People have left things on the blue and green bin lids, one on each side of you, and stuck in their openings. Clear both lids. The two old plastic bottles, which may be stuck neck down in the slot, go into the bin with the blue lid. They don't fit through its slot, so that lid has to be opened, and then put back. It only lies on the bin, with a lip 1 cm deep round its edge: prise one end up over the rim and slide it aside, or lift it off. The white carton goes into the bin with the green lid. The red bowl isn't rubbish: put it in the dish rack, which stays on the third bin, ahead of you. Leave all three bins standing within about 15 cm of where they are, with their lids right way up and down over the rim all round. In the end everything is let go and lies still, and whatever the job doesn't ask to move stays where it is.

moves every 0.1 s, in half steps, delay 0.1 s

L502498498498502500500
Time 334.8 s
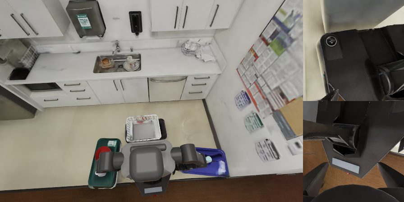C557 R542918292451587504414453480081 L417922298536592516593466487080

L506494497494506497500
R498498498 L509486493488508495500
L505478490484512495500
L493470493482518496500
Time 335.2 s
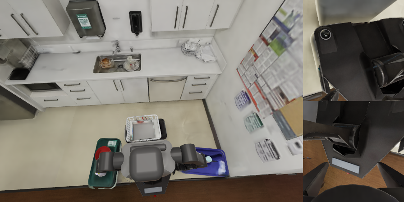C557 R542918292451587504414453480081 L421920294540591508591462486080

L476464496482520502500
L456458502481522510500
L435452508484522517500
L416448523490522525500
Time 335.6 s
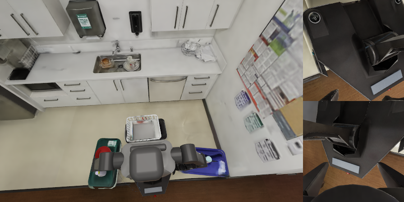C557 R542918292451587504414453480081 L419913289536592485589461478080

L397446535495520534500
L385442552503516538500
L380436568510510543500
L380432582520506546500
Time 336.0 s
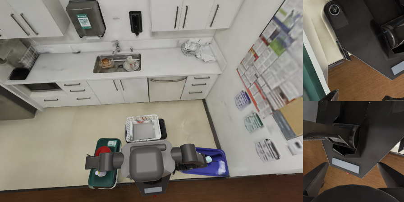C557 R542918292451587504414453480081 L403903294510597479593484468080

L388426591526502542500
L400424590529498539500
L410426584529496535500
L427432576528496527500
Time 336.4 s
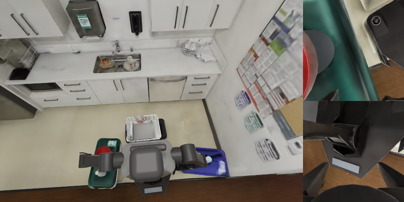C557 R542918292451587504414453480081 L386890309483598497593515468080

L445444559522496520500
L462462539515498511500
L478482522508500505500
L487492511
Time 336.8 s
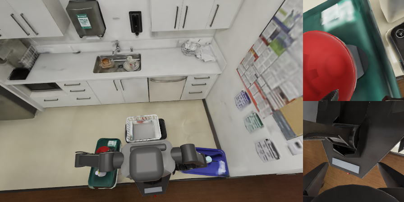C557 R542918292451587504414453480081 L380883316475597507592526471080

L493496507
L497498506
L497498506
L497498506
L497498506
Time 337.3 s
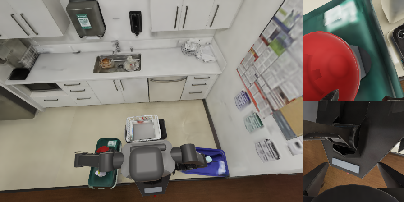C557 R542918292451587504414453480081 L379883316474596507592527471080

L500498504
hold
hold
hold
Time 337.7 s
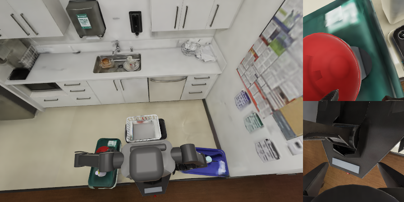C557 R542918292451587504414453480081 L379883317474596507592527471080

hold
L492508501500500500460
L486518503500500500460
L482524504500500502460
L484526505500500502480
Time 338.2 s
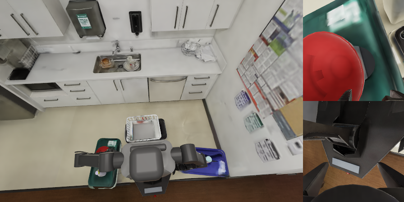C557 R542918292451587504414453480081 L375884317473596508592528472035

L490526505500500500492
L496526504
L498528504
L498530502
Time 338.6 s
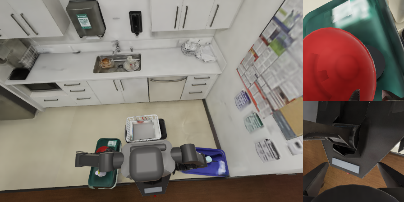C557 R542918292451587504414453480081 L371888319472596508592529473027

L502532500
L504534498
L508534499
L508534499
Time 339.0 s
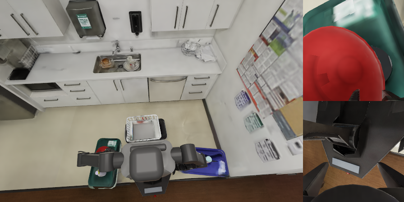C557 R542918292451587504414453480081 L368893320471595509592530473027

L510534499
L510536497
L515526493496500496483
L519516492496500496483
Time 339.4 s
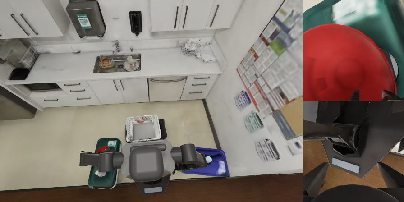C557 R542918292451587504414453480081 L367898321472596509592530473019

L517508493498502498492
L511506493
L509506493
L509506491
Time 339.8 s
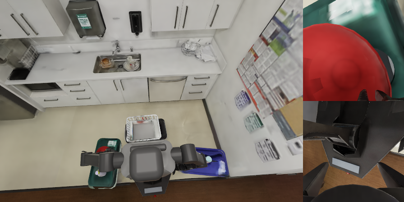C557 R542918292451587504414453480081 L369898321473596508592529473010

L507504493498500500490
L505502494500500500490
hold
hold
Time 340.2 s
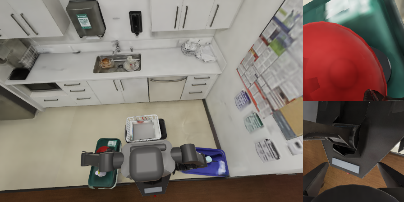C557 R542918292451587504414453480081 L370899320473596508592528472000

hold
hold
L500476502
L500454502
L499440506
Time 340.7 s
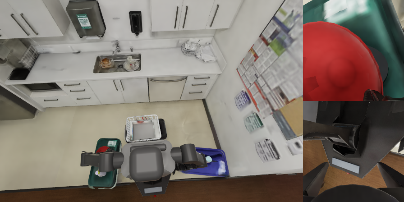C557 R542918292451587504414453480081 L374896319475596508592526471000

L483436509
L494430528502514502500
L512426541502528502500
L530426551502534500500
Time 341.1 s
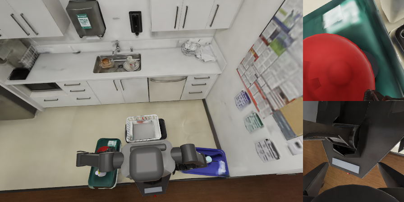C557 R542918292451587504414453480081 L377885321476597509588526461000

L537430555504534500500
L539432560504534500500
L545432560504534500500
L547432562504534500500
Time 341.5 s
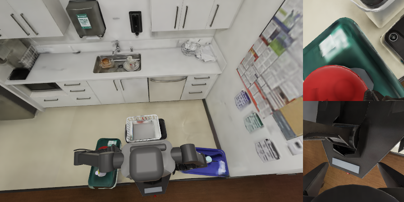C557 R542918292451587504414453480081 L386874329478597514575526440000

L549432563504534498500
L551432563504534498500
L551430563504534498500
L553430565504534498500
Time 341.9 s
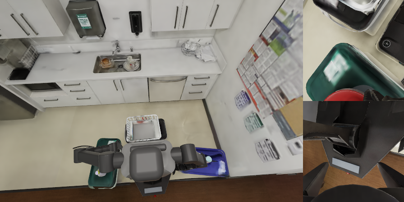C557 R542918292451587504414453480081 L396863336483597518558525422000

L554430567506534499500
L556430567506534497500
L562430566504536496500
L542450552506522497500
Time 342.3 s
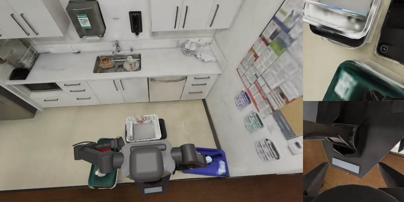C557 R542918292451587504414453480081 L405852344488597520537523410000

L521472538508506497500
L504488518
L501494508
L501496506
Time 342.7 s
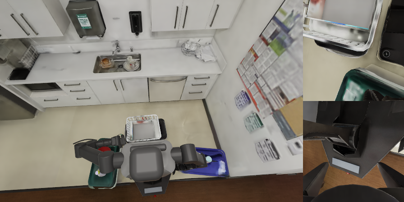C557 R542918292451587504414453480081 L408849348490597523535525410000

L501496506
L501496506
L502498504
hold
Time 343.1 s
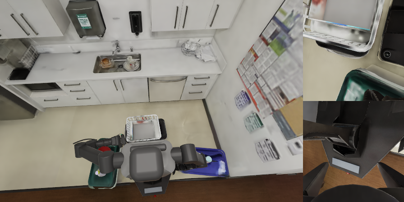C557 R542918292451587504414453480081 L408848349490597524535526410000

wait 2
L491514493500496500500
L468546475500482500500
L431590444502466498500
L395628396498458500500
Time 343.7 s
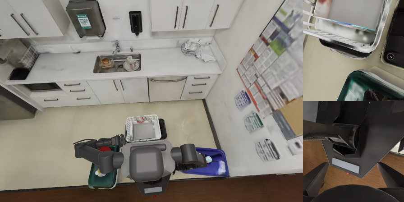C557 R542918292451587504414453480081 L406854350491595529545530416000

L361646341492458505500
L392600360485474509500
L390590336481480508500
L386584335490478503500
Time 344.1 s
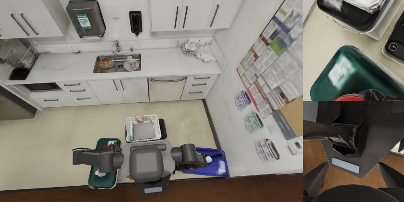C557 R542918292451587504414453480081 L387873333486595527562530428000

L377576327487480507500
L401550347483488511500
L444522401485496507500
L476508448492500503500
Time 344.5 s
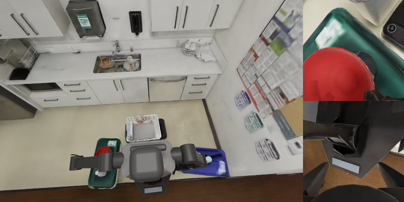C557 R542918292451587504414453480081 L372883311481596520568528432000

L488502477
L493500487
L495500492
L495500492
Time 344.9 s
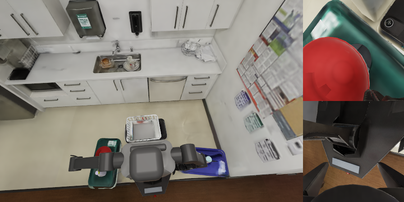C557 R542918292451587504414453480081 L372883310481596520568528432000

L495500493
L496500496
L496500498
hold
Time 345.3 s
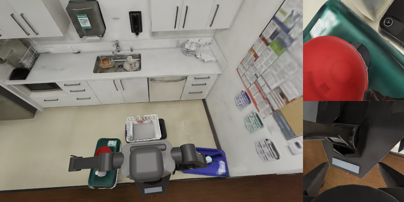C557 R542918292451587504414453480081 L371883309481596519568527432000

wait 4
L498508502500500502540
L496516502500500504540
L498522504500500504540
L508524505500500504525
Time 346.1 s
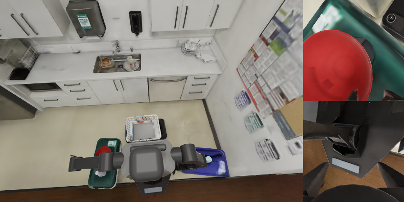C557 R542918292451587504414453480081 L367885309477595519567530432044

L514526505502500502512
L516526505502500502500
L514526503
L514526503500500502500
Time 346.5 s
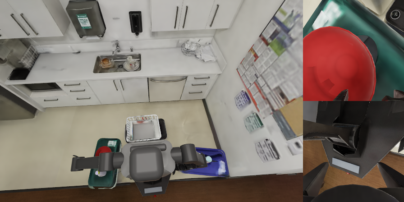C557 R542918292451587504414453480081 L367888310474595520566532432056

L512530505
L511532507
L511534507
L511534509
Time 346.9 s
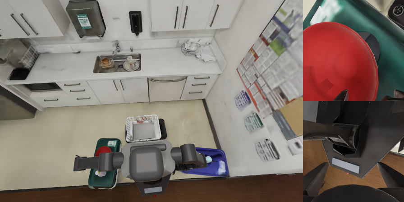C557 R542918292451587504414453480081 L365893310472594519566533432056

L511534509
L511534511
L513528511
L515522509
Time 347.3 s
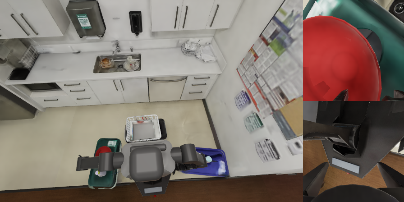C557 R542918292451587504414453480081 L364898311472594519566533432056

L517518510
L513518509
L513512507
L513506507
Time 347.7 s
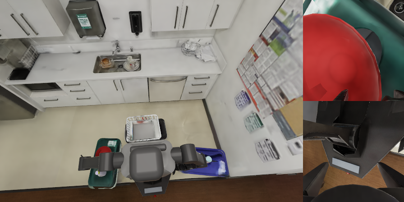C557 R542918292451587504414453480081 L364901311472594519566533432056

L514504505500500498460
L510502505500500498460
L510502505500500500472
L510502505500500500492
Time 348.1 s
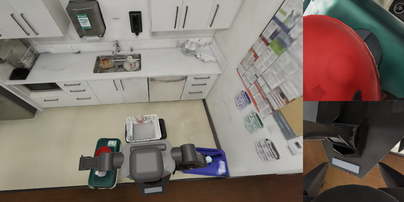C557 R542918292451587504414453480081 L365901311473594519566533432016

L510502505
L506502503
hold
hold
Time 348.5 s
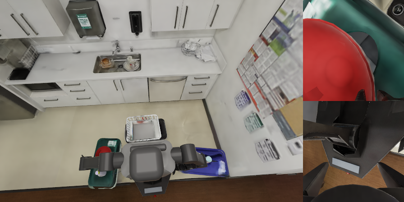C557 R542918292451587504414453480081 L366901311474595519566532432015

L498500502500500500485
L498500502500500500485
L496498502500500500493
L496498502500500500493
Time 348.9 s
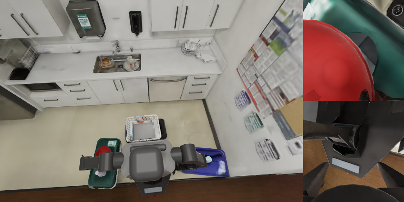C557 R542918292451587504414453480081 L366902311474595519566532432008

L496498502500500500493
L498476502
L500454502
L499438506502502500493
L485430509502504504493
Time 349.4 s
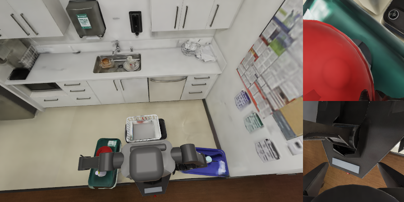C557 R542918292451587504414453480081 L371896311476595519567530432008

L496426526500512504493
L517426540500520502493
L533428557504522500493
L541430562504522498493
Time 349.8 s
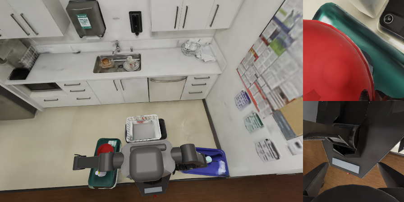C557 R542918292451587504414453480081 L376884316477595520557530423008

L545432562504522498493
L547432564504522498493
L549434564504524498493
L550432567504524496493
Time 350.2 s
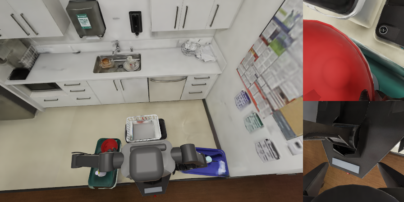C557 R542918292451587504414453480081 L386873325482596523543528414008

L552432567504522496493
L554432571506522499493
L556432571506524499493
L562432572506524497493
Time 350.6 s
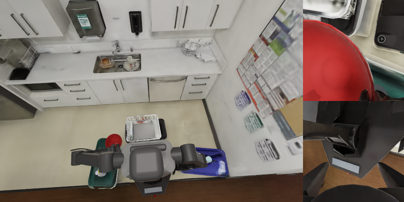C557 R542918292451587504414453480081 L395862333486596524529527408008

L566430572507524495493
L570430574507524495493
L547452556507516495493
L527474540508506495493
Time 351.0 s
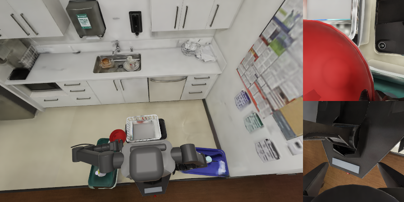C557 R542918292451587504414453480081 L405852342491596526516527405008

L510490519
L505494508
L504496504
L504496504
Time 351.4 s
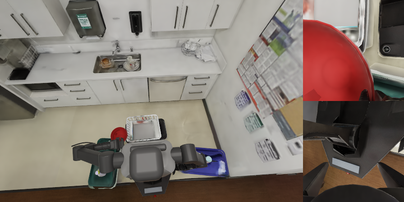C557 R542918292451587504414453480081 L406851344492596528515529405008

L504498502
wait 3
L507506509500502500493
L526524528498510500493
L557546555496518500493
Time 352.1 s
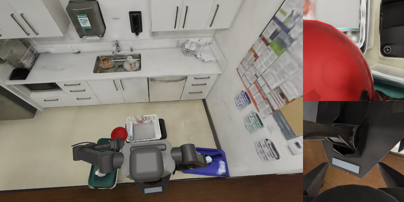C557 R542918292451587504414453480081 L406852346492596527513528405008

L595560585498524498493
L635562606501530494493
L666556617501534490493
L683542616501534488493
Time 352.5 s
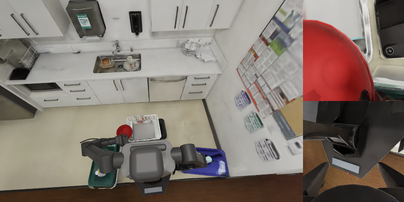C557 R542918292451587504414453480081 L419865360495597525495524403008

L681524606503532488493
L663508587503526490493
L625496557503518490493
L582492531503508492493
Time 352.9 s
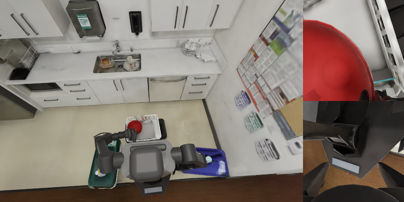C557 R542918292451587504414453480081 L441870376502597525481525405008

L545492512503504494493
L520498502
L506500501
hold
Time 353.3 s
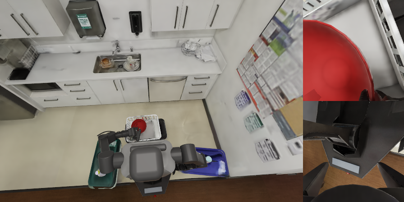C557 R542918292451587504414453480081 L447869377505596526479527406008

hold
L498514500
L498524500
L498532496
L507534491
L511536489
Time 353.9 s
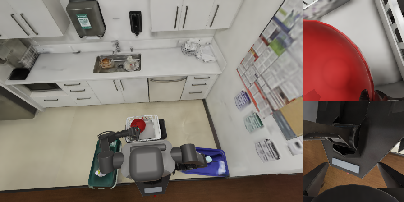C557 R542918292451587504414453480081 L444873379504596527480528406008

L513536487
L515534487
L513534489
L513534489
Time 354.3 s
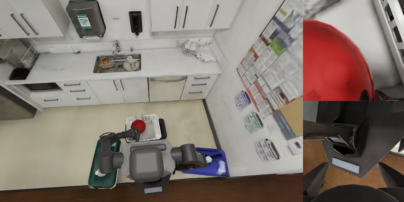C557 R542918292451587504414453480081 L444879378504596527480527406008

L513534489
L515534489
L515534489
L515534489
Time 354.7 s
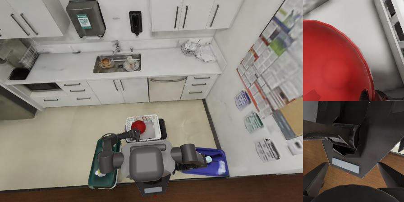C557 R542918292451587504414453480081 L444885379504596527480527406008

L515534487
L515534487
L517534489
L517526489
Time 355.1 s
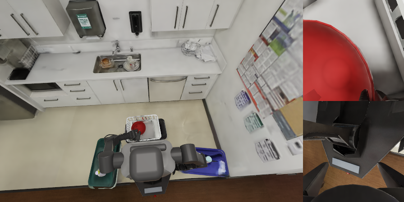C557 R542918292451587504414453480081 L444891378504596527480527406008

L519520490
L517516489
L517514491
L511510491498500500527
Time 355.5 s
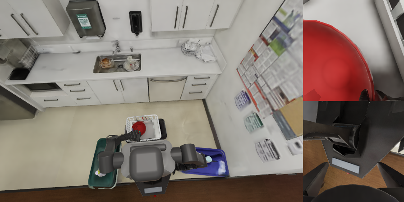C557 R542918292451587504414453480081 L445893378504596527480527406008

L511506491498500500527
L509504491498500500520
L507504493
L505504492
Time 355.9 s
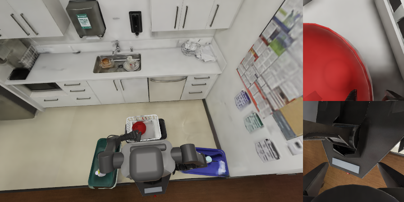C557 R542918292451587504414453480081 L446893378504596527480527406034

L503504494
L503502494
L499484492
L499464486
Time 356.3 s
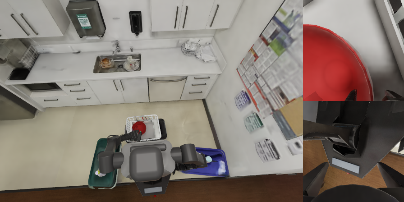C557 R542918292451587504414453480081 L447893378504596526480527406034

L491450485500502496540
L475448486500502496540
L447440483505504494533
L436432474505508488514
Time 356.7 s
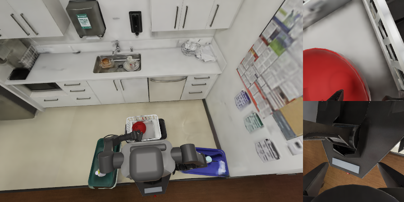C557 R542918292451587504414453480081 L452882374512596527477529407076

L425430467505510484505
L411430466505508486500
L407432466505508488500
L408430468505510486500
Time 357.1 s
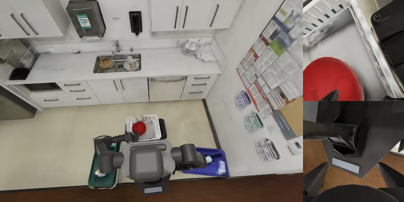C557 R542918292451587504414453480081 L447868366528592528473535410080

L423456483503504494500
L434484498
L457498506501496506500
L480498504
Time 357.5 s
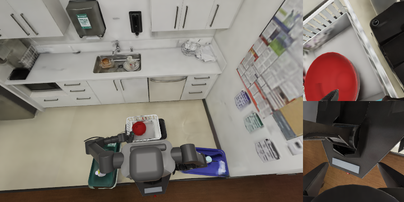C557 R542918292451587504414453480081 L438863364532591528473537411080

L490498503
L496498504
hold
hold
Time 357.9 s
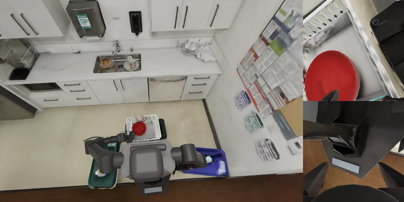C557 R542918292451587504414453480081 L438863364532590529473538411080

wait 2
R504498500
R514494503494502499500
R532486505486506499500
R555478513482508494500
R584468525481508490500
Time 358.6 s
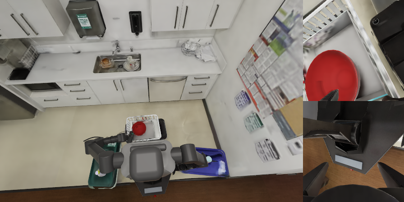C557 R543915290451587497414451487081 L438863364532590529473538411080

R607458534477512486500
R627448537475514482500
R645438541476514476500
R657428542476514472500
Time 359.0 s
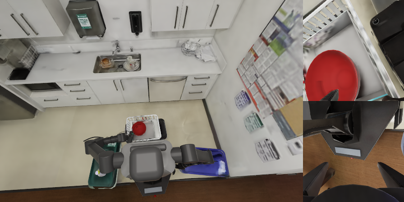C557 R557907291457589483410457506081 L438863364532590529473538411080

R663420544477516468500
R665412545479518464500
R663404544483520460500
R655400540487520461500
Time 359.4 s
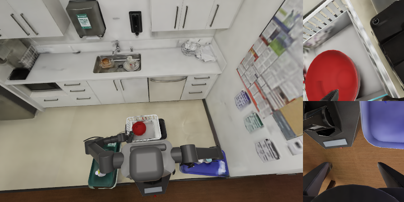C557 R579893294472591470405479524081 L438863364532590529473538411080

R647400535489518461500
R636404530491518461500
R618412528495516465500
R596422525498514472500
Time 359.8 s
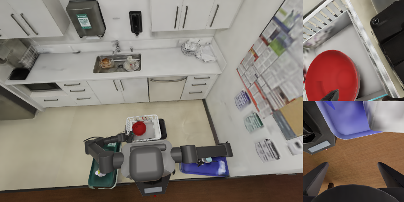C557 R599877297489593464407503537081 L438863364532590529473538411080

R576438521500510476500
R553458515501506484500
R529478511503502492500
R515490507
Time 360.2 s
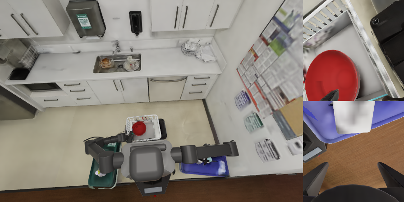C557 R609869299497593464410513541081 L438863364532590529473538411080

R508496503
R504496502
R502498502
R502498502
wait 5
R503508508500500502500
R509516515502500504500
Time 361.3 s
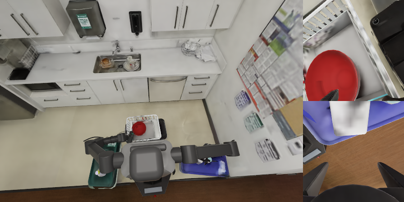C557 R609869299497593464410513541081 L438863364532590529473538411080

R510522523504502504500
R508524525504502504500
R502524524503500506500
R500526524503500506500
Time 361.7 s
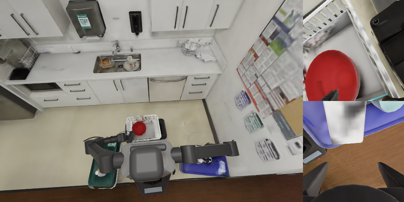C557 R614871303495594466410510542081 L438863364532590529473538411080

R500528526503500506500
R500528526503500506500
R498528526503500506500
R498528526503500506500
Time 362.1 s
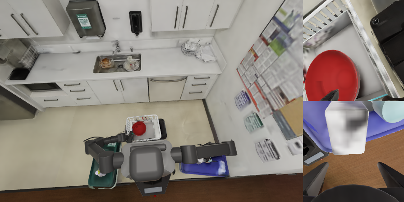C557 R615875307492594467409506542081 L438863364532590529473538411080

R496530524
R496532522
R492534519
R488536517
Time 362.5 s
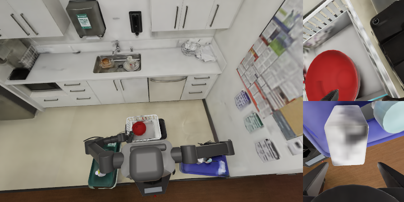C557 R618879310491594468409505542081 L438863364532590529473538411080

R488538517
R487538515
R487538515
R489538513
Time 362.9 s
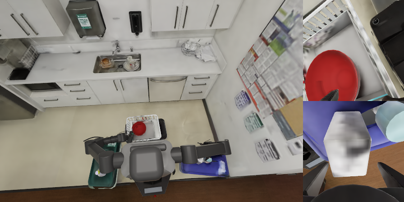C557 R618884312490594468409505542081 L438863364532590529473538411080

R489534511
R487530507
R487526507
R486522505
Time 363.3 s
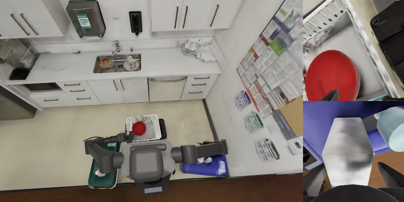C557 R619889314491594468409505542081 L438863364532590529473538411080

R486516503500500504460
R486510501500500504460
R492508499500500502460
R492506499502500500460
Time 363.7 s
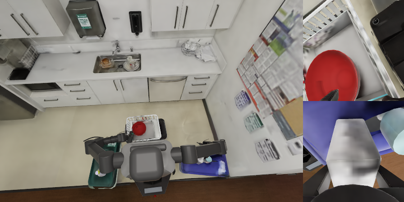C557 R618890314489594468409504542062 L438863364532590529473538411080

R494506499502500500460
R494506501502500502460
R494488503
R494468503
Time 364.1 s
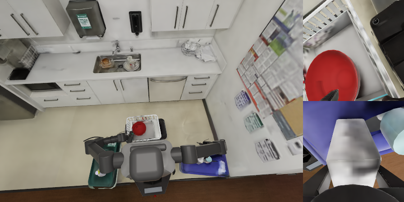C557 R618890314489594468409504542062 L438863364532590529473538411080

R496452504
R504442500
R505430508506494499490
R488422517516488501490
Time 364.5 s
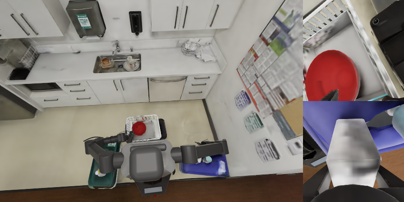C557 R611884315487595470408500540062 L438863364532590529473538411080

R493442511512492503490
R516464501
R530482497499502494490
R524488496499502494490
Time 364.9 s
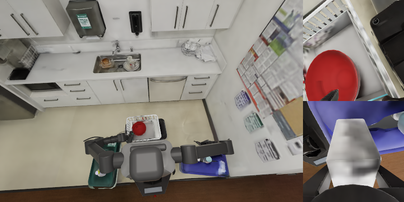C557 R608877317486596475407495536061 L438863364532590529473538411080

R516492497
R512492497
R510494499
R506496499
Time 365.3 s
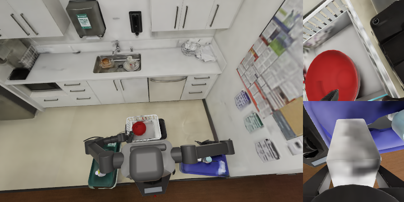C557 R610877317487596475407497536061 L438863364532590529473538411080

hold
hold
hold
hold
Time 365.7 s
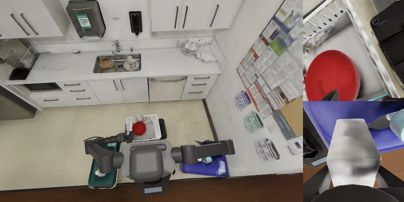C557 R610876316488596475407497536061 L438863364532590529473538411080

R489504509504496504490
R463512535515480511490
R421522571534460523490
R366524607551442535490
R310516628564428544490
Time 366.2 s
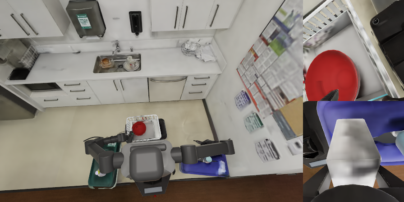C557 R603878328483598491402484510061 L438863364532590529473538411080

R259494637576416553490
R221462634585410560490
R304468583553448541490
R293442570557448541490
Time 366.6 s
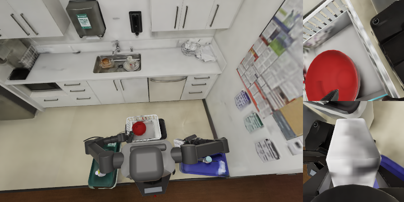C557 R563874351451585519422467447061 L438863364532590529473538411080

R259402569584426550490
R228360554597420561490
R307400527556454543490
R327394507552458543490
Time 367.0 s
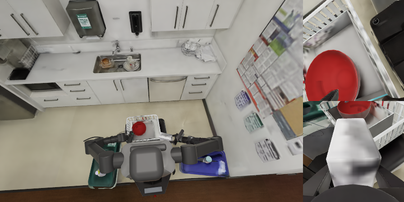C557 R527856360421554527462491408061 L438863364532590529473538411080

R328372491572450546490
R337358482572452550490
R364378474554462543490
R409418480534478529490
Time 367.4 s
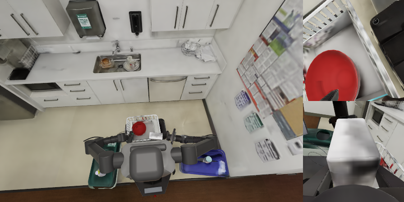C557 R504836357404523518489528405061 L438863364532590529473538411080

R451456490513490517490
R474478496503496510490
R484486499501498506490
R486488499501498506490
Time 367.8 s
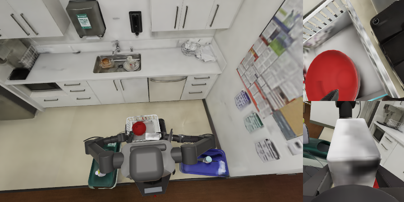C557 R499832356403517515491533406061 L438863364532590529473538411080

R486488499
R486488497
R490492499
R494496499
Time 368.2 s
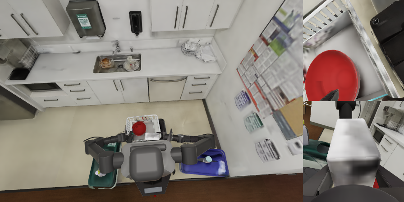C557 R498830355402515515491533406061 L438863364532590529473538411080

R498498500
hold
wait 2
L520480498499498490500
L565428488493496463500
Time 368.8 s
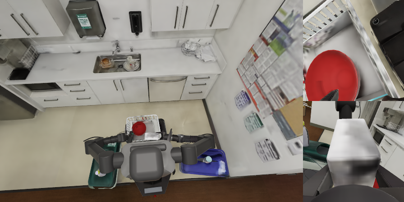C557 R497830355402515515491533406061 L439862364532590529474538411080

L611362476487496437500
L617312468485496424500
L591308466484498430500
L546358478490498455500
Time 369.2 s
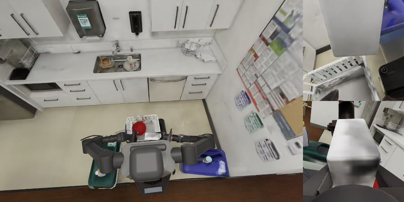C557 R497830355402515515491533406061 L464831355572567518494532405080

L506434499497498484500
L489482507
L489498507
L494500503
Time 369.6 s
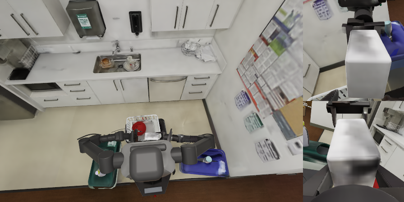C557 R497830355402515515491533406061 L465823354577561518498531405080

L496500502
hold
hold
hold
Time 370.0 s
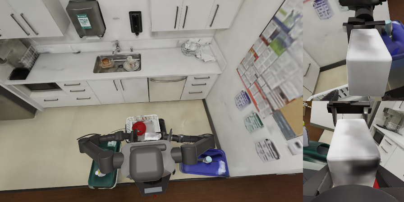C557 R497830355402515515491533406061 L465823354577561518498531405080

hold
L510508503502502502500
L517514508
L525516510502504502500
L536514507
L530506503
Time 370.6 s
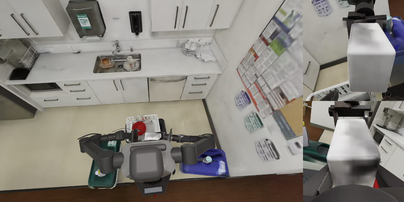C557 R497830355402515515491533406061 L466826357575563519497532405080

L532502499
L530504497
L528506496
L530504497
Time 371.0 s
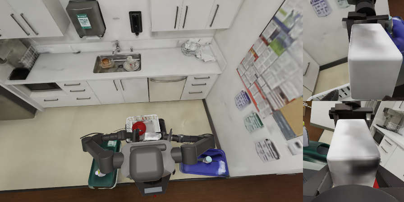C557 R497830355402515515491533406061 L469827357575563519496532406080

L528504496
L528504496
L525504494
L523504494
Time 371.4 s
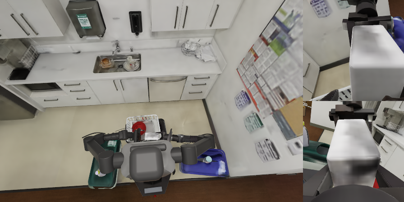C557 R497830356402515515491533406061 L472827358575563519496533406080

L523504494
L523504494
L521504494
L521502494
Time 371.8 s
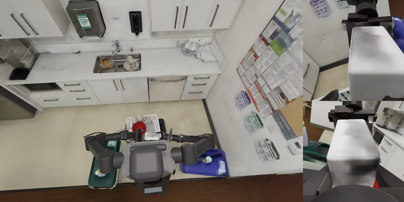C557 R497830356402515515491533406061 L475828358576563519496533406080

L516504495
L516504495
L514504495
L514502495
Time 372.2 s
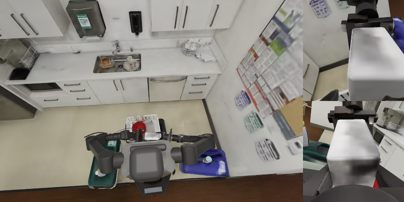C557 R497830356402515515491533406061 L476828358576563518496533406080

L514502495
L514504495
L514504495
L512504495
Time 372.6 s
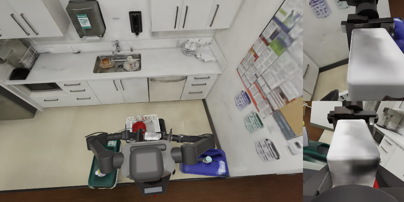C557 R497830356402515515491533406061 L477828358576563518496533406080

L512502495
L512502495
L512502495
L512504495
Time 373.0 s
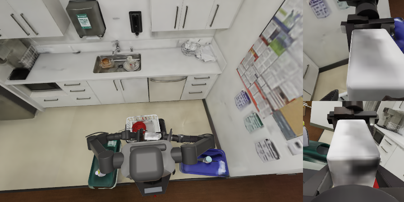C557 R497830356402515515491533406061 L478828358576563518496533406080

L512504495
L512504495
L513502493
L510502495500502500460
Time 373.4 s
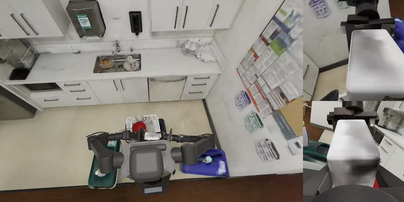C557 R497830356402515515491533406061 L479828358576563518496533406080

L510502495500502500460
L508500497502500500460
L508500497502500500460
L508500499502502498460
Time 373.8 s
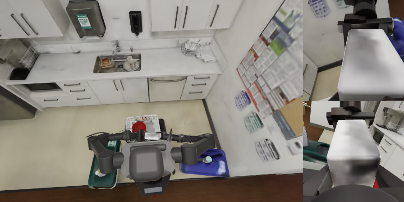C557 R498830356402515515491533406061 L479829357575563518496532405064

L508500499502502498460
R496498500 L504500498
R496496498 L504498498
R496498498 L504498500
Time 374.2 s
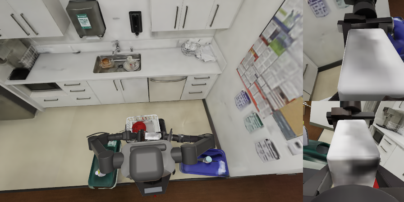C557 R498830356402515515491534406061 L479829357575563518496532405064

R496498498
R496496500
R496496500
R496496500
R496498498
R496498498
R496498498
R496498500
R496498498500500500521
R496498498500500500521
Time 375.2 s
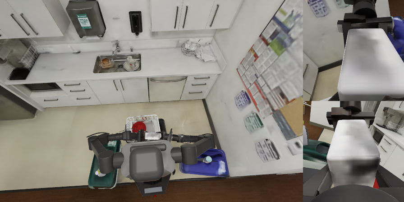C557 R498830356402515515491534406063 L479830357575563518496533406064

R496498498500498500517
R509514507501502494500 L496500498
R517516510501504494500 L492502499
R515514507 L492502499
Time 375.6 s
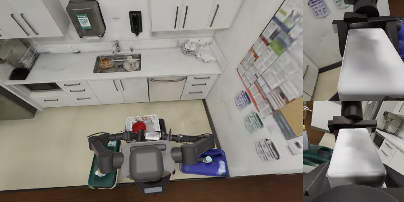C557 R495828355402512514491533406080 L481829357576563518495533406064

R512512505 L494502499
R518500504 L494502499
R524492502502500496500
R530488503
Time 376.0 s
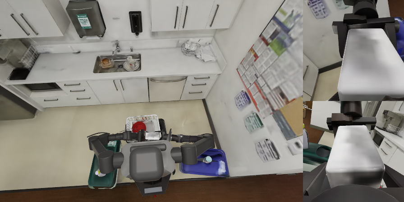C557 R497828355402513514491534406080 L481829357576563518495533406064

R530488503
R528488504502502496500
R526488504
R524490504
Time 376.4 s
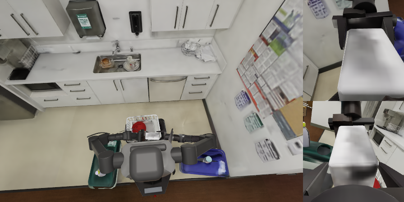C557 R500827355402515514492534406080 L481829357576563518495533406064

R524492504
R522490504500502498500
R518490502
R516492501
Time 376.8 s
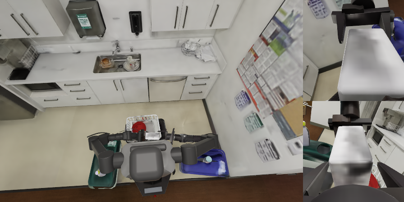C557 R503825355402516515491535407080 L481829357576563518495533406064

R514494503
R514492503502502498500
R512492503
R512492501
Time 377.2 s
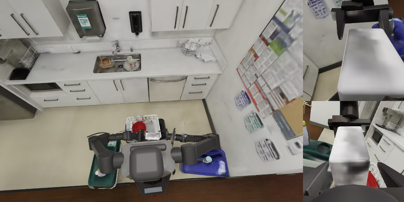C557 R505824355403516516491535407080 L481829357576563518495533406064

R512494501
R510494503
R510494503
R508494503
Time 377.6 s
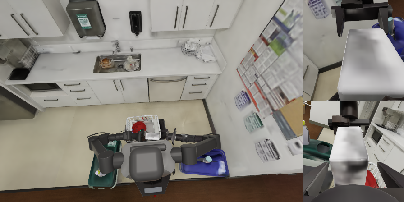C557 R506824355403517516491535407080 L481829357576563518495533406064

R510494503
R508494503
R508494503
R508494503
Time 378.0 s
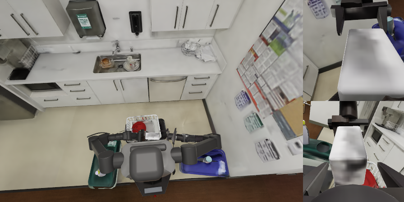C557 R507824355403517516491535407080 L481829357576563518495533406064

R508492501
R508492501502500498500
R506492501
R508494503
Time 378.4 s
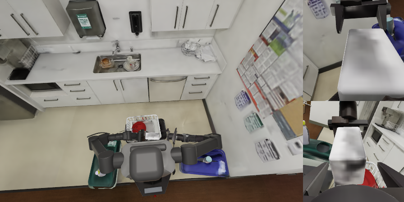C557 R508823355403517516491535407080 L481829357576563518495533406064

R508496503
R506496503
R504498500
hold
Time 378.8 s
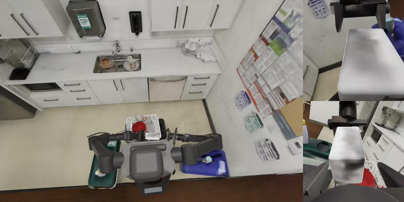C557 R509823355403518516491536407080 L481829357576563518495533406064

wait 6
L486514503499498506490
L439554507498492524490
L369608507494484546490
L291650498492476568490
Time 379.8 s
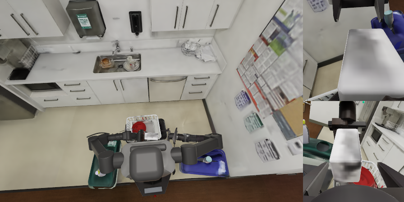C557 R509823355403518516491536407080 L472837358566572520494532405064

L217672473488470585490
L296614468489480557490
L264600441484480563490
L202594416481478583490
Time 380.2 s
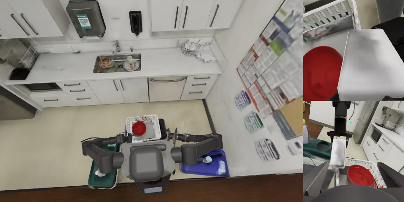C557 R509822355403518516491536407080 L432860355525594522495524403064

L275564432484482563490
L237544407480480570490
L310528427483486551490
L273510410483486561490
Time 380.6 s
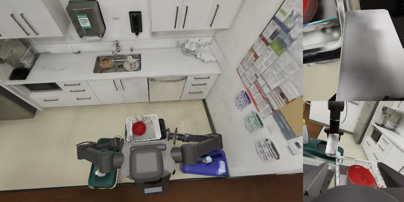C557 R509822355403518516491536407080 L389870342482597513497513401064

L260488397480488567490
L272474398480488565490
L331472417484488547490
L410482452492494523490
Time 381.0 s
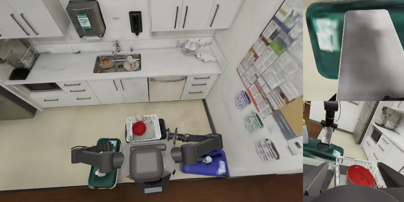C557 R509822355403518516491536407080 L355867328449586502500503400064

L464492479497498508490
L485498493
L490498495
L492498497
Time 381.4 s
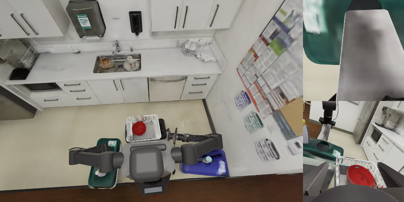C557 R509822355403518516491536407080 L352866326447585501501502400064

L492498499
L494498499
L496498500
hold
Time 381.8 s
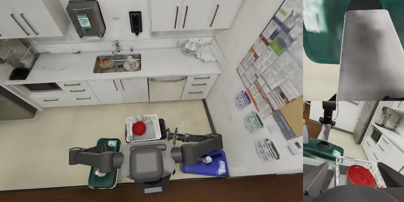C557 R509822355403518516491536407080 L352866326446584501501502400064

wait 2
L498512500500500504490
L496524500499500506490
L500532498499500506490
L510536497497502506490
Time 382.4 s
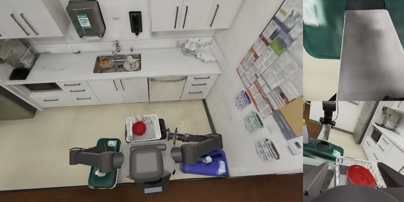C557 R509822355403518516491536407080 L348868326442582501501502400064

L516540497
L518542498498502504490
L516540497500502504490
L518540498500502504490
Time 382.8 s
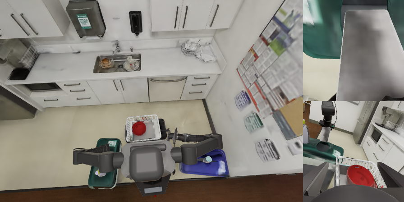C557 R509822355403518516491536407080 L347873326438579501500502400064

L518540496498500504490
L518542498498500504490
L518542500500502502490
L520542500500502502490
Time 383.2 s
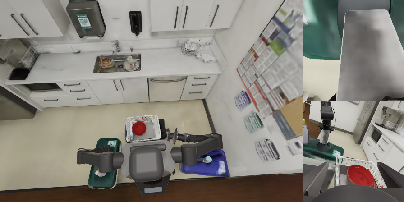C557 R509822355403518516491536407080 L347879326435576501499501400064

L518540496
L518540498
L516540499
L514538499
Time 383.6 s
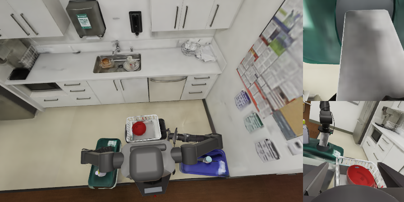C557 R509822355403518516491536407080 L347885326434575501499501400064

L514538497
L516538497
L516538497
L516540499
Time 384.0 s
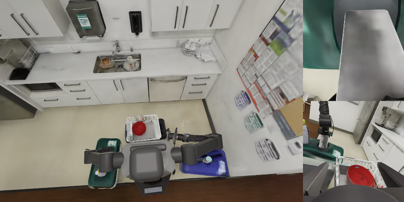C557 R509822355403518516491536407080 L346891326434575501500501400064

L516528499
L518528500
L516532499
L512534499
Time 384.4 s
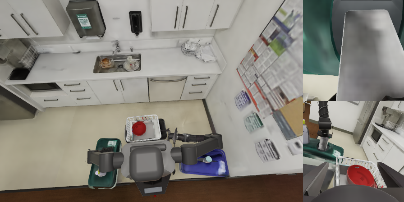C557 R509822355403518516491536407080 L346896326434575501500502400064

L514536499
L518538500
L520540500
L522540500
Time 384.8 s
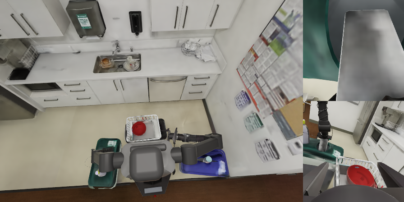C557 R509822355403518516491536407080 L344901326434575501500502400064

L526540498
L528530498498500498518
L532518499498500498518
L530512501500502496515
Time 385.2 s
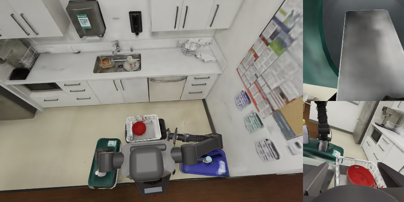C557 R509822355403518516491536407080 L345905326433574501499501400079

L520510500
L512506497
L510506497
L510506499
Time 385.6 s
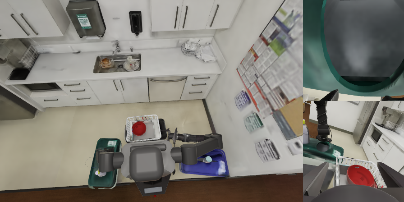C557 R509822355403518516491536407080 L346905326433574502499501400080

L508478499
L506452499
L498432502503504488500
L472418502506506482500
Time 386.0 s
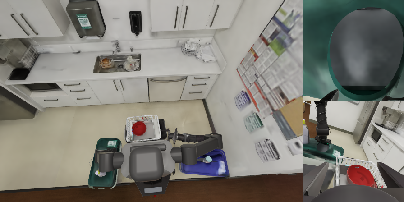C557 R509822355403518516491536407080 L359903326440580502497500400080

L452408500508506481500
L450404502508506481500
L456406502508506479500
L466410503508508477500
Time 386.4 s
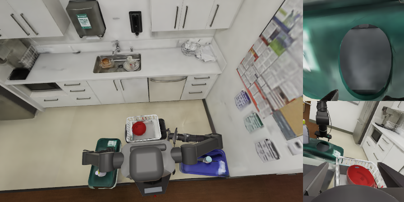C557 R509822355403517516491536407080 L362890326457590509491506401080

L470410503508508477500
L474412502508508477500
L464438503505504490500
L454464502
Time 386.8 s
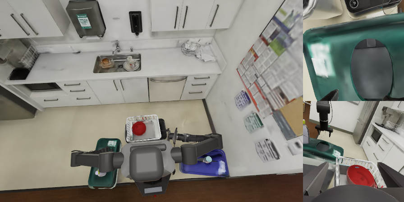C557 R509822355403517516491536407080 L365878326476596515486512402080

L464482503501498506500
L480490504
L490494505
L495496506
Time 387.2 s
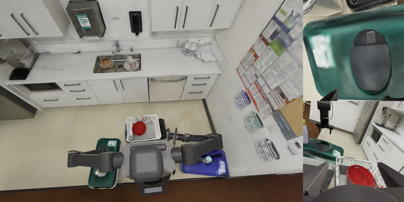C557 R509822355403517516491536407080 L361876326473595516487512402080

L498498504
hold
hold
hold
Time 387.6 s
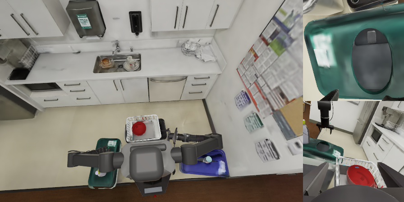C557 R509822355403518516491536407080 L360876327473595516487513402080

hold
R500506502500500498500
R500522502505502492500
R502548502507502485500
R504574498508500477500
R506602497511500467500
R507620491513498461500
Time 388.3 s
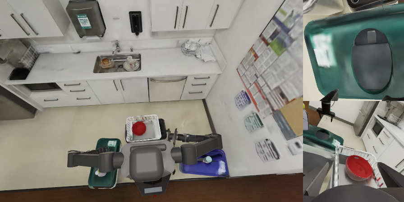C557 R512835357407532519497546411080 L360876327473595516487513402080

R510634483514496455500
R514646475516492451500
R521652468515488447500
R530656458513484443500
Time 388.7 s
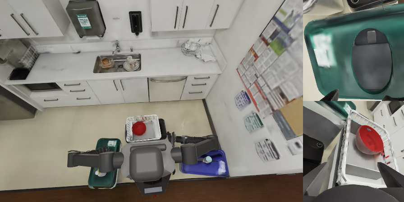C557 R520862356424561522520555419080 L360876327473595516487513402080

R537654449511480439500
R543650442509478439500
R550642432508474436500
R555630423504470436500
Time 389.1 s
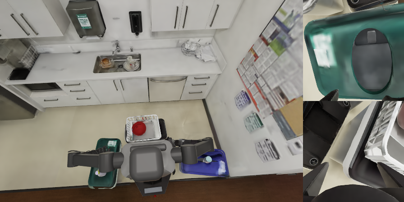C557 R535890350457588521557545431080 L360876327473595516487513402080

R556614415497466438500
R558598411493466437500
R558582411491466439500
R552564410489464443500
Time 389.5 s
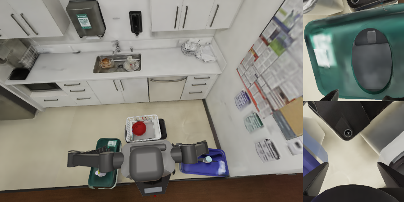C557 R554908339498599515585509449080 L360876327473595516487513402080

R548548410485466444500
R542532411482468448500
R533520417482470454500
R527510422482472458500
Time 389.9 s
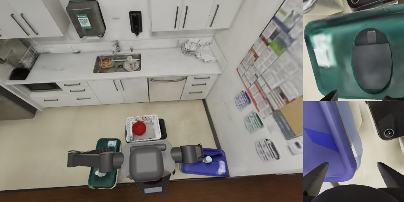C557 R570914327534593510591470471080 L360876327473595516487513402080

R522502428481476462500
R514498437483482468500
R507496448484486477500
R500496460487488483500
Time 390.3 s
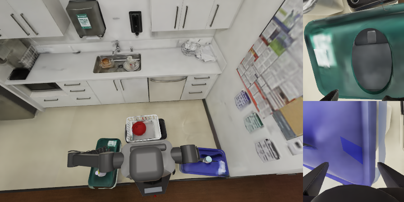C557 R577912317555583507584446488080 L360876327473595516487513402080

R496498474493494489500
R493502483
R493502489
R495502493
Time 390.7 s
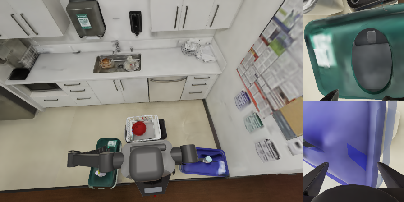C557 R577912315558581506581442492080 L360876327473595516487513402080

R497500494
R497500494
R499500494
R497502494
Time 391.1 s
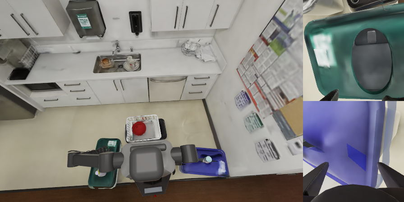C557 R577912315558581506581442492080 L360876327473595516487513402080

R498502496
hold
hold
hold
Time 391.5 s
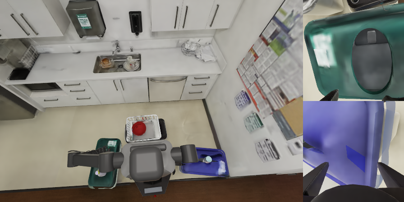C557 R577912314558581506581442492080 L360876327473595516487513402080

hold
R502510500
R502520500
R498526500
R492528499
R486528499
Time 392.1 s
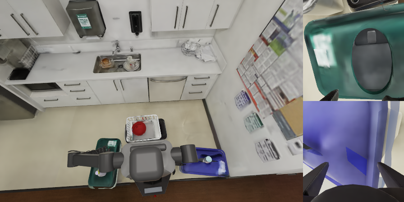C557 R579916314559580506581441492080 L360876327473595516487513402080

R482528498
R480528496
R480528496
R478518496
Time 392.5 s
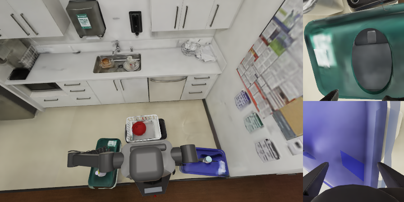C557 R580921314559580506580441492080 L360876327473595516487513402080

R476512496
R478512498
R486510499
R488510499
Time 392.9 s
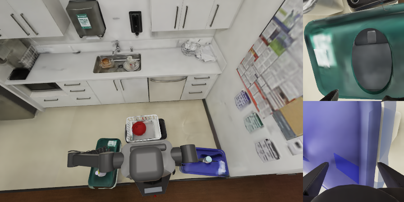C557 R579923314559580506581441492080 L360876327473595516487513402080

R492508497
R494504497
R498502496
R508500497
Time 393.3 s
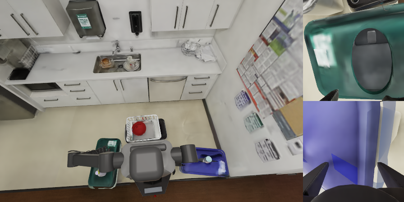C557 R579924314559581506581442492080 L360876327473595516487513402080

R516500497
R518500498
R522498498
R524498498
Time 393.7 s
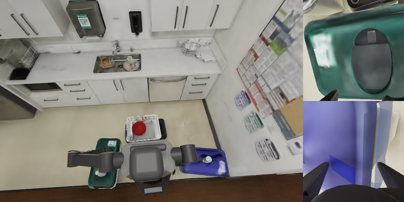C557 R578924314558581506582443493080 L360876327473595516487513402080

R520498498
R520498498
R518500500
R518500500
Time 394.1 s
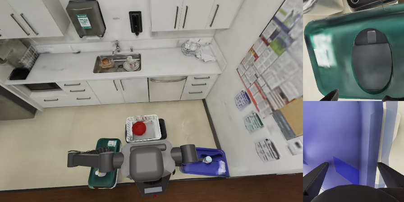C557 R580924313558582506582443493080 L360876327473595516487513402080

R516500499
R518498500
R518498500
R520498500
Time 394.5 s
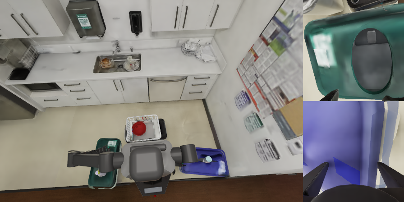C557 R581924313558581506582443493080 L360876327473595516487513402080

R518498500
R516498499
R516498499
R514498499
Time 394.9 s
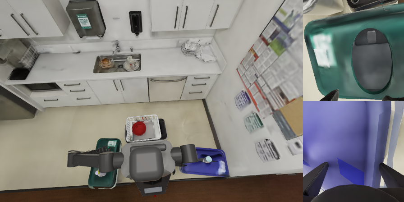C557 R583924313558581506581442493080 L360876327473595516487513402080

R514500499
R514500499
R512498499
R514498499
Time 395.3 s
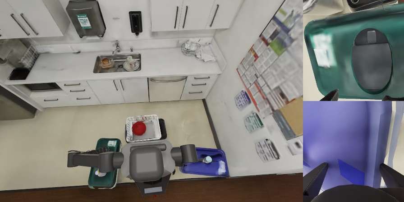C557 R583924313558582506582443493080 L360876327473595516487513402080

R520498500
R520498500
R516498499
R514498499
R516498499
R520498500
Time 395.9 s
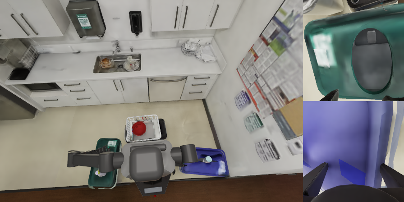C557 R583924313557582506582443493080 L360876327473595516487513402080

R516498499
R514500499
R514500499
R512498499
R512498499
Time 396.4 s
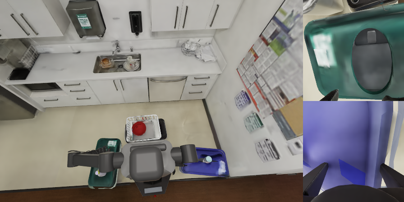C557 R583924313558582506582443493080 L360876327473595516487513402080

R512498499
R512500499
R512500499
R510500499
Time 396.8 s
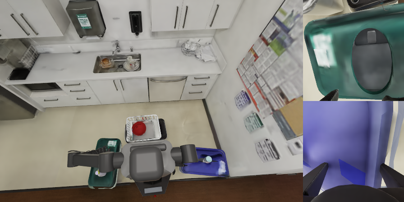C557 R583924313558582506582443493080 L360876327473595516487513402080

R510498499
R510498499
R512498499
R510500499
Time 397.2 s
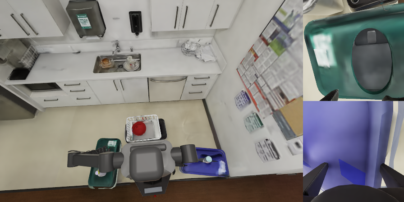C557 R583924313557582506582443493080 L360876327473595516487513402080

R512500499
R512496499
R514492499
R518490498
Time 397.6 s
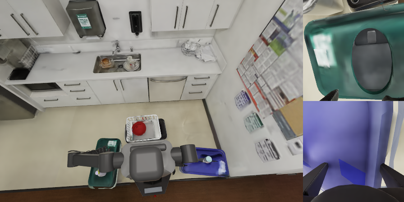C557 R583924313557582506582444493081 L360876327473595516487513402080

R522486500
R522484500
R522486500
R520486500
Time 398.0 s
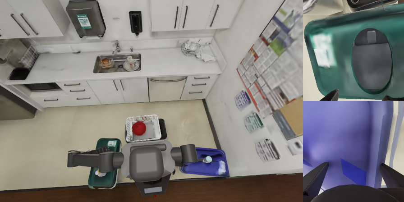C557 R583923313556583506583445493081 L360876327473595516487513402080

R520484500
R520482502
R520482500
R520484502
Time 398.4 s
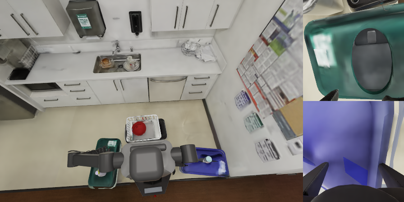C557 R583921313556583506583445493081 L360876327473595516487513402080

R520484502
R520482502
R520482502
R520486504
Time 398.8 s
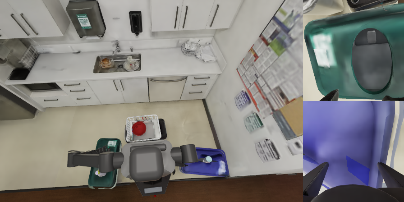C557 R583919313555583506583445494081 L360876327473595516487513402080

R520490504
R520492504
R520492504
R520492504
R520492504
R518492504
R518494502
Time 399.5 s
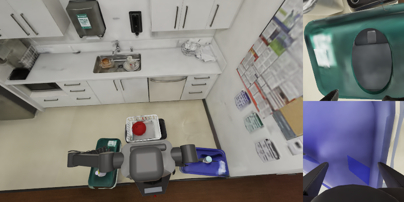C557 R583919312555583506583445493081 L360876327473595516487513402080

R518494502
R516494501
R506490501
R494484501
R492488503
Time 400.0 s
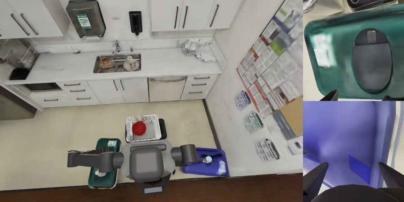C557 R584917312558581506582442493082 L360876327473595516487513402080

R482490502
R447498503499498512500
R431506504501498516500
R427496504500498526500
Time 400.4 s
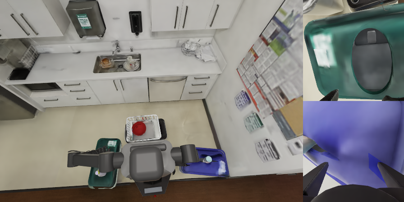C557 R589913313563577505577437493082 L360876327473595516487513402080

R428482502499496534500
R444464503500494542500
R471452506500494542500
R490446505500496542500
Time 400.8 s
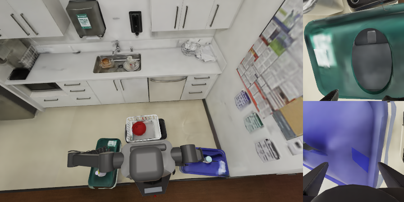C557 R578907312545589506589455495082 L360876327473595516487513402080

R497442506500496540500
R499462506500496526500
R499482506501498514500
R482498504501498510500
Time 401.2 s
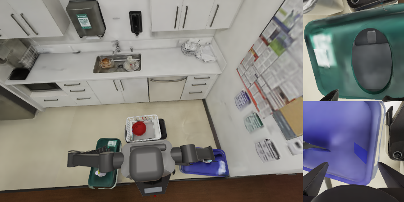C557 R584899313535594507594466496082 L360876327473595516487513402080

R458506502499498512500
R446508501499498514500
R440510503501498516500
R448508499499498512500
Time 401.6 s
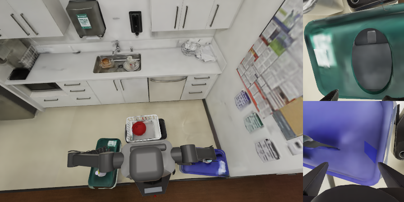C557 R584899313533594507594467496082 L360876327473595516487513402080

R464506499499500508500
R478504500
R492502499
R498500500
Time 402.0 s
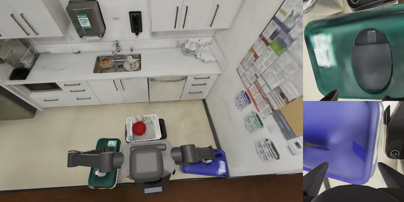C557 R579900313530595507595470497082 L360876327473595516487513402080

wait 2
L496500498500498500500
L489502489496490500500
L480506478492480501500
L466508471490468503500
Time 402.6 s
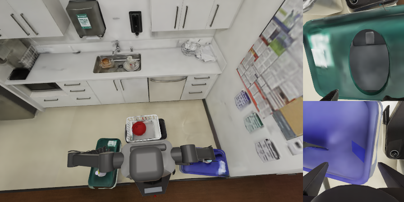C557 R579900313530595507595470497082 L360877324473596511493510401080

L459508464488460505500
L455508460486454505500
L456506454484446505500
L456504452483440509500
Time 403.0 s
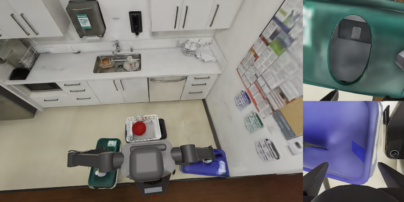C557 R579900313530595507595470497082 L352878313471595489527498404080

L460500452483436511500
L470496453485434509500
L480494456485432509500
L484490458485430511500
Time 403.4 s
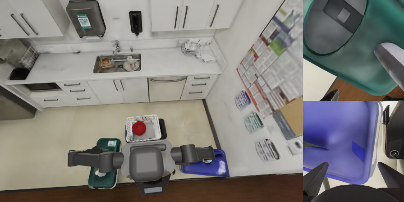C557 R579900313530595507595470497082 L346877301477590464570489429080

L489488467485430513500
L498488474485430511500
L505488484487434511500
L511488493489438511500
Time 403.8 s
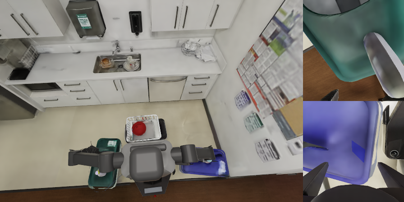C557 R579900313530595507595470497082 L346874293494584445596490475080

L514488499489442509500
L514488505491448507500
L511490509493456505500
L511492509494466503500
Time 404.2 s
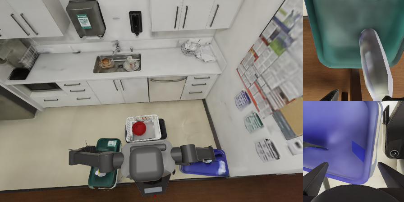C557 R579900313530595507595470497082 L349871292513580441599494514080

L507494509496474504500
L505498510498484504500
L503500508500494502500
L503500506
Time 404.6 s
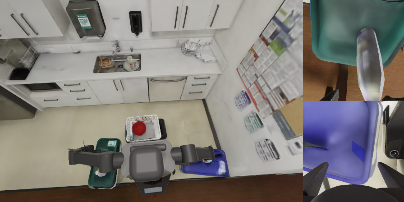C557 R579900313530595507595470497082 L350871293518579441597497526080

L504502504
L504502504
L504500502
L504500502
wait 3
L505508494
L509518489
L514524483
L516526479
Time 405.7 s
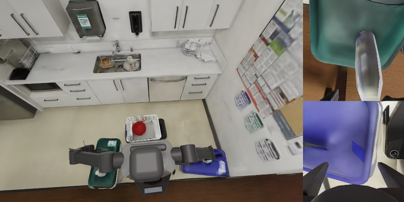C557 R579900313530595507595470497082 L351872293518579442596497526080

L518526474
L517526471
L515526471
L513526471
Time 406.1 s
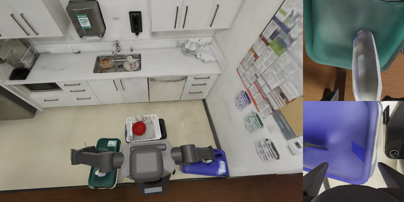C557 R579900313530595507595470497082 L353876291518579442596498527080

L513528471
L513528471
L513528469
L513528469
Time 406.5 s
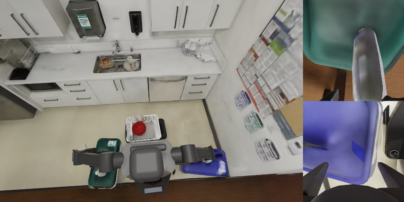C557 R579900313530595507595471497082 L354881288518579442596498527080

L513528469
L515528471
L515526471
L517526471
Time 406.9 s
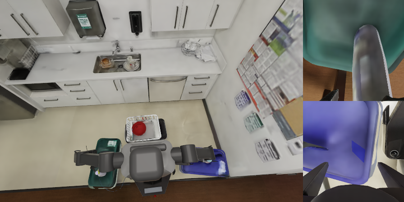C557 R579900313530595507595471497082 L354885284518579442596498527080

L514524473
L512520475
L512518479
L510514481
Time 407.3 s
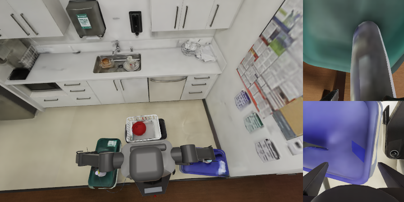C557 R579900313530595507595471497082 L356888282518579442596498527080

L507510485498502498460
L505506488498502498460
L503502490498500500460
L503502490498500500460
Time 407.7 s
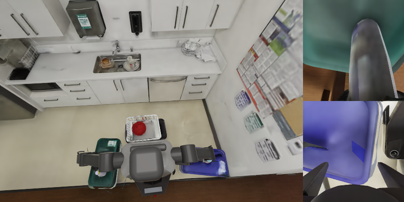C557 R579900313530595507595471497082 L356890281518579441596497526048

L503502492500500500460
L503502492500500500460
L501500492498500500460
L501488492
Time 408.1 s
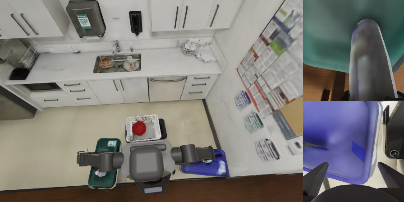C557 R579900313530595507595471497082 L356890281518579441596497526047

L501474494
L500462498
L496454502
L480442504
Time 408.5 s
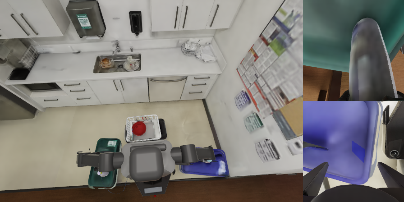C557 R579900313530595507595471497082 L364887280521578442596494526047

L481436508
L488432517
L494434524
L484452519
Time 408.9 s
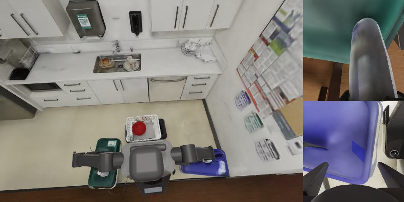C557 R579900313530595507595471497082 L367879281520578441596495526047

L475472514
L471482508
L478486504
L484488503
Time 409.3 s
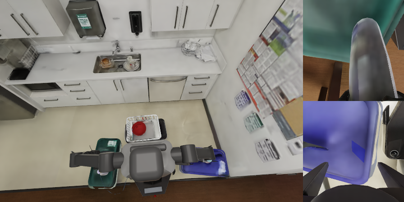C557 R579900313530595507595471497082 L365876282519579441597495526047

L486488503
L488492503
L492494503
L496498502
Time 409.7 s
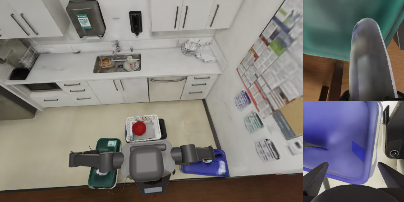C557 R579900313530595507595471497082 L363875283518579441597497526047

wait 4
L504502502502502498490
L513508511509506493490
L524516524515512487490
L539522536524520480490
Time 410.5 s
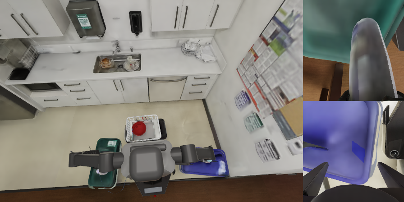C557 R579900313530595507595471497082 L364876285519581444597492523047

L558528551530526475490
L577530565537530469490
L594528576545536464490
L609526588552540460490
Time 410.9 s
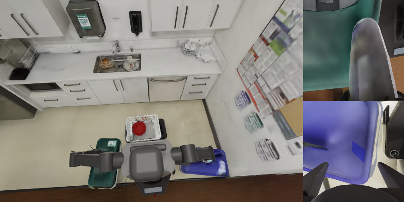C557 R579900313530595507595471497082 L374881295525588460596472497047

L622518597556544459490
L633508604562546459490
L647494611568546458490
L657478614574548456490
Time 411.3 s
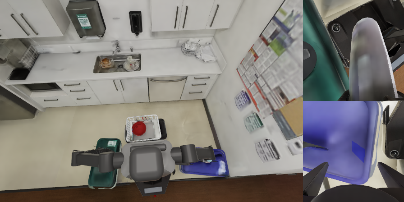C557 R579900313530595507595471497082 L393883313539591487578460452047

L665460615578546459490
L667442613580544461490
L669422607584542461490
L668404603588538462490
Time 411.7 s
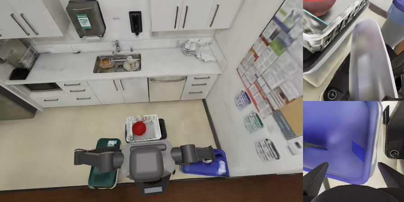C557 R579900313530595507595471497082 L418875333559579516548482414047

L662388595588534462490
L653374584586528463490
L642364573585522465490
L629356564583516467490
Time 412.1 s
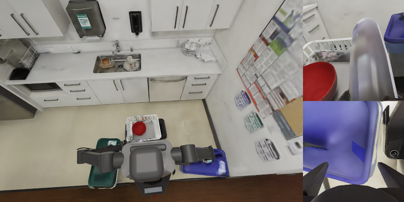C557 R579900313530595507595471497082 L441856347577550539527529408047

L614354552577512469490
L599356541573508470490
L585360534567504472490
L572370524559500473490
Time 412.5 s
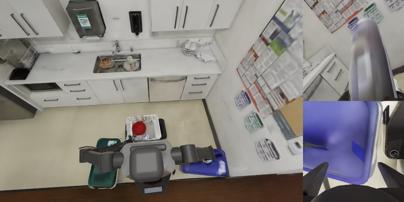C557 R579900313530595507595471497082 L456835355585520549526565429047

L561382517552498474490
L549396512542498476490
L538416507532498479490
L530434507523498484490
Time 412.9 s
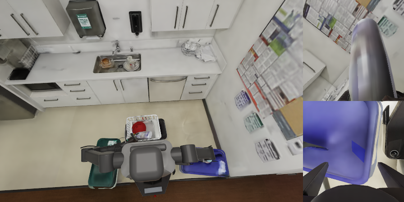C557 R579900313530595507595471497082 L462821357585500552532579448047

L522452504513500487490
L520462504509500487490
L518464506509500489490
L516466505509500489490
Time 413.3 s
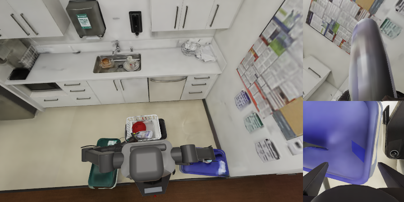C557 R579900313530595507595471497082 L463819357585498552533580450047

L516466505507500489490
L516466505507500489490
L514474503505500490490
L510482501505500494490
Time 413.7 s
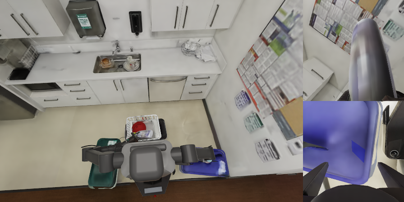C557 R579900313530595507595471497082 L464816358585493552536580452047

L504492500
L502496500
hold
hold
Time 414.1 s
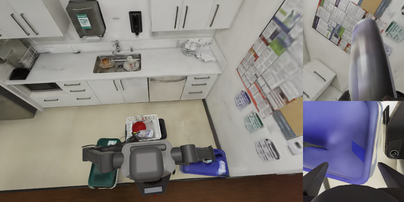C557 R579900313530595507595471497082 L465815358585492552537580453047

hold
R491496507502502504500
R465484533507508513500
R428466568516516523500
R390440607523524536500
R364410635528528549500
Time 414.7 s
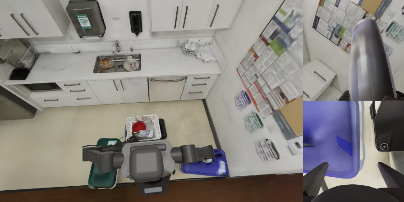C557 R564895321515598511598487484082 L465815358585492552537580453047

R348376653531530557500
R342340657529530563500
R340306649526528569500
R348278633524526572500
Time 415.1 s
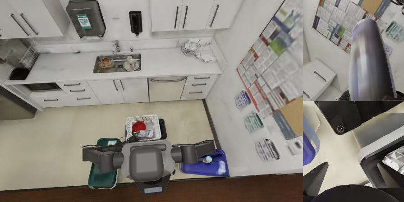C557 R531869343477594526587532462082 L465815358585492552537580453047

R364262607518520570500
R385258574514514566500
R405266548511508561500
R426288522505502555500
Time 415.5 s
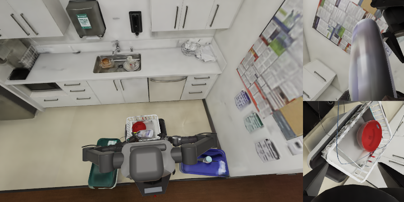C557 R505825353440572535556569453082 L465815358585492552537580453047

R449320508504500543500
R470364499503498530500
R486414501504498518500
R499462506503500506500
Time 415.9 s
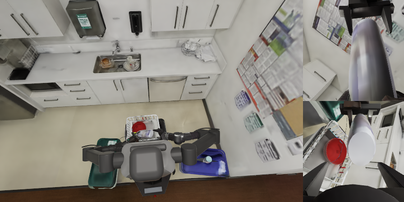C557 R496799352424556534538580453082 L465815358585492552537580453047

R505490508
R505498507
R504500504
R504500502
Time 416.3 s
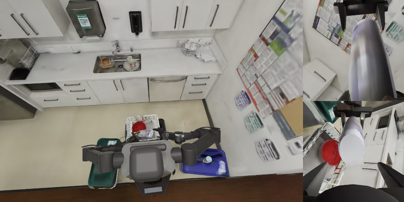C557 R496797353424555535537580454082 L465815358585492552537580453047

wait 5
R492508501
R482514502
R472516502
R466516499
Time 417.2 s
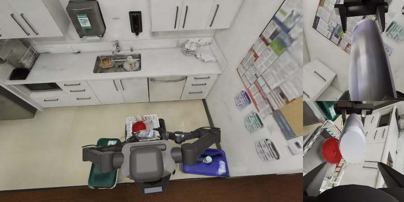C557 R496799354426556536538580454082 L465815358585492552537580453047

R462516497
R462516497
R470510495
R470510495
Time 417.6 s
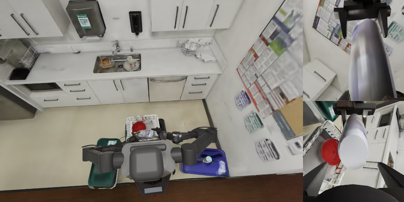C557 R491801354425556536538580454082 L465815358585492552537580453047

R472510498
R474510498
R474508498
R474510498
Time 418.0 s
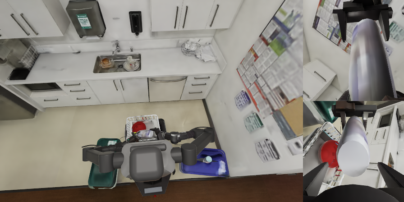C557 R488803354425556535538580453082 L465815358585492552537580453047

R474510500
R478508498
R480506498
R482506498
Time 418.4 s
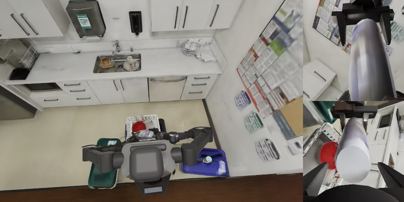C557 R486804355425556535538580453081 L465815358585492552537580453047

R482506498
R482506498
R482506498
R484506499
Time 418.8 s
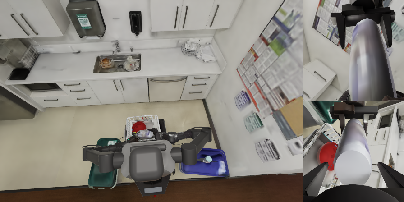C557 R484805355425556535538580453081 L465815358585492552537580453047

R486506499
R488504499
R488504499
R488504499
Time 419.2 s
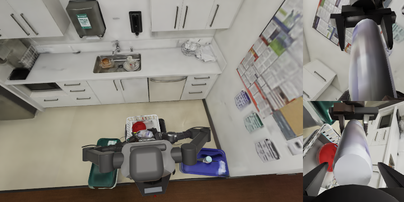C557 R483806355425556535538580453081 L465815358585492552537580453047

R488506499
R488506499
R488504497
R490504497
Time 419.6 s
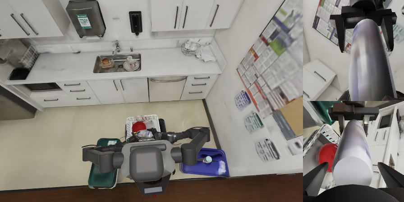C557 R482806355425556535538580453081 L465815358585492552537580453047

R490504499
R490504499
R490504499
R488504499
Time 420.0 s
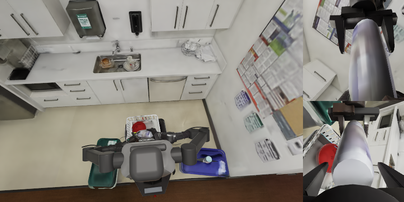C557 R481807355425556535537580453081 L465815358585492552537580453047

R490504499
R490502499502500500460
R492502499502500500460
R492502495500498500460
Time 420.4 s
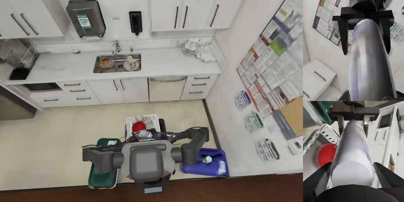C557 R481807356425556536538580453055 L465815358585491553537580453047

R494502495500498500460
R492500497500498500460
R494500497500498500460
R494500497
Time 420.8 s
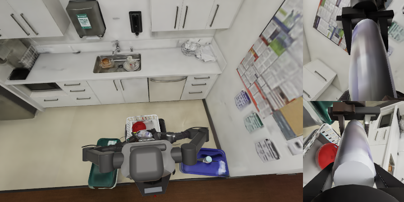C557 R480807356425556536538580453055 L465815358585492553537580453047

R496500498
R496500498
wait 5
L502498498500500500535
L502498498500500500535
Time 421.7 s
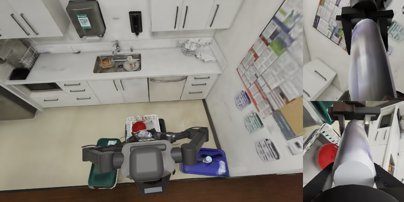C557 R480808356425557535539580454055 L465815358585492552536580453053

L500498500498500498528
R500492502 L492508505498498502508
R498490504 L488514505
R498490504 L488512503
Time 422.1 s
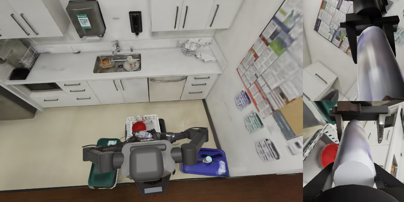C557 R480809355426558535540579453055 L467813357585490551538580453080

R500492502 L490510501
R500492502 L482508496
R500494502 L477506490
R502496502 L471506485
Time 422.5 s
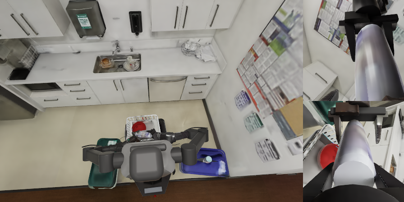C557 R480808355426557535539579453055 L465813357585490552538580454080

L469508483
L468510481
L468508479
L468508477
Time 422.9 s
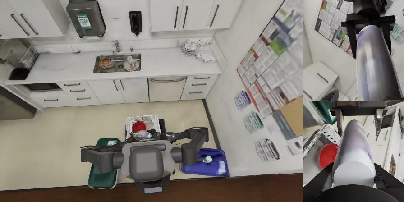C557 R480808355426557535539579453055 L461814355585490552538581454080

L470508479
L477508484
L479506484
L481504484
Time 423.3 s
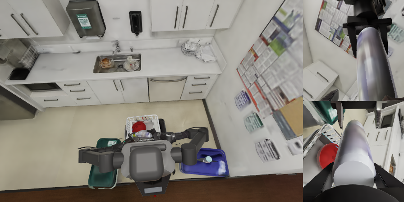C557 R480808355426557535539579453055 L457814353585490552537581454080

L481504484
L481506484
L481506484
L483506486
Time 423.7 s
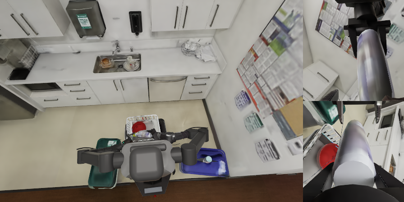C557 R480808355426557535539579453055 L454814351585490552538581454080

L485506487
L485504489
L485504489
L487504489
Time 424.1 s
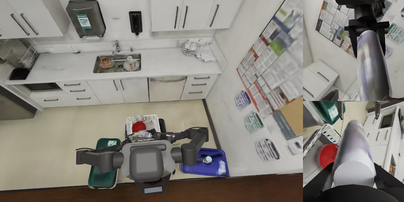C557 R480808355426557535539579453055 L452814350585490552537581454080

L489504489
L491504489
L491504489
L493504491
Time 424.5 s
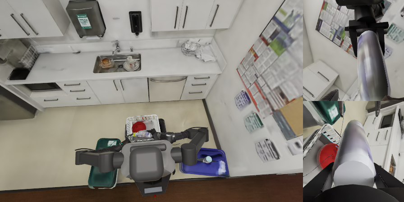C557 R480808355426557535539579453055 L451815349585490552537581454080

L493504491
L493504491
L493504491
L493504491
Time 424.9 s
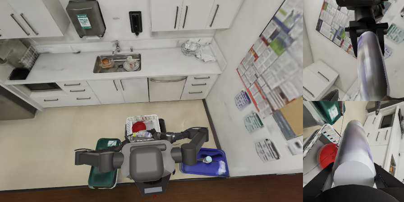C557 R480808355426557535539579453055 L450815349585490552537581454080

L493504491
L491502491
L491504491
L491504491
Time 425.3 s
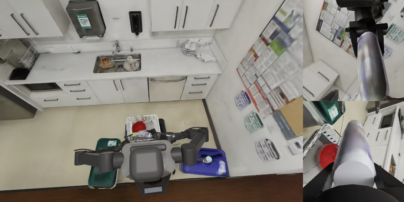C557 R480808355426557535539579453055 L449815348585490552537581454080

L493504491
L493504491
L493504493
L495504493
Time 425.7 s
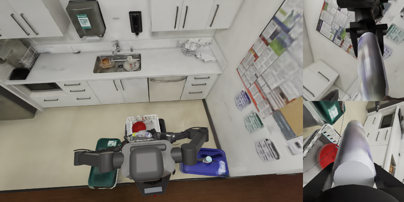C557 R480808355426557535539579453055 L448815348585490552538581454080

L497502494
L499502494
L498504496
L498504496
L498502496
L498502496
hold
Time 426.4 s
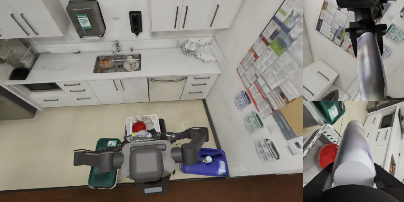C557 R480808355426557535539579453055 L448815347585491552537580454080

hold
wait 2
R520526504494506495490
R580594507477522482490
R674686503457544460490
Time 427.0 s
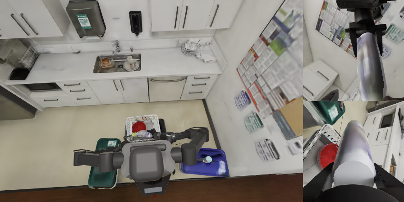C557 R482811356427558535537577448055 L448815347585491552537580454080

R655660498465534463490
R737696471454546448490
R677632471467534463490
R773668430455550446490
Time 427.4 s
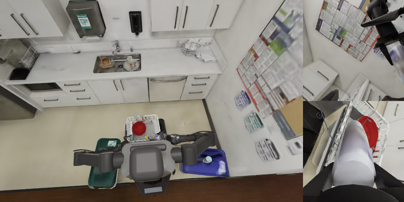C557 R513841354453582532536552423055 L448815347585491552537580454080

R708618440467538461490
R809634393457552442490
R737590412468538457490
R815582369461548440490
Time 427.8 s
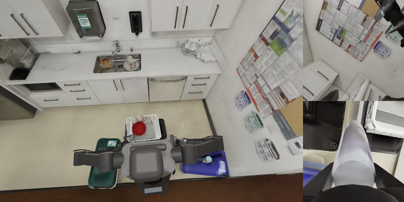C557 R553862343482596522521525406055 L448815347585491552537580454080

R736548398472536455490
R789526369469540445490
R708508400477530460490
R733492390478530454490
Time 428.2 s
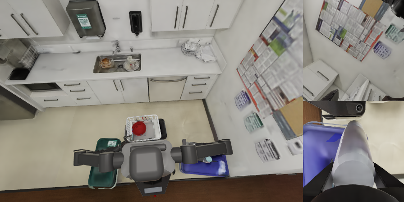C557 R590869327509599508503508400055 L448815347585491552537580454080

R699482403481526460490
R643482428485518469490
R588486454490508479490
R548492474493504487490
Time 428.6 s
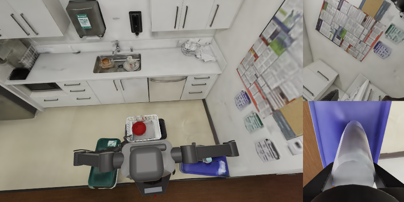C557 R611867317523597500493502400055 L448815347585491552537580454080

R532494481495504492490
R536494483495504490490
R536494483495504490490
R529496487497502492490
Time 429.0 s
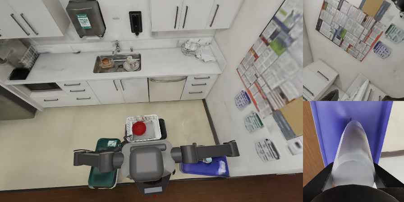C557 R612867316523597499492501400055 L448815347585491552537580454080

R521496490
R513498493
R506498497
hold
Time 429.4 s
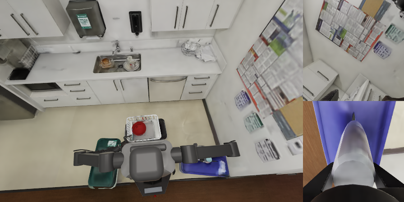C557 R614867315525597498492500400055 L448815347585491552537580454080

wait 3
R500502500
R500504500
R500506498
R498508498
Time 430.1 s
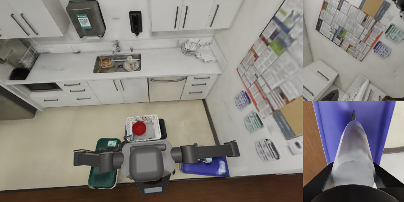C557 R615867315526596498492500400055 L448815347585491552537580454080

R496508500498500500490
R492510499
R492510499
R492510499
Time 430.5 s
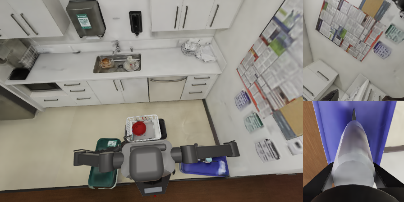C557 R616868314527596498492500400055 L448815347585491552537580454080

R492510499
R492510499498500500490
R490508499
R490508499
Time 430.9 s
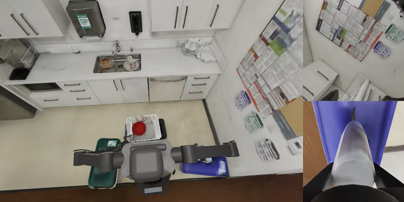C557 R616868314528596497491499400055 L448815347585491552537580454080

R490510501
R492510501
R490510501
R490510499
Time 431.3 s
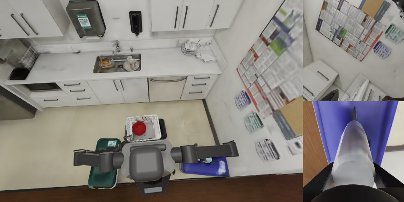C557 R616869314528596497491499400055 L448815347585491552537580454080

R490510499
R490510499
R490510499
R490510499
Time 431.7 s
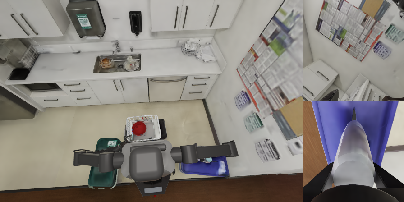C557 R616870314528596497491499400055 L448815347585491552537580454080

R490512499
R490510499
R490510501
R490510501
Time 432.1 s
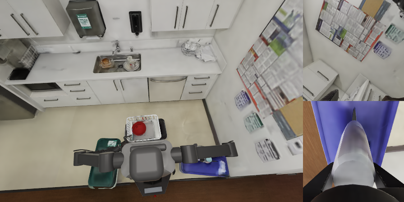C557 R616871314528596497491499400055 L448815347585491552537580454080

R490512501
R490510499
R490510499
R490510501
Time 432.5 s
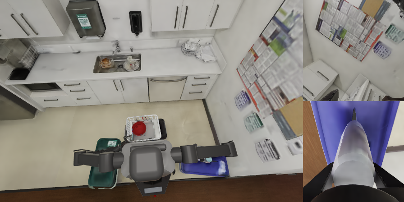C557 R616872314528596497491499400055 L448815347585491552537580454080

R492510501
R492510501
R490510501
R490512501
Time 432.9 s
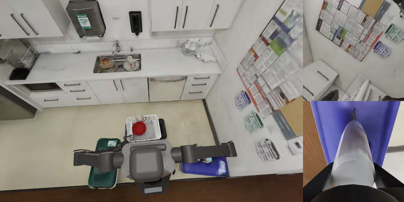C557 R616873314528596496491499400055 L448815347585491552537580454080

R490512501
R490510501
R490510501
R488510501
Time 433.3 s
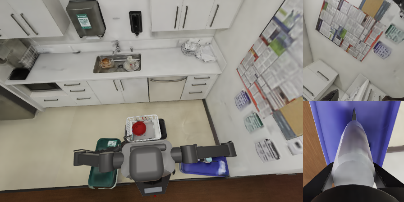C557 R616874314528596496491499400055 L448815347585491552537580454080

R490510501
R490510501
R490510501
R490510501
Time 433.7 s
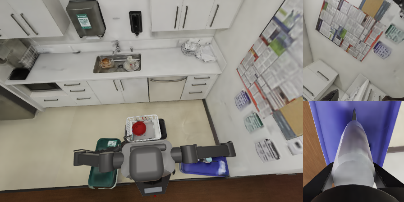C557 R616875314528596496491499400055 L448815347585491552537580454080

R490512501
R490512501
R490510501
R490510501
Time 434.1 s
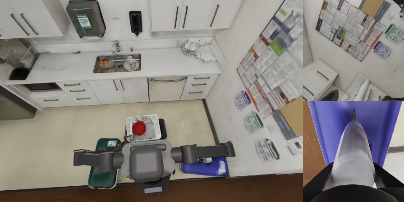C557 R616876314528596496491499400055 L448815347585491552537580454080

R490510501
R490510499
R490510499
R490510501
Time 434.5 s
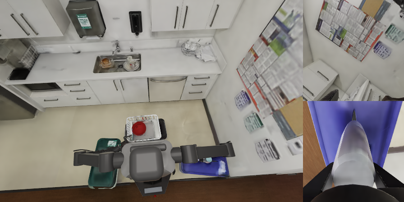C557 R616877314528596497491499400055 L448815347585491552537580454080

R490510501
R490510501
R490510501
R490510501
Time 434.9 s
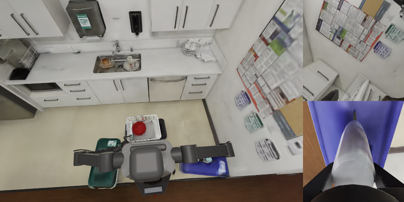C557 R616878314528596496491499400055 L448815347585491552537580454080

R490510501
R490510501
R490510499
R490512499
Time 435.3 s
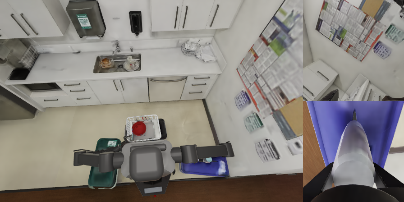C557 R616879314528596496491499400055 L448815347585491552537580454080

R490512501
R490510501
R490510501
R490510501
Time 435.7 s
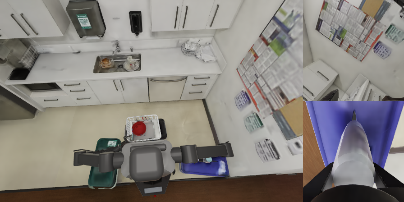C557 R616880314528596496491499400055 L448815347585491552537580454080

R490510499
R490510499
R490510501
R490510501
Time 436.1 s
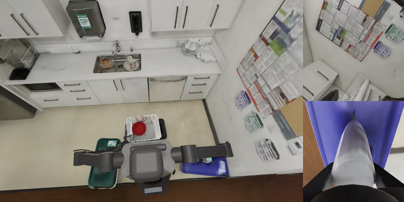C557 R616881314528596496491499400055 L448815347585491552537580454080

R490510501
R490510501
R490510501
R490510501
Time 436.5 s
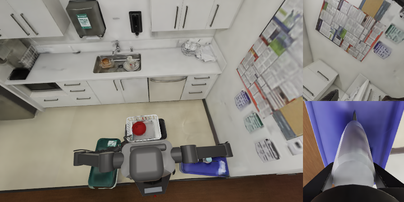C557 R616882314528596496491499400055 L448815347585491552537580454080

R490510501
R490510501
R490512501
R490512501
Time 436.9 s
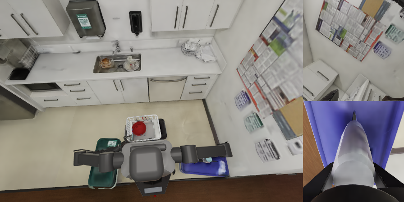C557 R616883314528596496491499400055 L448815347585491552537580454080

R490510499
R490510499
R490510501
R490510501
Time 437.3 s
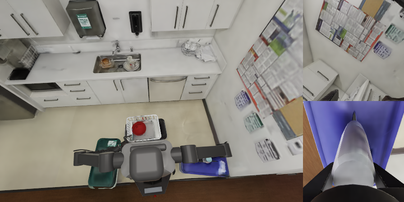C557 R616884314528596496491499400055 L448815347585491552537580454080

R490510501
R490512501
R490512501
R490510501
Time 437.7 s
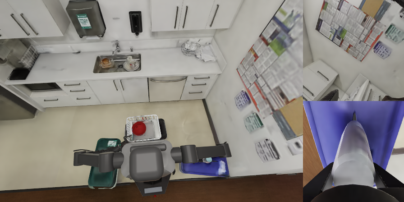C557 R616885314528596496491499400055 L448815347585491552537580454080

R488510501
R490510499
R490510499
R490510501
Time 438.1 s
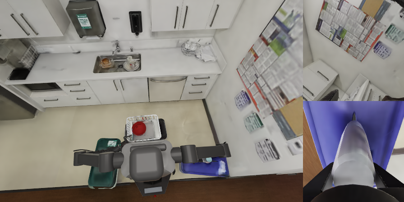C557 R616886314528596497491499400055 L448815347585491552537580454080

R490510501
R490510501
R490510501
R490510499
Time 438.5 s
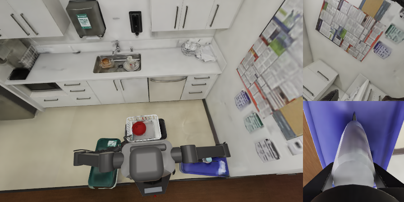C557 R616887314528596496491499400055 L448815347585491552537580454080

R490510499
R490510501
R490510501
R490510501
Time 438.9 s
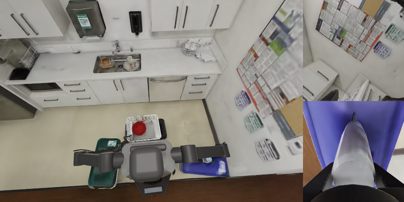C557 R616887314528596497491499400055 L448815347585491552537580454080

R490512501
R490510499
R490510501
R488510501
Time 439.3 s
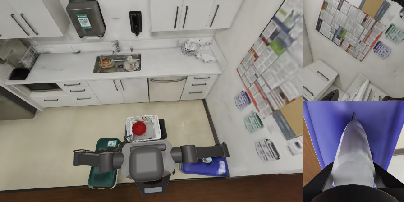C557 R616889314528596497491499400055 L448815347585491552537580454080

R490510501
R490510499
R490510499
R490510499
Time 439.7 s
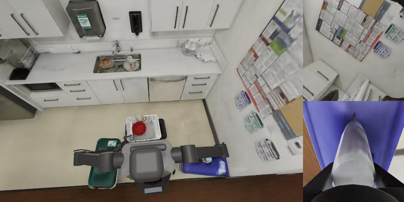C557 R616890314528596496491499400055 L448815347585491552537580454080

R490510501
R490510501
R490510501
R490512501
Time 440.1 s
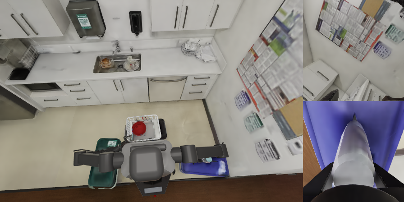C557 R616890314528596496491499400055 L448815347585491552537580454080

R488512501
R488512501
R488510501
R488510499
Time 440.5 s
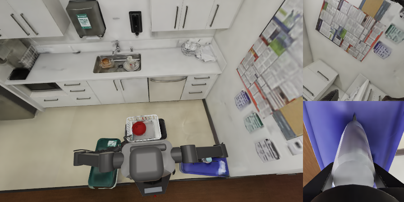C557 R616891314528596496491499400055 L448815347585491552537580454080

R488512499
R488512501
R488512501
R486512501
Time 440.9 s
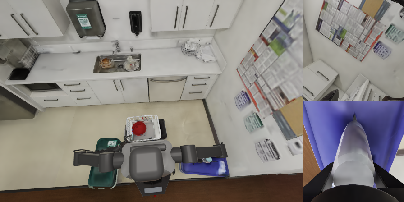C557 R617892314528596496491499400055 L448815347585491552537580454080

R488512499
R488512499
R486512501
R486510501
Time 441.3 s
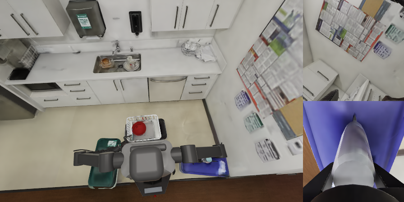C557 R617893314528596496491499400055 L448815347585491552537580454080

R486510501
R488510501
R486512501
R486512499
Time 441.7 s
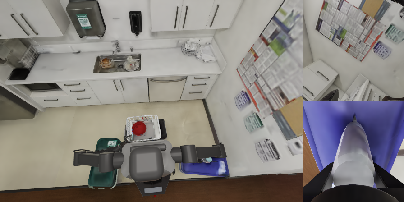C557 R617894314528596496491499400055 L448815347585491552537580454080

R486512499
R486512501
R486512501
R486512501
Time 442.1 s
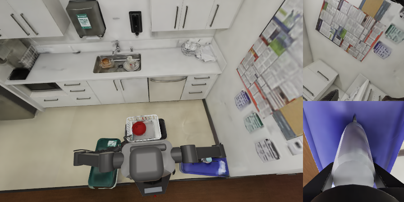C557 R617895314529596496491499400055 L448815347585491552537580454080

R486512499
R486512499
R486512499
R486512501
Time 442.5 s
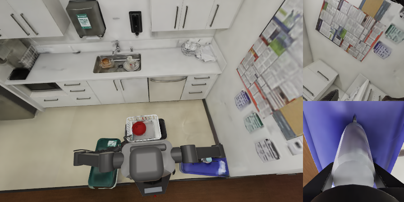C557 R617896314529596496491499400055 L448815347585491552537580454080

R486512501
R486510501
R486510499
R486510501
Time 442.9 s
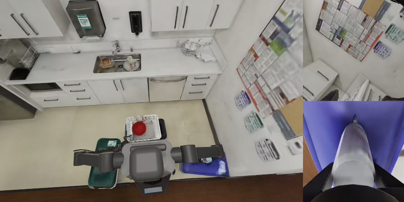C557 R617897314529596496491499400055 L448815347585491552537580454080

R484512501
R484512501
R484512501
R484512501
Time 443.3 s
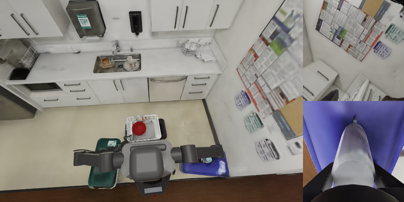C557 R617898314529596497491499400055 L448815347585491552537580454080

R486512501
R484512501
R484514501
R484514501
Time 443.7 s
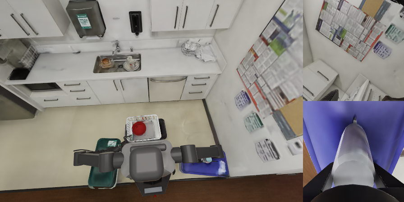C557 R617899314529596496491499400055 L448815347585491552537580454080

R486512501
R486512499
R486512499
R488512501
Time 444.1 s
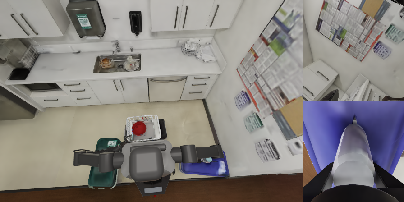C557 R617899314529596496491499400055 L448815347585491552537580454080

R490512501
R490512501
R492510501
R500500500
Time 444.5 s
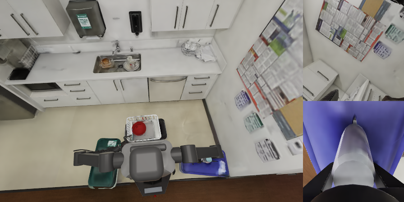C557 R617900314528596496491499400055 L448815347585491552537580454080

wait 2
R490506501
R490506501500514502490
R488506501500530502490
R492504501500538500490
R492504505500536500490
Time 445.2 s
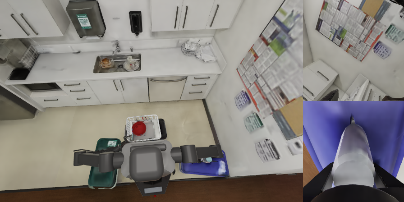C557 R618900314528596492477499403055 L448815347585491552537580454080

R492504503500526500490
R494504499500518500490
R498494498500512500490
R500486498500512500490
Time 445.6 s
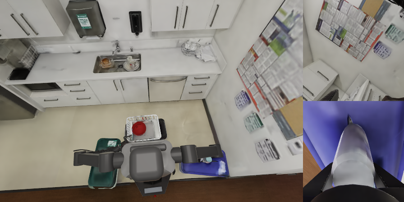C557 R618900314527596490471498404055 L448815347585491552537580454080

R500480500500514500490
R500474500500514502490
R504472498500514500490
R504470498500516500490
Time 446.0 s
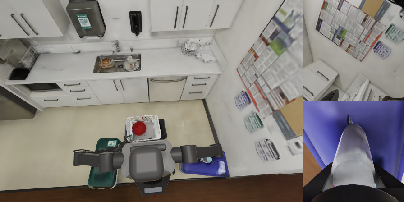C557 R617897314527596490469499405055 L448815347585491552537580454080

R510478499500514500490
R514486495500510502490
R517492493500510500490
R519492492498508500490
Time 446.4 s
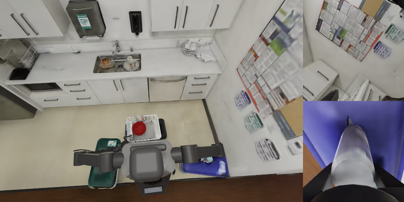C557 R618896314525596490467499406055 L448815347585491552537580454080

R521492492498508498490
R525492492498508498490
R527492490498508496490
R527490490498506496490
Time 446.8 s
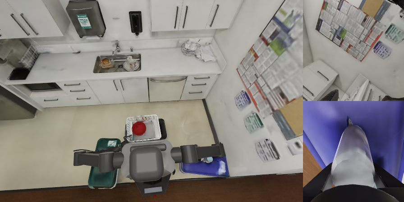C557 R618896314524597490467499406055 L448815347585491552537580454080

R527490490498506496490
R527490490498506496490
R529490490498506496490
R531490493498506496490
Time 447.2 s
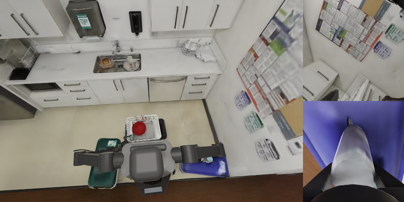C557 R618896314524597490467498406055 L448815347585491552537580454080

R533490493498506496490
R535490493499506494490
R535488493499506494490
R537488493499506494490
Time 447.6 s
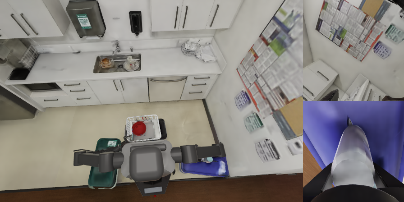C557 R618896314523597490467498406055 L448815347585491552537580454080

R539488491499506492490
R541488492499506492490
R541486494499506492490
R541484494499508492490
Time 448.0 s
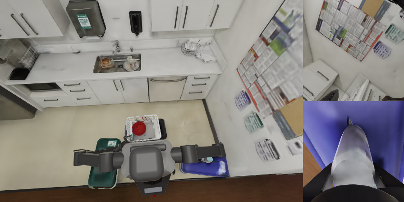C557 R618896314522597490467498406055 L448815347585491552537580454080

R541480494499508492490
R541480492499506492490
R541482492499506492490
R541484492499506490490
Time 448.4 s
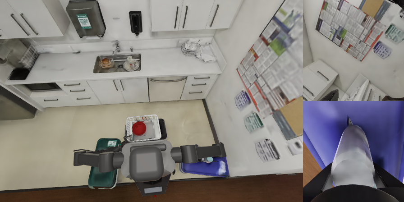C557 R619896314522597490467498406055 L448815347585491552537580454080

R539484493499506490490
R537484493499506492490
R535486493499506492490
R529490492499506494490
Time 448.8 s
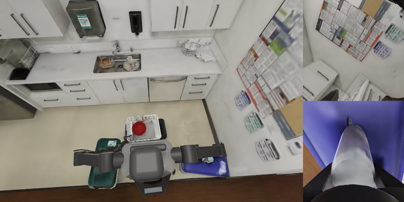C557 R621894314523597491466499406055 L448815347585491552537580454080

R517494491498504496490
R507498495
R499502494
R497502494
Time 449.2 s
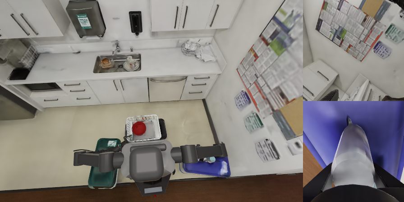C557 R624893314525596490465500406055 L448815347585491552537580454080

R497502494
R507502495
R517504493
R527504492
R531502491
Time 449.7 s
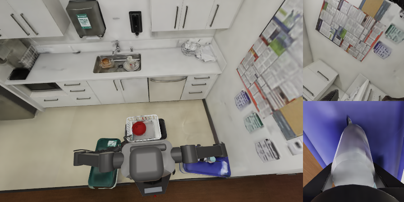C557 R626894314524596490464499407055 L448815347585491552537580454080

R533502491
R535502491
R537500491
R537500491
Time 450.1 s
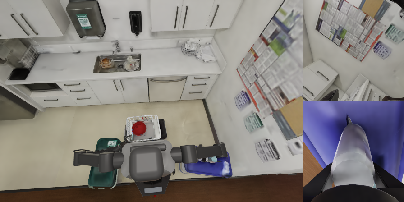C557 R630894313524597490464499407055 L448815347585491552537580454080

R537500493
R535500493
R529500494
R525500494
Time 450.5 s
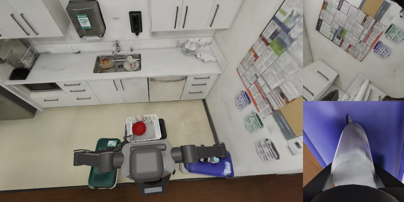C557 R635895313524596489464499407055 L448815347585491552537580454080

R525500494
R522502496
R518502496
R510504497498486498490
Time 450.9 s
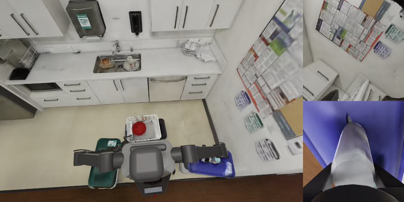C557 R638895313524596489463499407055 L448815347585491552537580454080

R506504497498476498490
R502506498500468500490
R498508504500466500490
R491500507500476502490
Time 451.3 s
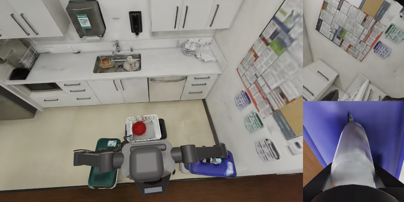C557 R641895311528596491474499403055 L448815347585491552537580454080

R489492509502486504490
R489486509502488504490
R491484509502490504490
R491482509502490504490
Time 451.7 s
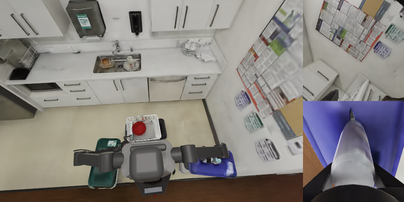C557 R641892311528596492477499403055 L448815347585491552537580454080

R491484511502490504490
R491490511502490504490
R489498511502490504490
R487504511502490504490
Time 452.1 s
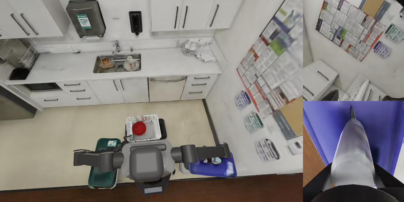C557 R642889311529596492477499403055 L448815347585491552537580454080

R483508513502490504490
R477510512502490504490
R475510512501490506490
R477510510501492506490
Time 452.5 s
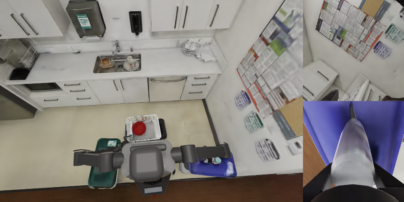C557 R643889311530595492478499402055 L448815347585491552537580454080

R479510510501494506490
R481510508502496504490
R483508509
R487506507
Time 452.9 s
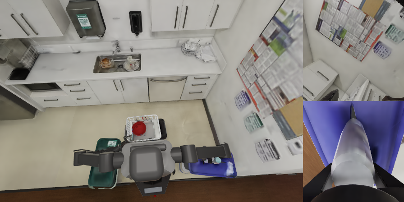C557 R642889311529595493481498402055 L448815347585491552537580454080

R492504503
R494502501
hold
hold
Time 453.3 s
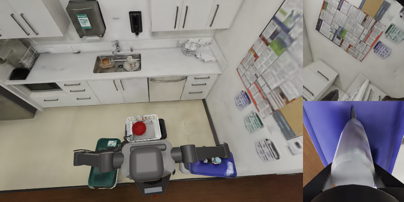C557 R641890311529596493481498402055 L448815347585491552537580454080

hold
hold
hold
hold
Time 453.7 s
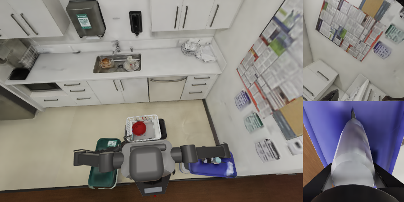C557 R640890311528596493481498402055 L448815347585491552537580454080

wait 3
R502476500
R502452500
R506434501
R518424500
R516412503501488494490
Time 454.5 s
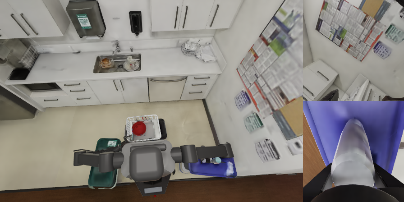C557 R634883311524597493481497402055 L448815347585491552537580454080

R507402507503476492490
R493398507503474494490
R488398503501474494490
R477402506500474496490
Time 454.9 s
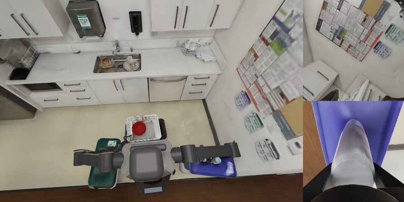C557 R628868312526596498500498400055 L448815347585491552537580454080

R479404506500474496490
R504434504503484494490
R524462504503496494490
R530482501501500492490
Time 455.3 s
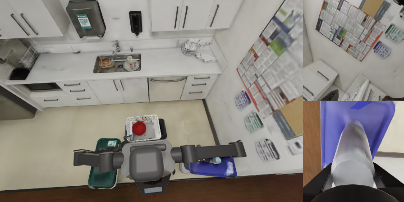C557 R622857313525597502512499401055 L448815347585491552537580454080

R526488500501500494490
R518492500
R516494499
R514496499
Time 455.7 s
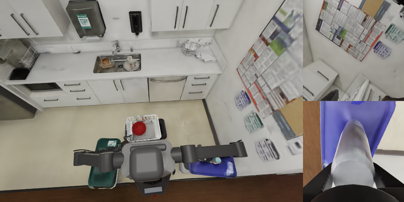C557 R624856313527596502512499401055 L448815347585491552537580454080

R508498499
R504498500
hold
hold
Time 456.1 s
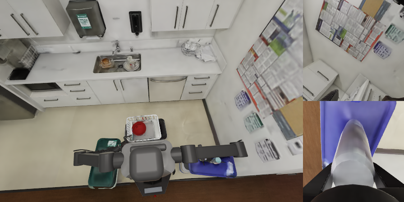C557 R625856313527596502512499401055 L448815347585491552537580454080

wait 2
R496504502498496500490
R484512503498482500490
R463526509498464504490
R435542508495446508490
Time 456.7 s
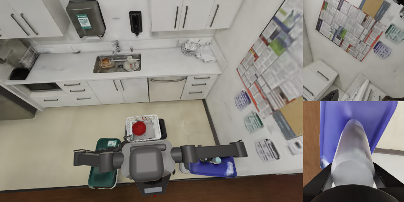C557 R625857314529596506525498403055 L448815347585491552537580454080

R411554506493436509490
R393560503493428509490
R377560501495424510490
R368558498497426510490
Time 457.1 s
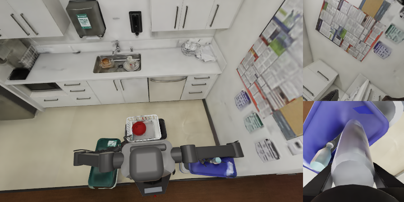C557 R612864318523596516570496428055 L448815347585491552537580454080

R366554496499430508490
R370548493501436508490
R380540489501446508490
R401532489501460508490
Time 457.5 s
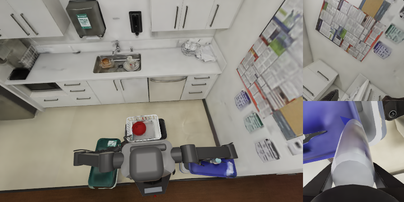C557 R594870319513596526595496468055 L448815347585491552537580454080

R427522490501476506490
R455514492499490506490
R472508494
R480504496
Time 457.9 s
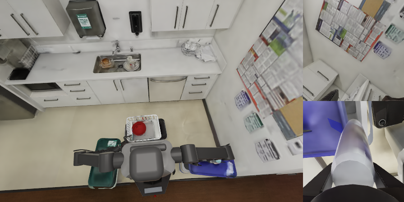C557 R587873318509596528597498477055 L448815347585491552537580454080

R482504498
R484504499
R482504498
R486502499
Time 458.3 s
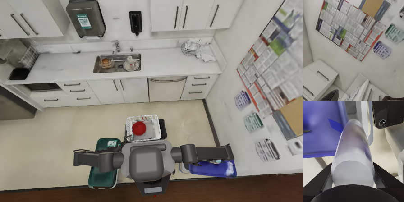C557 R587873318509596527597497477055 L448815347585491552537580454080

R490502499
R494500499
hold
hold
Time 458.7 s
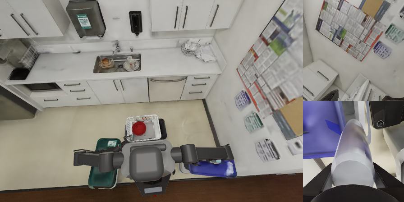C557 R586874318508596527597499478055 L448815347585491552537580454080

hold
R500512500
R500522500
R500530500
R498532500
R494534499
R492534499
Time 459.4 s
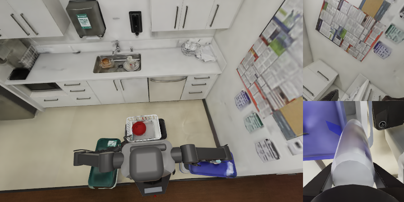C557 R587879318508596527598498478055 L448815347585491552537580454080

R492532499
R492532499
R494532499
R494534501
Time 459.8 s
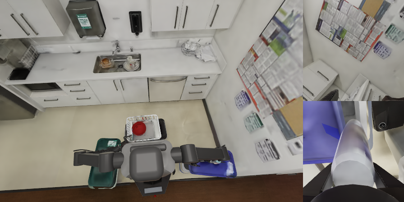C557 R587884318508596527598498478055 L448815347585491552537580454080

R494534499
R494534501
R492532499
R492532499
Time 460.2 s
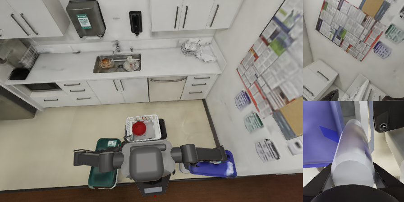C557 R587890318508596527598498478055 L448815347585491552537580454080

R492532499
R492534499
R492534499
R492534499
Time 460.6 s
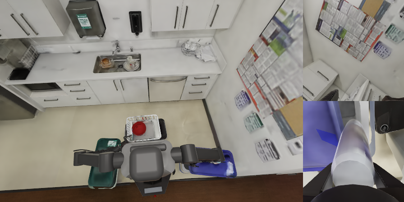C557 R587896318508596527598498478055 L448815347585491552537580454080

R492532499
R492532499
R490534499
R490534499
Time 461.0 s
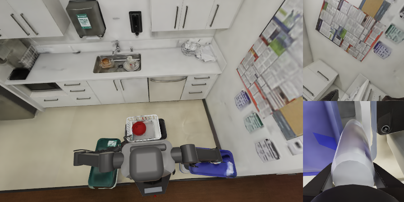C557 R587901318508596527598498478055 L448815347585491552537580454080

R490534501
R490532499
R490532499
R490534499
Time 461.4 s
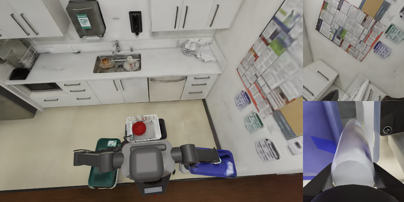C557 R588906318509596527598497478055 L448815347585491552537580454080

R490534499
R488534499
R488534499
R486534499
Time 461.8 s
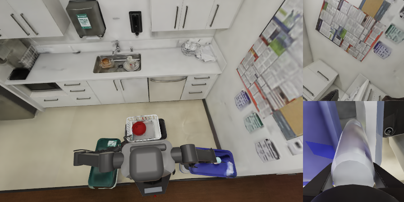C557 R589912319509596527598497478055 L448815347585491552537580454080

R486534499
R486534499
R486522499500500502516
R484512499500500502516
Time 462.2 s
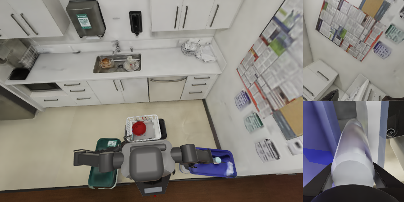C557 R589917319509596527598497478056 L448815347585491552537580454080

R488506499500500502513
R492504497
R496502500
hold
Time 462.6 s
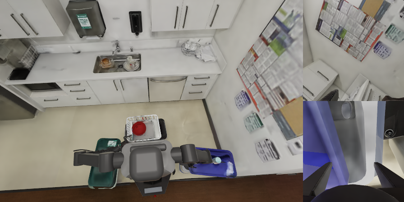C557 R587917319508596528598498478069 L448815347585491552537580454080

hold
R500474498500510498500
R500446500502518498500
R506428501502522500512
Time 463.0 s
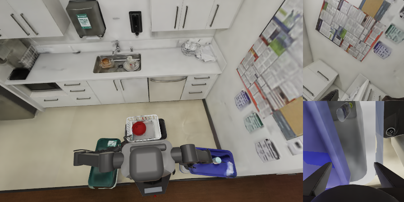C557 R583914318509596528596499472069 L448815347585491552537580454080

R530424501502526496512
R566426504503530492507
R576432503503534492500
R582434501503536492500
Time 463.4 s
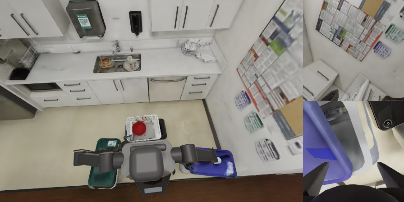C557 R586902317516595526588499452080 L448815347585491552537580454080

R580436501503534492500
R562456503503520492500
R544476506501506494500
R524490504
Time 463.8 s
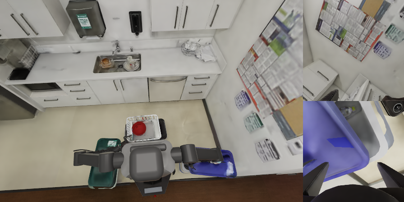C557 R595895317522594525580497439080 L448815347585491552537580454080

R512494501
R508496501
R506496501
R506496501
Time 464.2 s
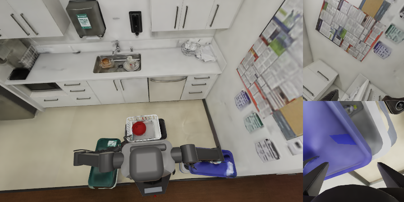C557 R596894318523594524579497439080 L448815347585491552537580454080

hold
hold
hold
hold
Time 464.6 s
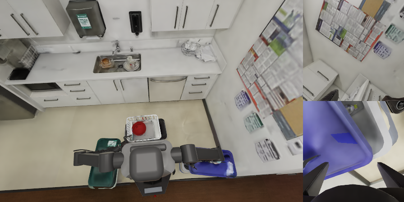C557 R596894318523594524579496439080 L448815347585491552537580454080

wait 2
R512502497500506498500
R547506492498522496500
R594506486497544492500
R640502486499560486500
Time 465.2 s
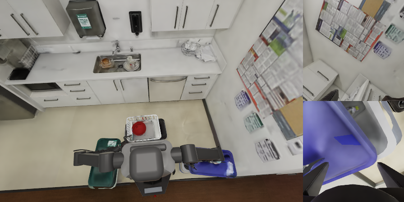C557 R602895315526595518568495427080 L448815347585491552537580454080

R671490491506572480500
R685478492510578477500
R683466494512576477500
R665460498516568477500
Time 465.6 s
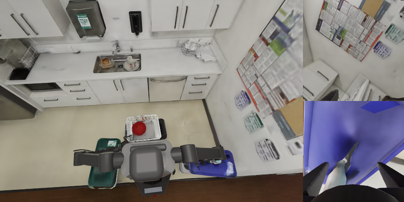C557 R631894310542591501519493402080 L448815347585491552537580454080

R636460504516554479500
R592470504511534485500
R546484506505514492500
R516494503
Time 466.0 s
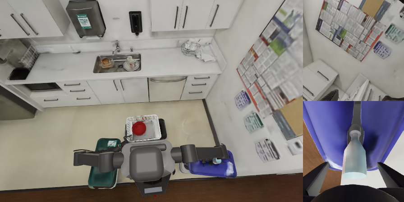C557 R649888310550586496492500400080 L448815347585491552537580454080

R504498504
hold
hold
hold
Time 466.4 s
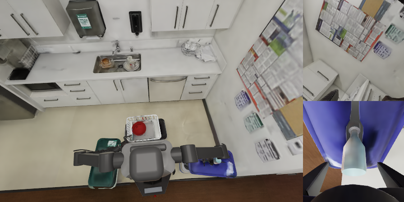C557 R650888310550586496491500400080 L448815347585491552537580454080

hold
R510508499
R518514498
R526518496
R518522496
R514524495
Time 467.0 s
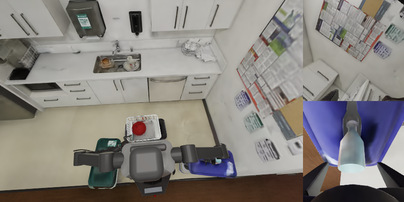C557 R656889311551586496491501400080 L448815347585491552537580454080

R513526491
R513526491
R513526489
R511528491
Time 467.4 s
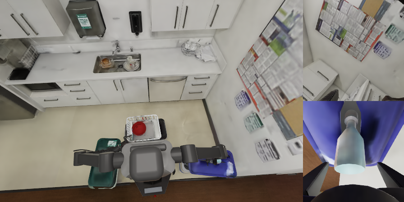C557 R661892311551586496491501400080 L448815347585491552537580454080

R511528491
R509528491
R507528491
R501526490
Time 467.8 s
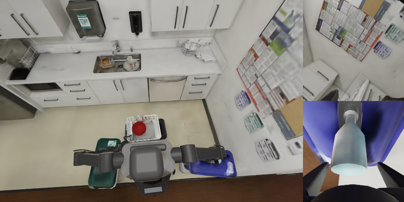C557 R666895311551586496491501400080 L448815347585491552537580454080

R497524492
R493524491
R495522492
R491518493500500502460
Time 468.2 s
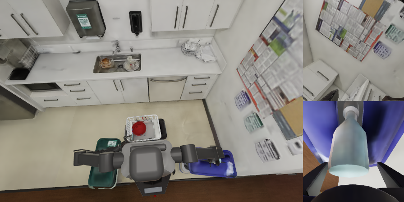C557 R669897311551586496491501400080 L448815347585491552537580454080

R485516493500500502460
R480514496500498502460
R480512496500498502460
R484510497500500502460
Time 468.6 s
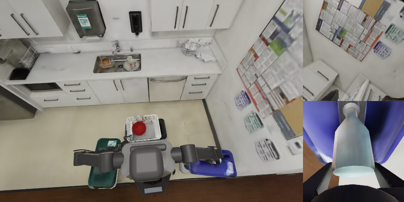C557 R670897310553585496491501400064 L448815347585491552537580454080

R484510497500500504460
R488492497
R492472499
R500456500
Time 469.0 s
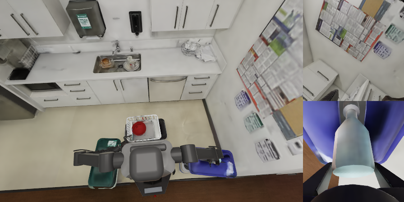C557 R667897310552586496492501400064 L448815347585491552537580454080

R520440498
R537422495
R543408494499502490490
R540388498499500488490
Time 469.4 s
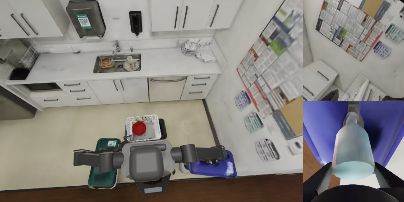C557 R656893310544590497492501400064 L448815347585491552537580454080

R536374497499500486490
R530368497499502486490
R524370498499502486490
R516374499501502486490
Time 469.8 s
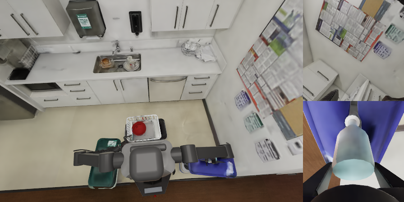C557 R650878311545589497493500400064 L448815347585491552537580454080

R510376501501502488490
R506380503501502488490
R503382510503502488490
R521414512503502488490
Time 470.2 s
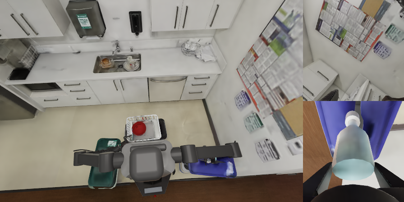C557 R642862309546589495493498400064 L448815347585491552537580454080

R537446511503502490490
R543466508503502488490
R536474505503502490490
R530480503503500492490
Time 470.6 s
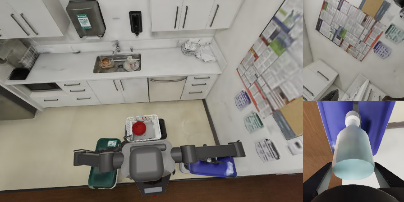C557 R643857310547588496492499400064 L448815347585491552537580454080

R530482505503500492490
R524484502501502492490
R514490499
R506496503
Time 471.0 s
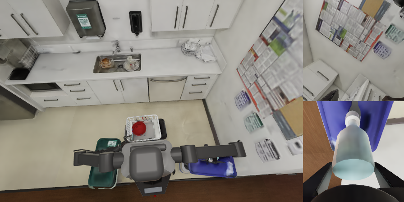C557 R646855311550587496492500400064 L448815347585491552537580454080

hold
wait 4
R488508501498492502490
R459528506494470503490
R415556513490444505490
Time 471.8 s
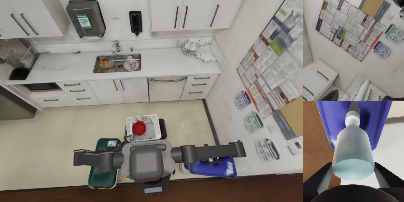C557 R647855313552586500500500400064 L448815347585491552537580454080

R358582512487424509490
R299600504487414515490
R258600495490414517490
R246584486496422518490
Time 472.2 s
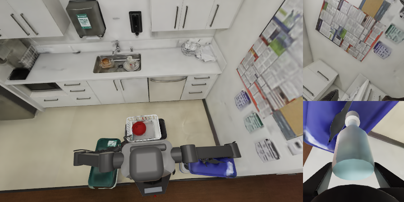C557 R625865321547584525556493417064 L448815347585491552537580454080

R257564479501436516490
R292544472503454514490
R352528471501474512490
R412520474499490510490
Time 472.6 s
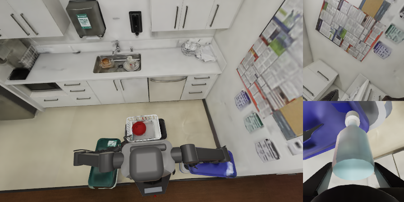C557 R591872321532585541581498441064 L448815347585491552537580454080

R455512482499496508490
R479506490
R486502497
R488502497
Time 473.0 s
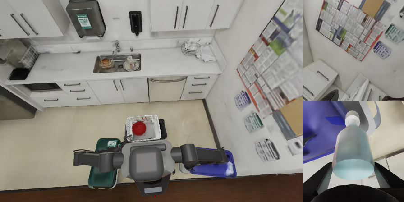C557 R587873318529586541582500442064 L448815347585491552537580454080

R488502499
R490502499
R494502499
hold
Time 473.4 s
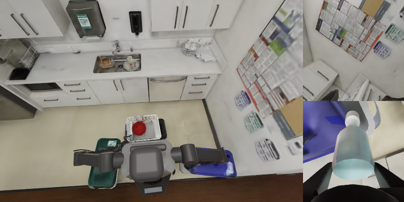C557 R587873319529586542582500443064 L448815347585491552537580454080

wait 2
R500510500
R500522500
R500530500
R498532500
R494532499
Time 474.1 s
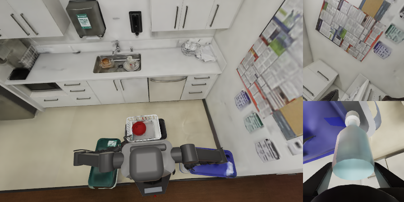C557 R588877319529586542582500443064 L448815347585491552537580454080

R492532499
R492532499
R492532499
R492532499
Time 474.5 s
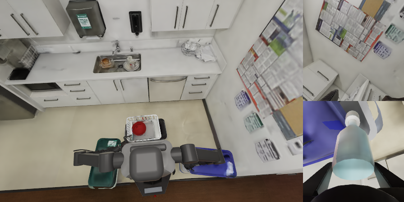C557 R588883319529586542582500443064 L448815347585491552537580454080

R492532499
R492532499
R492532499
R492532499
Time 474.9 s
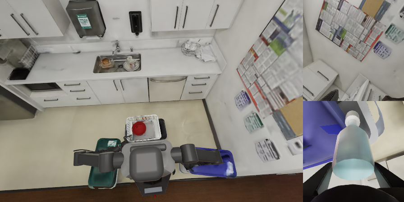C557 R588888319529586542582500443064 L448815347585491552537580454080

R492532499
R492532499
R492532499
R492532499
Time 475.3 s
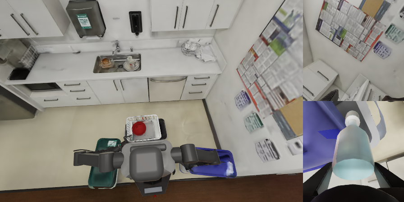C557 R588894319529586542582500443064 L448815347585491552537580454080

R490532499
R490532499
R490532499
R490532499
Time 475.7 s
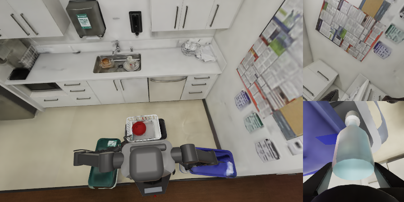C557 R588900319529586542582500443064 L448815347585491552537580454080

R490532499
R490532499
R490532499
R490532499
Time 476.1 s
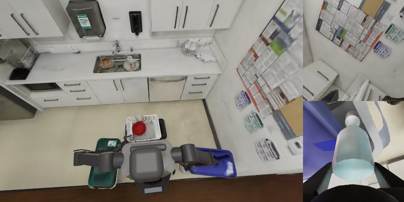C557 R588905319529586542582500443064 L448815347585491552537580454080

R490532499
R488532497
R488534497
R488534497
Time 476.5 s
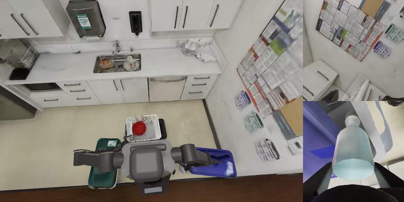C557 R589911319529586542582500443064 L448815347585491552537580454080

R488532499
R488532499
R484534499
R482522498498502500516
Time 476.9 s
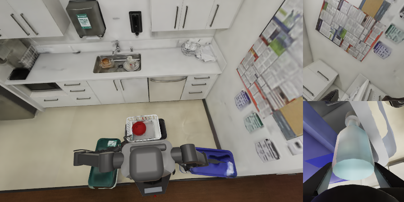C557 R590916319529586542582500443064 L448815347585491552537580454080

R482510498500502500516
R484504499500500502513
R490504497
R496504498
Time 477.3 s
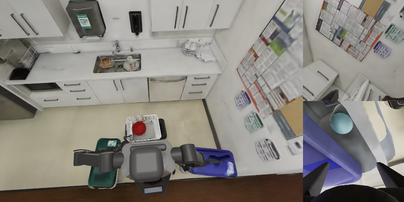C557 R588917319529586542582500443077 L448815347585491552537580454080

R498502498
R496502498
R498482498
R498462498
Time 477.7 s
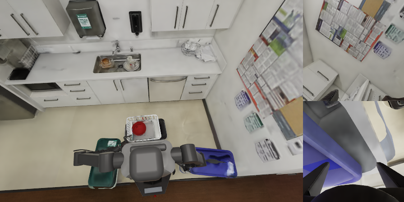C557 R587917319529586542582499443077 L448815347585491552537580454080

R506450499
R528444500
R554446501500502496460
R562450501500502496460
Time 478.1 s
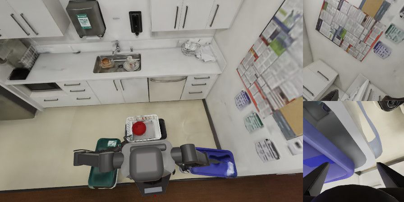C557 R582909318526587542582503443064 L448815347585491552537580454080

R566454498499500494460
R566456498499500494460
R564456498501500494468
R565456496501500494486
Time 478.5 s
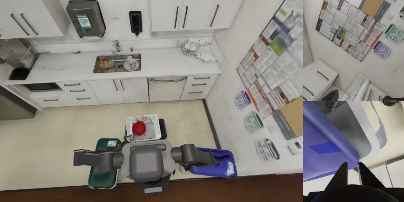C557 R589902319527587542582502443000 L448815347585491552537580454080

R551470494
R538484497
R524492498
R512496499
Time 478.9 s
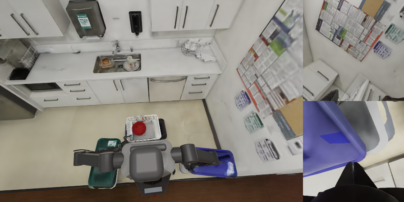C557 R594899318528586542582501443000 L448815347585491552537580454080

R508496499
R508496499
R506498499
R506498499
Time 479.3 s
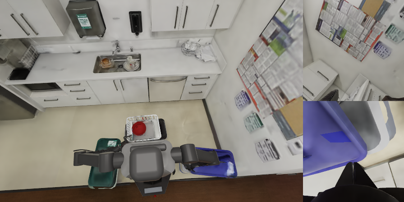C557 R595898318529586542582500443000 L448815347585491552537580454080

hold
hold
hold
hold
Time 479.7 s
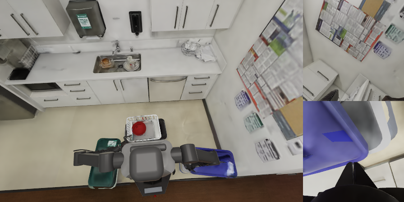C557 R595898318529586542582500443000 L448815347585491552537580454080

hold
R506504499498504502500
R525516492494514501500
R553528487488530501500
R579534489486544501500
R590532500490556503500
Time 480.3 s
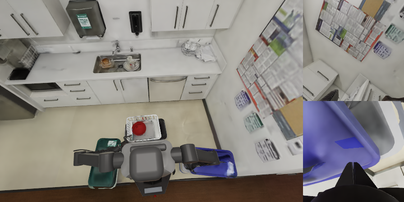C557 R603903311533590527570495428000 L448815347585491552537580454080

R596528508496564502500
R595520518500570502500
R588514526504572502500
R575508537510568501500
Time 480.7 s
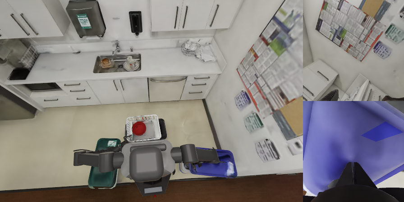C557 R621908308538592504527493404000 L448815347585491552537580454080

R564502544512560499500
R544500542512548501500
R525498536512530501500
R512498527508512501500
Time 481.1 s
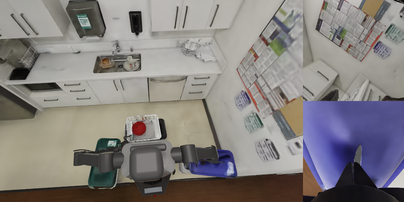C557 R632907312538592497493499400000 L448815347585491552537580454080

R501500514
R499502508
R499502506
R497502506
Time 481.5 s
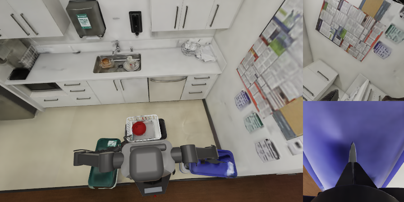C557 R632907313538592497492500400000 L448815347585491552537580454080

R497502506
R497502506
R500500504
hold
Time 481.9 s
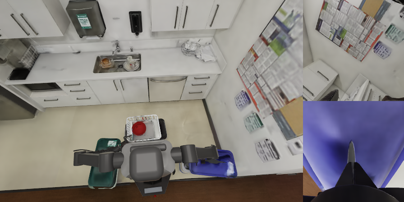C557 R632907314538592497492500400000 L448815347585491552537580454080

hold
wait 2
R498512500
R498522500
R496528500
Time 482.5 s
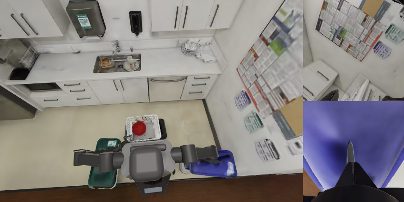C557 R634908314538592497491501400000 L448815347585491552537580454080

R488532497
R482530496
R480528494
R480528496
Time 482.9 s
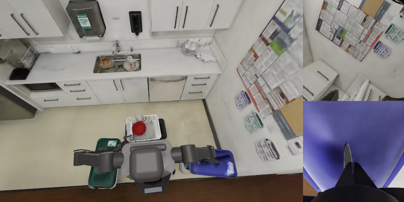C557 R634912315538592498491502400000 L448815347585491552537580454080

R484526497
R482526494
R476526494
R466520493
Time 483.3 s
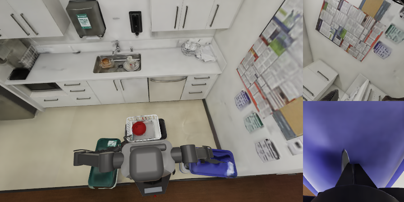C557 R634915316539592498491502400000 L448815347585491552537580454080

R456514494
R458508496
R466506497
R472502500
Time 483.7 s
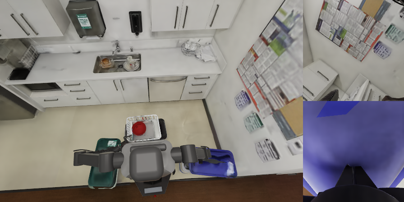C557 R629917315540592497491501400000 L448815347585491552537580454080

R464504501
R456506500
R448508501
R444508501499498506500
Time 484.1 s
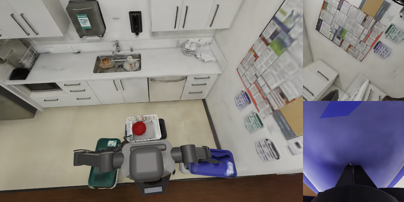C557 R627916315542591497491501400000 L448815347585491552537580454080

R438510503499498508500
R433512504499498510500
R431512504501498510500
R429514506501500510500
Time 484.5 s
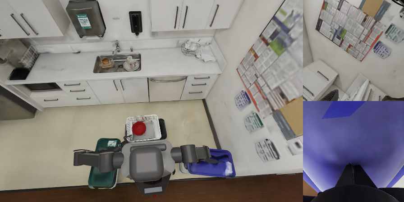C557 R623915315544590496491500400000 L448815347585491552537580454080

R425514503501498512500
R425514505501498510500
R421516505501498512500
R419516505501498512500
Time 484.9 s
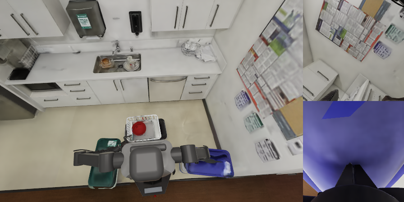C557 R618915315544590497491500400000 L448815347585491552537580454080

R417516505501498512500
R413516504501498512500
R409518506501498512500
R409518506501498514500
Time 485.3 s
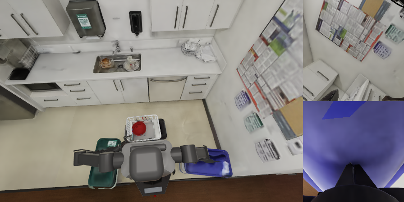C557 R614915315545589497491501400000 L448815347585491552537580454080

R407518506501498514500
R411518506501498514500
R415518505501498514500
R417518505501498514500
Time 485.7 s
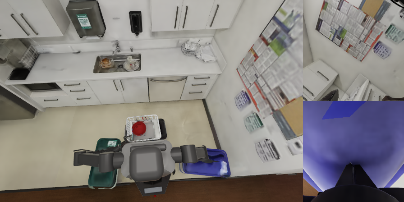C557 R609915316545589496491501400000 L448815347585491552537580454080

R419516505501498514500
R421516505501498514500
R421516503501498514500
R421516503501498514500
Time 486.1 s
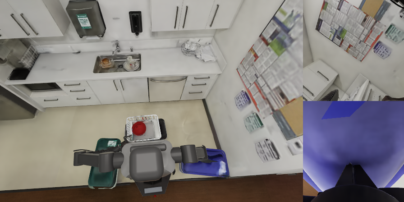C557 R606915316545589496491501400000 L448815347585491552537580454080

R421516503501498514500
R435514504501498512500
R437514505501498512500
R449514504501498514500
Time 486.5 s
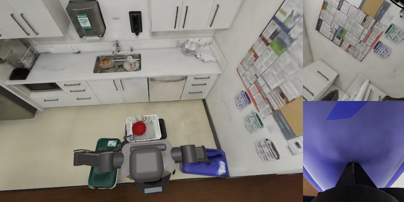C557 R604916316545589496491500400000 L448815347585491552537580454080

R462514503501498514500
R472514502501498514500
R482514500501498512500
R492510499501498510500
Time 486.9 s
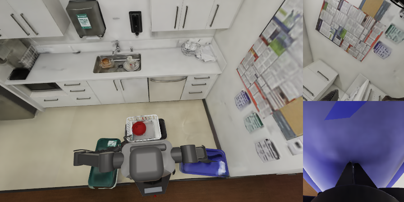C557 R604916317542591497491501400000 L448815347585491552537580454080

R500506496501500508500
R498484496499500506500
R498462496
R498448496500498504540
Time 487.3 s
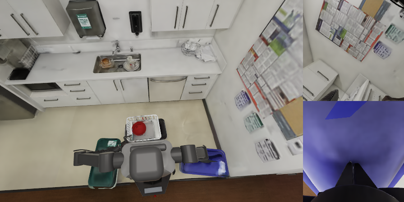C557 R602915316539592497491500400000 L448815347585491552537580454080

R508442499500498502540
R507432495499498510540
R511420493501496516540
R509414489500496520537
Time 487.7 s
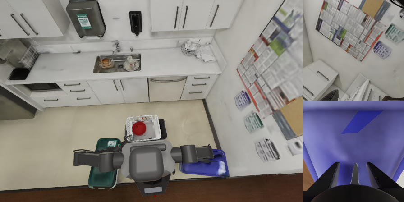C557 R592905314527596496493498400059 L448815347585491552537580454080

R514414483500496520522
R514414483498496520507
R510414481498496520500
R506416480498496520500
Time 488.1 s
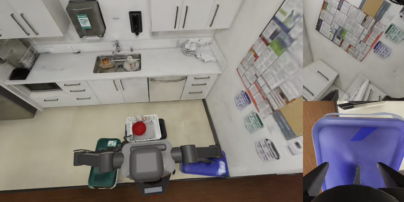C557 R585891312509600497496497400080 L448815347585491552537580454080

R504418478498494520500
R517446485499496508500
R533474491
R529490494
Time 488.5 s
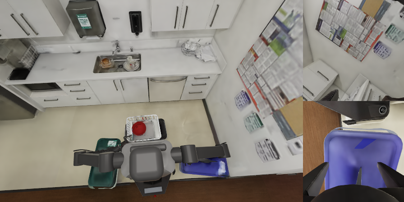C557 R583881310499600496499496400080 L448815347585491552537580454080

R519496494
R512498495
R508498495
R506498497
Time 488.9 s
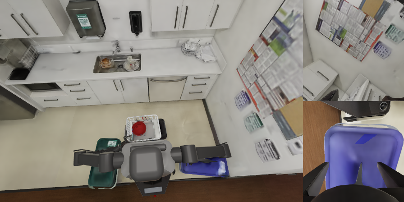C557 R585881310500600496499496400080 L448815347585491552537580454080

R504498498
hold
hold
hold
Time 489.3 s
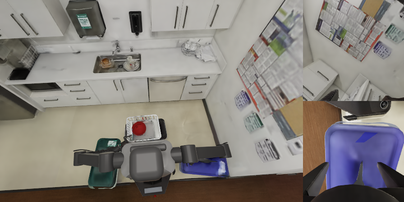C557 R586881309501600496499496400080 L448815347585491552537580454080

hold
hold
hold
hold
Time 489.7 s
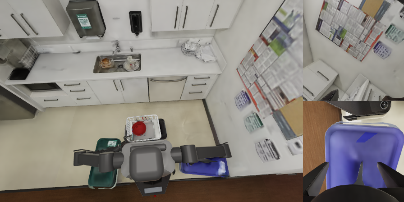C557 R585881309500600496499496400080 L448815347585491552537580454080

hold
hold
hold
hold
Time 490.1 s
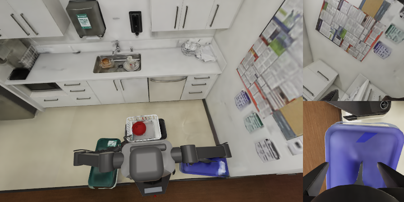C557 R585881309500600496499496400080 L448815347585491552537580454080

hold
hold
hold
hold
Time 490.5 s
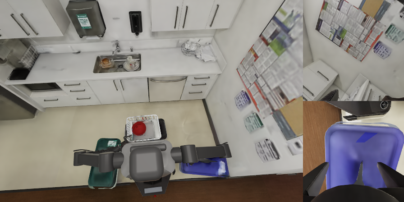C557 R585881309500600496499496400080 L448815347585491552537580454080

done
